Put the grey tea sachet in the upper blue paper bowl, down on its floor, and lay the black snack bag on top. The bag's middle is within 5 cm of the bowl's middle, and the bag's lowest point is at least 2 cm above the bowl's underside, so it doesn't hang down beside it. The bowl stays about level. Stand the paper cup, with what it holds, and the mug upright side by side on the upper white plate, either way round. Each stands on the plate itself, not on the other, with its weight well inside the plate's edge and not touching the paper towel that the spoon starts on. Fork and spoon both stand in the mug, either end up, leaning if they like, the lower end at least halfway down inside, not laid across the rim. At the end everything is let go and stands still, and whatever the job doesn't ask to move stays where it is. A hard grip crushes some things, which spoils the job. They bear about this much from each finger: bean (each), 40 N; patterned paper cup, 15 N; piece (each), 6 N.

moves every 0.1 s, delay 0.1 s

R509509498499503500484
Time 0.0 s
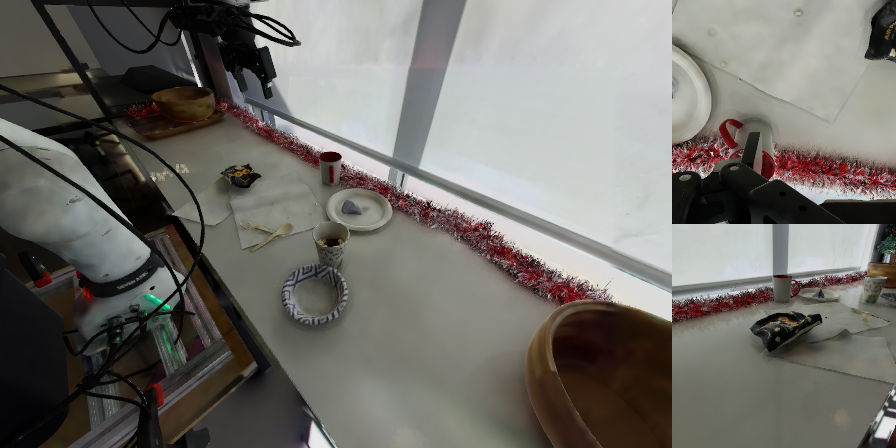C543 R443544415507599515417497555088e365472310

R519518497499506501484
R537535494498512501487
R554549491497517502500
R565559489496520502500
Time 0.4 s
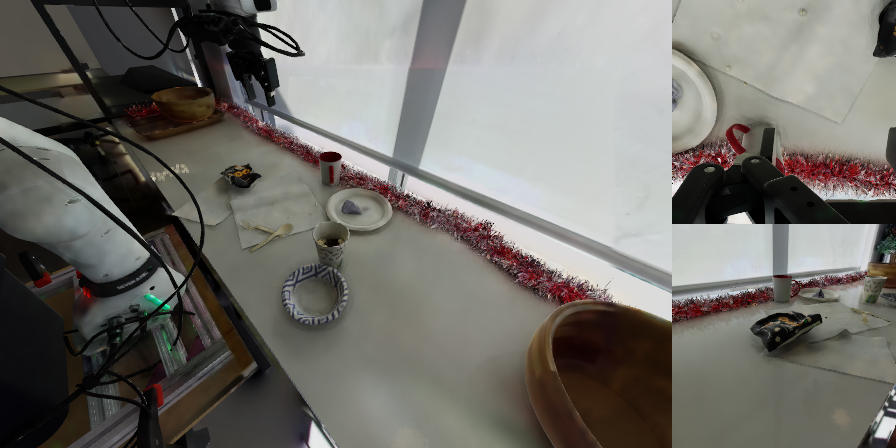C543 R447549415506599514420496560071e367471313

R569564489496522502500
R570565490496522502500
R569564491495522503500
R570562492495522503500
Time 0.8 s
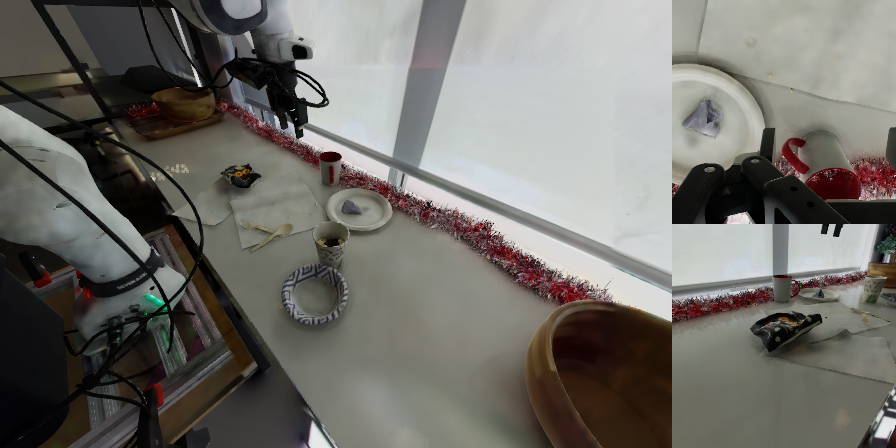C543 R465568411506599510435497576071e378469325

R572560493496522503500
R574560494496522503500
R574560494496522503500
R572560494496522503500
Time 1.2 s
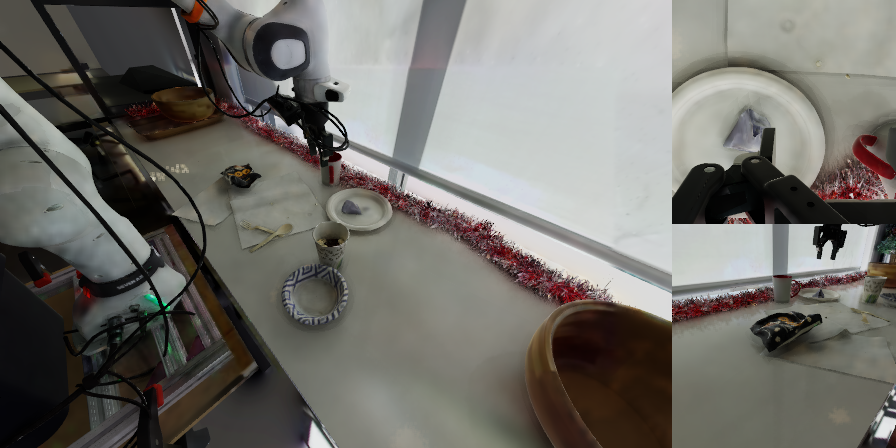C543 R484586407504600505453497588071e394471338

R570560495496521503500
R562556497497518503500
R556553499498516502500
R542545502499512502500
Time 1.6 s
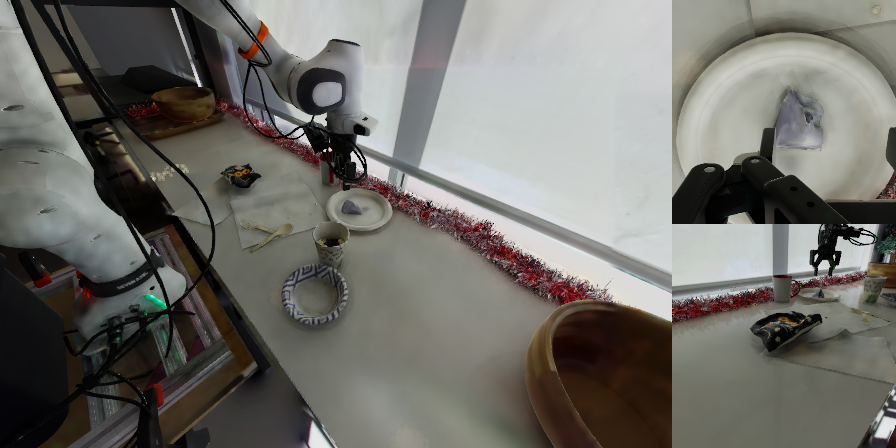C543 R501604404501600500471500596071e412479349

R531537504500509501500
R520522505500506501500
R513510505501504500500
R509502504501503500500
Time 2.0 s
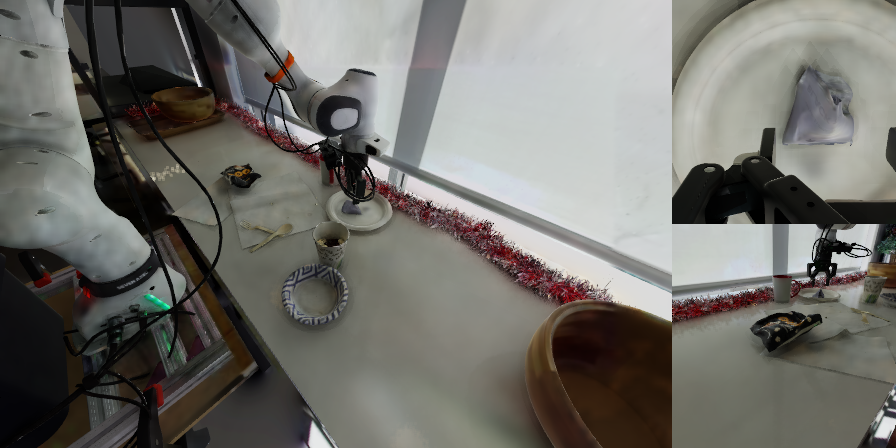C543 R508615404500600499478501598071e421485355

R507498503
R505498502
R504498501
R503499500
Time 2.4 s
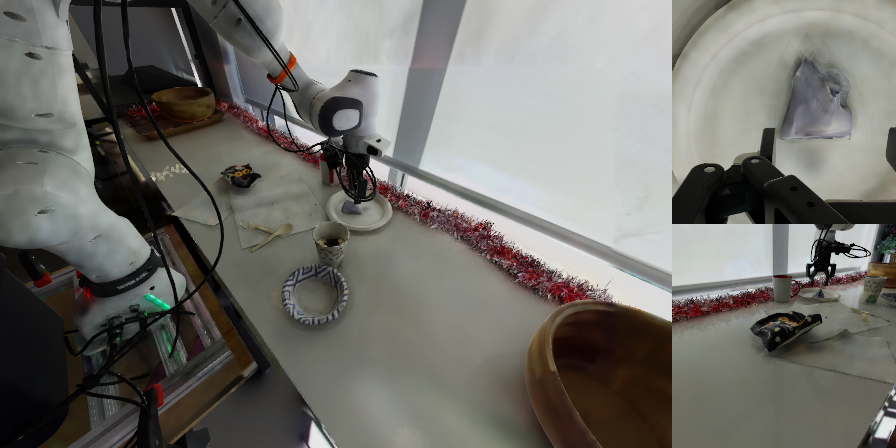C543 R510615405500600499479501598071e422486355

R502500500
R501501499
hold
hold
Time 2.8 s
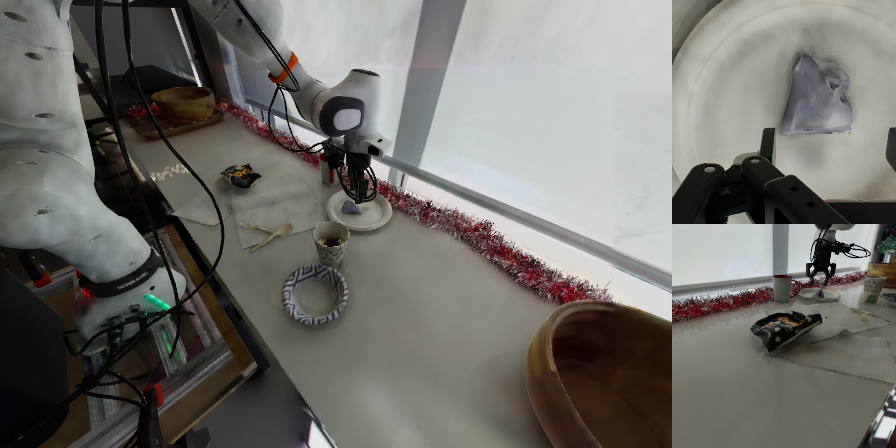C543 R511615405500600500480500598071e422486355

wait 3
R496508501500499500500
R494516501500498501500
R493522501
R493525502501497500500
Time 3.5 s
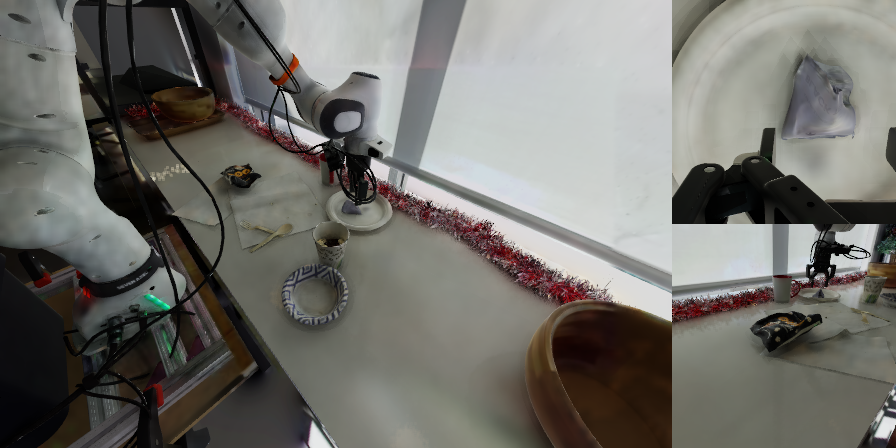C543 R510617404499600499481501598071e423487356

R496522503501497499500
R497519503501497498500
R497515502501497498500
R497511502502497498500
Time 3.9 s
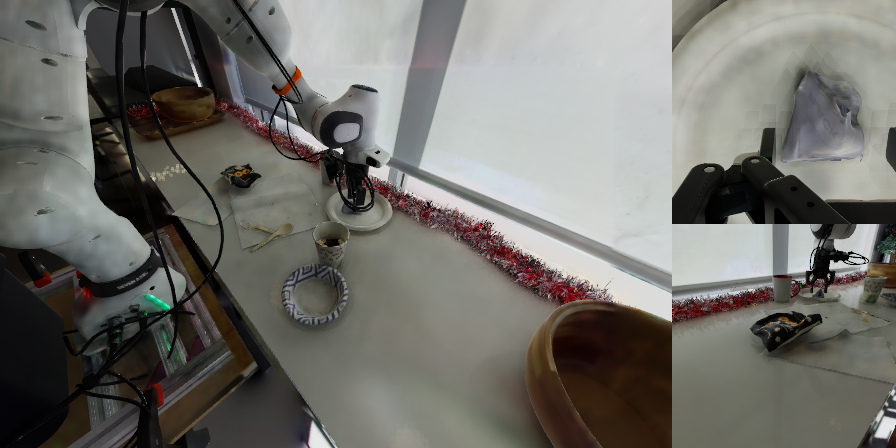C543 R509623404498600498480501598071e425490358

R497509502502497498500
R497507502502497499500
R497506502502497499500
R497506501501497499500
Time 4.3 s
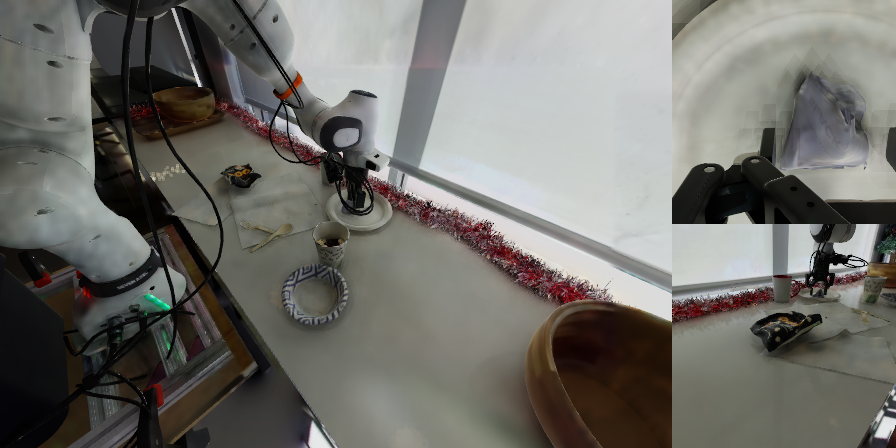C543 R509626405499600498480501598071e426491358

R498504502501497498500
R498503502502497498500
R498502502502497498500
R498501502502497498500
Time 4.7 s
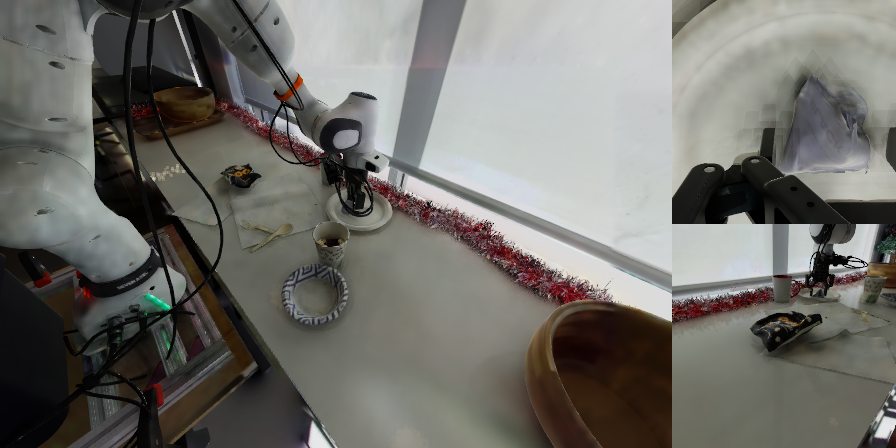C543 R509627405499600499480501598071e426491359

R497501501501497499460
R497501500501498499460
R497501500501499499460
R498500499501499500460
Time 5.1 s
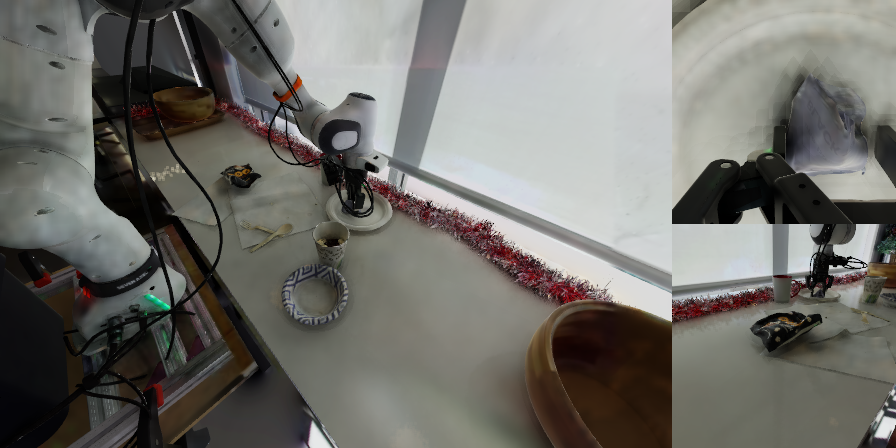C543 R509627406500600500478500598055e426491359

R497501496500500500460
R497501496500500501460
R497501496500500501460
R497501497
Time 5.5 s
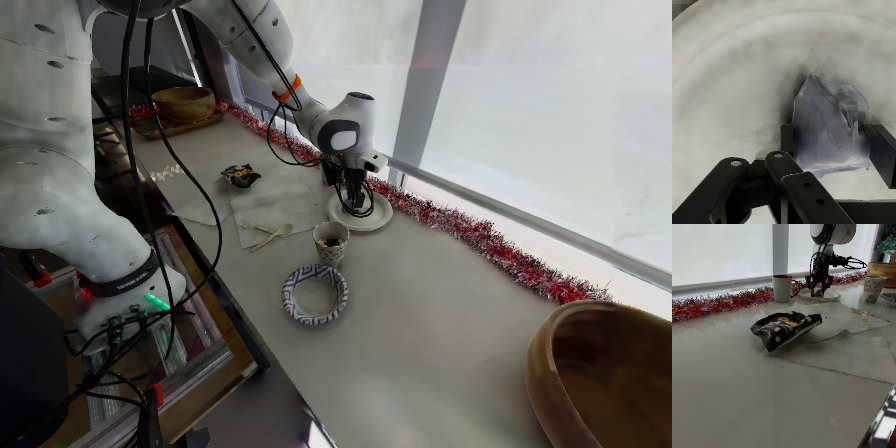C543 R509627406501600500477500597051e426491359

R497501498
R498501499
R498501500
hold
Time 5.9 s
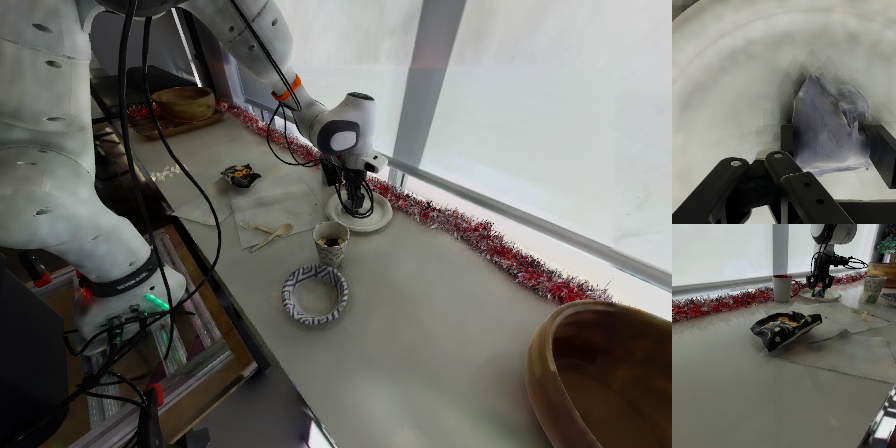C543 R509627405500600500477500597051e426490358

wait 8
R499486500
R499472500
R499447500
R502425501
R500411486500511498490
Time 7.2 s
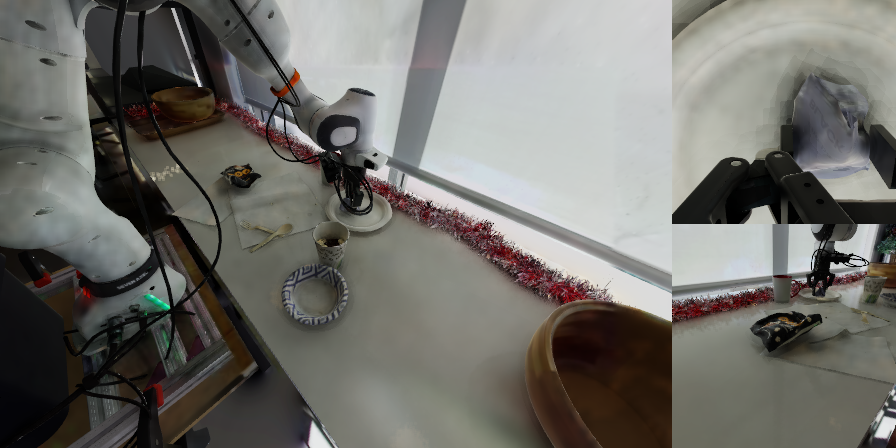C543 R507622405498600500477500597051e424488356

R498408471500521497490
R492425446499536497490
R486444427498547497490
R480463415498555497490
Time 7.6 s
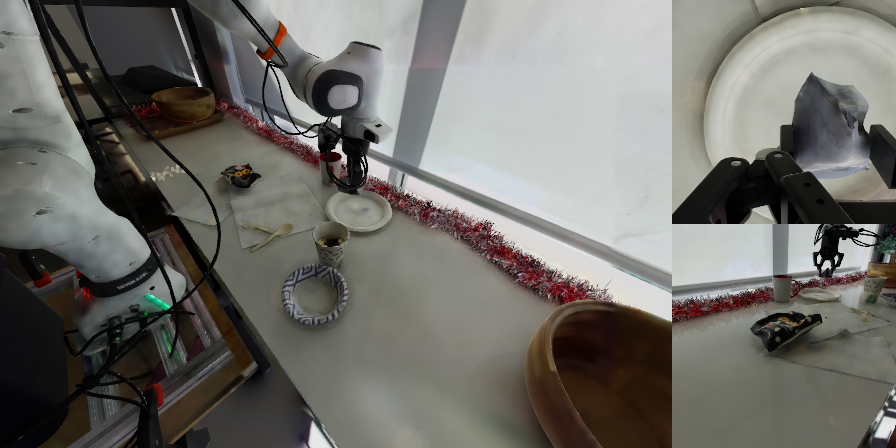C543 R505599394497600501505499600051e412478346

R477474410498558497490
R476479410498559497490
R478480412498560496490
R480479413499560495490
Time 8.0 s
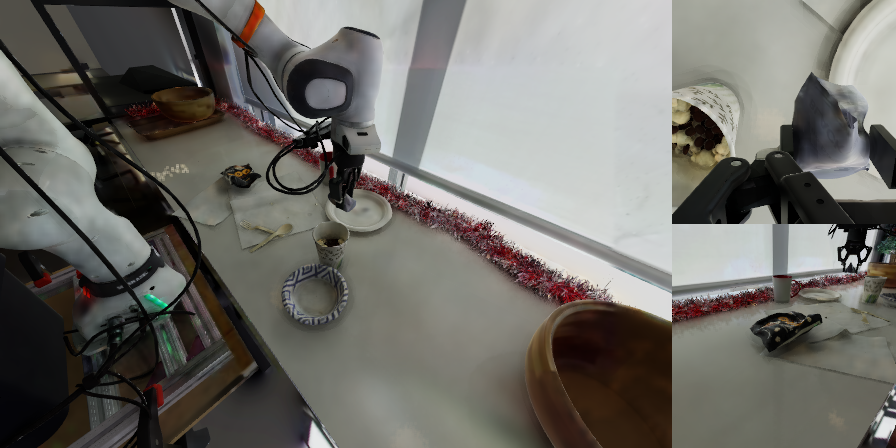C543 R498596370496600500554503584051e402473336

R481479414499561495490
R482480414499561494490
R483481414498561494490
R484495418498558494490
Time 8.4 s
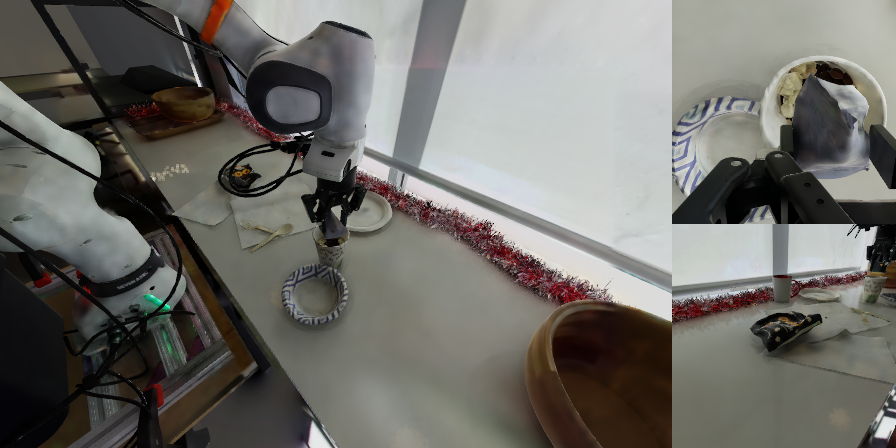C543 R491594344495600500593505538051e392470326

R486509421498556495490
R493532443498541495490
R500551463498527495490
R507555482497515495490
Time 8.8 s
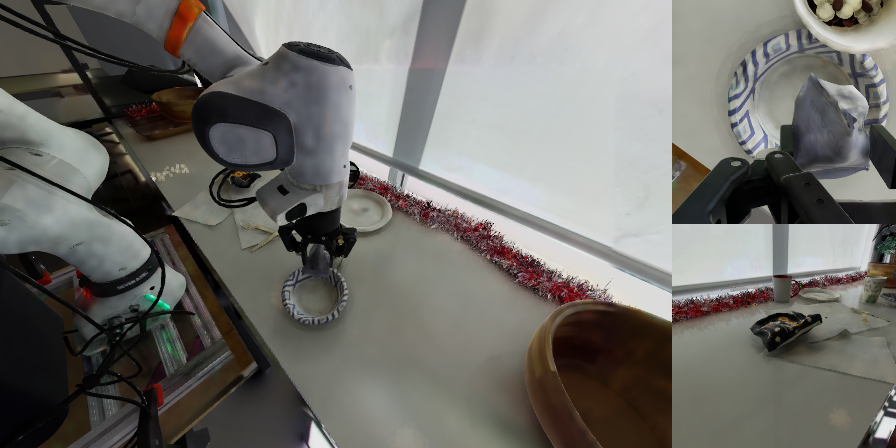C543 R484599323496600502599504488051e387469322

R512553492498509496490
R516543494498505497490
R519534495498503497490
R520524496498501496490
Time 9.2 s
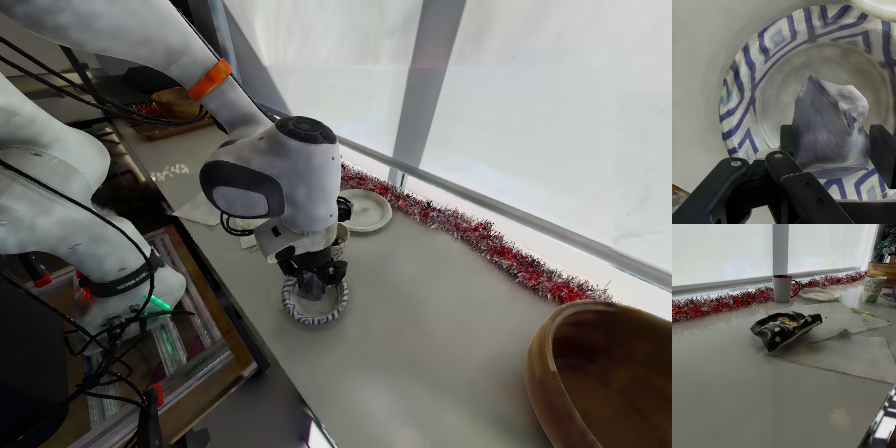C543 R481616320496600501598504479051e397471325

R520518497499500496490
R520512498499500495490
R520508498499500495490
R520504498499500495490
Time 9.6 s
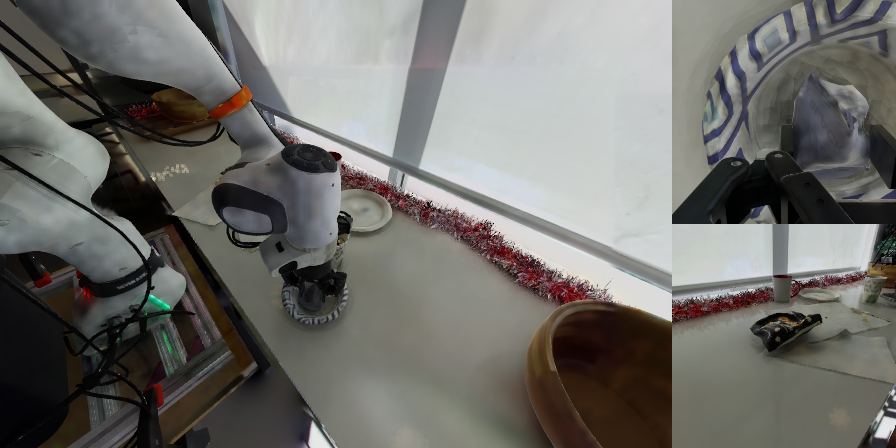C543 R481624320496600501597504478051e405473327

R520502499499499496490
R520500499499499496490
R520499499499499496490
R521497499499500495490
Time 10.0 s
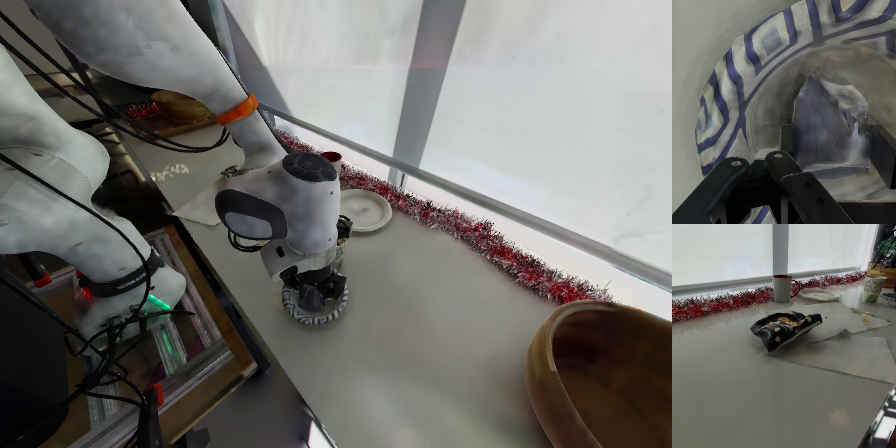C543 R481626320496600501597504478051e407474328

R521497499499500496490
R520497499498499496514
R520497498498499496507
R520497498498499496507
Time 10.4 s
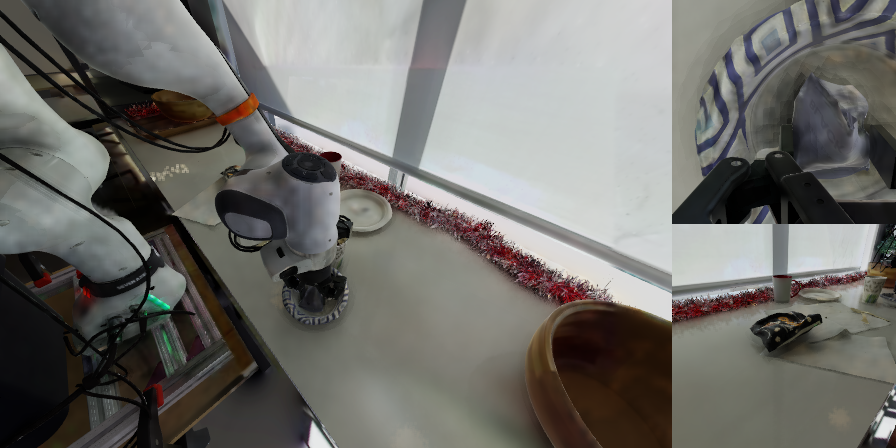C543 R482626320497600501597503478057e408474328

R518497498499499497500
R513497498
R508497497
R503498498
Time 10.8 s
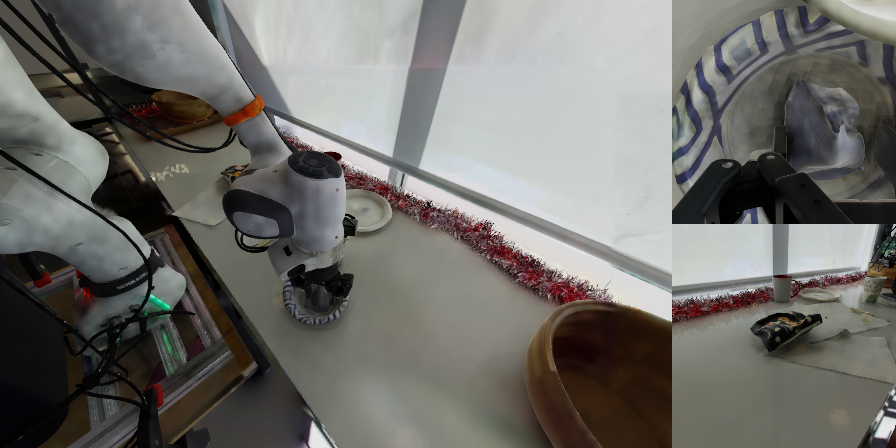C543 R486626320499600500598501479058e409474329

R500498498
R498499499
R498499500
R498499501
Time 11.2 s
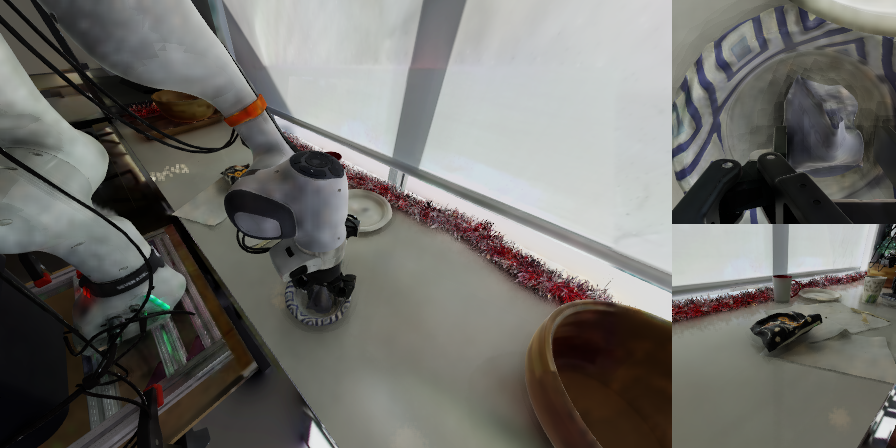C543 R487626319500600500598500479058e409474329

R498499501
R498499501
R498499501
R498499501
R498499501
R498499501
R498484501
R497469501
R498452502504499499529
R499440502509499498529
R501451504520497497526
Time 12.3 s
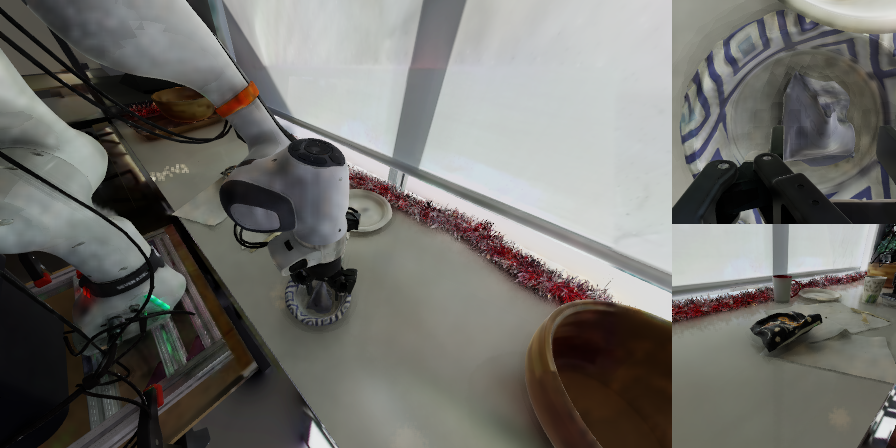C543 R487619320500600502598500480065e404473327

R502466505529495495518
R505482505536493494509
R508493504537492494500
R512498503537491495500
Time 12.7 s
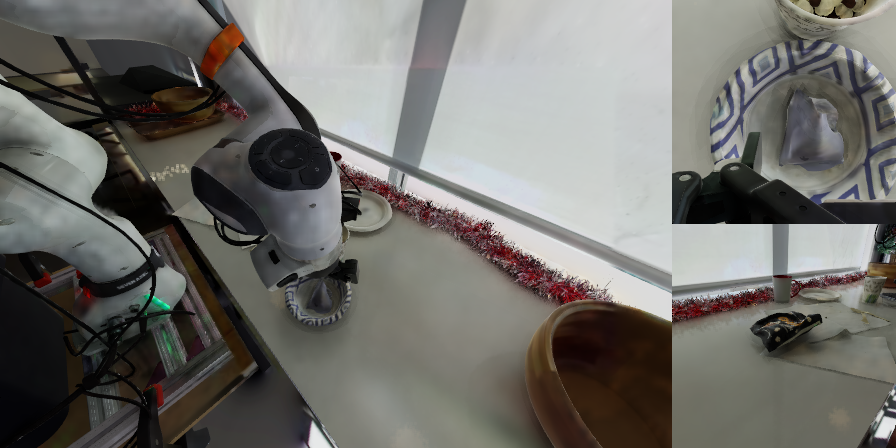C543 R486608322504594533599501483088e396471322

R516501501536491495500
R517505498536491497500
R517509495536491498500
R515514496533491500500
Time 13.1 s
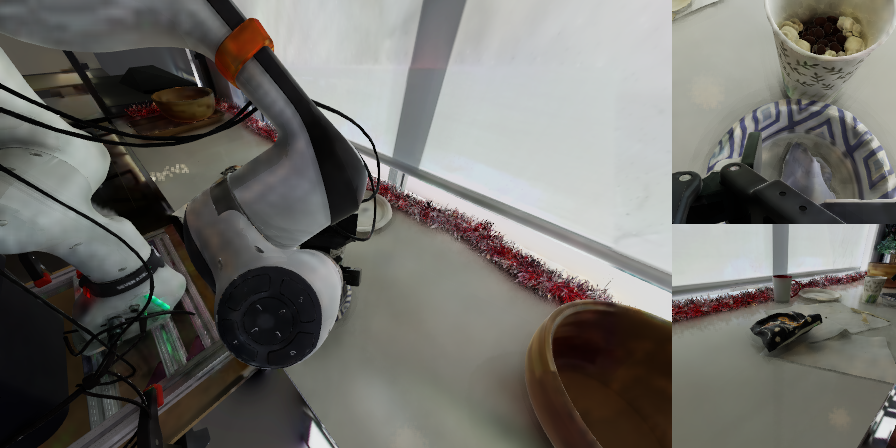C543 R489604327506568573600499493088e410476322

R514518499531492501500
R511522506523493502500
R508524513516494503500
R505520511509496504500
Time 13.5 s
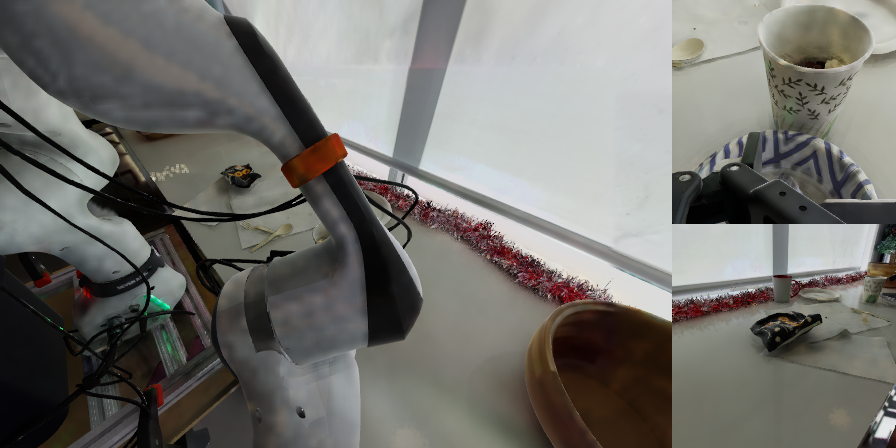C543 R492605328503547588600497498088e427484321

R503513506504497504500
R502507500502499504500
R500504496501500504500
R499504495501500504500
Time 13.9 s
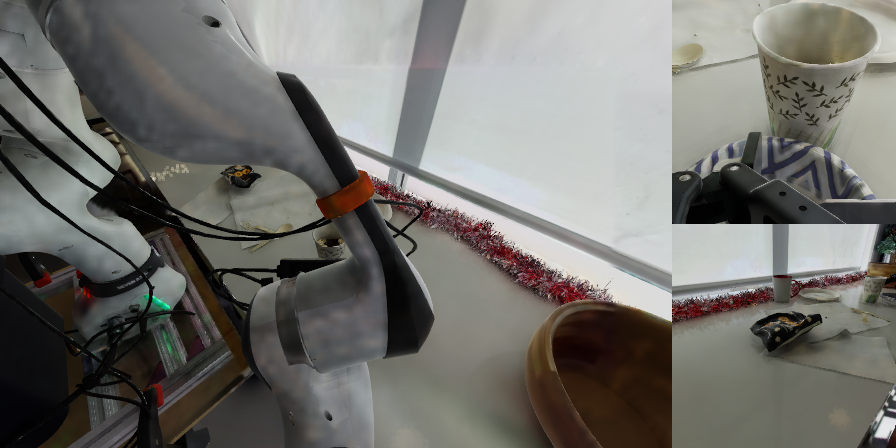C543 R493608332500543590600496501088e433489321

R498505495501500504500
R498505496501500505500
R498505497500500504500
R498504498500499504500
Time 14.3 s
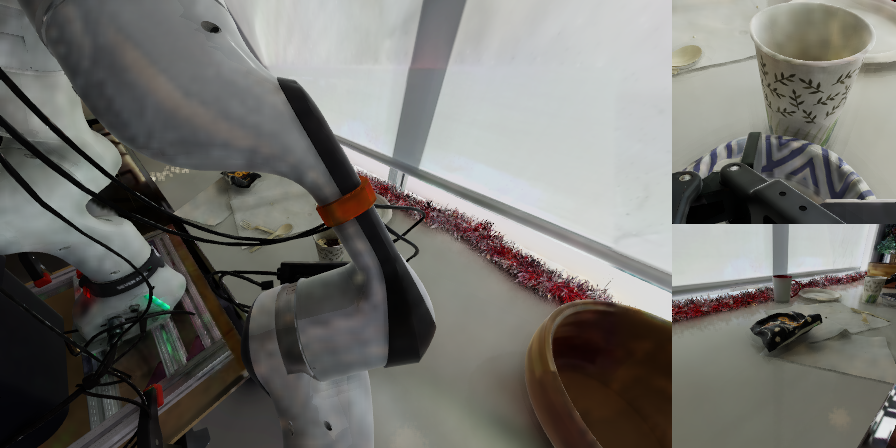C543 R493609331501542591600498500088e433489320

R498502500
hold
hold
hold
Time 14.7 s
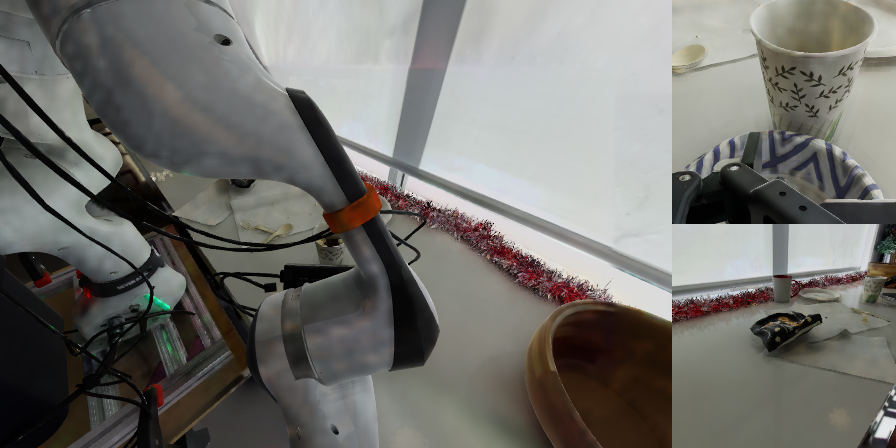C543 R493610331499542591600501501088e434490320

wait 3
R498501510500498499500
R498502520500495499500
R497504530500493499500
R496505536499491499500
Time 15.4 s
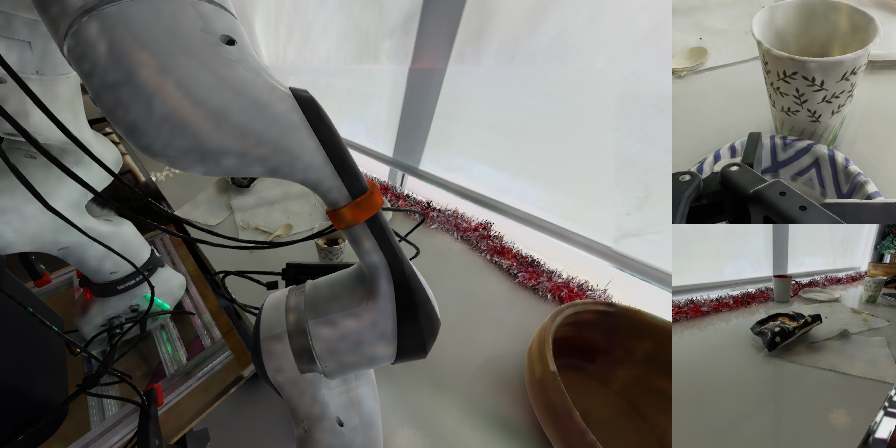C543 R493610333497541591600501503088e435491320

R496506536498491499500
R496508534498491499500
R496508527497493499500
R497508522497494499500
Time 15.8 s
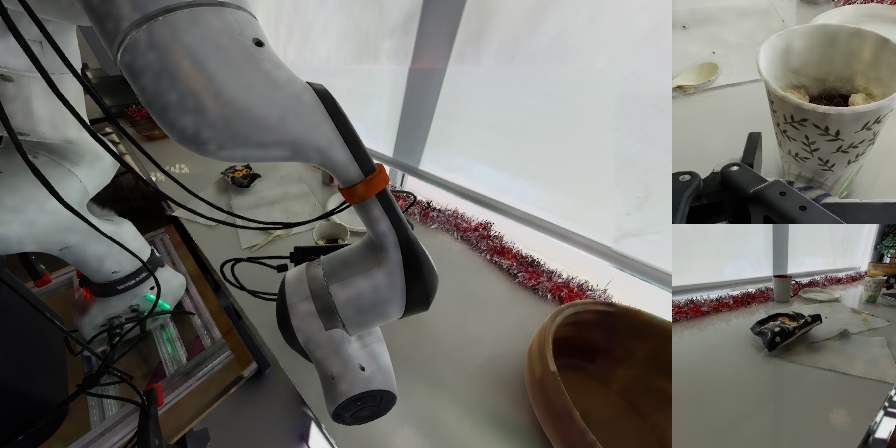C543 R491610344488540591599501513088e435491324

R498508516497496498500
R499508513497497498500
R500508509497497498500
R500508508497498498500
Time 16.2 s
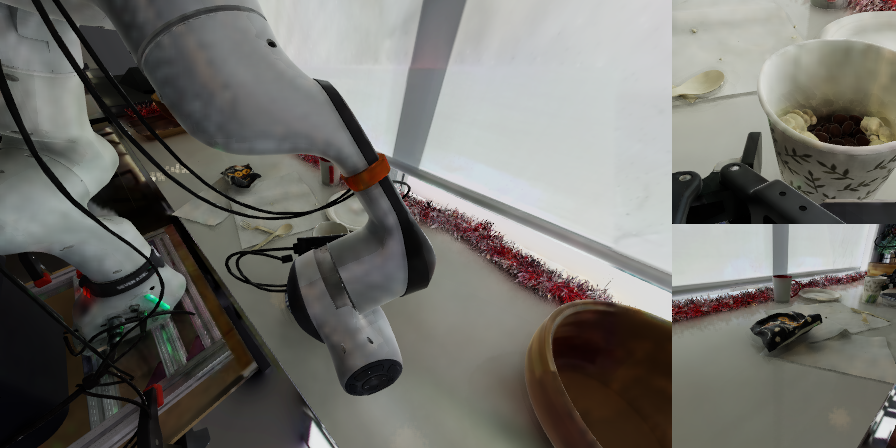C543 R490610349484539590598501517088e435491326

R500508506497498498500
R500508506496498498500
R501508504496499498500
R501508503496499498500
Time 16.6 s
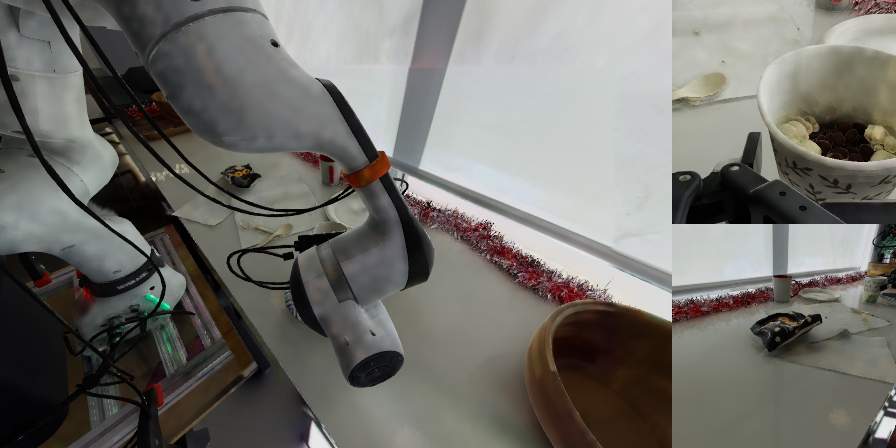C543 R490611351482540590598501519088e436491326

R501507502497500498500
R501507501497500498500
R501507501497500498500
R501507501497500498500
R501505502
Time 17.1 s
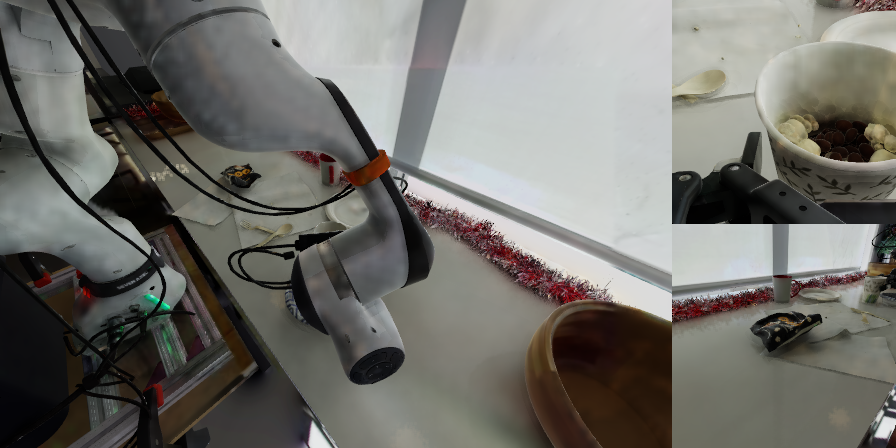C543 R490612351482541589598501519088e436491327

R500504502
R499502501
hold
hold
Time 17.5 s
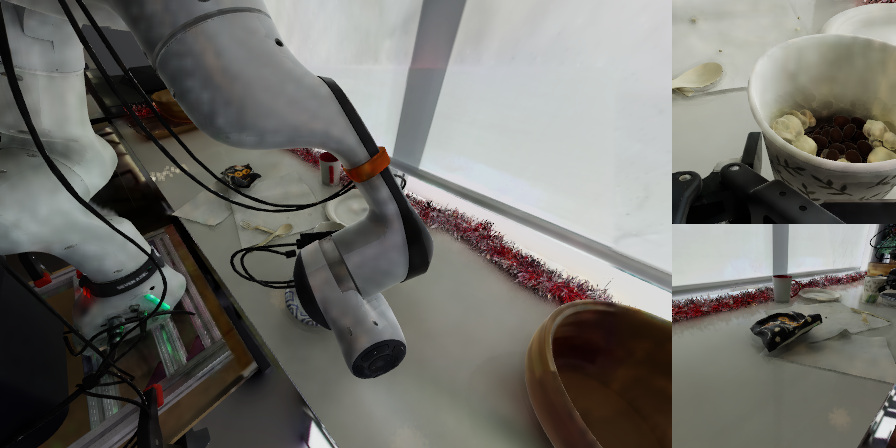C543 R490613351482543589598501520088e436491327

hold
hold
hold
R501498499
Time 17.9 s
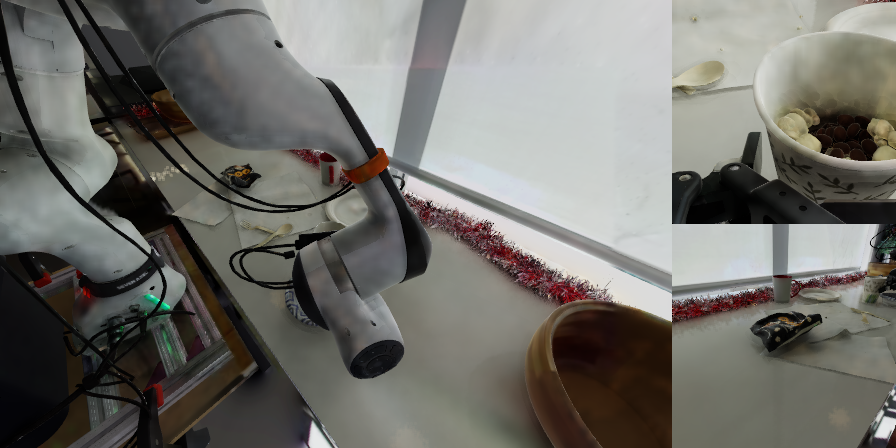C543 R490613351482543589598500520088e436491327

R501498500
R501498501
R501498501
R501498501
R501497501501500500493
R501497501501500500493
R500497501
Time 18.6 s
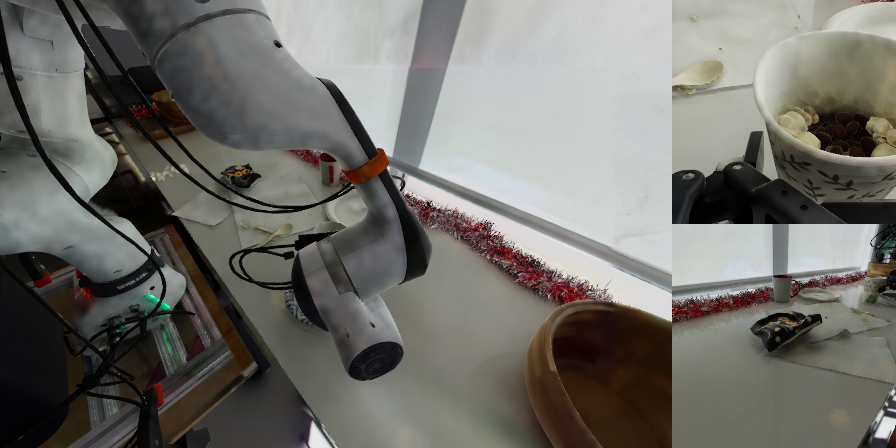C543 R490613351482543589598500519083e436491327

R500497501
R500493501
R500488501
R499484501
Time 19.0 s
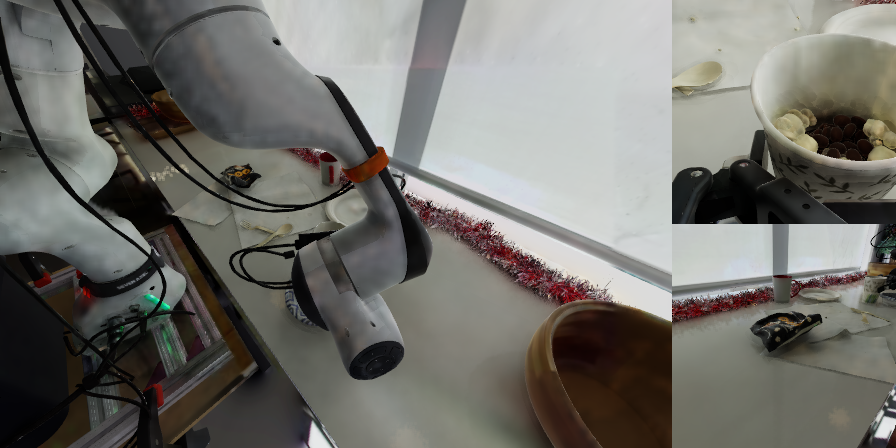C543 R490612351483543589598500519080e435490327

R498480501
R497479500
R496478500
R497469503499499503500
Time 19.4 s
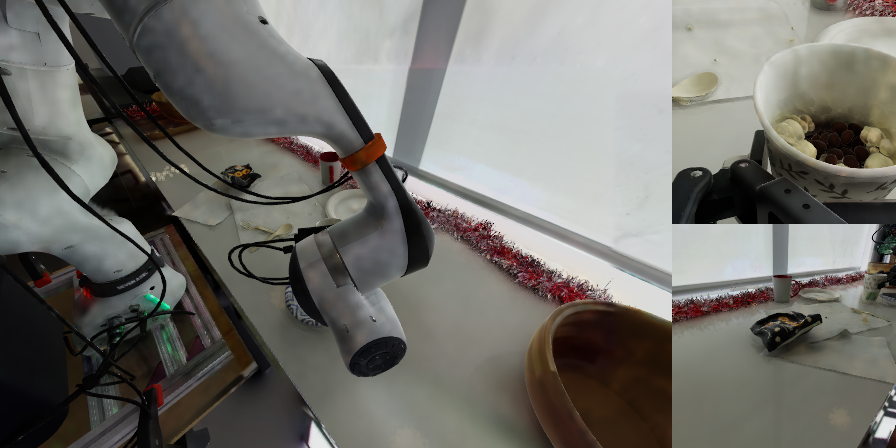C543 R492607351484542589598497518080e432488327

R499460506499498503500
R510464525499494503500
R521471542499491503500
R530486556498488504500
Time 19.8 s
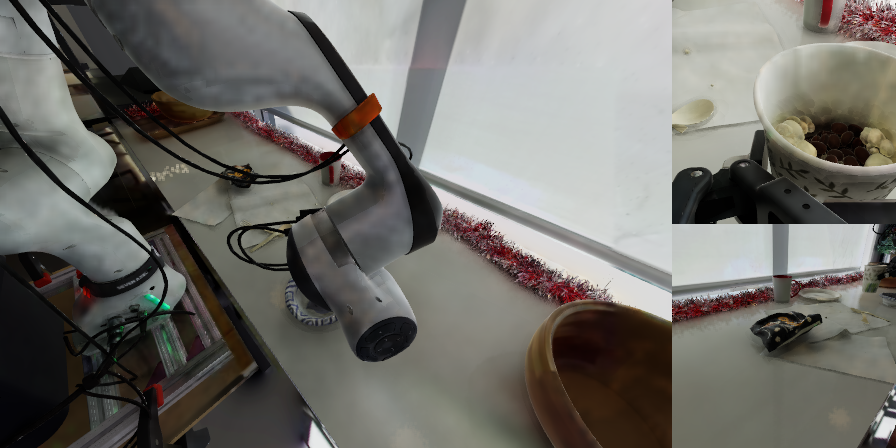C543 R494597356483541589598497520080e428485328

R538498564498487504500
R543506566498487504500
R547513564498488504500
R549517562498488503500
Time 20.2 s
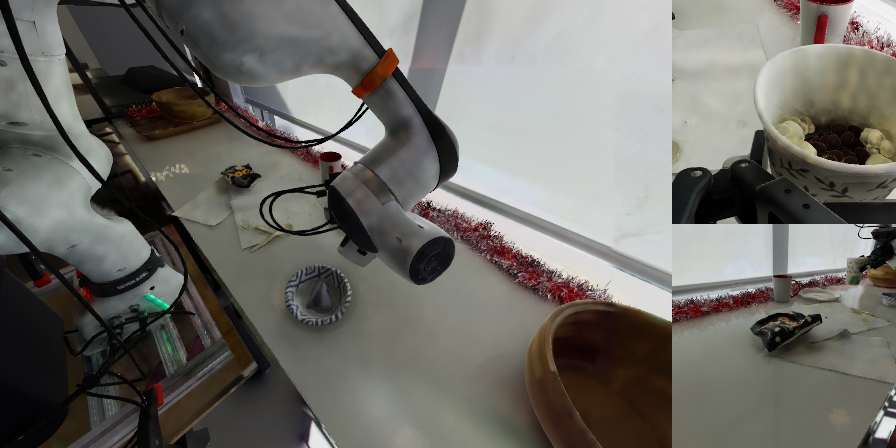C543 R502593374474542587595497530080e430487333

R550519561499488503500
R543525550499490504500
R535530539500491504500
R523533522500494504500
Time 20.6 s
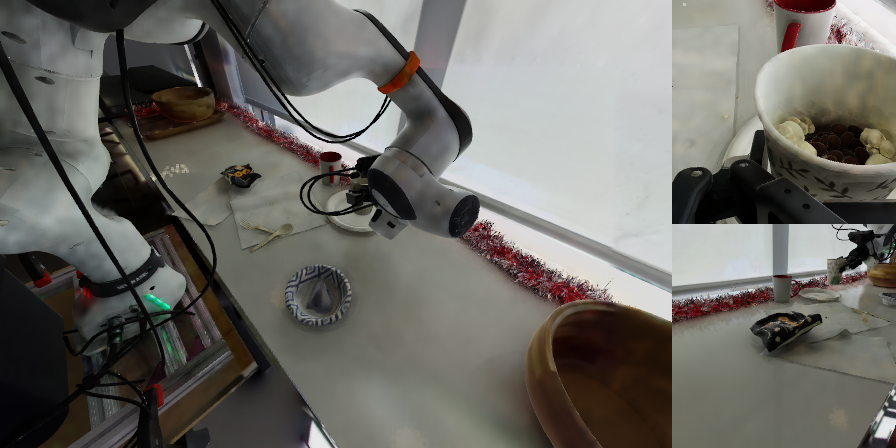C543 R514597393465544583592497540080e440497340

R515532510500496504500
R509528503500498504500
R506523502501498503500
R505521502501498503507
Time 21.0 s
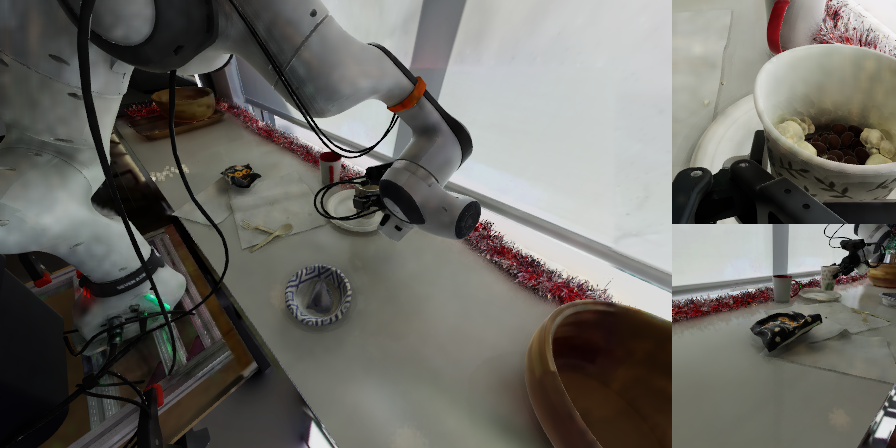C543 R517605395463544582591499542080e445504342

R505520502502498502507
R505521502502498502505
R504523502
R504519502
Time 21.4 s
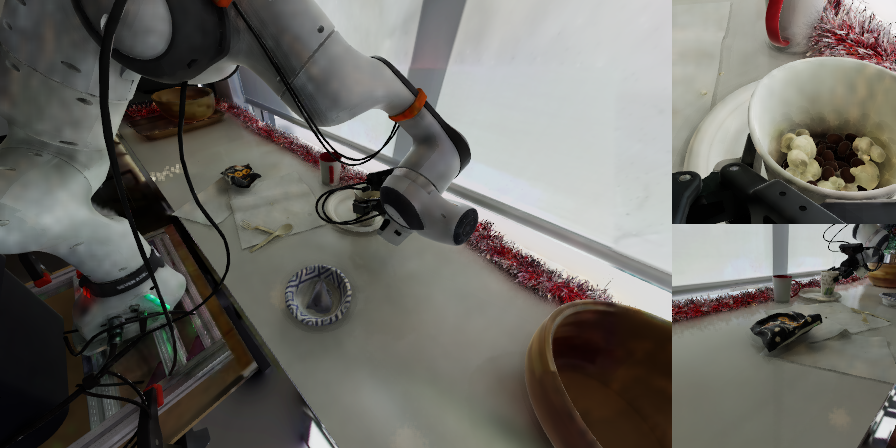C543 R517608395462544581591500542088e447506342

R504515502
R504510502
R504508501
R504507501
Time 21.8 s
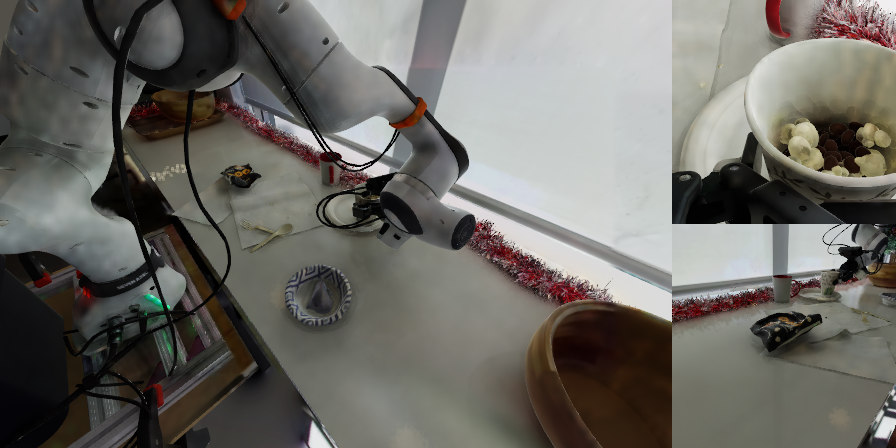C543 R517611395462544581591500542088e448508342

R503506501
R501505500
R501503500
hold
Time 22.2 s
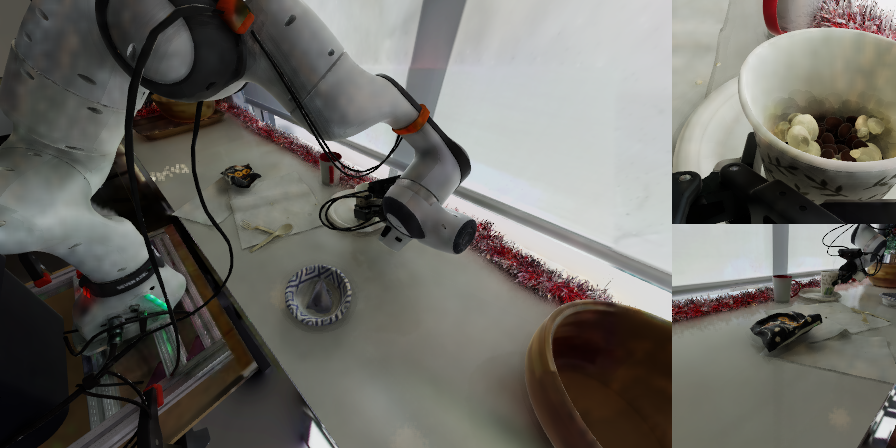C543 R518613396461542582590500543088e450511342

hold
hold
R498499500
R498499500
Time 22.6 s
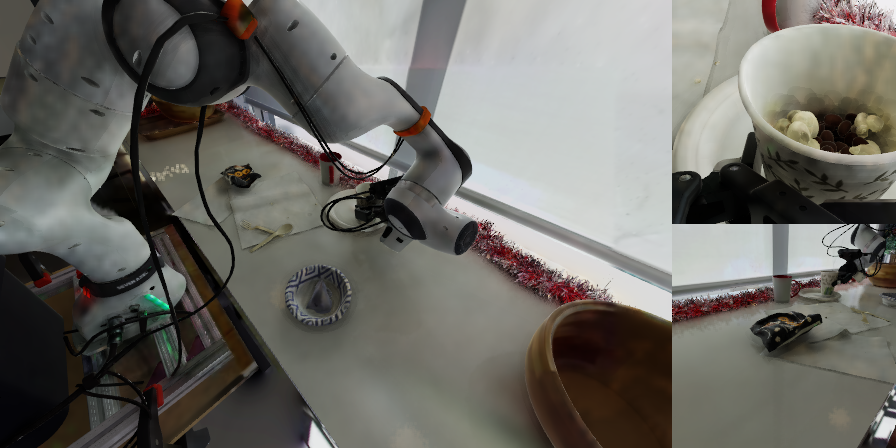C543 R519613396461542582590500543088e450512341

R498499500
R498499500
R498499500
R498499500
R502499487499503500500
R505499474499505500500
R511497461499508500500
R514494453499509500500
R511474460500508500460
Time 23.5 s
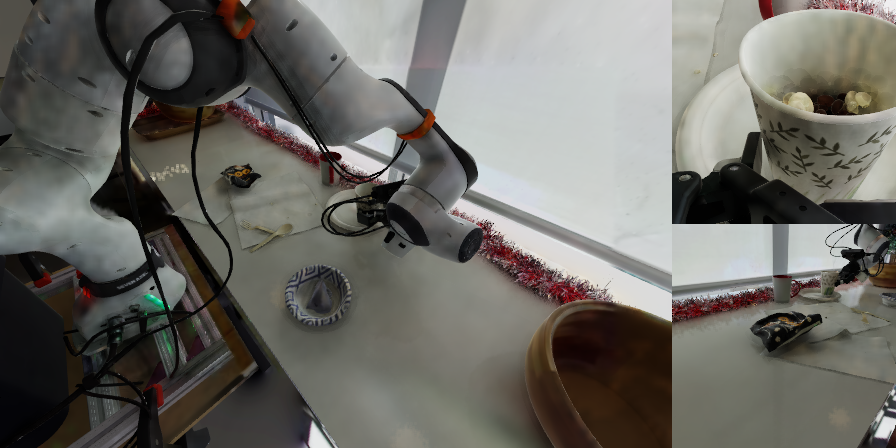C543 R521613390464543583592500540088e450511339

R507456470501505500460
R502433483499502500460
R498418492497499499461
R487417512490491496470
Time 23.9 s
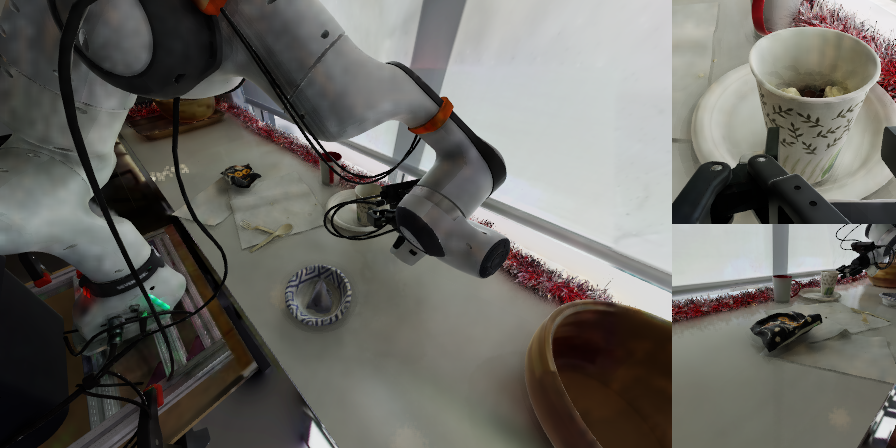C543 R525601380468542585593499536062e448507335

R478422529485483492479
R470440550480476488488
R467456564477472486500
R467472571475470483500
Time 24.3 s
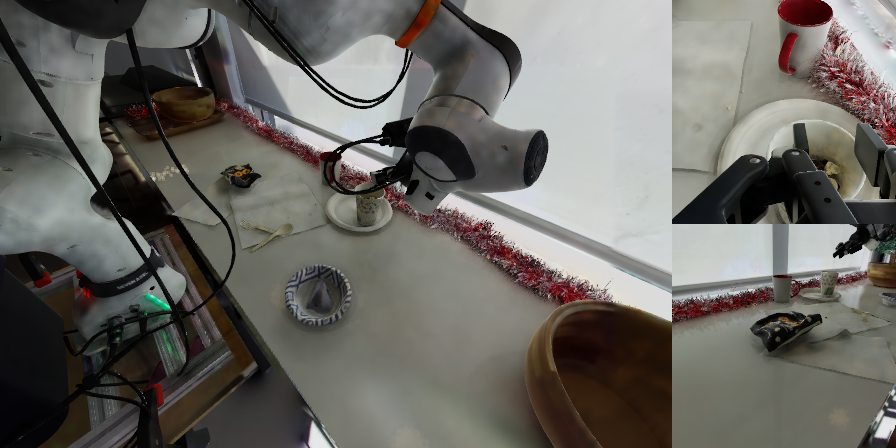C543 R520578388458554572585496553036e439495338

R470482572475470481500
R473486572477470478500
R475485571479470477500
R477483571481470474500
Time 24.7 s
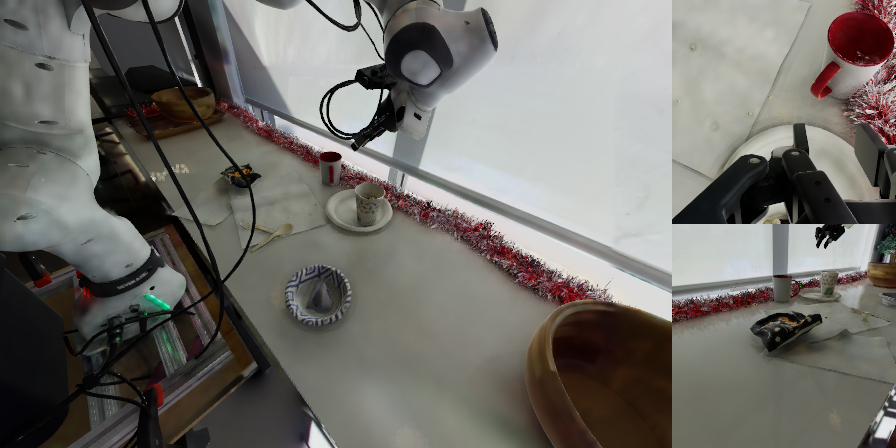C543 R506570414451579536558499582036e429490351

R478481572483469472500
R477480574486468470500
R477480576488468470500
R478491573490469471500
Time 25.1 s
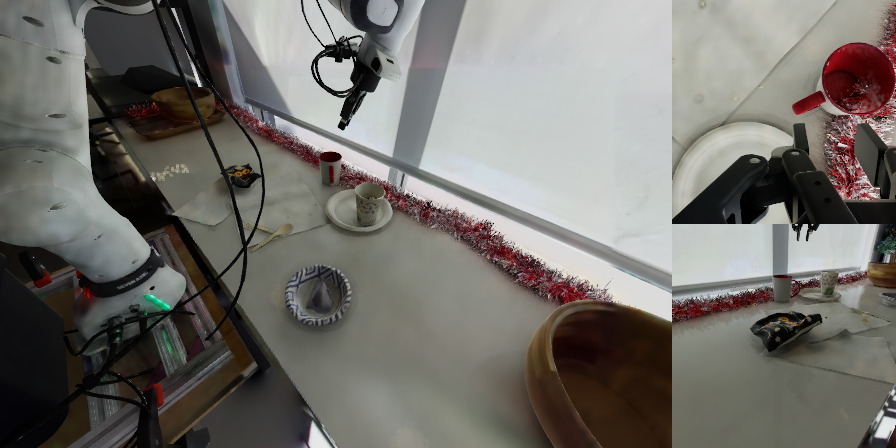C543 R497565433465593510530501595036e422489361

R480502570492470472500
R485523556494475477500
R490540544496480482500
R497556528497486488500
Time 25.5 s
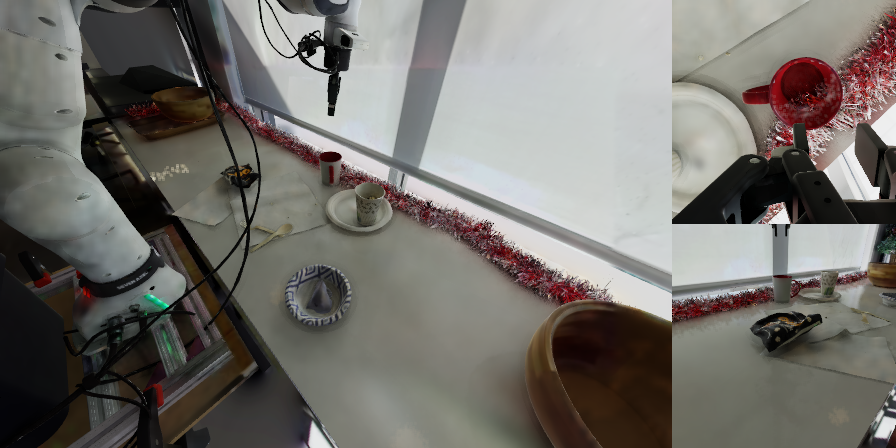C543 R489565454491599495503505600036e414489369

R501566516498490492500
R503567507499493495500
R503565503500495497500
R502551501501496498500
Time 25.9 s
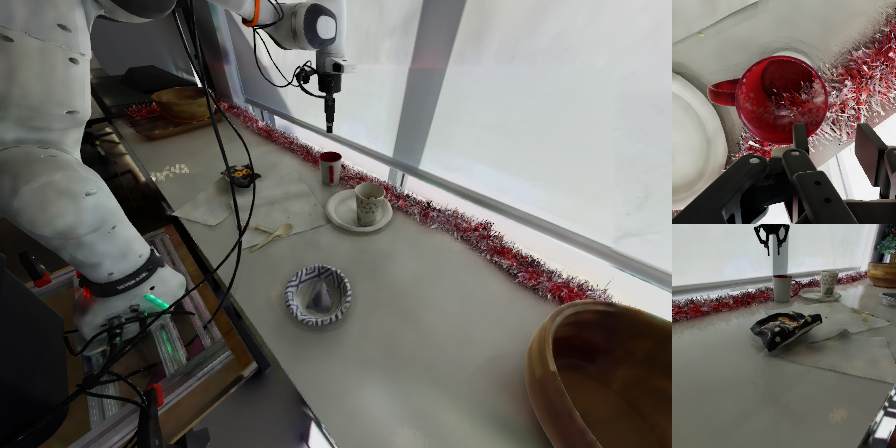C543 R488585459499600491495508600036e413492374

R501539502501497498500
R500522502501497499500
R500510503502497499500
R500504503502497499500
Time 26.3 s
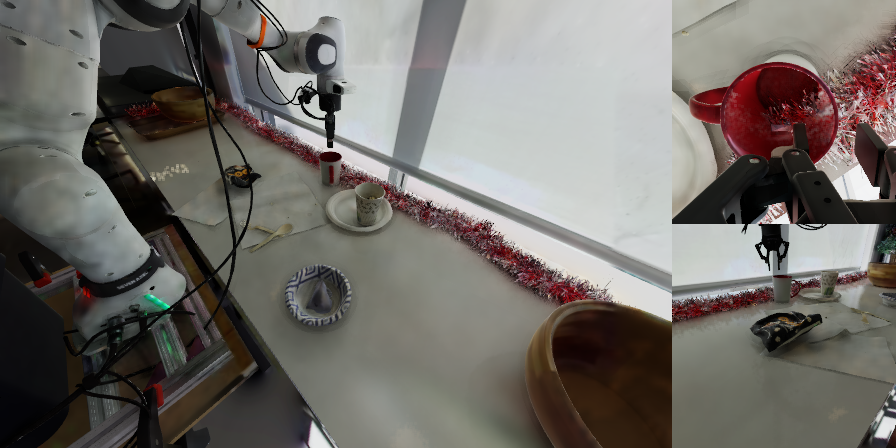C543 R488595459499600491495509599036e414495376

R500502503502497499500
R499502503502497499500
R499502502501498499500
R498502501
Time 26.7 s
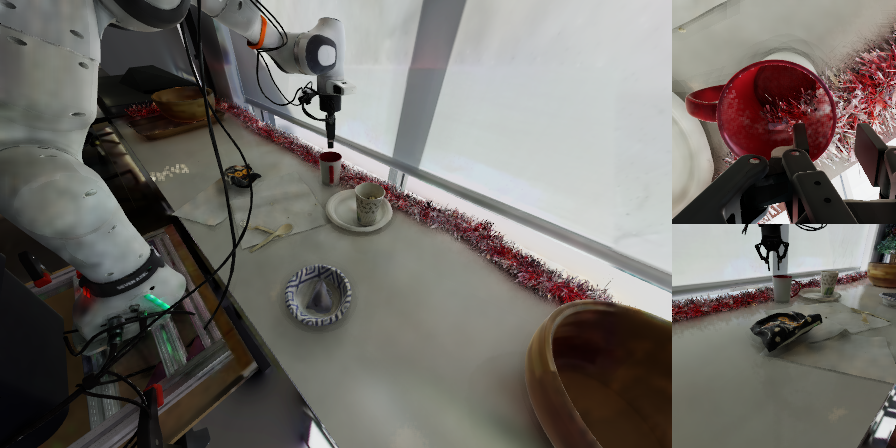C543 R489595459500600492493508599036e414495376

R498501501
R498500501
R498499500
R499498499
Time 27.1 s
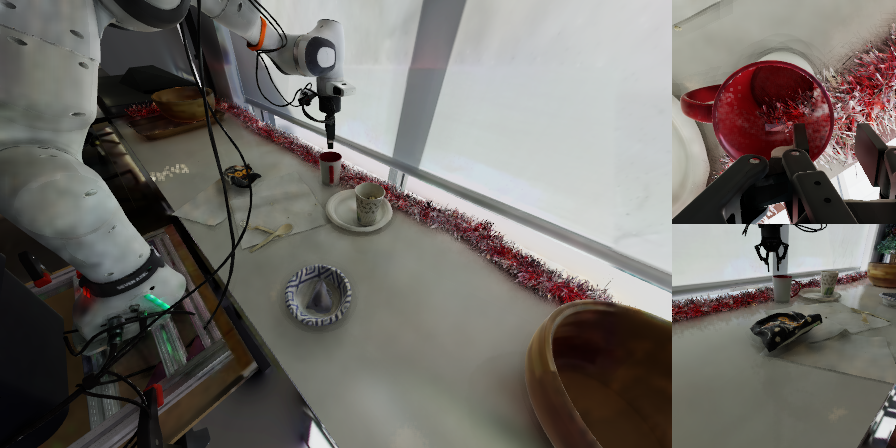C543 R489595460500600492493508599036e414495376

R500498499
R500498499
hold
hold
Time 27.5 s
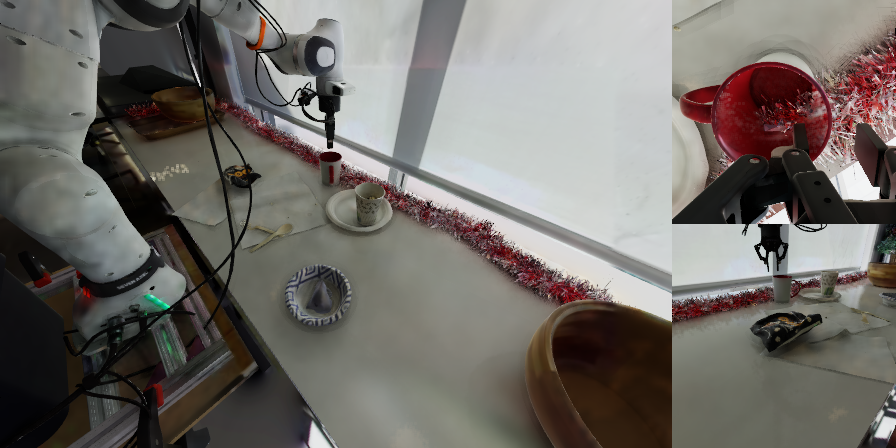C543 R488595460500600493492507599036e414494376

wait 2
R500510499500499500500
R499519500
R499524501
R500526502500498500500
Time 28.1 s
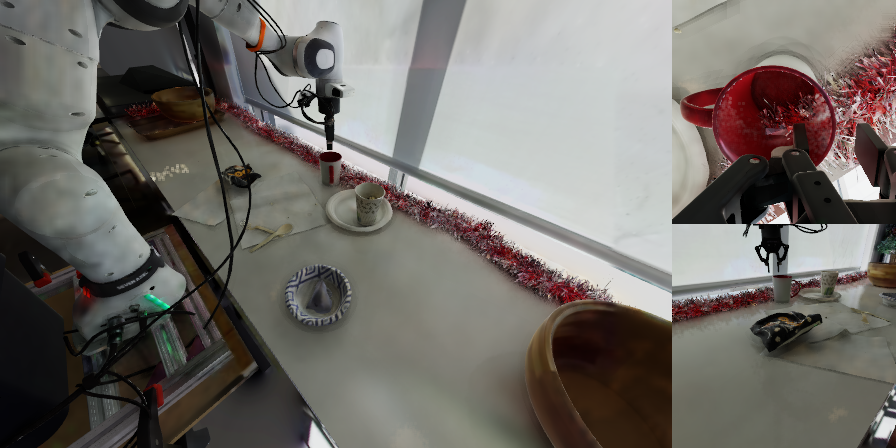C543 R488598459500600492492508599036e414495376

R501523503
R503520504
R503516505
R503514505
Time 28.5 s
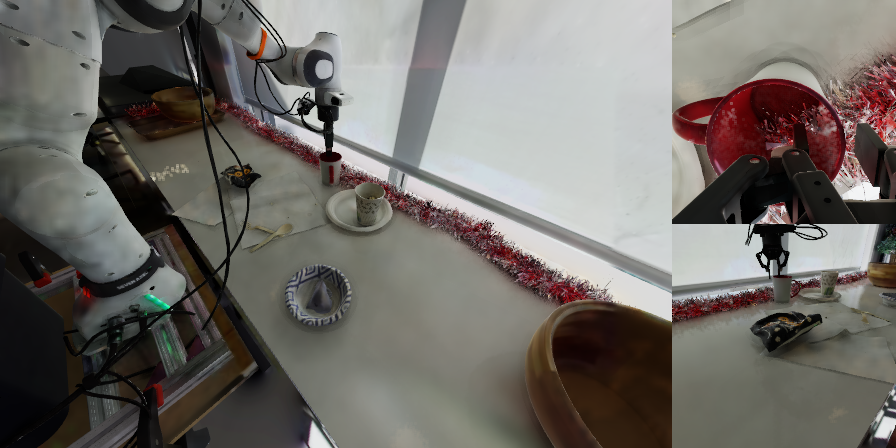C543 R487603458500600492491508599036e414495377

R503512505
R503511505
R503508506
R503507506
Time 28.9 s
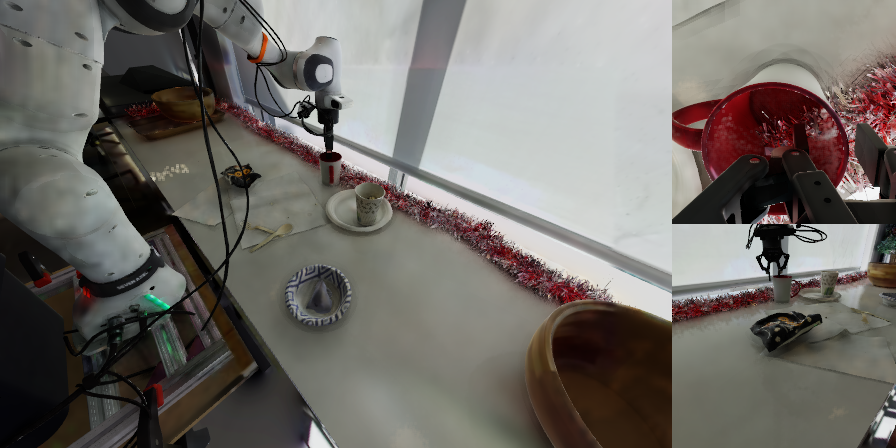C543 R487605458500600492491508599036e415496377

R503506506501499500464
R503506506501499500464
R503506505501500500467
R503505505501500500476
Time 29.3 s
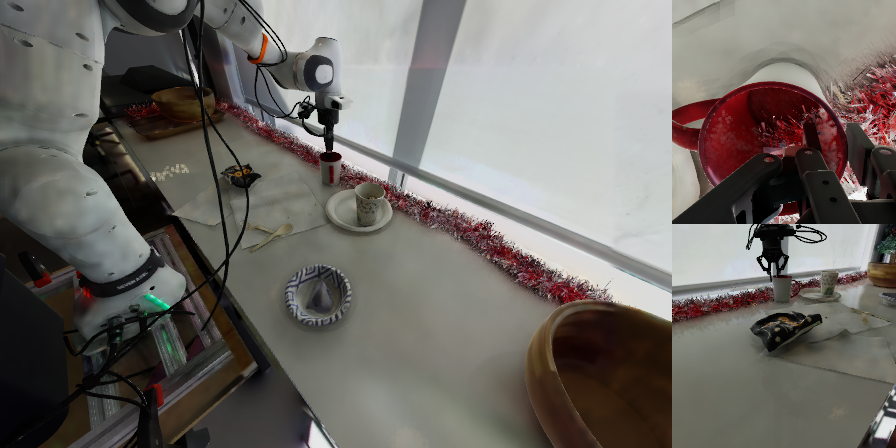C543 R487605459501600492491508599015e415496377

R502504504500500500485
R501502503500500500494
R501502502500500501494
R501502502500500501494
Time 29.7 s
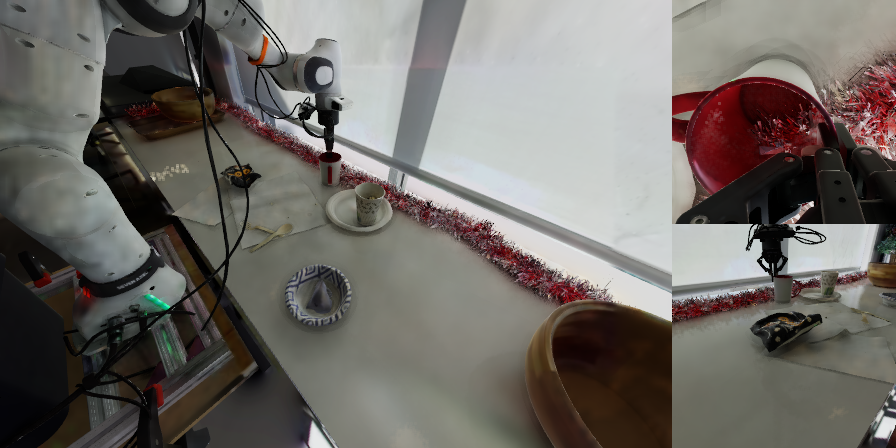C543 R488606459501600493490507599006e415496378

R501502502
R501502502
R501502502
R500502501
R500502501
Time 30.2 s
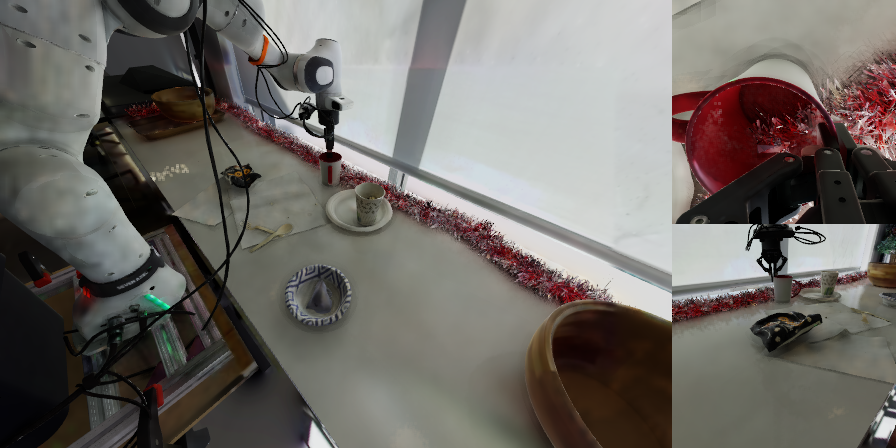C543 R488606460501600493490507599006e415497378

R500502501
R500502500
R499502500
R499502500
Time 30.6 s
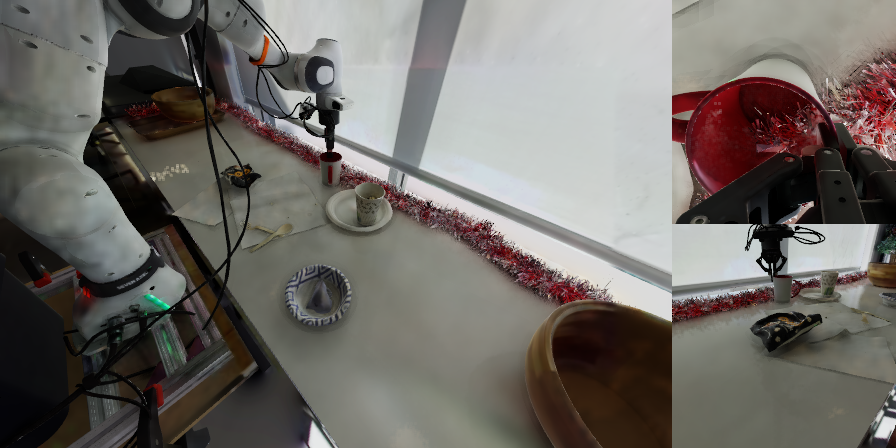C543 R488606460501600492490508599006e415497378

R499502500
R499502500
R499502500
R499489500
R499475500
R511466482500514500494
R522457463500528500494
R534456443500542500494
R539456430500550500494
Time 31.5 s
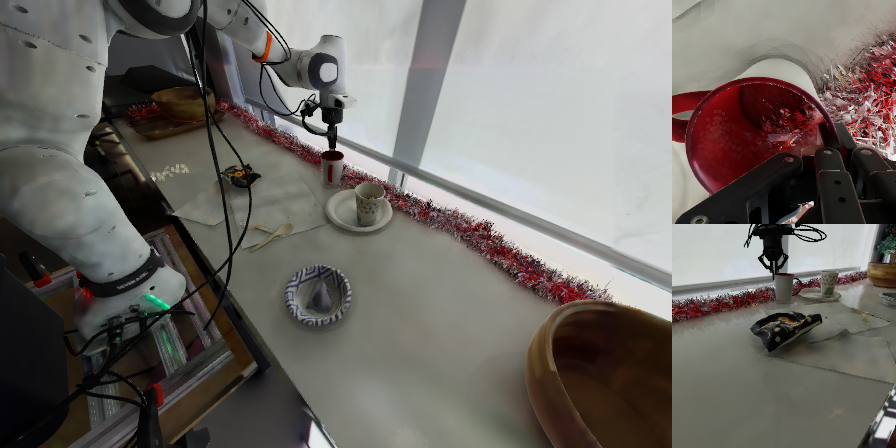C543 R494602455499600493510507599006e417496376

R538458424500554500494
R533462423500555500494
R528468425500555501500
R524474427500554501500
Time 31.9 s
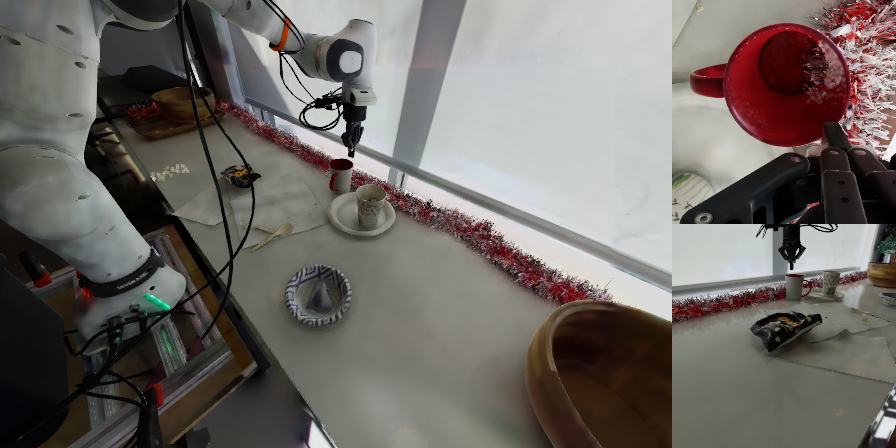C543 R509594437497600494553507584000e419493371

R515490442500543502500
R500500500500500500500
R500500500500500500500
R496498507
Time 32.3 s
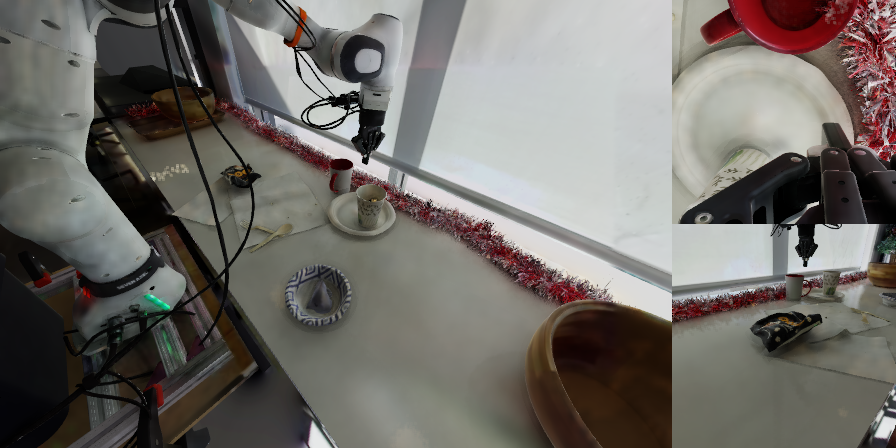C543 R517593424495600495576507565000e421492367

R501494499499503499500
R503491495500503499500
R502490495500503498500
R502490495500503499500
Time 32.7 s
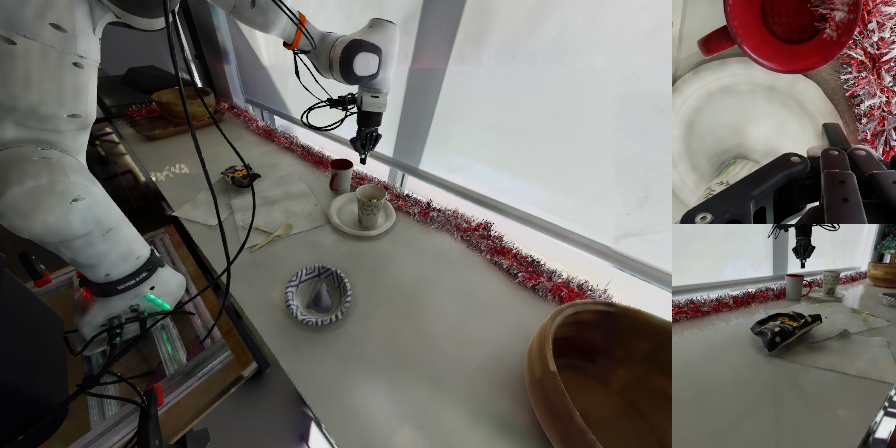C543 R516594426495600495575507566000e422493368

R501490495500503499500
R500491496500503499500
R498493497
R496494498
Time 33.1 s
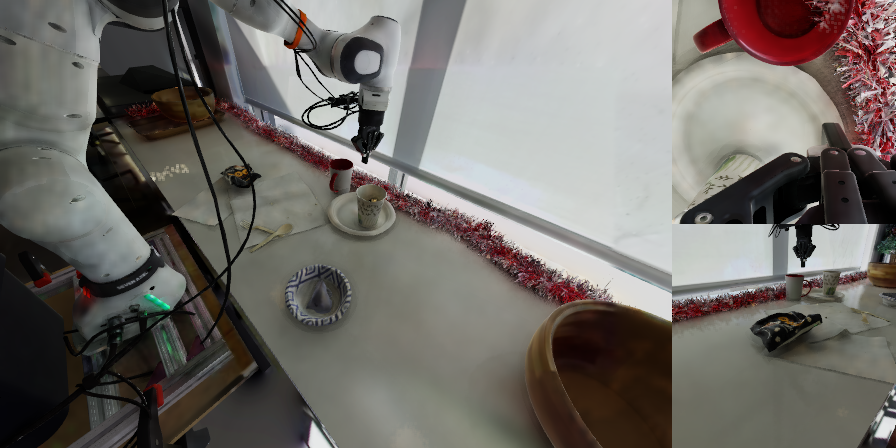C543 R518593425496600495576506564000e422493368

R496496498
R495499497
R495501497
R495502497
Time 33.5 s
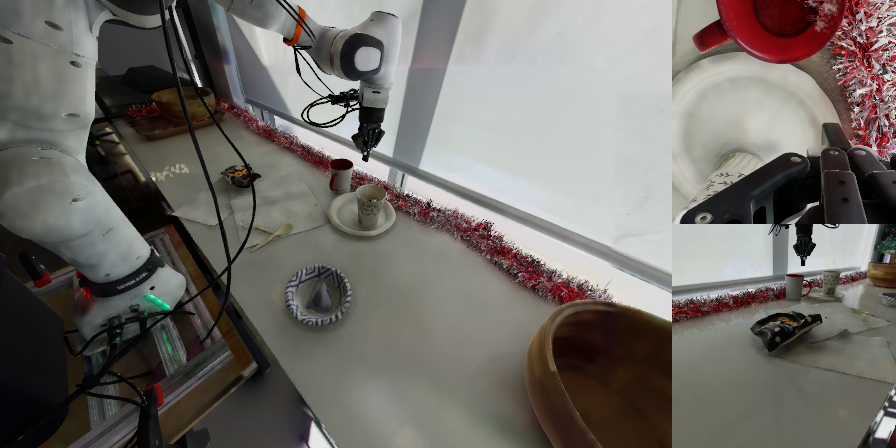C543 R518591425496600496577506564000e421492367

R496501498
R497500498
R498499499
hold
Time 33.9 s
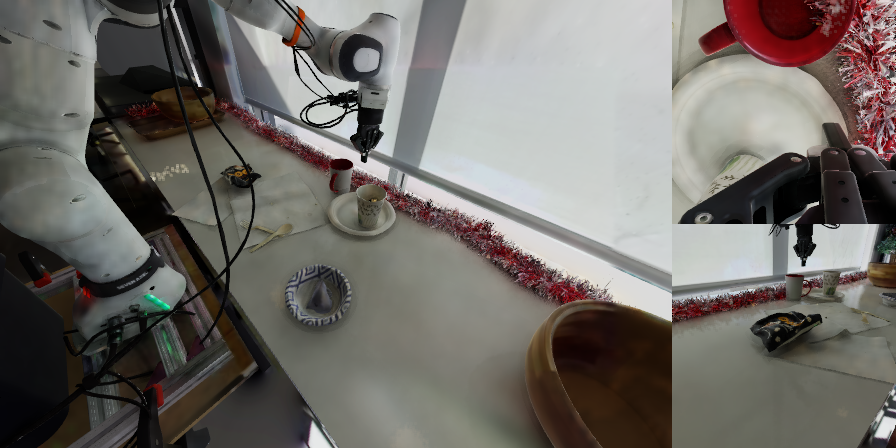C543 R517592425496600495577506564000e421492367

hold
hold
hold
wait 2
R495500509500495500536
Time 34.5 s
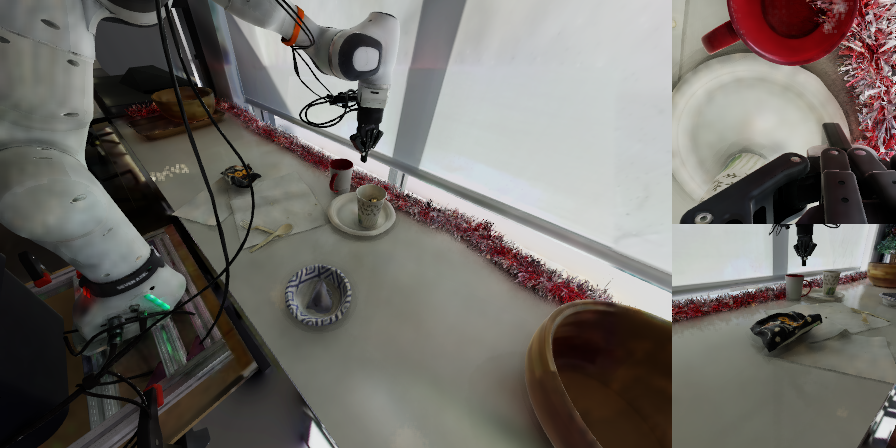C543 R517591424496600495577506564000e421492367

R490500518500489500536
R481500532500481500533
R476501542500475500524
R475503544500474500516
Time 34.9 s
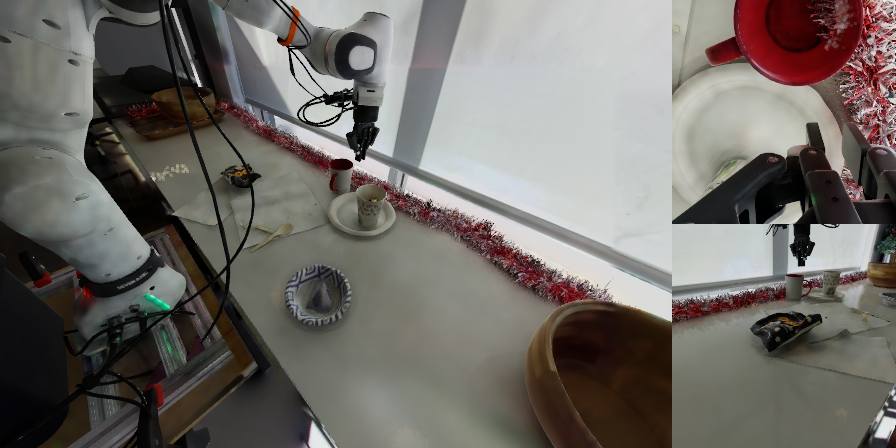C543 R513592429496600494570507571024e419492368

R478504543500474500507
R486504535501478500500
R493505528501482500500
R501504518501488500500
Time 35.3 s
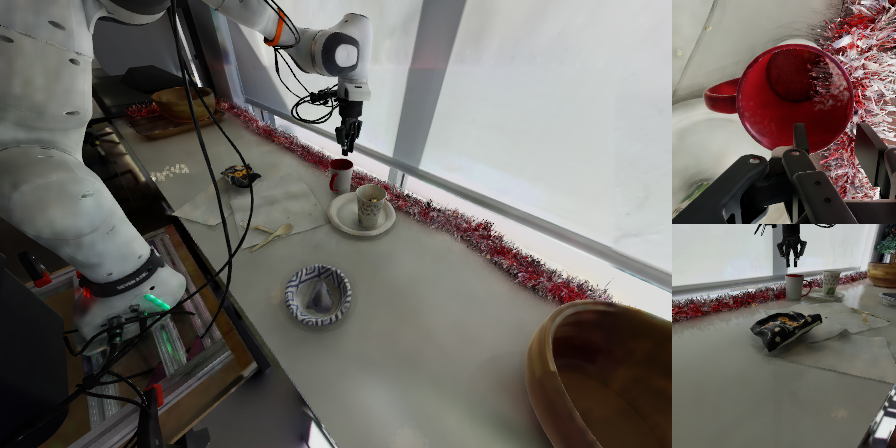C543 R503592441498600492551508586036e417492371

R506504512501492500500
R509504509501495500500
R510504508501496500500
R510504508501497500500
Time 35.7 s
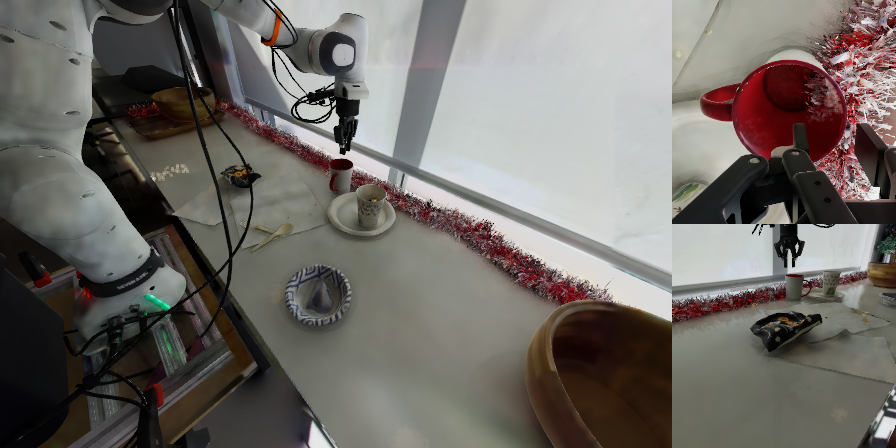C543 R502592442498600492547508588036e416492371

R510504508501497500500
R509504507
R506504505
R503502503
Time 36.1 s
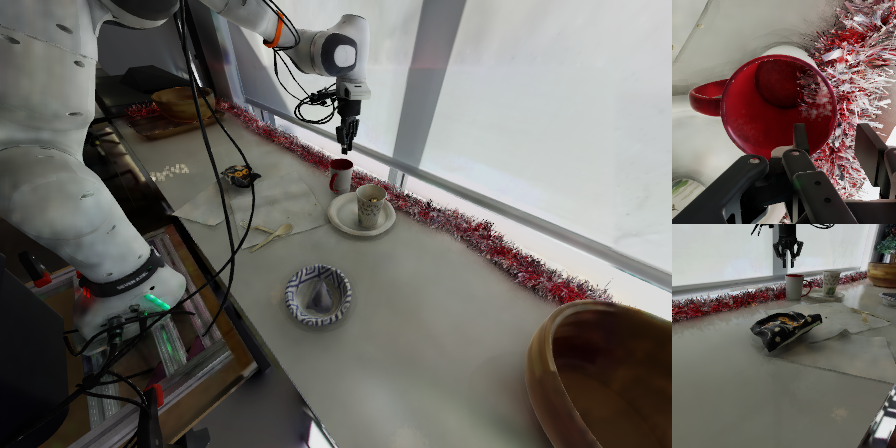C543 R504593444499600492545508589036e417493372

hold
R499498500
R497498500
R497499499
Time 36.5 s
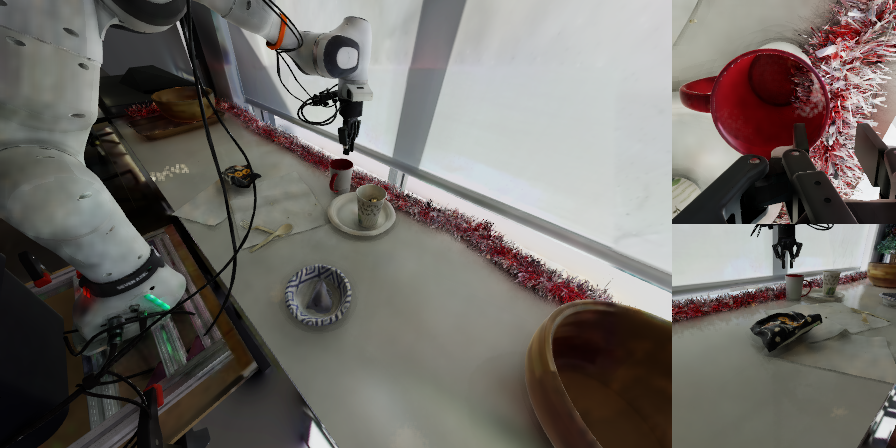C543 R505594444498600493545507589036e418495373

R497499499
R497499499
R498499499
R498499499
R498499499
R498499499
R495508500501499501500
R493517501501498501500
R492523501501497501500
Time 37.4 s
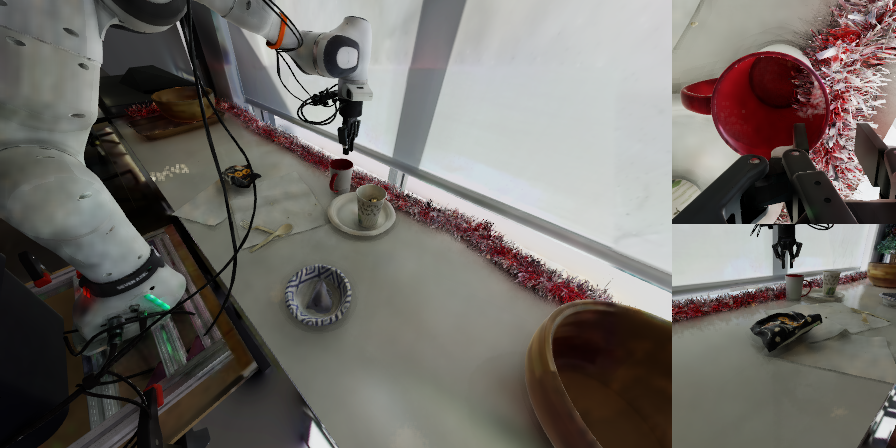C543 R504594444498600493544508589036e418495373

R494527502502497500500
R499526504502498499500
R501524503
R503520503
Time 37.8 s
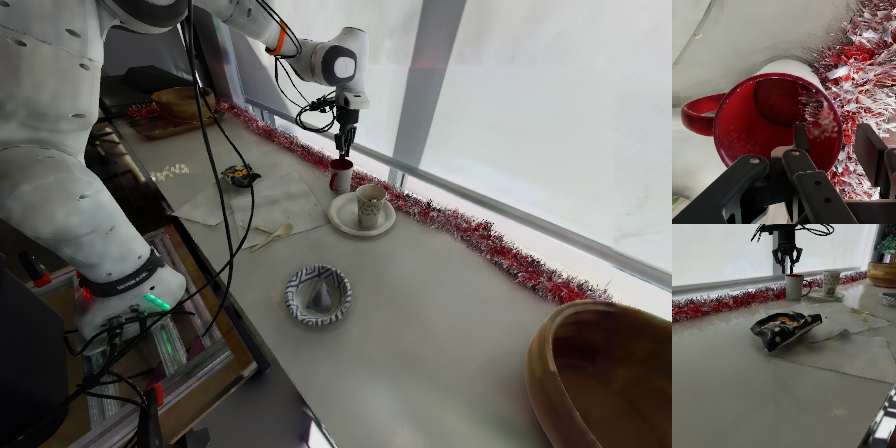C543 R501600444496600492542509590036e419495373

R504517503
R504514504
R504513504
R504512504
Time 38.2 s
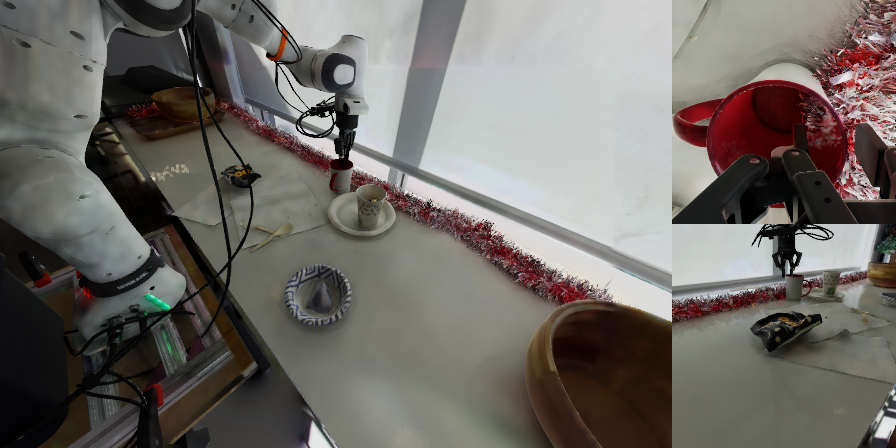C543 R501603444495600492542509590036e419496374

R505511503
R505510503
R505508503
R505507503502499498464
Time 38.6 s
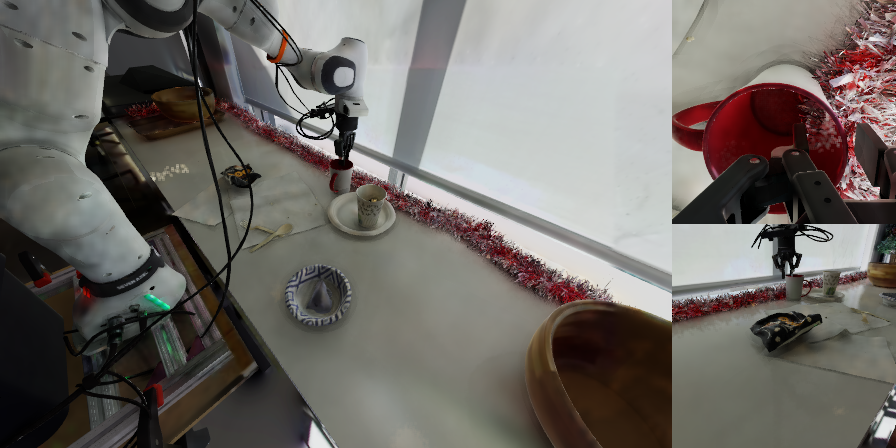C543 R501604444495600492542509590036e419496374

R504507503502499498464
R503506502501499499468
R502505501501500500476
R501502501501500500485
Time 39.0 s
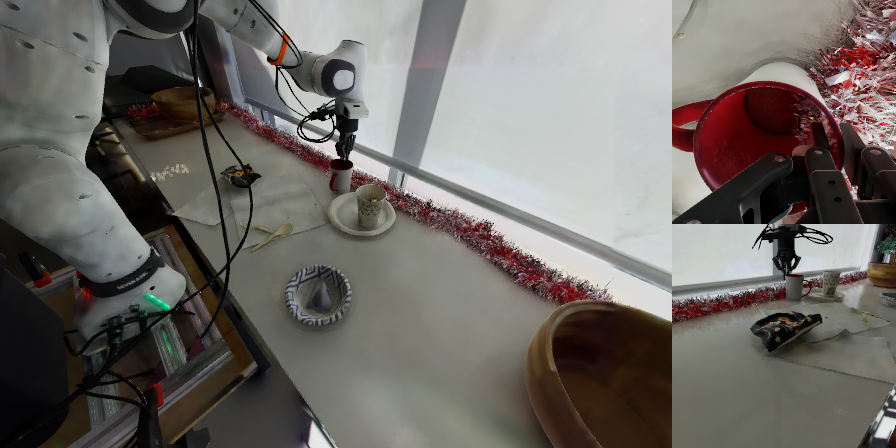C543 R502606445497600494542507591010e419497375

R500501500500500500494
R500501500500500500494
R500501500500500500494
hold
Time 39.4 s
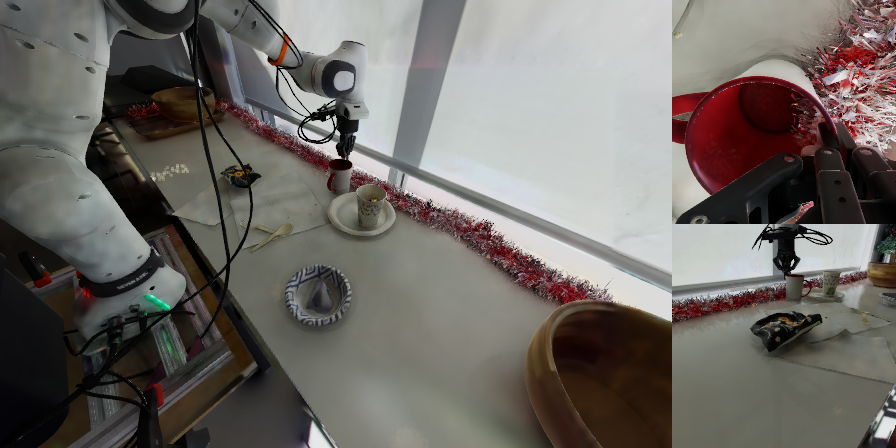C543 R502606445497600494542507591006e419496374

R500489500
R500476500
R500457499
R501437499
R508429482499511500494
R515429464498522501494
R525450443498536501494
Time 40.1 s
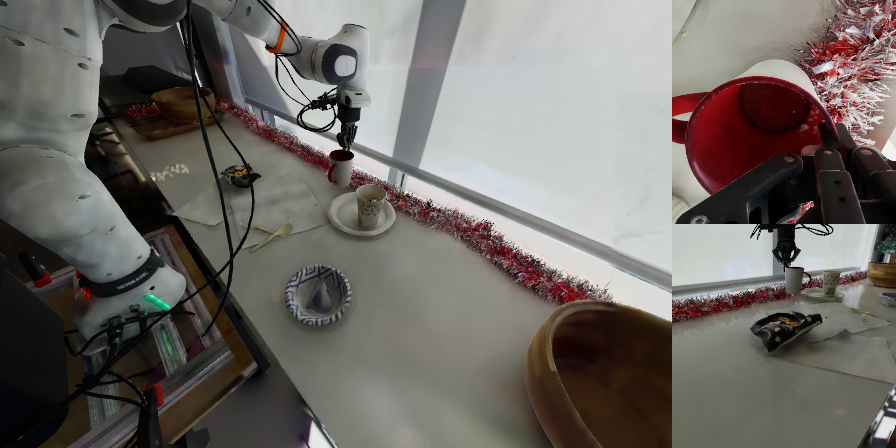C543 R504595445497600496545505589006e419494372

R530471430498544501494
R530490427498548502494
R525500429499548502494
R515511449499536502494
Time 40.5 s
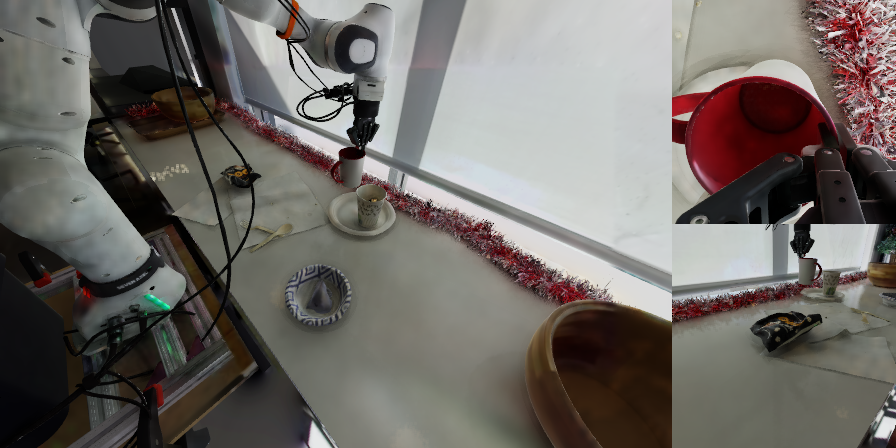C543 R516589423495600496580507559006e420491366

R507517469500525501494
R501519486500514500494
R499519495500508499494
R500515498500505499494
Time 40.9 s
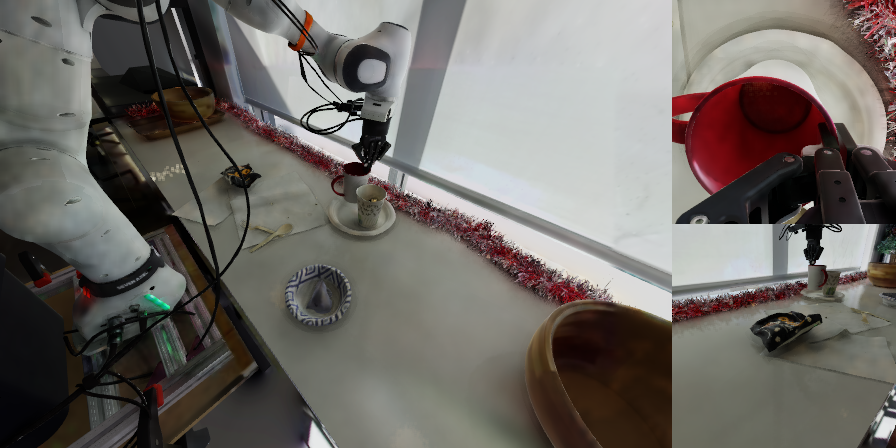C543 R519598414493600497590508544006e422491364

R501511499500504499494
R501505500500503499494
R501501500500503499494
R501498501
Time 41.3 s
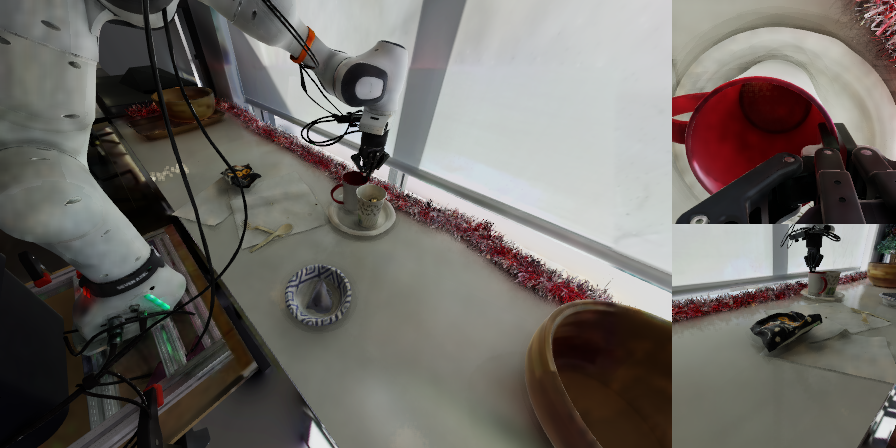C543 R519603413493600497590508543006e423492365

R501497501
R501496502
R501497502
R501497502
R501497502
R501497502
R501496502
R501497502500502499532
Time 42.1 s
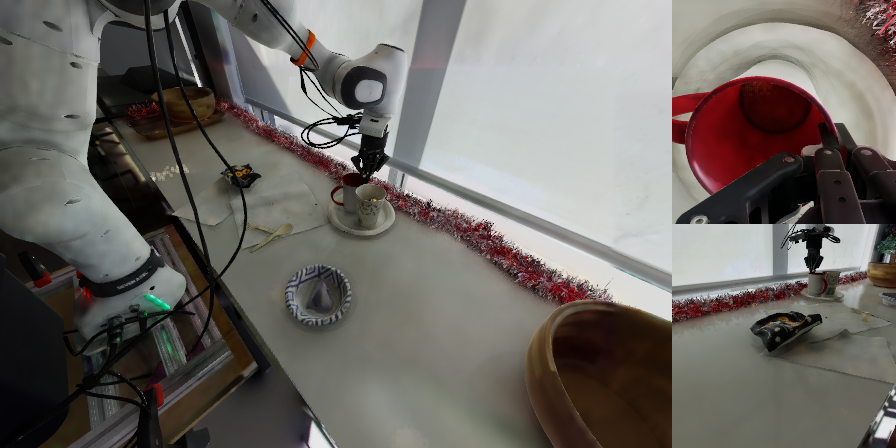C543 R519604413493600497590508542006e423493365

R501497501500502500532
R500497501500501500530
R500497500500500500521
R500497499499500500513
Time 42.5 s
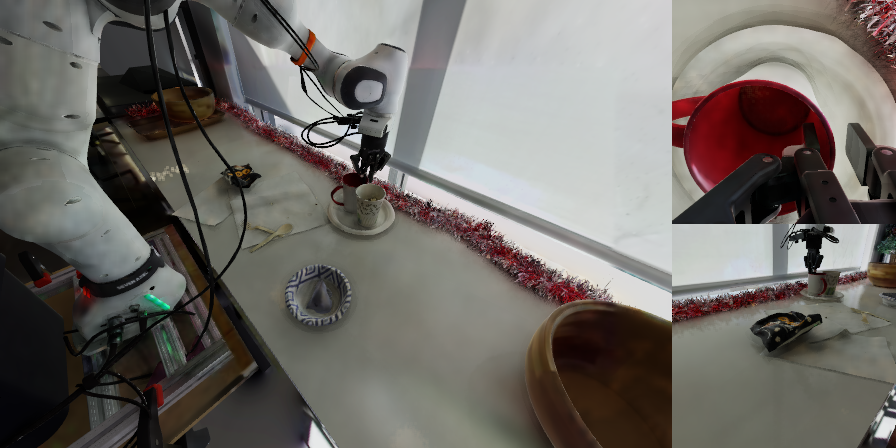C543 R519604413493600498591507540029e423493365

R500497499499500500505
R499498500
R499498500
hold
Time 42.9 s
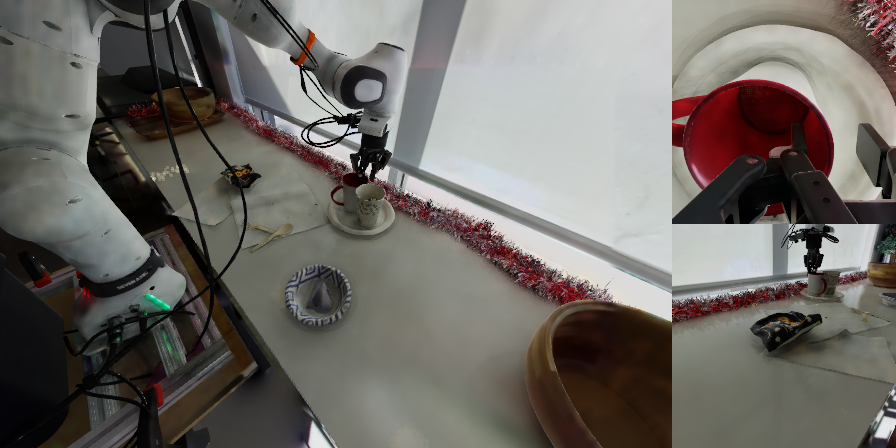C543 R519604414494600498591507540038e423493366

R499499499
R499499498
R499499498
R499499498
R499499499
R499500499
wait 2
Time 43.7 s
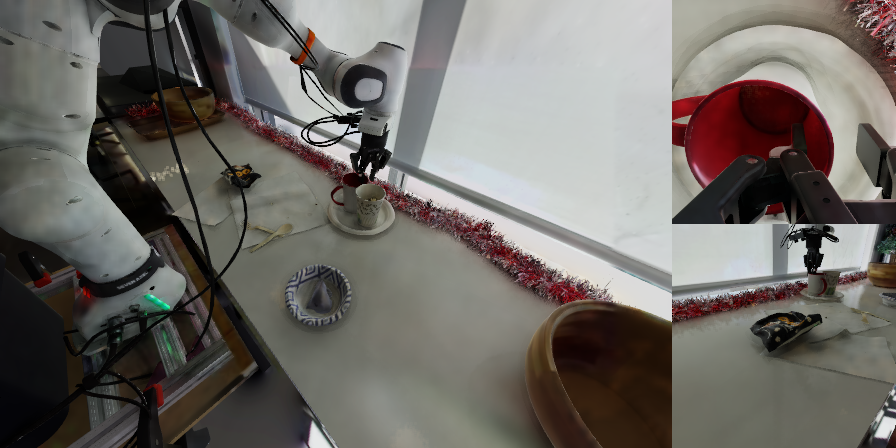C543 R519604414493600498591507540038e423493366

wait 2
R501485499
R501470499
R501460481503502500500
R501456464506505500500
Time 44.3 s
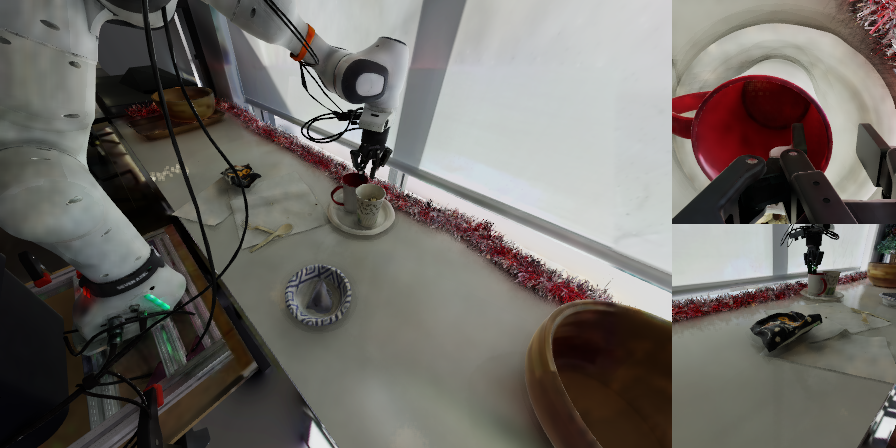C543 R519600413493600497591508540038e422491364

R500467438510508501500
R497481421513510501500
R493492411516511502500
R492498411518512500500
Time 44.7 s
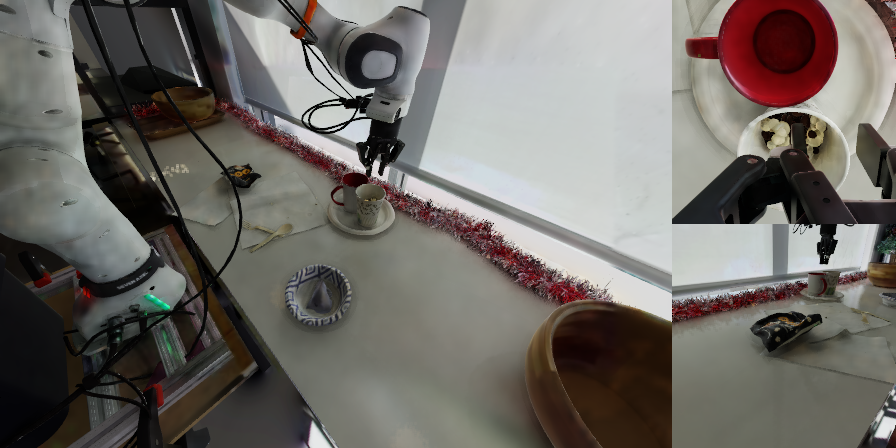C543 R522589392492600505595506531038e419484354

R493509419518511499500
R493519426517511497500
R494539450513508497500
R495556470509505497500
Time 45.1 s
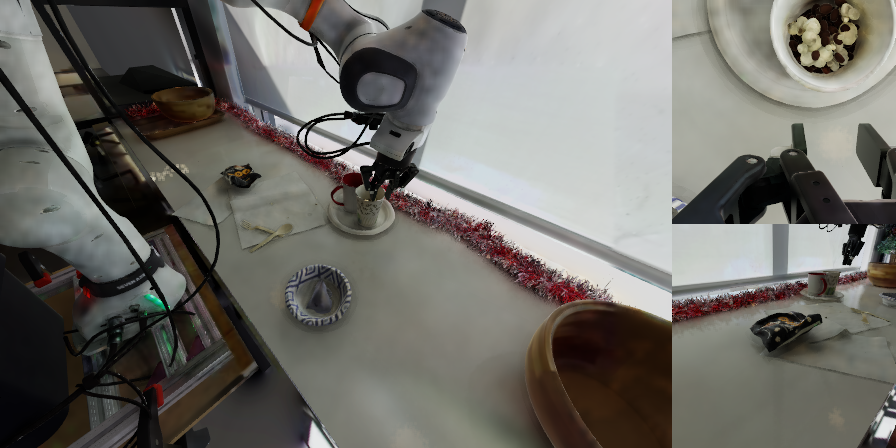C543 R522591369492598520598504520038e417480344

R497565490505502497500
R500570500502501496500
R504563503501500496500
R505555502501500497500
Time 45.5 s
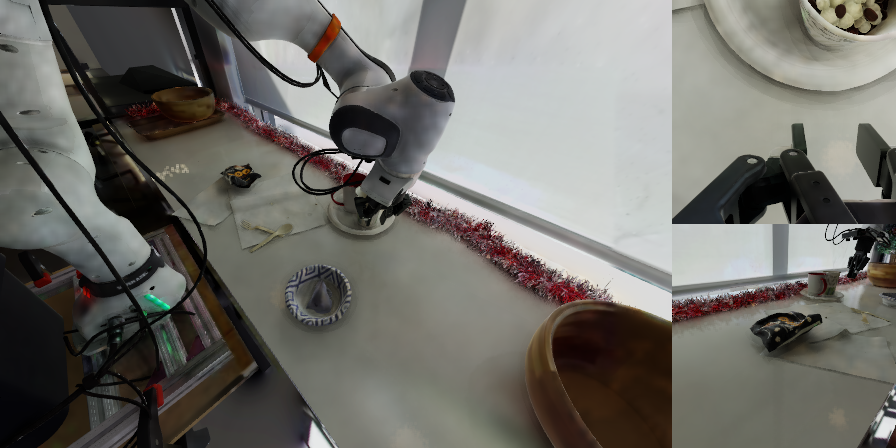C543 R519607364492597525598503517038e421482344

R506546500501500497500
R507540499501500497500
R508532499501500496500
R508527499501500496500
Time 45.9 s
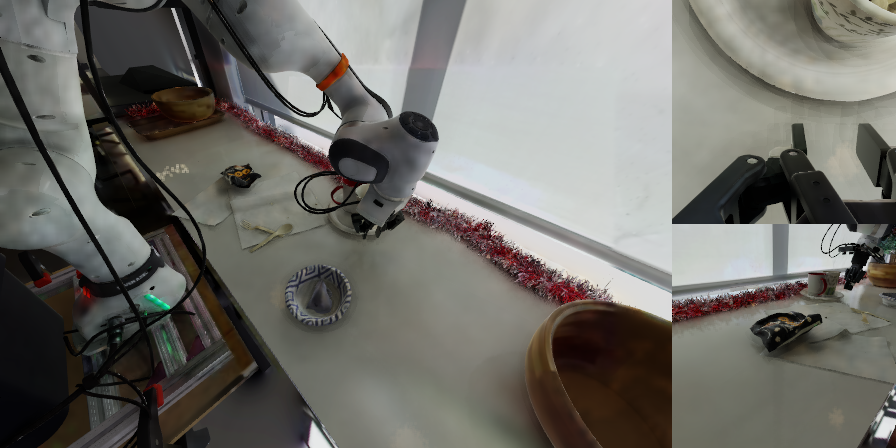C543 R518620365492597525598504518038e426487348

R508521502501500496500
R507516504501500497500
R507511507501501497500
R507508508501501496500
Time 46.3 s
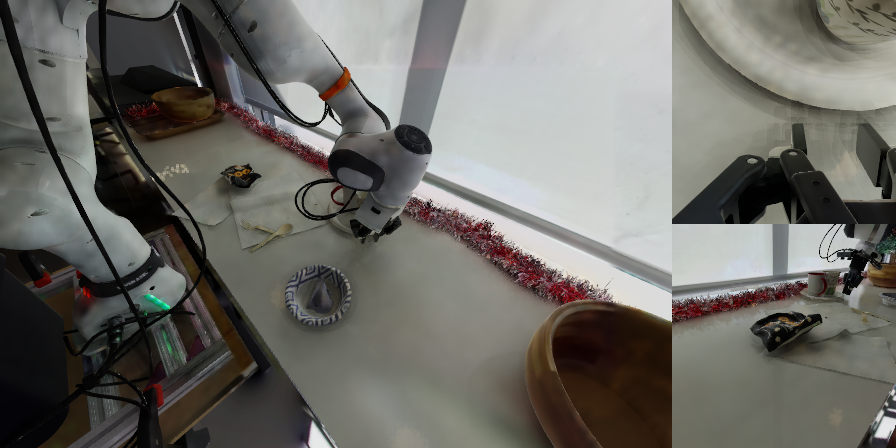C543 R518625367492596525598504518038e429489350

R507506509501501496500
R507506510501501497500
R505506511500501497500
R505506513500501497500
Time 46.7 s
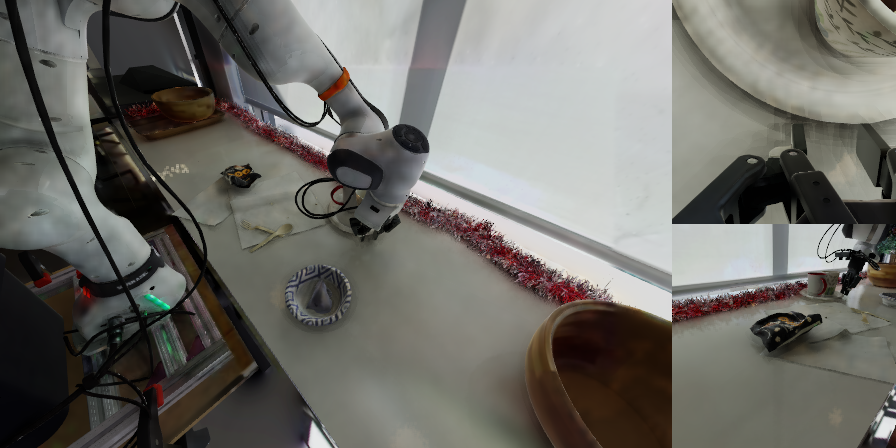C543 R518625369492596525598503519038e429489350

R504506515500502497500
R503506516500502497500
R504506512500502498500
R504506508500502498500
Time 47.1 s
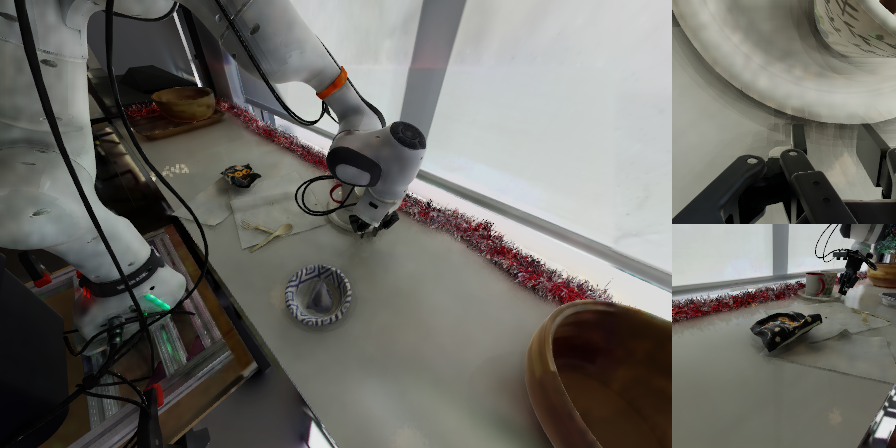C543 R518625373493596525598502520038e428489351

R505506504500502498500
R505506503500502498500
R505506502500502498500
R505506502500502498500
R505506502500502498500
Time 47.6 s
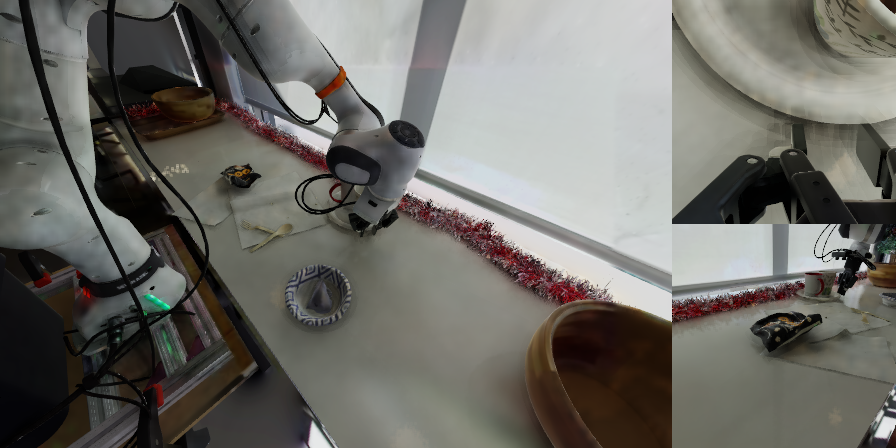C543 R518625374493597525598502519038e428489352

R504505502
R502503500
hold
hold
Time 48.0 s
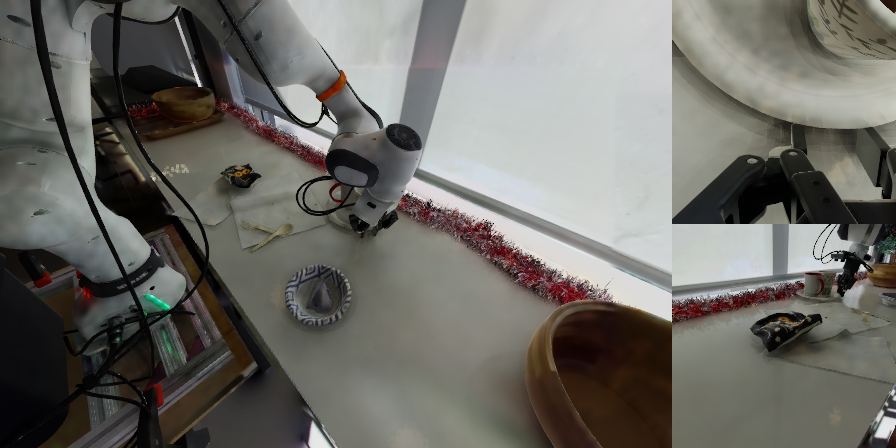C543 R519626374495597525598501518038e429490352

R501498499
R501499499
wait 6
R501491491
R503483484
R503465479501500500522
R500448477501499501522
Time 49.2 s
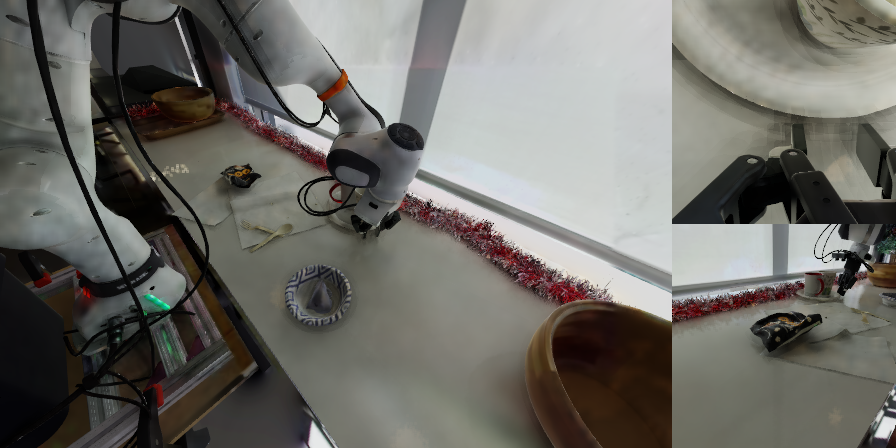C543 R521624371497597525599499516041e428489351

R484438484502487503519
R469435491504476505510
R451451500506462506500
R440470505507452507500
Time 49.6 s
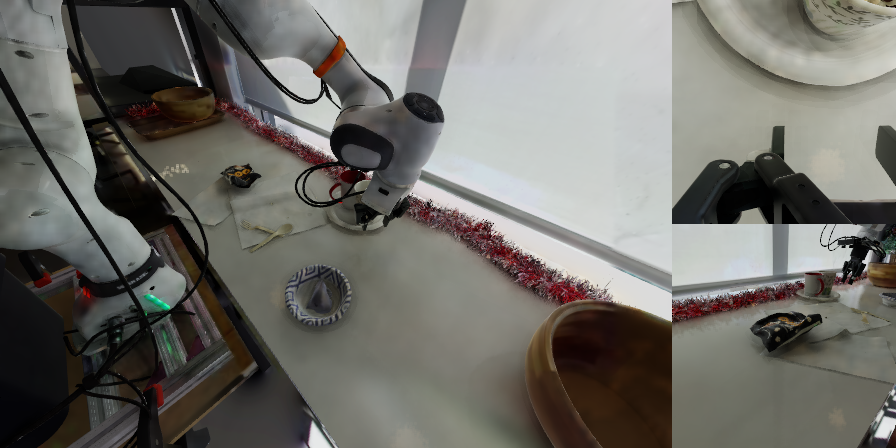C543 R519610368492596527596500528060e423484346

R433488507507445508500
R429499509507442508500
R429503510506441509500
R430503509506442509500
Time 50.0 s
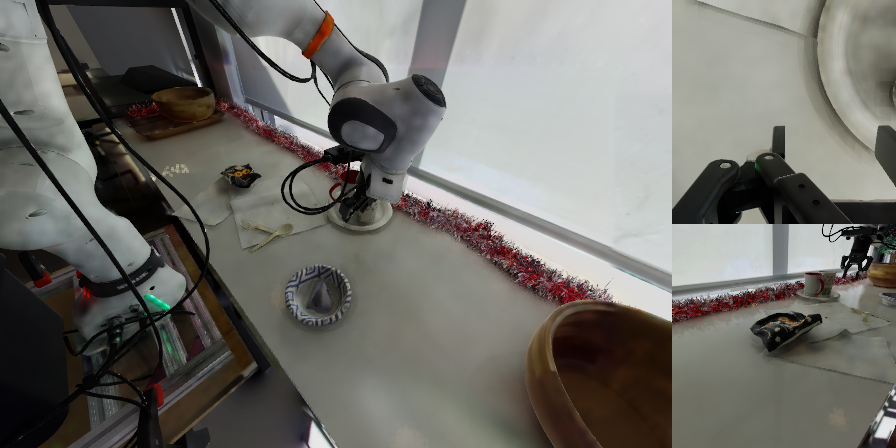C543 R501605372469592523563502577060e419481344

R431501507504442510500
R433500506503443510500
R434499505501443510500
R435498505500444511500
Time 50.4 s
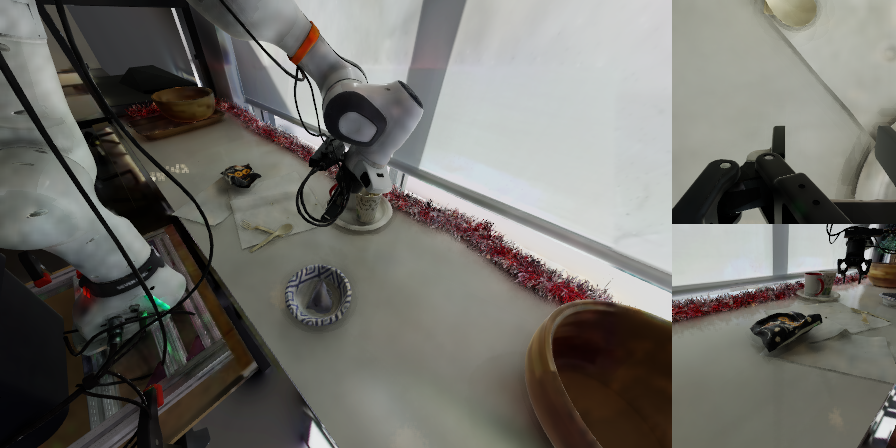C543 R485607375454588506519503598060e418481346

R435498504499444511500
R436498503498445511500
R440500499498448510500
R443502496498452509500
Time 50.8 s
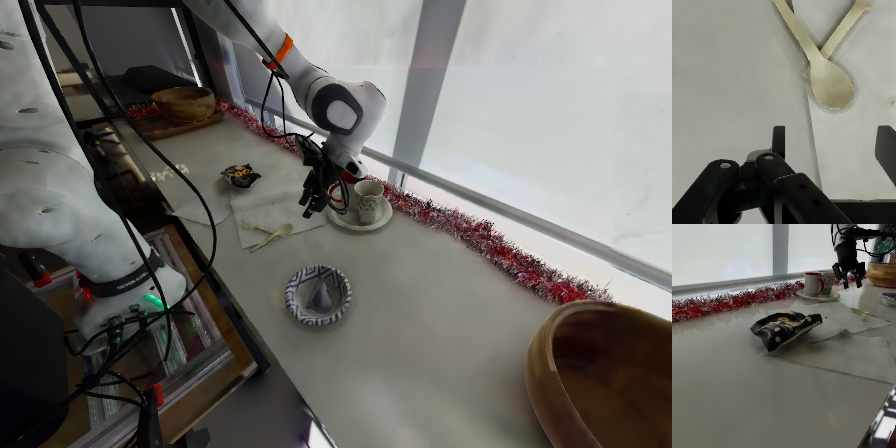C543 R466608380449583475458502591060e415481351

R453505490498463507500
R462507485499473505500
R477504484500483503500
R488501485501490501500
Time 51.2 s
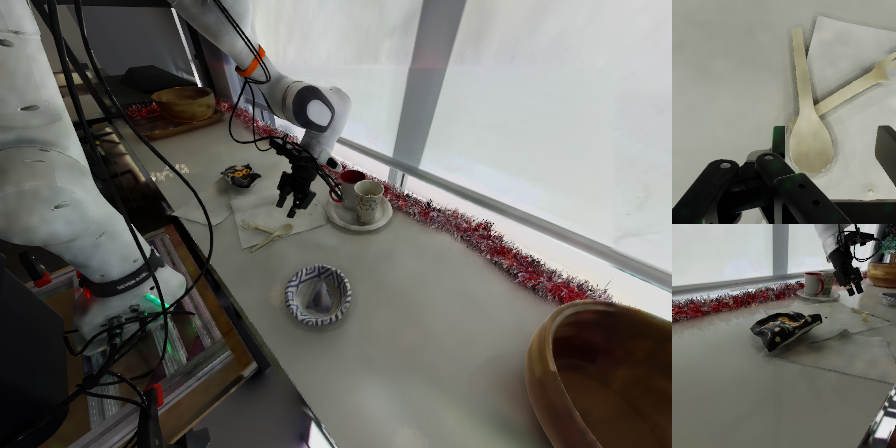C543 R455611380453579459435500576060e412480353

R495498488501494499500
R497497491501495499500
R498496492501496499500
R498497492501496499500
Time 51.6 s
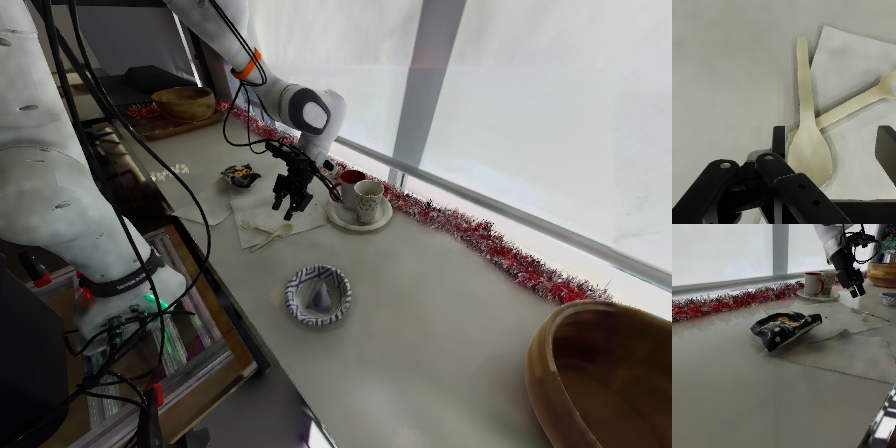C543 R453612378454578458432499573060e411479353

R498497494500497499500
R498498496
R499499498
hold
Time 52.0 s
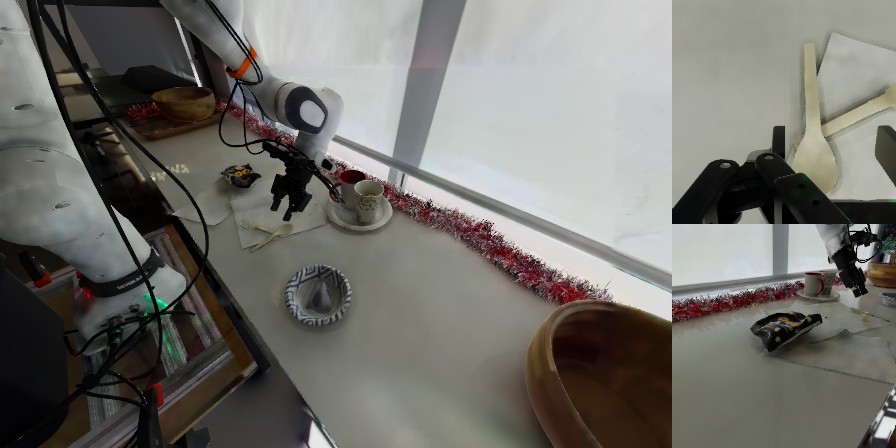C543 R453611376456579457430499571060e410478352

hold
hold
hold
hold
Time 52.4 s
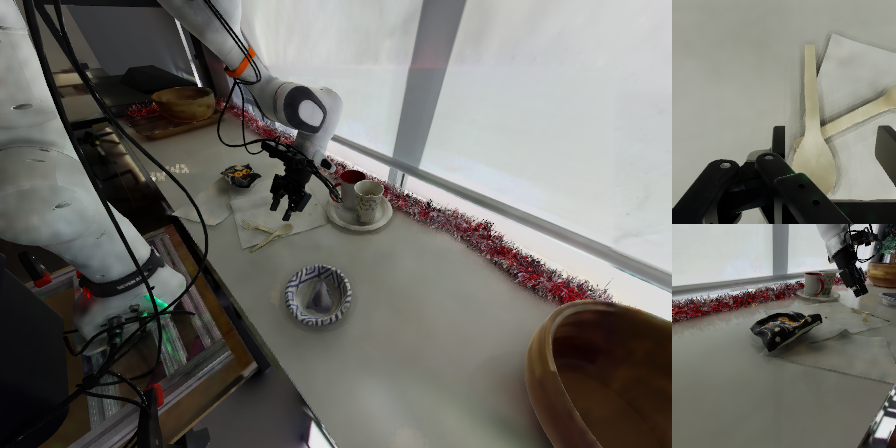C543 R452611376456579457429499571060e409478352

hold
hold
hold
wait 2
R494508494500501500467
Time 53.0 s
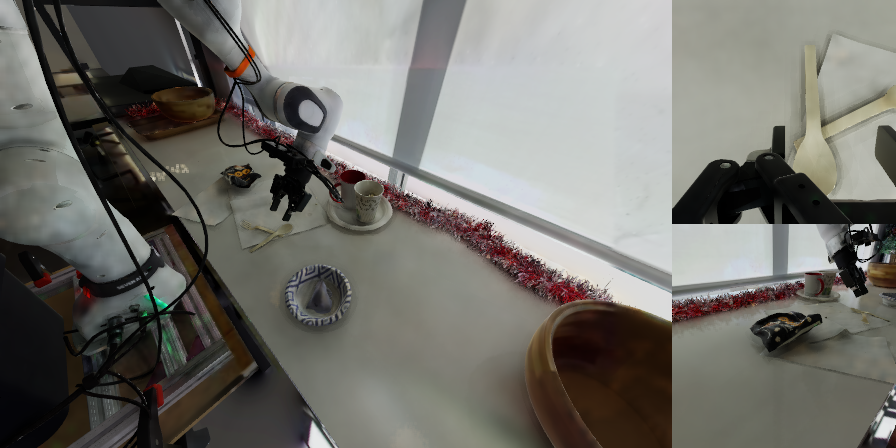C543 R452611376456579457429500571060e409478352

R488516488500501500467
R482522482500501500471
R478525479500502500479
R480523481500501500488
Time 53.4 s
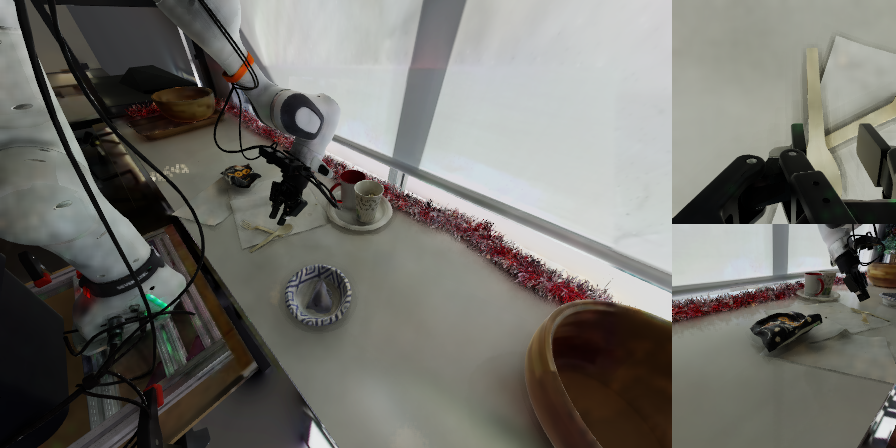C543 R449616373456579457430499571029e409478351

R483520483
R487516487
R490514490
R493511492
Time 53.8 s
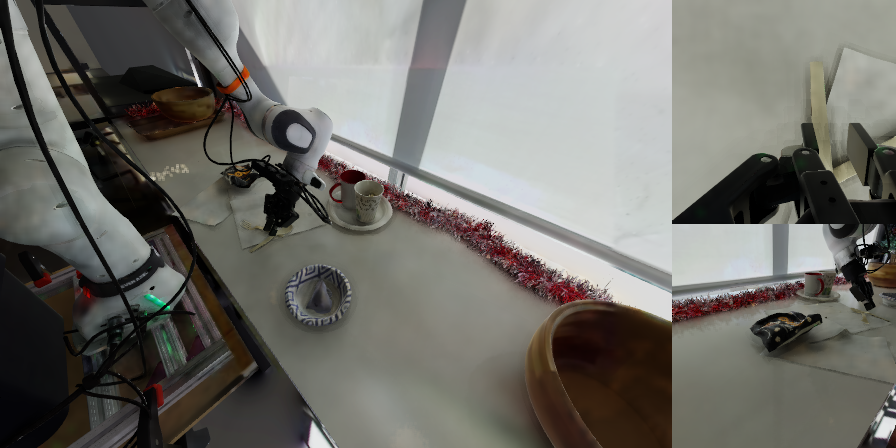C543 R445621369456579457430499571026e409478351

R494510493
R496508494
R496507495
R497506496
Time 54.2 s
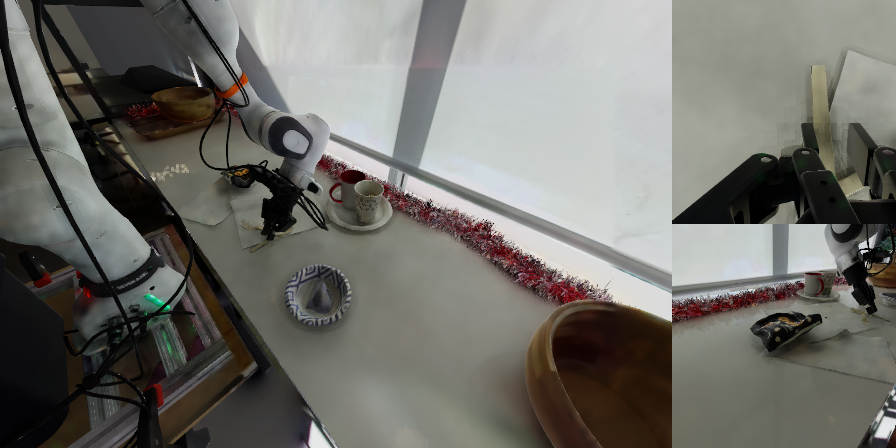C543 R443624367456579457430499571026e410478352

R498505496
R498503497
R499502497
R499501497
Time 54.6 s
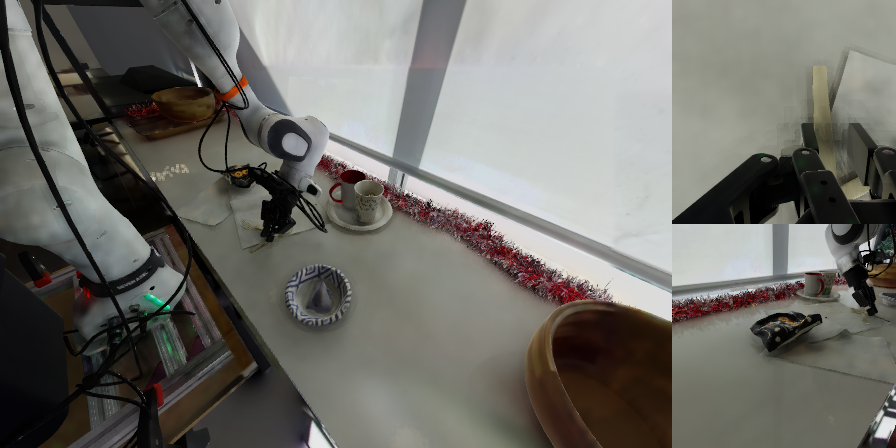C543 R443625367456579457430499571026e410479352

R499501498
R499501498
R500501498
R500500498
hold
R500500499500502499474
R500500500500501499474
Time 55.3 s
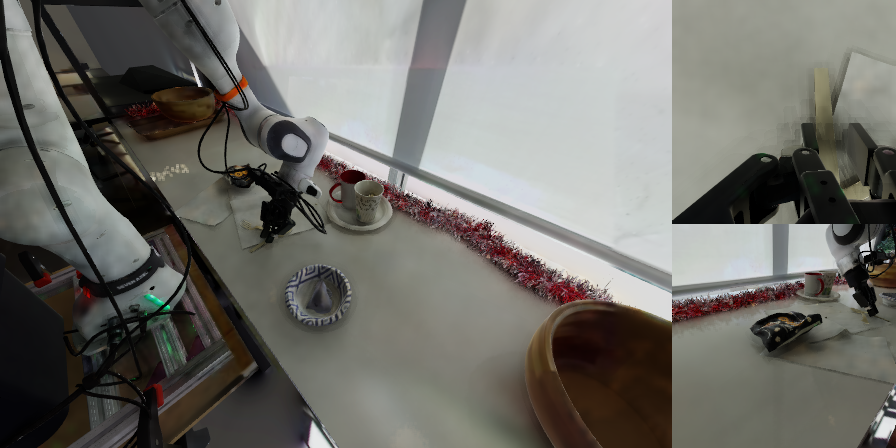C543 R443625366456579457430499571025e410479352

R500499500500501500477
R499499501500500500486
R499499501500500500489
R499499501500500500489
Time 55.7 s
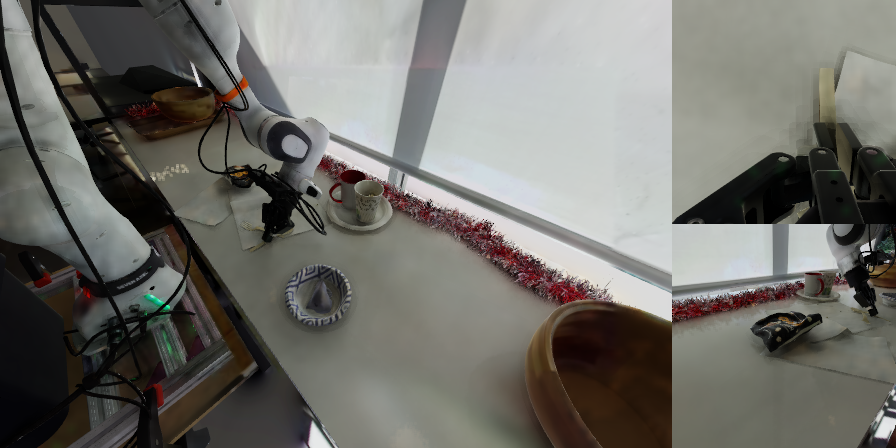C543 R443625366456579458431500572011e410479352

R499499501500500500489
hold
hold
hold
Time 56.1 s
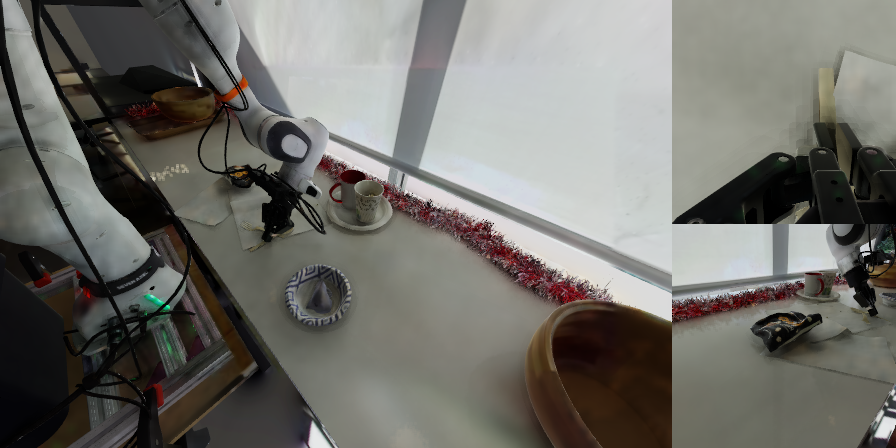C543 R443625366456579458431500572011e410479352

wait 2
R501491501
R501482501
R503473503
R504466504
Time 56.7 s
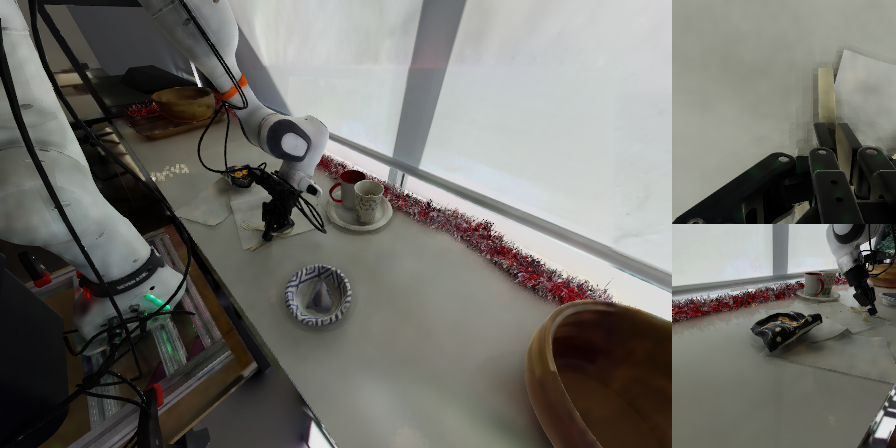C543 R443623367456580458431500572011e409478350

R505467505
R506471505
R505481504
R503489502
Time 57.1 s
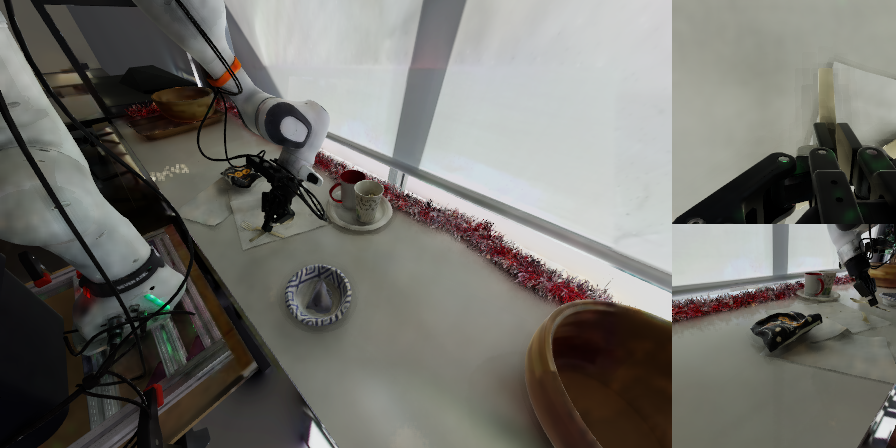C543 R444616368457580459431499572011e405476347

R502494501
R501496500
R501496500
R501496500
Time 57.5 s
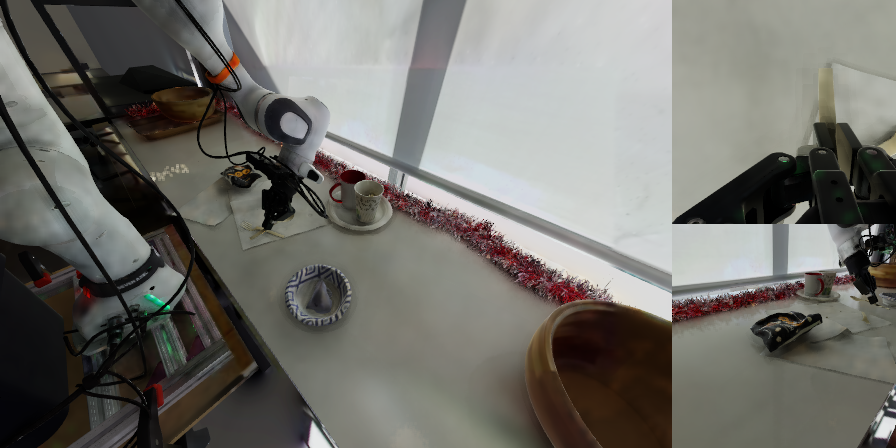C543 R444615368457580459431499572011e405475347

R502497501
R502499501
hold
R501502501
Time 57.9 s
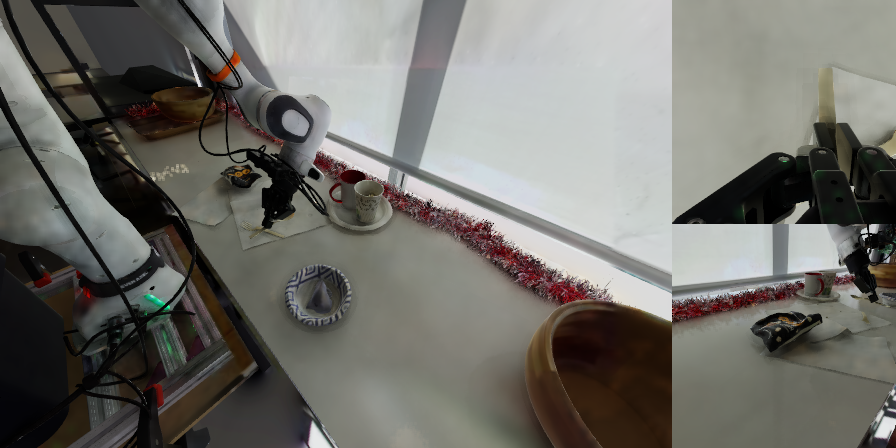C543 R445613368456579458431500572011e405475347

R500503501
R500502501
hold
hold
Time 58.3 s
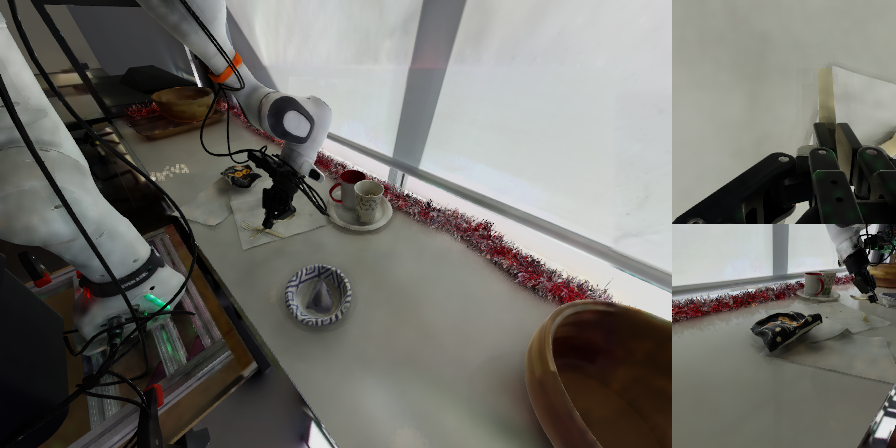C543 R445614368456579458431500572011e405476347

hold
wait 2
R505487505
R511474509
R529463521504507493490
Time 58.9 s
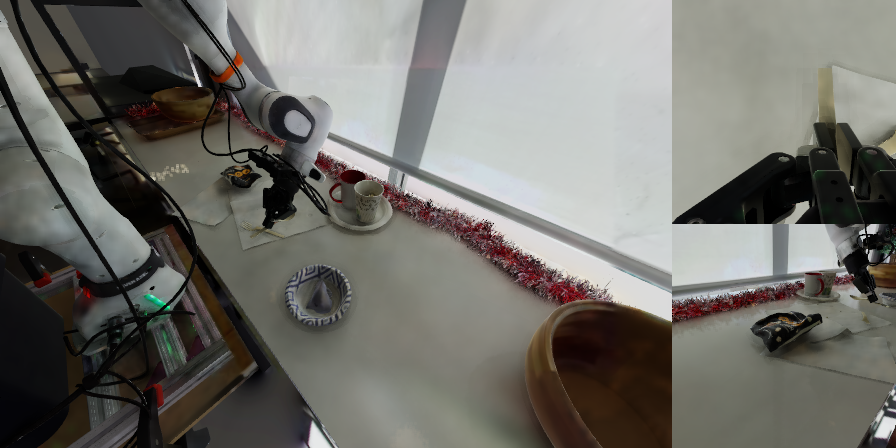C543 R446613369455579457431500572011e405475347

R545456531508514485490
R556457538513522478490
R560459539517528474490
R564465540518531471490
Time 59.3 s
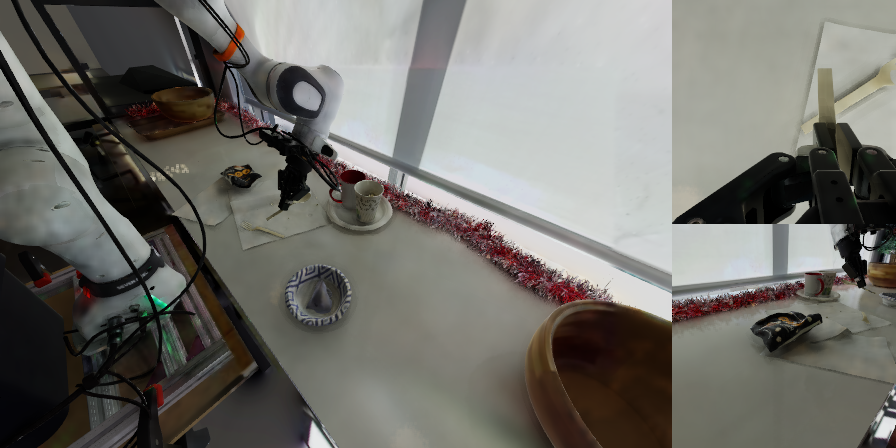C543 R459602378463587467440505580011e403474344

R565469540518532469490
R565471541515532468490
R565472541513532467490
R565472541510531466490
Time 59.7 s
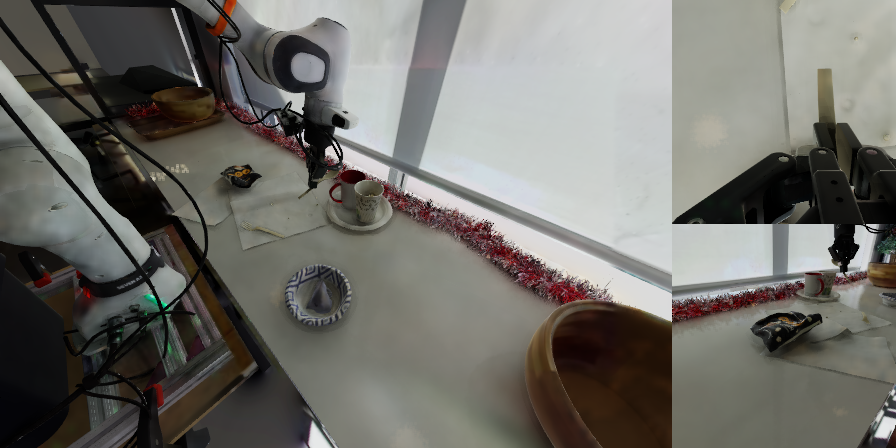C543 R482591392491599492474506596011e398472339

R566471540506530465490
R565472541504530465490
R566474543503530465490
R556495538503525471490
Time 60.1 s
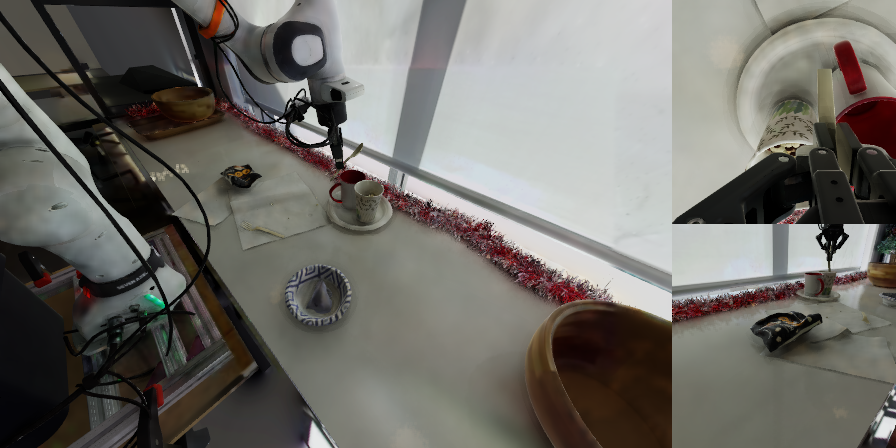C543 R502581403526596492508506600011e399472341

R546515533503520478490
R527538524503512487490
R513551516502506493490
R504556511502502497490
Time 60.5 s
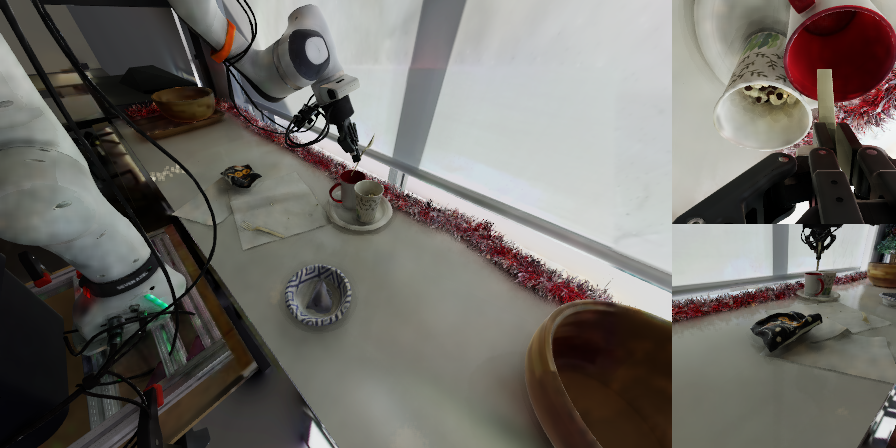C543 R511587410541590487525502597011e404475347

R499556508
R496547506
R495540505
R495525503502498500518
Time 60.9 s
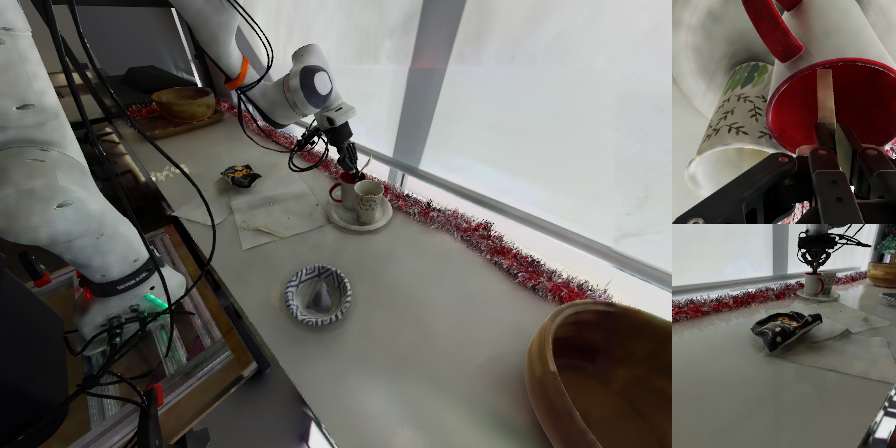C543 R511600411542590487527502596011e410479353

R496514502502498500518
R497506501502498499518
R497502501502499499509
R497502501
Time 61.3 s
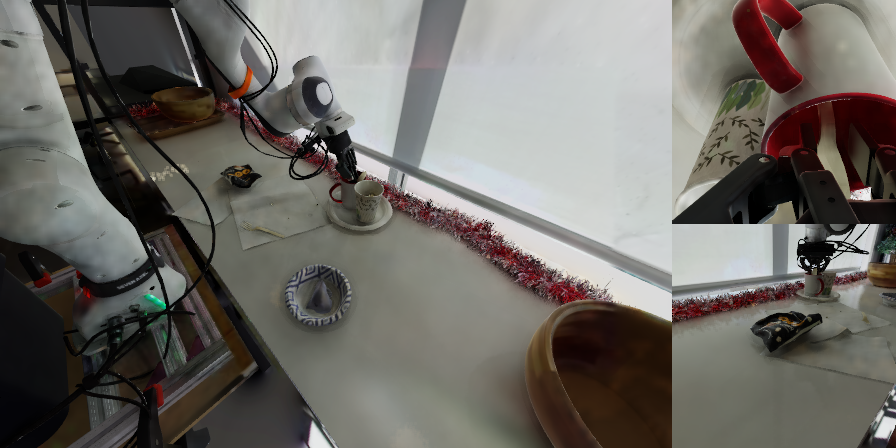C543 R511604412542590486527502596029e412480355

R496502501
R496503500
R496503499
R497501499
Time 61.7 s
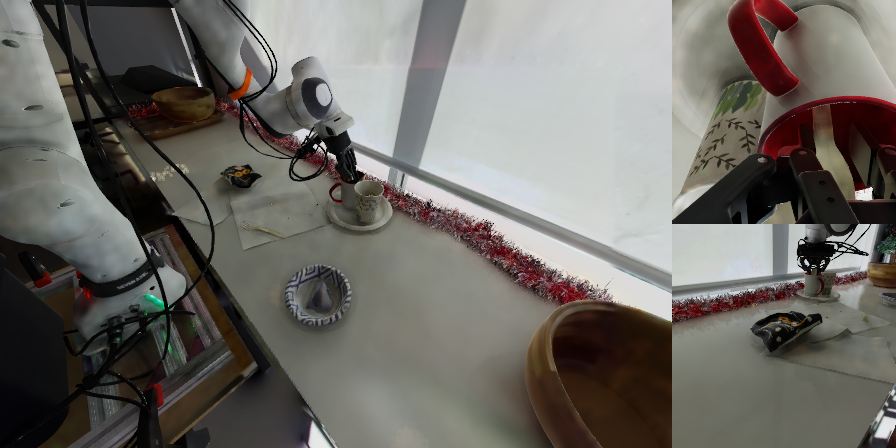C543 R510605412542590488526501597029e412480355

R498499499
R499498500
R499498500
R500498500
R500498499
hold
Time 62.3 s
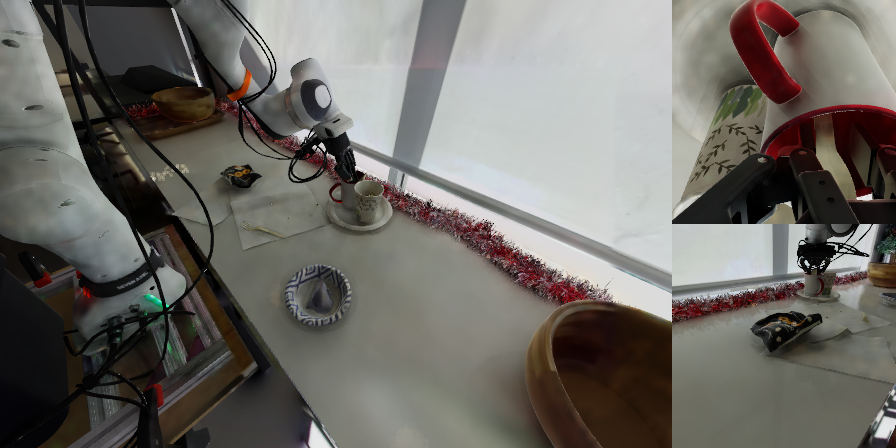C543 R510605412542590489526500597029e411480355

hold
hold
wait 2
R495487501
R490474502
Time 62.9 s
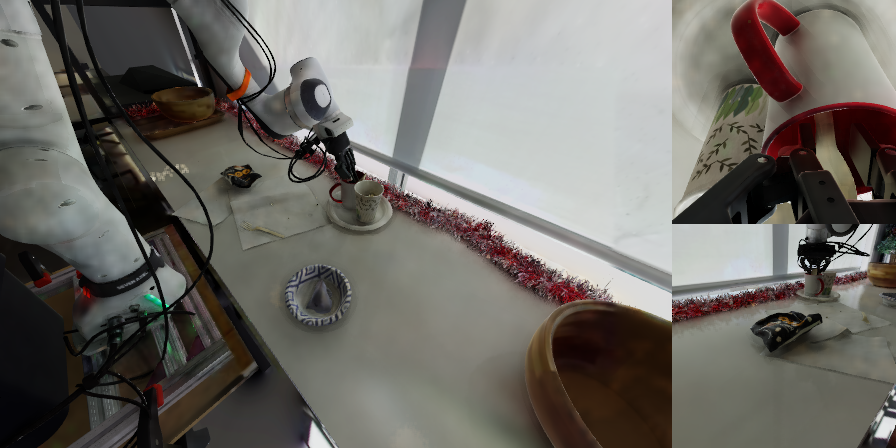C543 R510604412542590489526500597029e410479354

R485456503500500500531
R479444503499500501531
R465446493501500509528
R453453482503500517519
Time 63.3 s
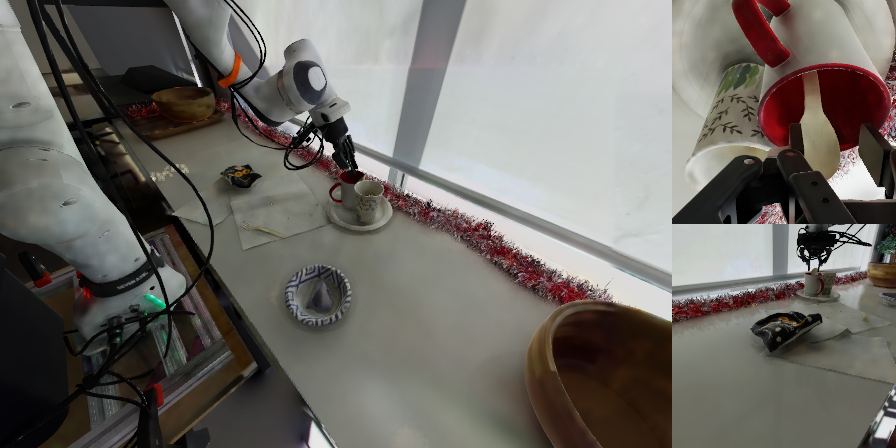C543 R508593413544589489526498596045e406477350

R442480467507501527511
R436502456509501534500
R434521450511501537500
R435529448512500538500
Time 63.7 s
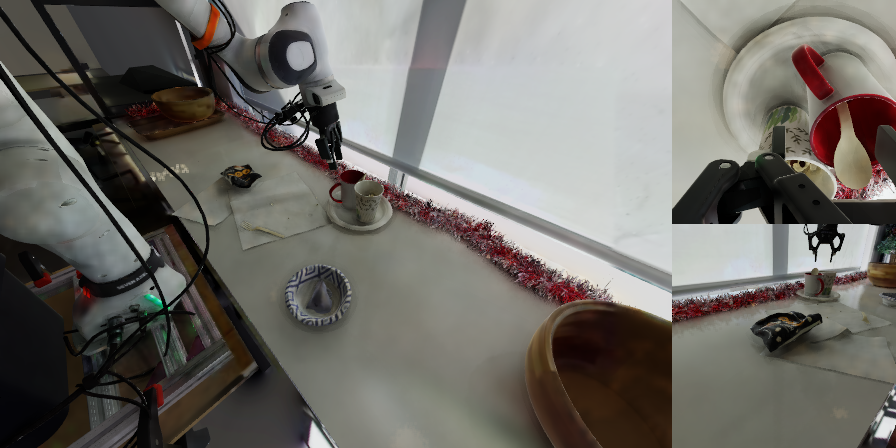C543 R490588403515599496530500595060e397472339

R436531449513500538500
R436530452514501538500
R437528455515501537500
R439527458515502537500
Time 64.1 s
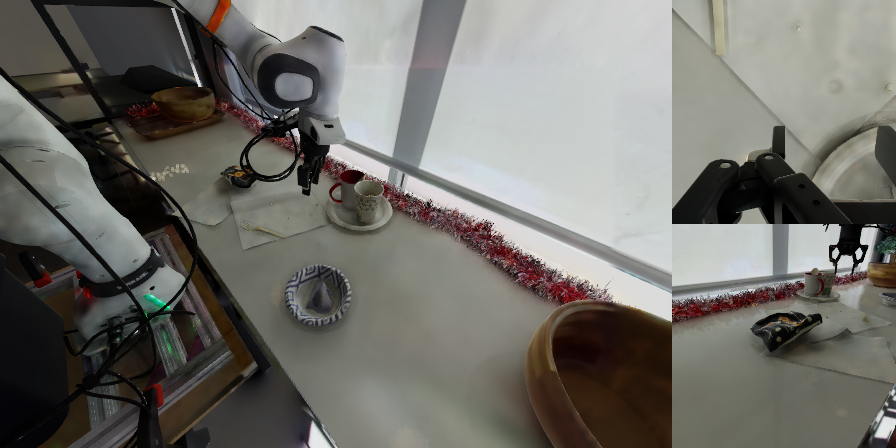C543 R473597387480598505532502595060e396471335

R445527465514502533500
R452528472513502529500
R465527485510501521500
R474525495508501514500
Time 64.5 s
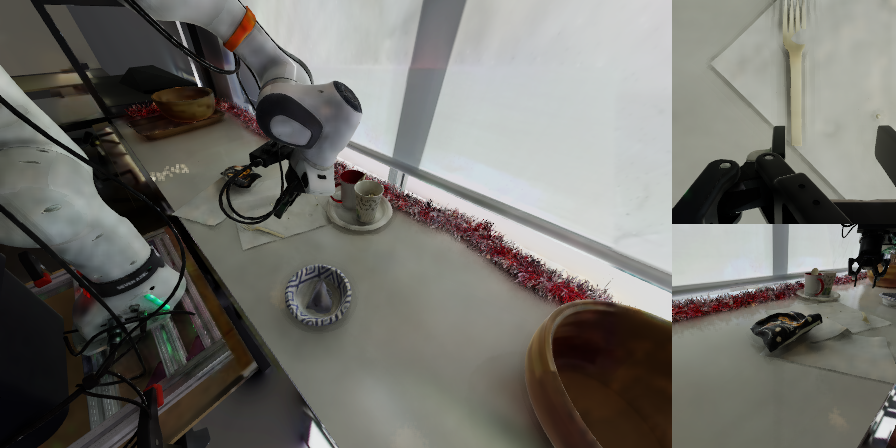C543 R455605374450585516534502594060e400472334

R487515502505501508500
R496507505504501505500
R502500506503501502500
R505497507503501502500
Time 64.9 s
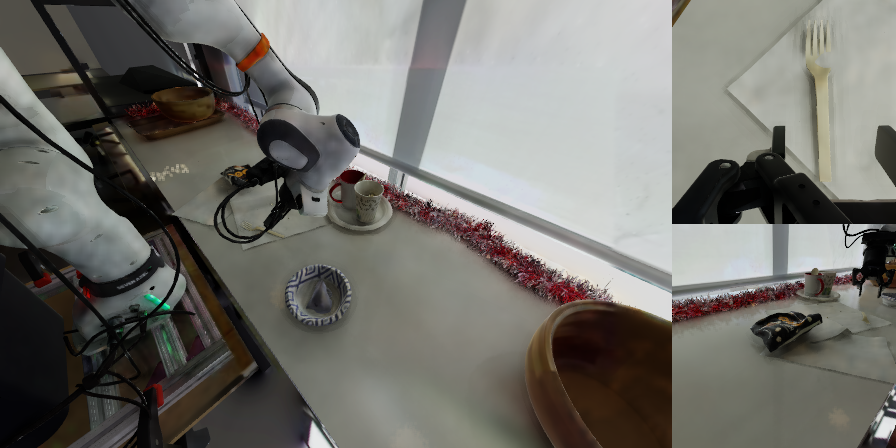C543 R449611372443580519534502594060e404473337

R505497507503501501500
R505497507503501501500
R505497505503500501500
R505498503
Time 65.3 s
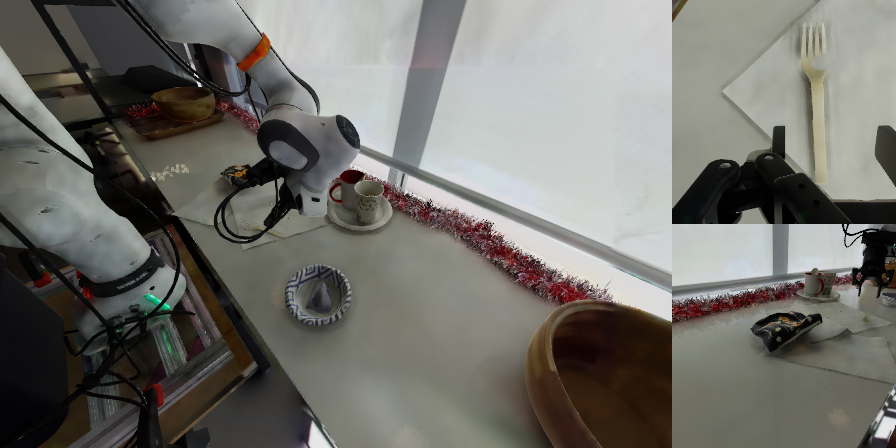C543 R449611373443579521534501594060e404473337

R504499502
R503501501
R501502500
hold
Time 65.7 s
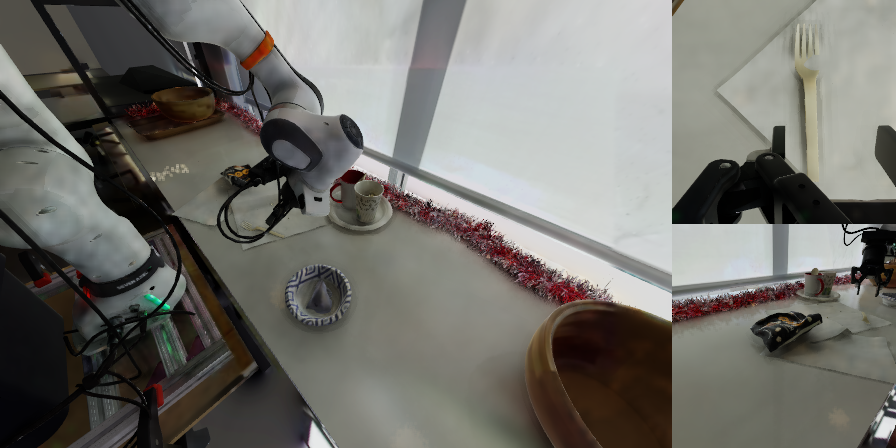C543 R450610374442579522534499594060e405473337

hold
hold
hold
hold
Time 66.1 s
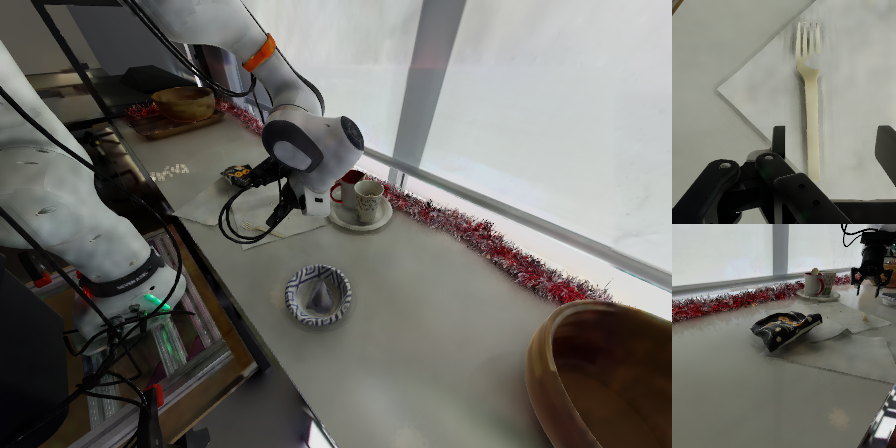C543 R450611374442579521534500594060e405474338

R491507503500500500467
R483514505500500500467
R476522507500500500471
R472528506499500499479
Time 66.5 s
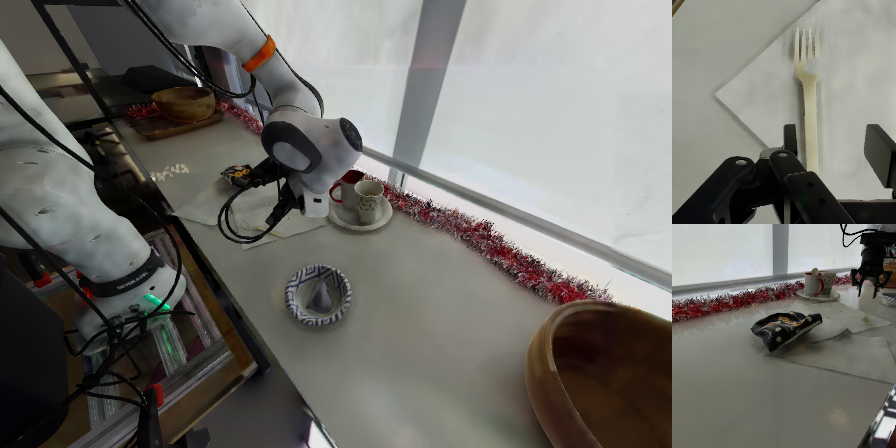C543 R448612375441578521534500594043e406474338

R475529505499500498489
R478527504
R483522504499500497500
R487519503499500497500
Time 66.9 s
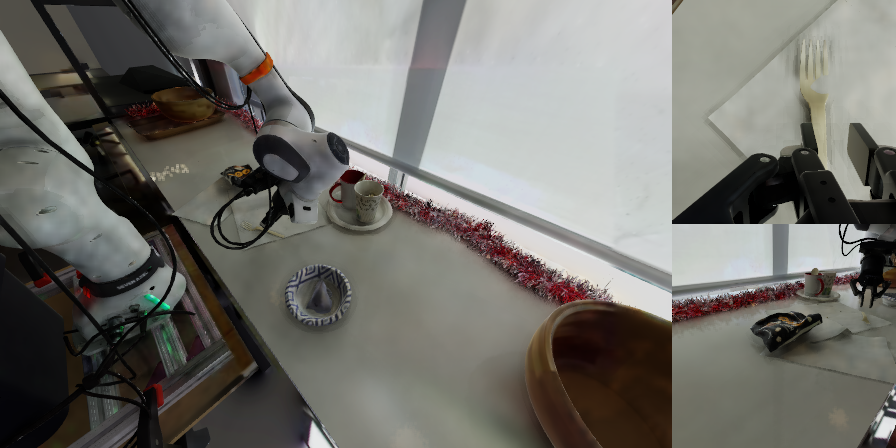C543 R441618377440577521534500594027e407475340

R490516502499500497500
R492515501499500496500
R493513501499500496500
R494512500499500497500
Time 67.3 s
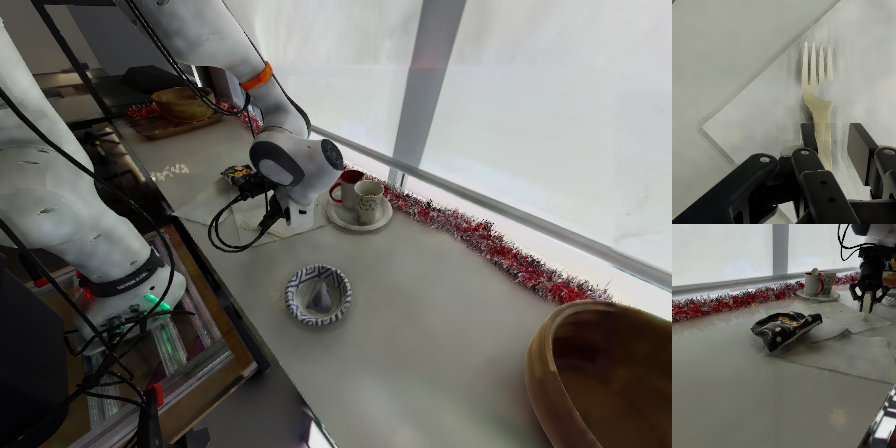C543 R438622378440577522534500594027e408475342

R494510500499500497500
R495510500499500497500
R496509500499500497500
R497508499499500497500
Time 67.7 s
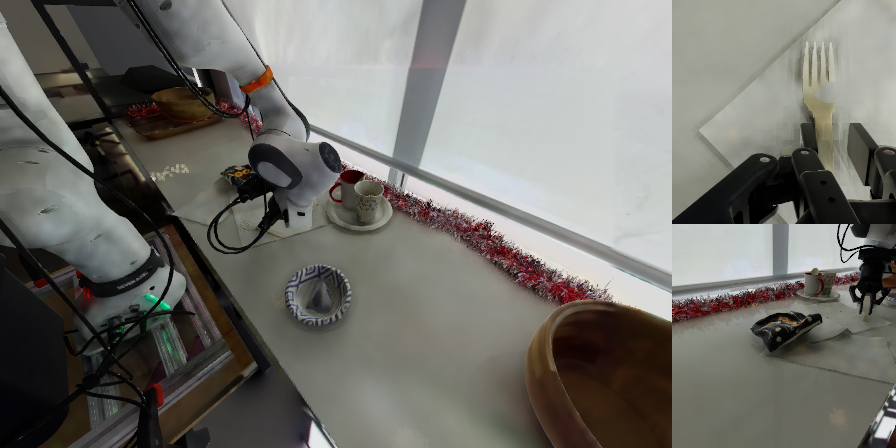C543 R438623378440577522534500594027e409476342

R497507499499500497500
R497506499499500496500
R498506499499500496500
R497506499499500496500
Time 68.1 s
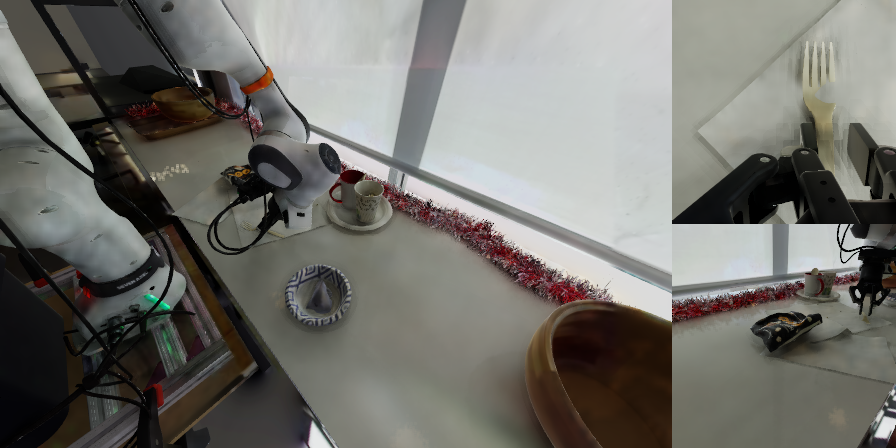C543 R438623378440577522534500594027e409476343

R497504499
R497501499
R499499499500500499473
R500497499500500500473
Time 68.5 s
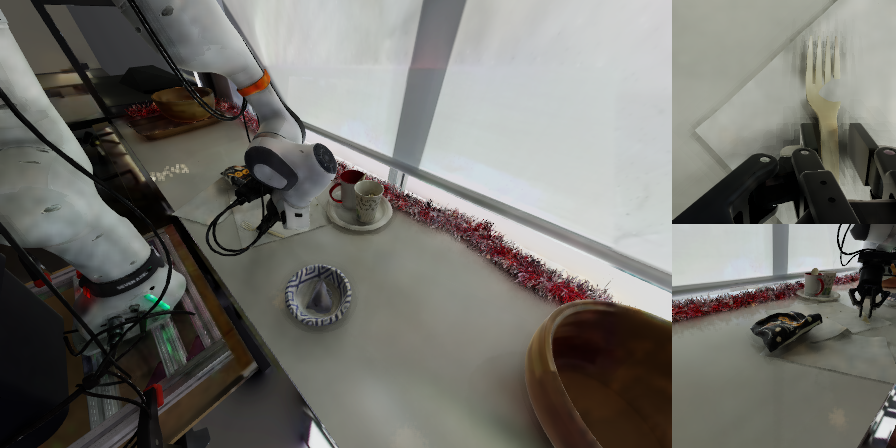C543 R437625378442579520533500594025e408476343

R501496499500501500476
R501497499500500500485
R500498500500500500490
R499499500500500500490
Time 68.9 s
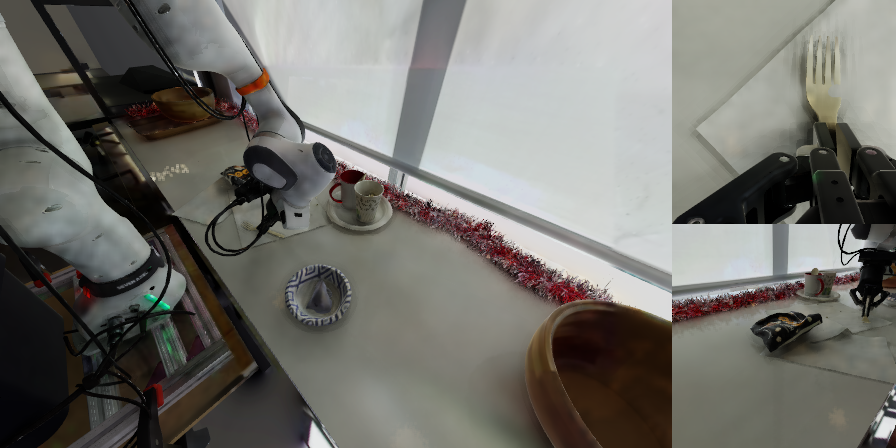C543 R437625378442579521534500594010e408475343

R499499500500500501490
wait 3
R500487500
R500475499
R517460506497499494490
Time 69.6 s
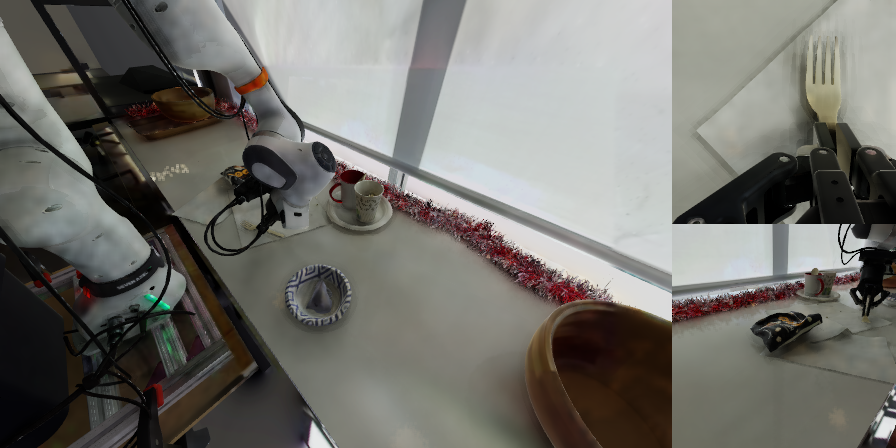C543 R437624378442579522534499594010e406475342

R534450512495499487490
R552445521492499481490
R562445527491498477490
R568449529490498474490
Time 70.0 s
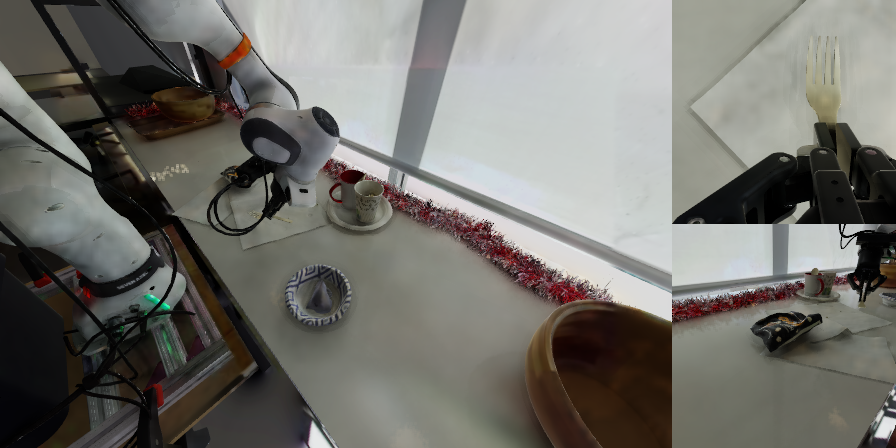C543 R446611381452586518533499595010e399472336

R572455530489498472490
R573459530489499472490
R575460531489499472490
R576461532489499473490
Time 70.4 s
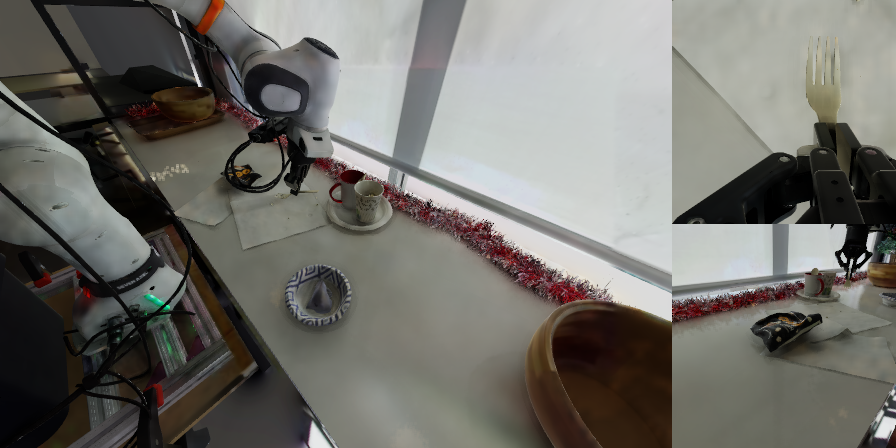C543 R467596389478597509530498595010e393470332

R577460532490498473490
R577461534490498473490
R579463535490498473490
R580466537490498473490
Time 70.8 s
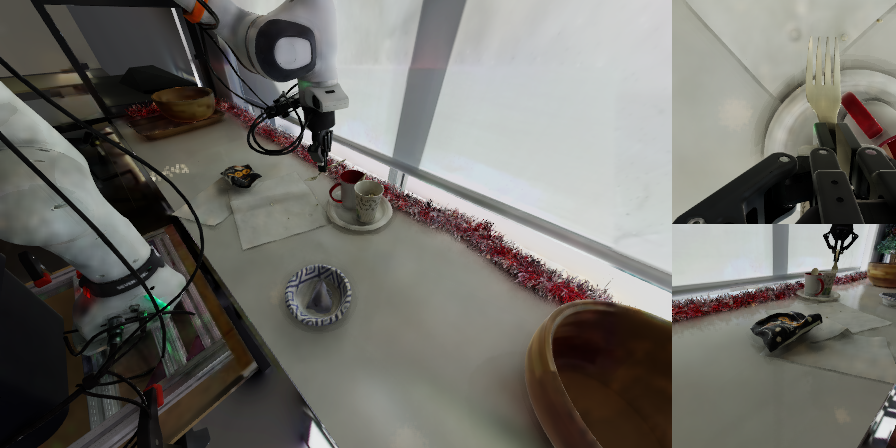C543 R487582397506600500528498596010e393470334

R581469538490498473490
R574491536491498475490
R566512534492499478490
R542538528495499486490
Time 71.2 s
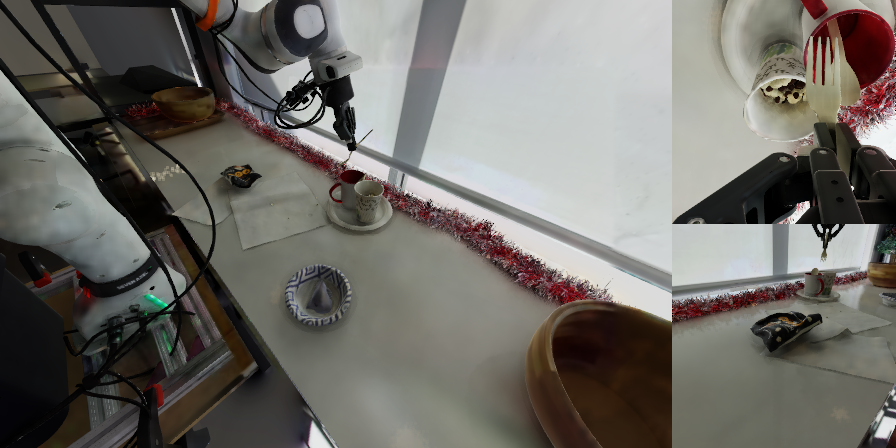C543 R510572406537593491526499597010e398472341

R522554522497499493490
R507560518498499497490
R499559514
R494557512
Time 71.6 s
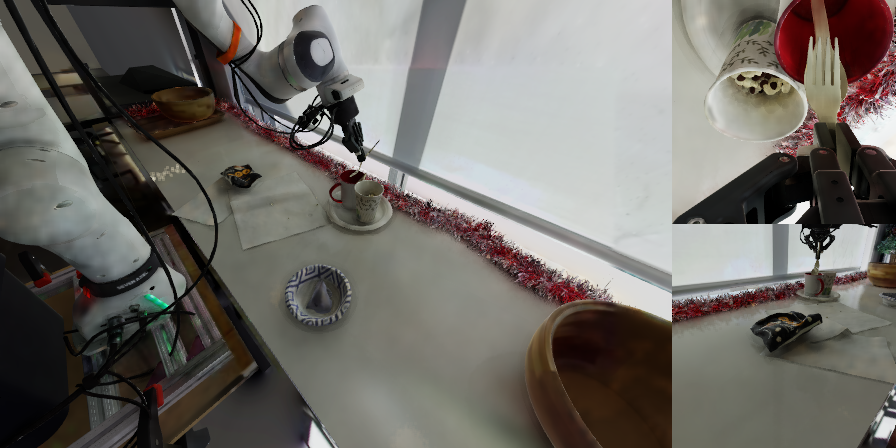C543 R514586410542590489527500596010e405476348

R491556510
R492549509
R493541508
R497528507500498500519
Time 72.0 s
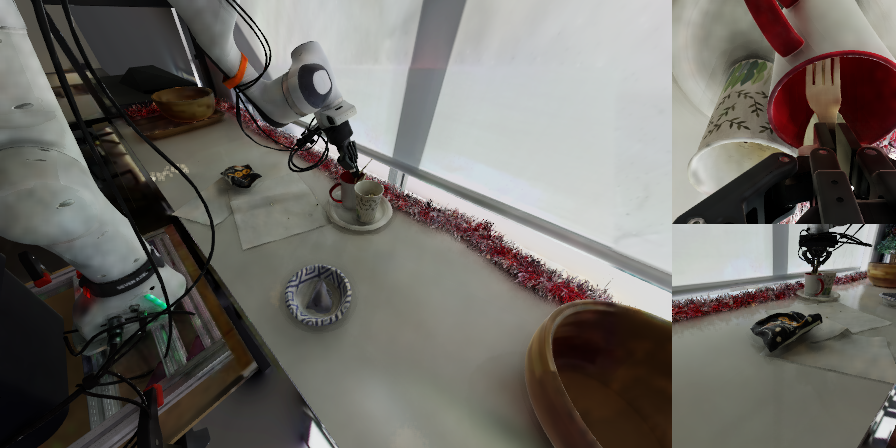C543 R511598411542590488527500596010e409478352

R499518506500498500519
R501511505500498500519
R502508504500499499510
R501508504
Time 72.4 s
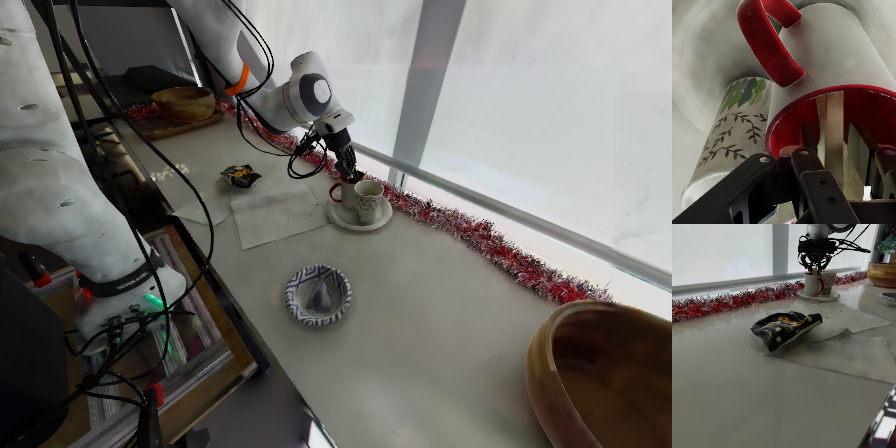C543 R510602411542590488526500596028e410479353

R501508505
R501508504
R501507503
R501504502
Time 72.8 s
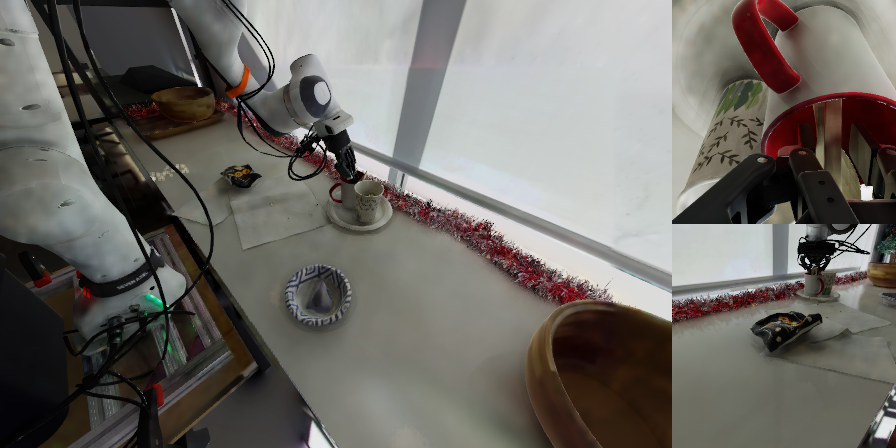C543 R510604412542590489526500597029e411480354

R502501501
R502499501
R502498501
R502498501
R502498501
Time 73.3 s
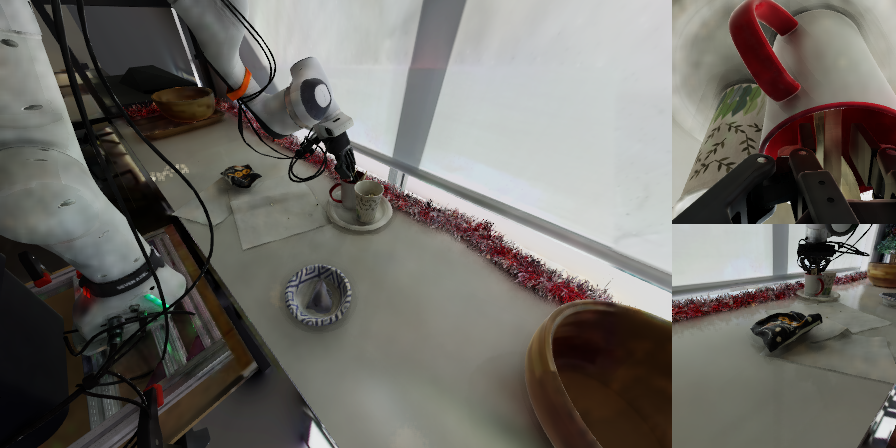C543 R510604412542590489525500597029e411480355

hold
hold
hold
hold
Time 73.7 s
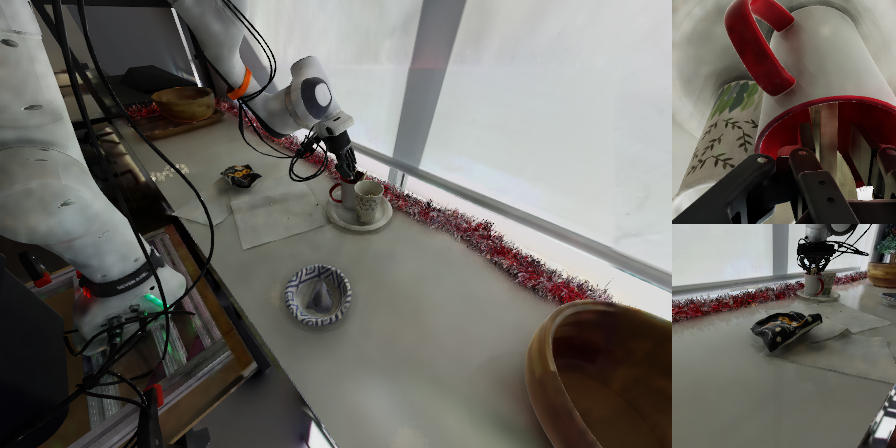C543 R510604413543590489525499597029e411480354

hold
R495488500
R490476502
R484458503499500501540
R477444502499500501540
R455451508498486504540
R435464513498471507540
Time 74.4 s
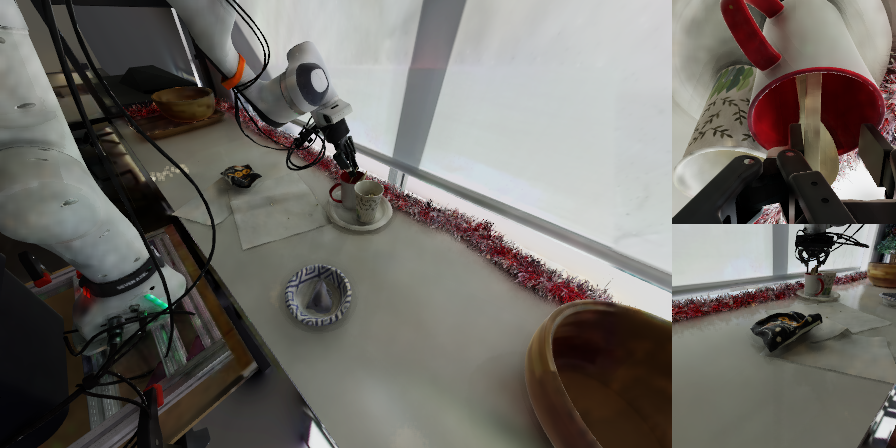C543 R509595415544589490525499597045e407478352

R417486514496459511538
R408500513496452512530
R407508514497448512521
R408510514497446511513
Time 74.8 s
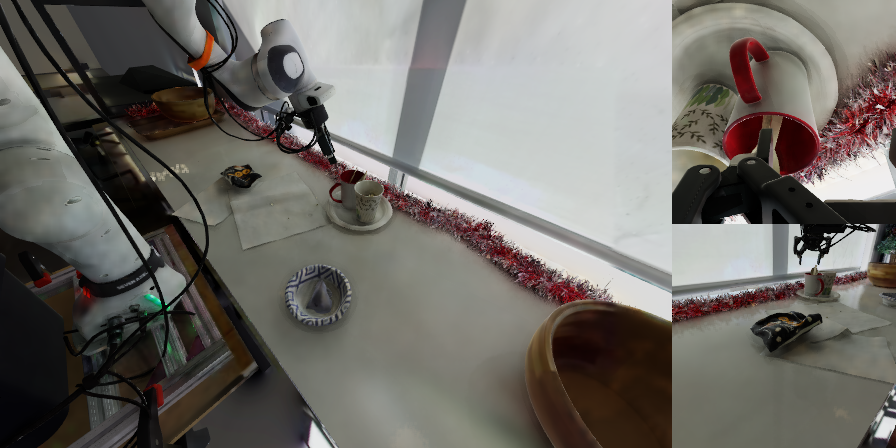C543 R489590423538593501486504599079e398473345

R409510515497445510505
R410509516496445509500
R411508517496444507500
R412508517495444506500
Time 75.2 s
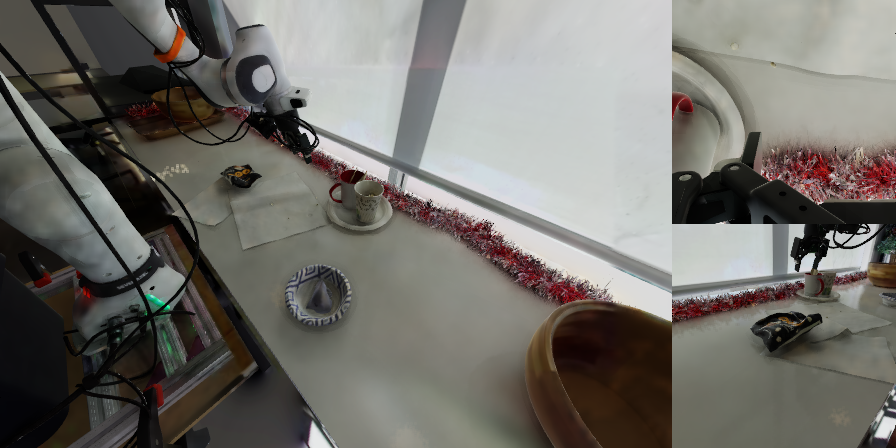C543 R464594430522597513436505577087e391471341

R413509517494444505500
R414509516492444505500
R414509515490444504500
R415509516490444503500
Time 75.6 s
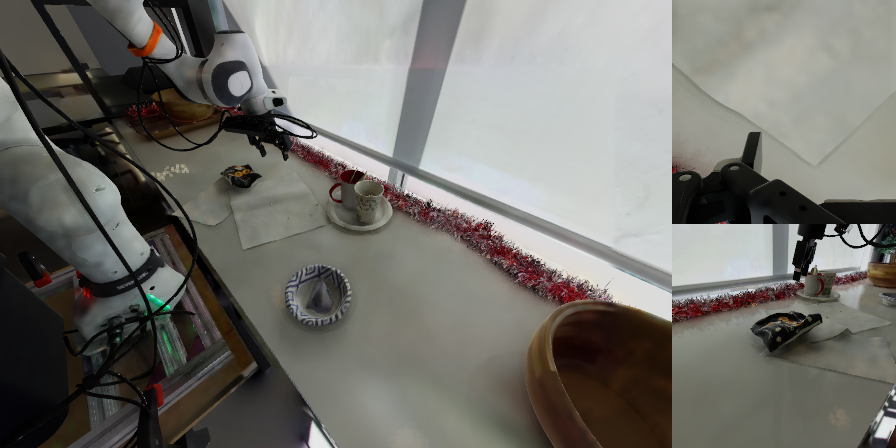C543 R438598438510598515405505529087e388470340

R419510516490446502500
R424512517490449502500
R435516517490454502500
R443518517491459502500
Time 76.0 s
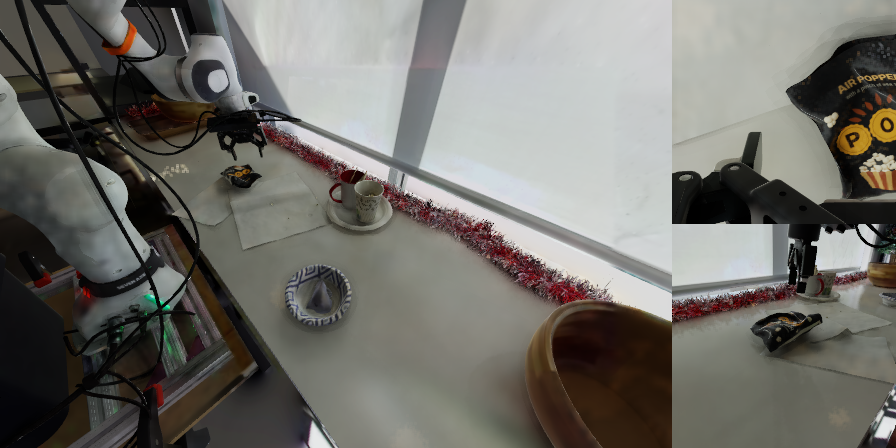C543 R414602443503600508403505475087e385471343

R460521513493470502500
R474522509495478502500
R488515504496487502500
R496508502498493501500
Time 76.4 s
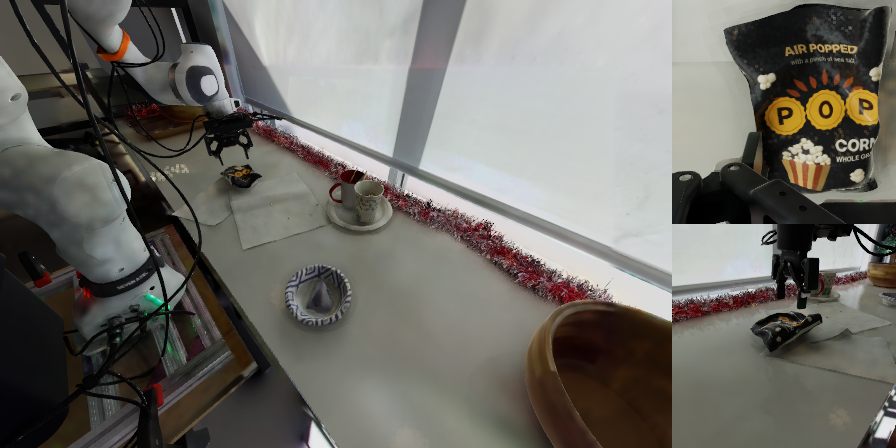C543 R400608446501600502415501448087e385472350

R500501502499496501500
R500498501
R500497501
R500497500
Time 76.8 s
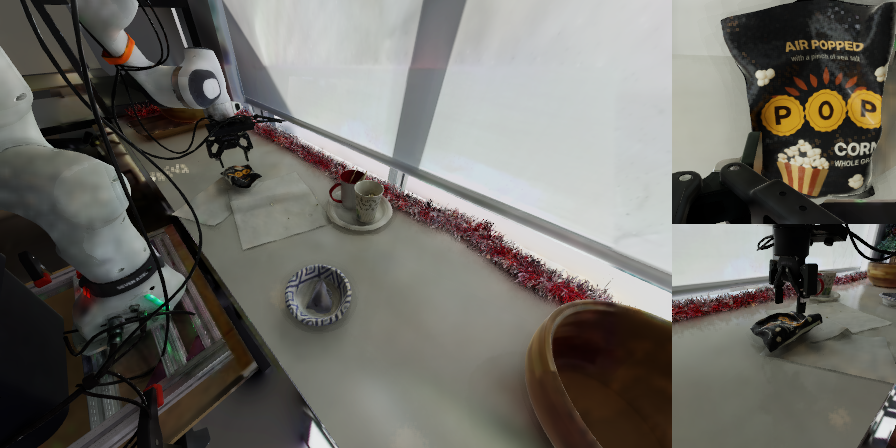C543 R400610447500600500417500445087e386473353

R500497499
R499498498
R500498498
R500499498
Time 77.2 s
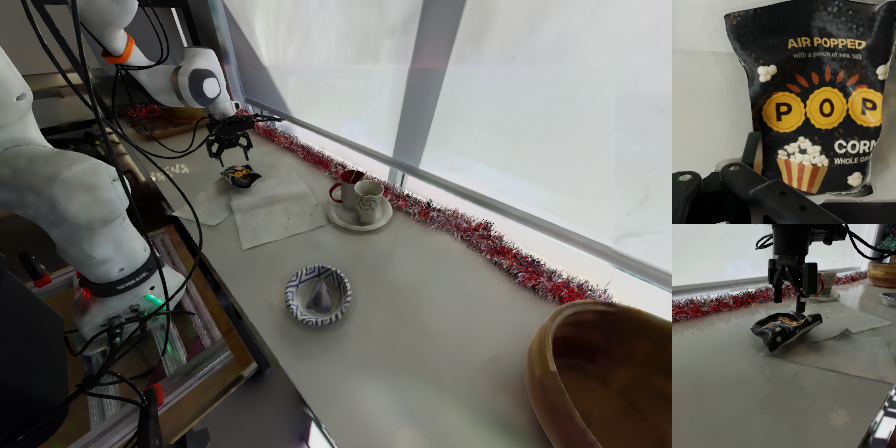C543 R400609447500600500418500443087e386473353

hold
hold
hold
hold
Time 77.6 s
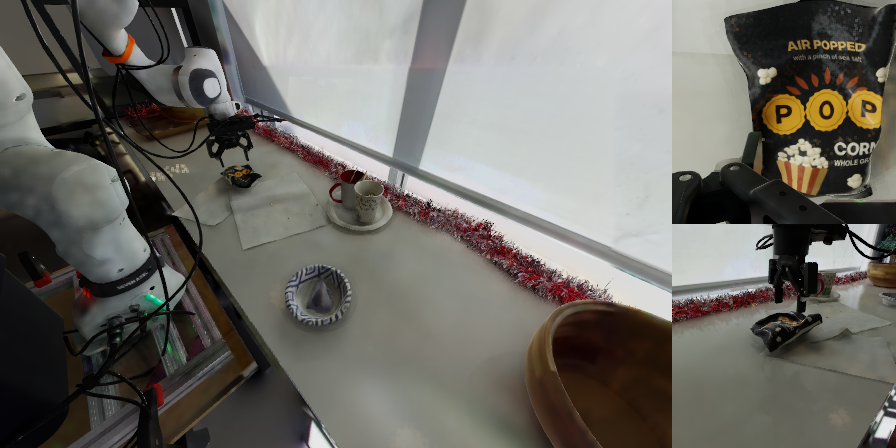C543 R400609447500600500418500443087e386473353

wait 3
R500508499
R499517498500498500500
R499523498
R499529498
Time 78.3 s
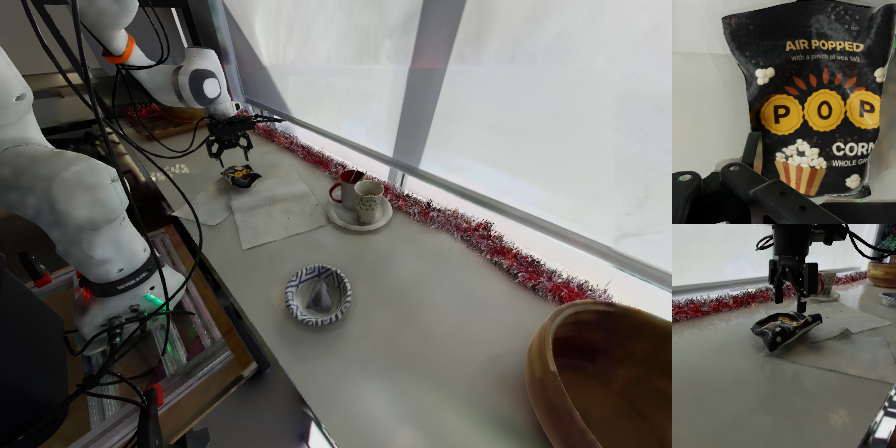C543 R400610446499600499418499443087e386473353

R500528501
R501527502
R502523503
R502519503
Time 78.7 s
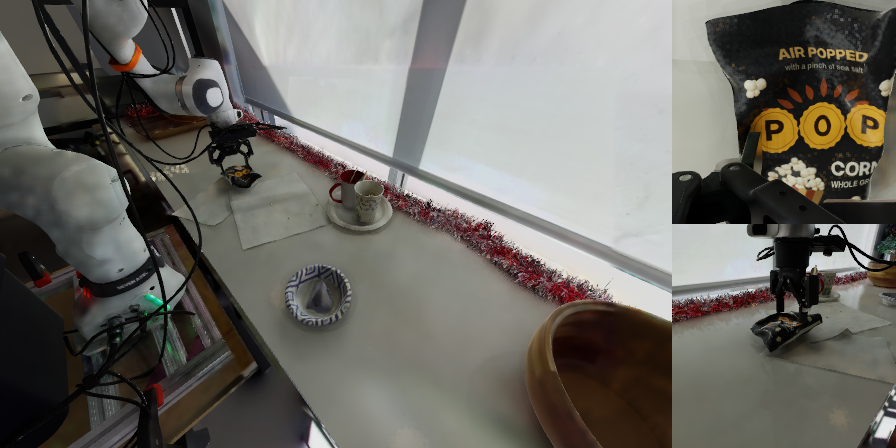C543 R399616445498600498418498443087e387475357

R502516503502499498500
R503515503502499498500
R503513503502499498500
R503513503502499498500
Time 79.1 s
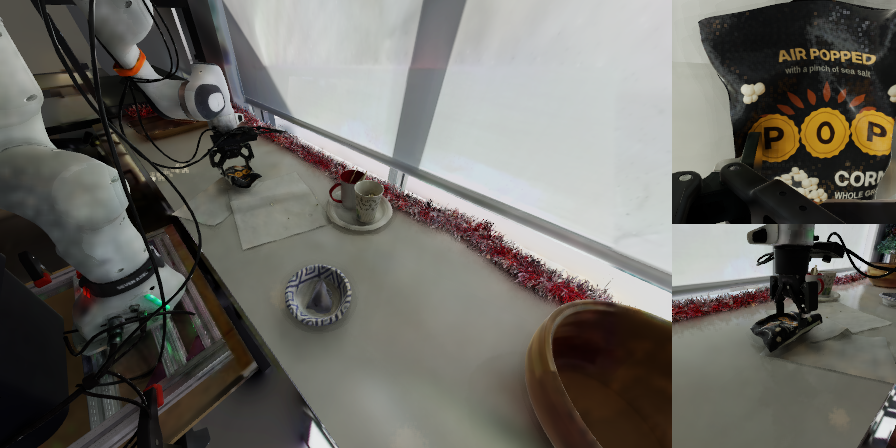C543 R399619445498600498418497443087e387476359

R503511503503499498500
R503509503503499498500
R503508502502499498460
R503508502502499498460
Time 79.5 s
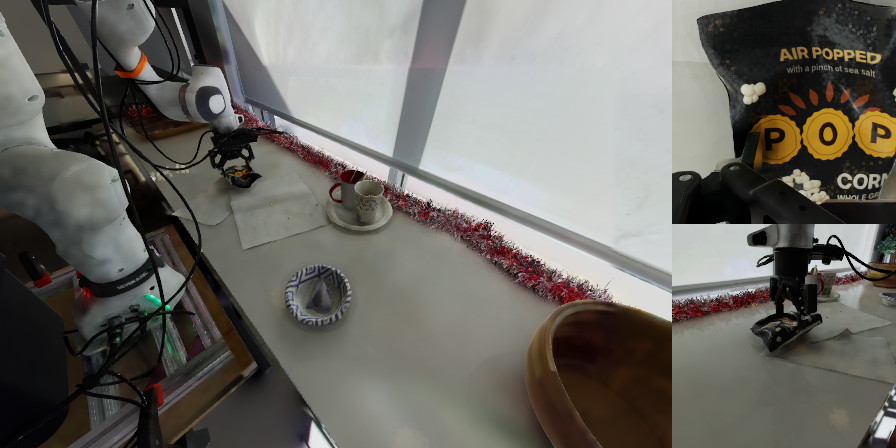C543 R399620446498600498418498442086e388476360

R503508502502499498460
R503508501502499499460
R502506500501500499460
R502503500500501499460
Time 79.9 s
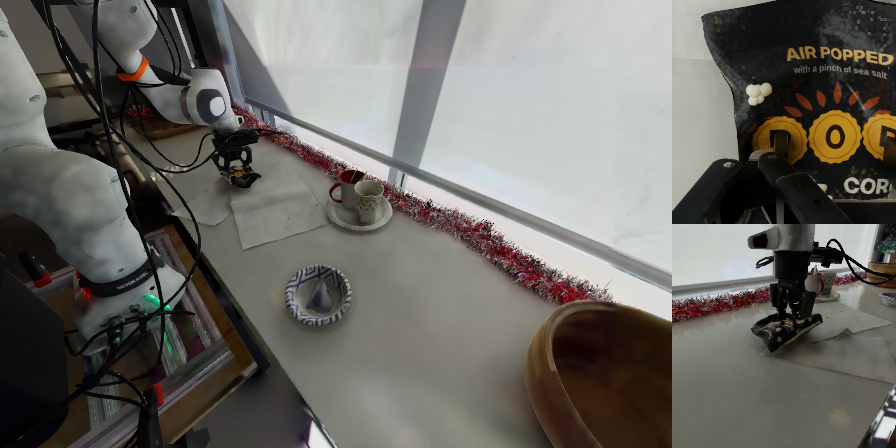C543 R399621446499600500419499441053e388476361

R501500500500501499460
R501499500500501500460
R500499500500501500460
R500499500500501500460
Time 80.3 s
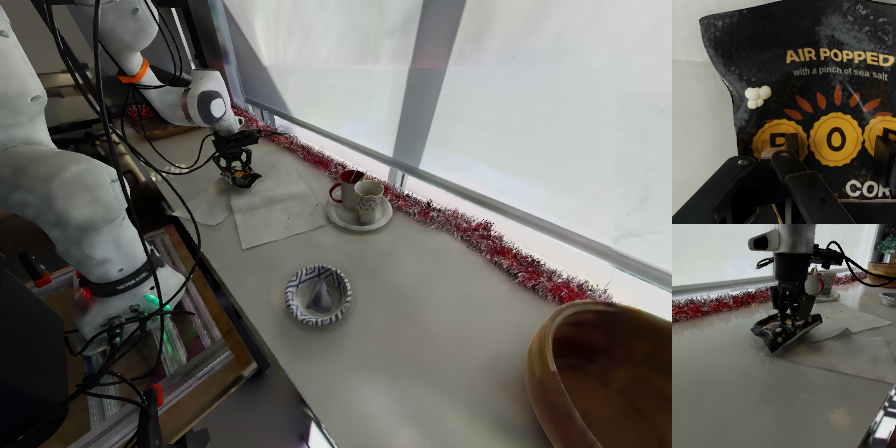C543 R400622446500600500419500441046e388476361

R501485499
R502470498
R522465481500504500490
R541464463499508500490
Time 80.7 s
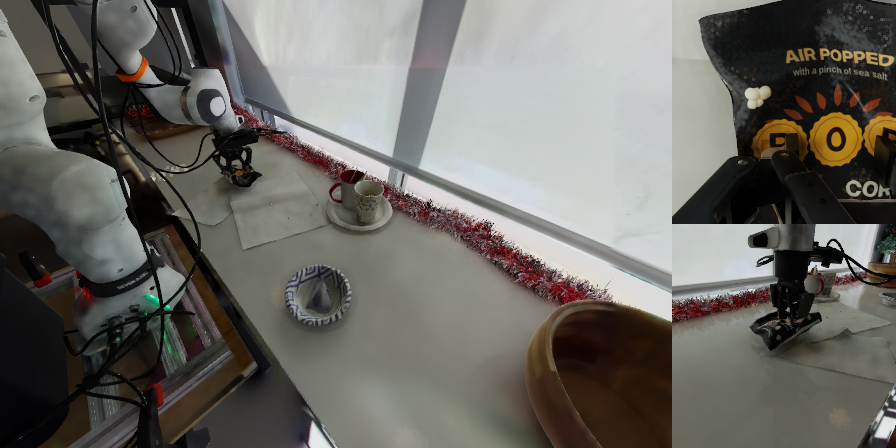C543 R401620447500600501419501442046e388476359

R557470446499511501490
R563476436499511502490
R562481432499511502490
R559483433499511503490
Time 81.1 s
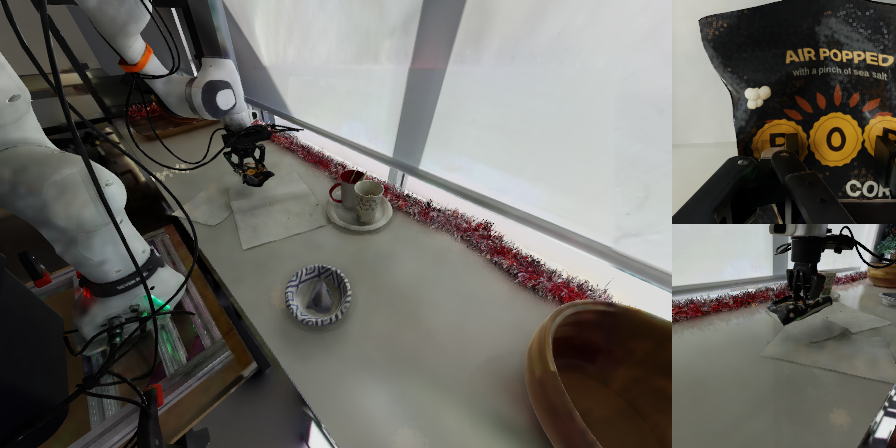C543 R422613432502600501411502454046e389472348

R555484433499511503490
R553485434500511503490
R550485432500511502490
R547485430500510502490
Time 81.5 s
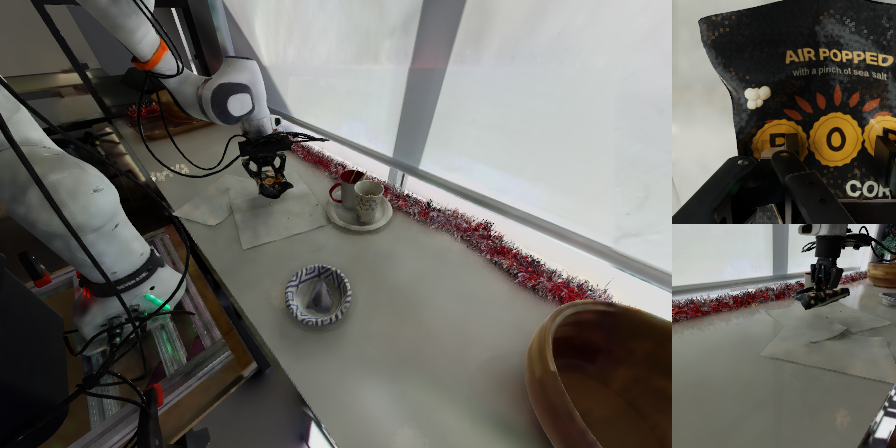C543 R440611416501600500406502466046e389470339

R543484427500510502490
R541484424500510502490
R537484422500510502490
R533485420500509502490
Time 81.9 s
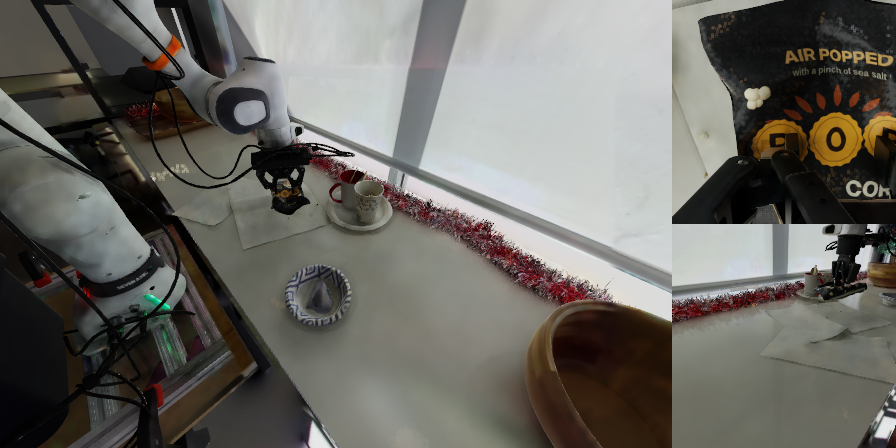C543 R458608392501600500402501481046e389469330

R528485418500509502490
R525485418500509502490
R521485417500509501490
R518485417501509501490
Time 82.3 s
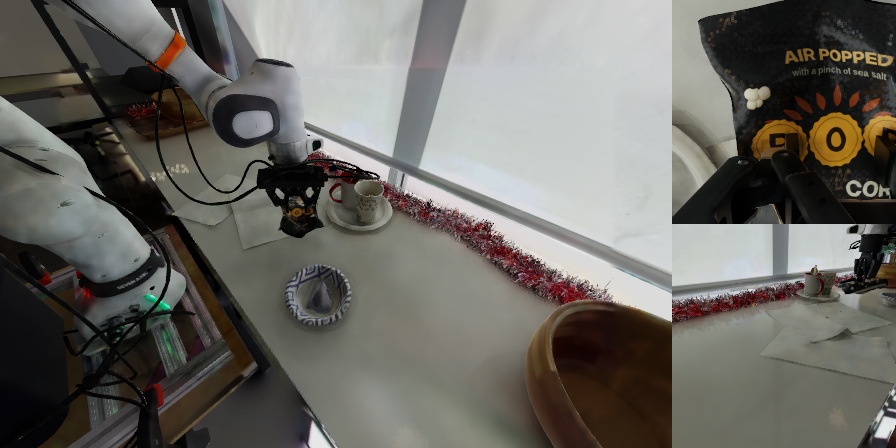C543 R469606370501600499400501492046e386469323

R516486416501509501490
R515486416501509502490
R515488417501509502490
R517489418501509502490
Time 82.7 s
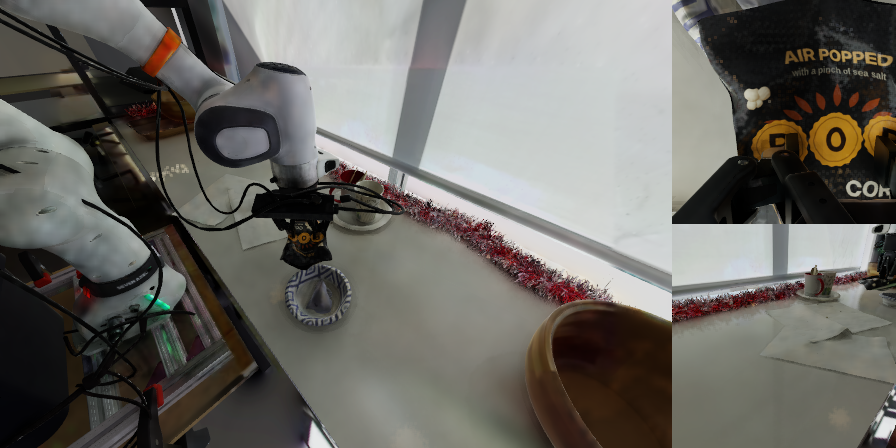C543 R476604344501600499400501504045e383470317

R517497431501507502490
R516505442500505502490
R511516465
R508523483
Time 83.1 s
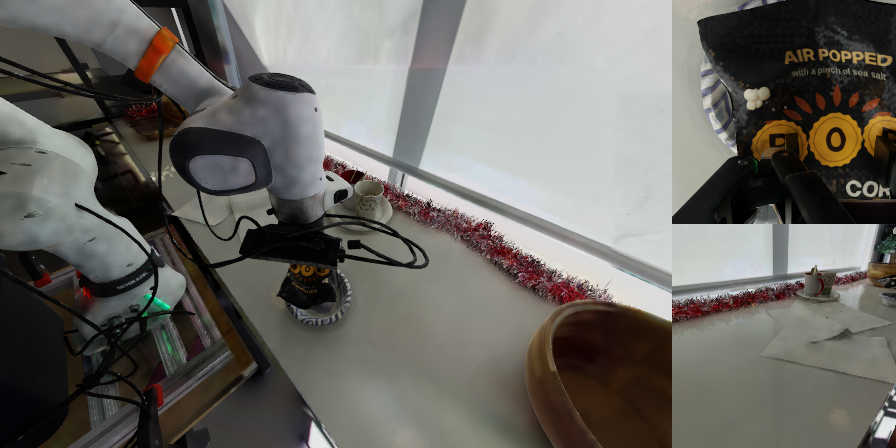C543 R480604323501600501401501514045e383470315

R507519496500498501540
R507512500500498501540
R506505502501498500540
R507499503502498500535
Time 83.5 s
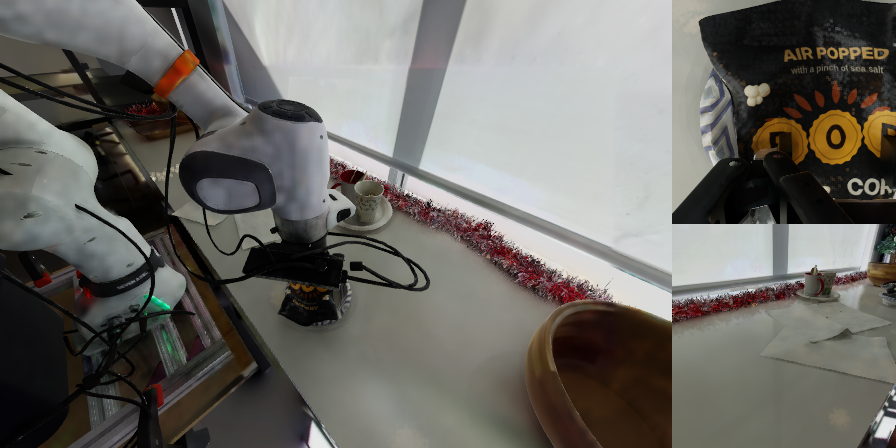C543 R480610319500600499401500515057e389470318

R507497504502498500526
R506496504502498500518
R505497503501499500510
R503499502
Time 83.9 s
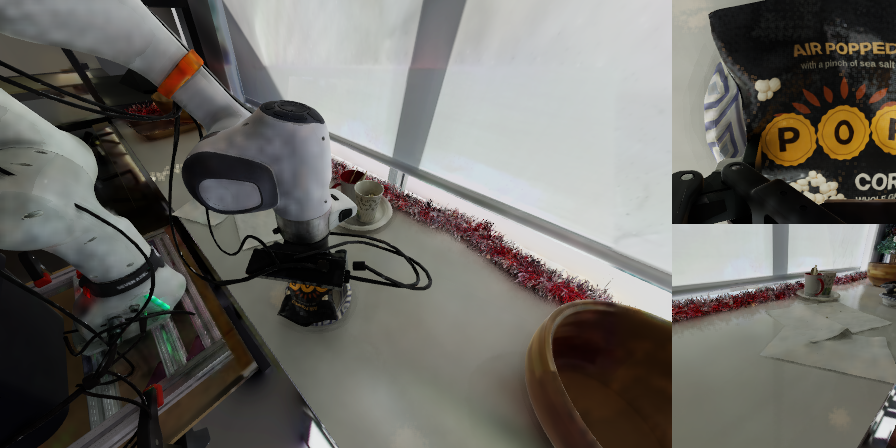C543 R482610320500600500401500514088e390470318

hold
hold
hold
hold
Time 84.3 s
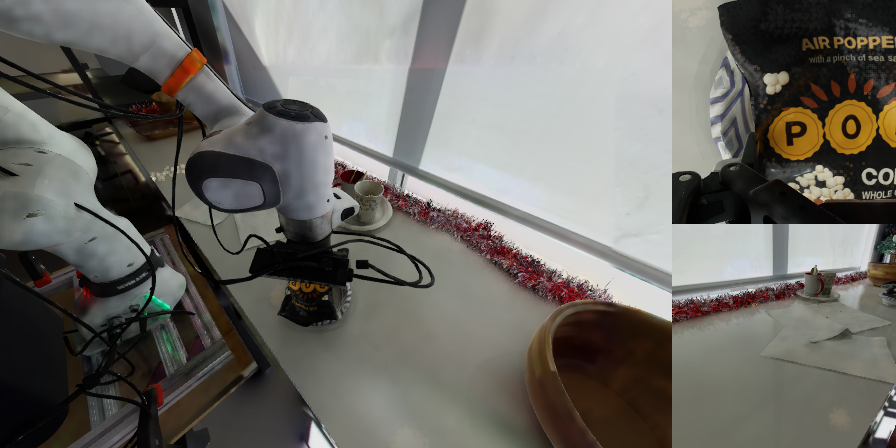C543 R482610320500600500401500514088e390470319

hold
hold
hold
hold
hold
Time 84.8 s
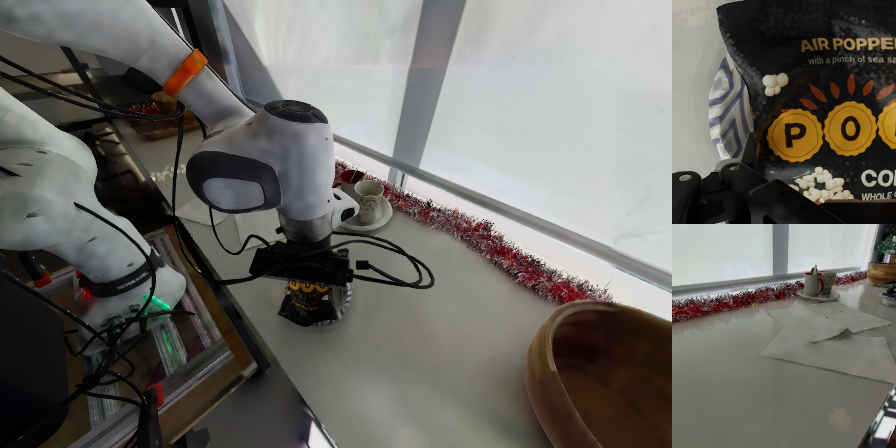C543 R482610320500600500401500514088e390470319

R499487500
R500475500
R500457500
R500442501
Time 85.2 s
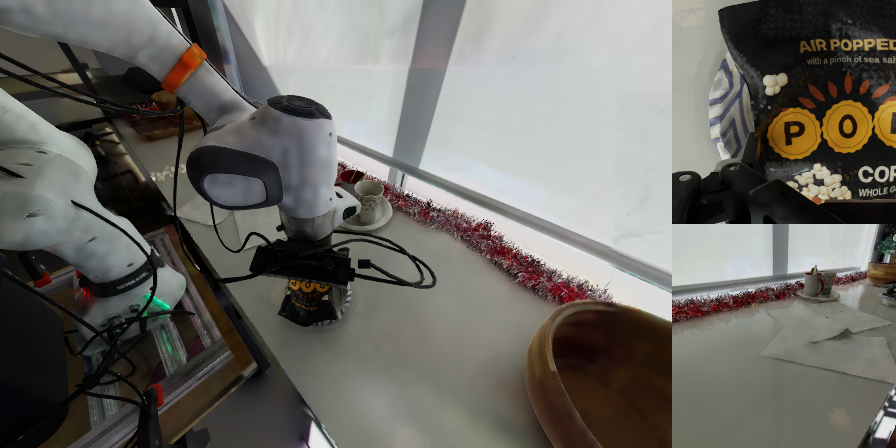C543 R482606320498600500401498513088e387470317

R499436500
R497436498
R496448496499501497500
R495460495499501498500
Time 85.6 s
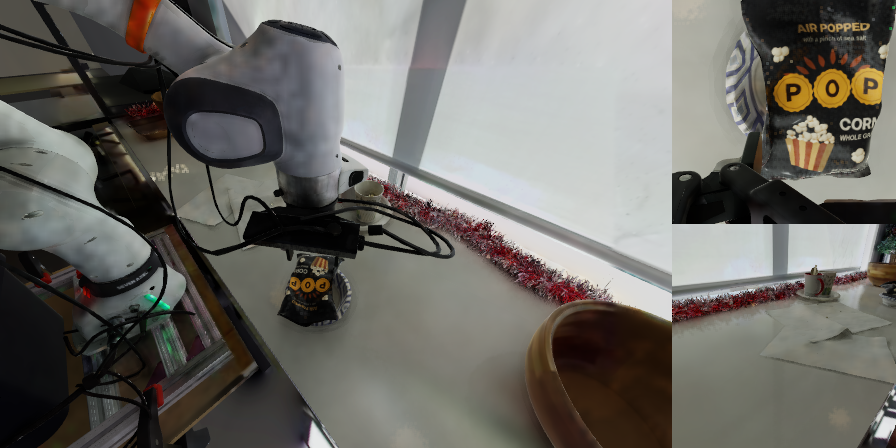C543 R483591321498600502401498512088e378470312

R496477495498501498500
R497488495497502498500
R498496495496502499500
R498498495496502499500
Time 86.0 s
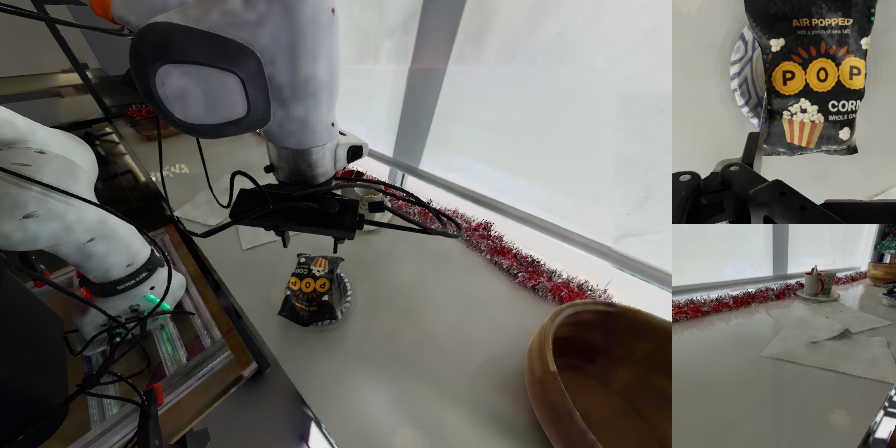C543 R483584321499600504401498512088e372471309

R498499494496502499500
R498499494496502499500
R498499495497501499500
R498500497
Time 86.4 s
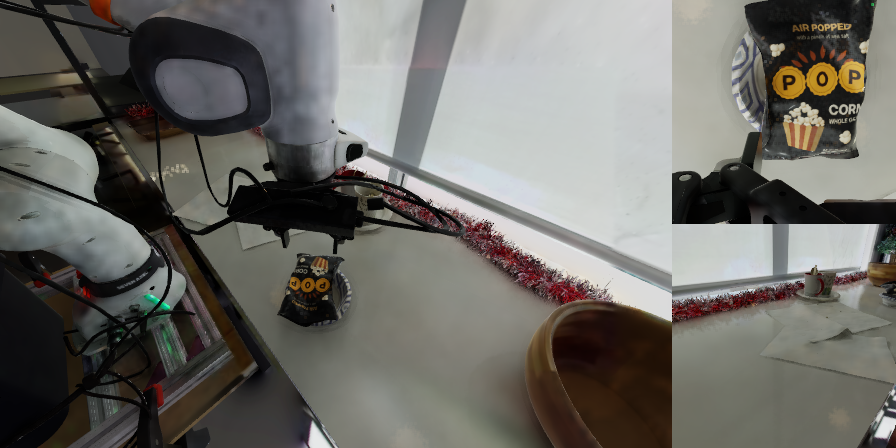C543 R483583320499600501401499513088e372471310

R498501499
R498501500
R498501501
hold
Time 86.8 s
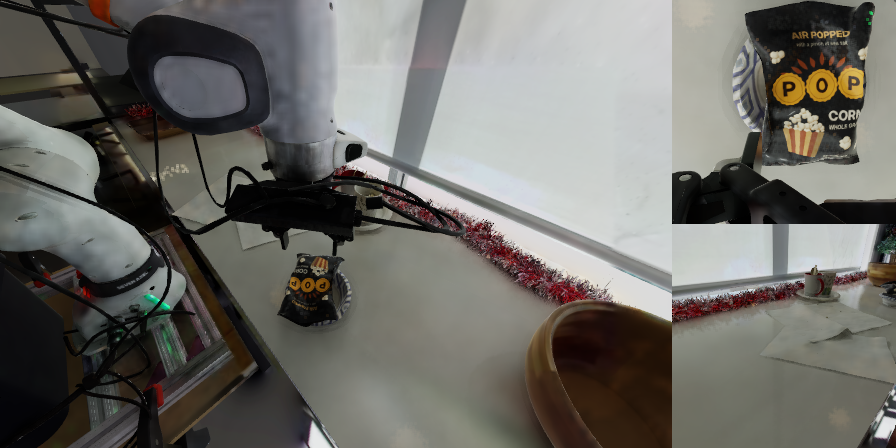C543 R482583320499600499401499514088e372471310

hold
hold
hold
hold
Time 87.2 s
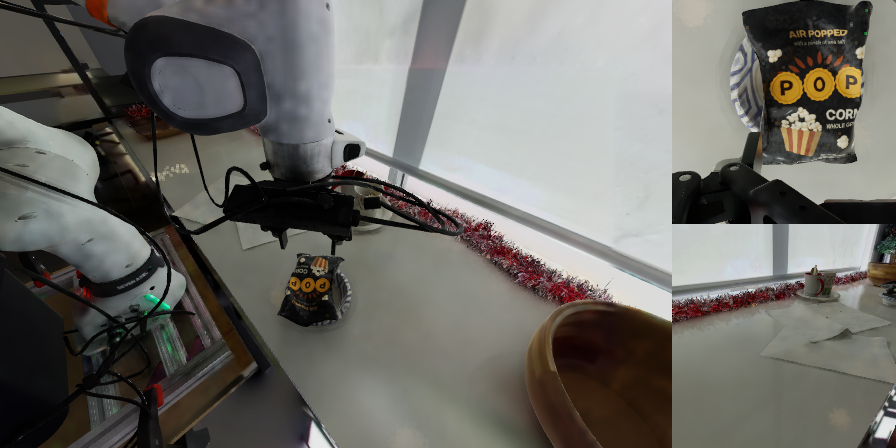C543 R482583320499600500401499513088e371471310

hold
hold
hold
hold
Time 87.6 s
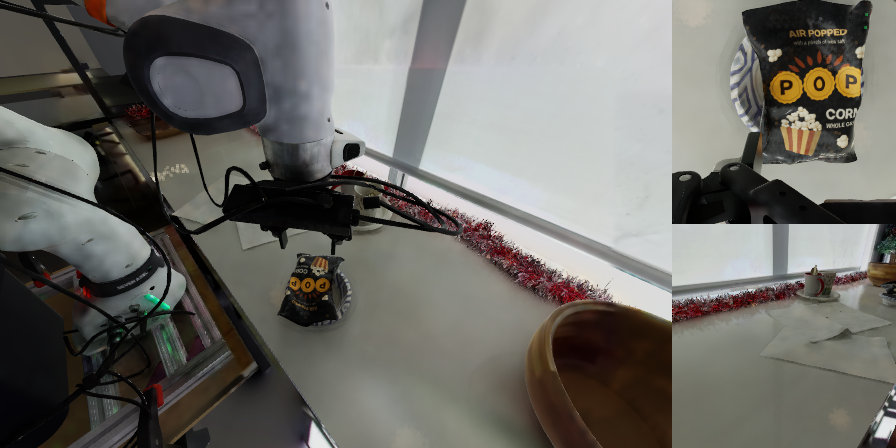C543 R482583320499600500401499513088e371471310

hold
hold
hold
hold
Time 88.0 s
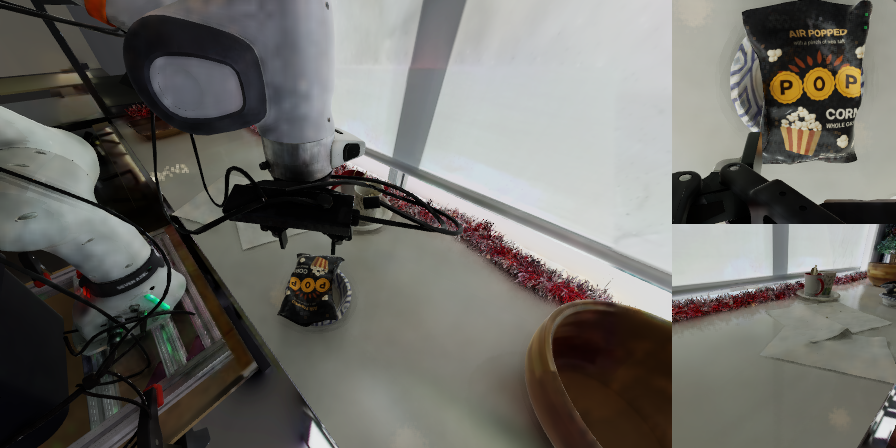C543 R482583320499600500401499513088e371471310

hold
hold
hold
hold
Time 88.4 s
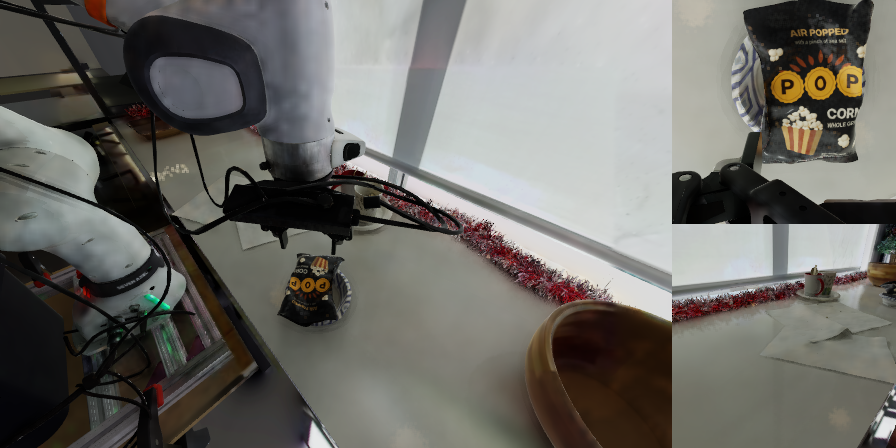C543 R482583320500600500401500513088e371471310

done
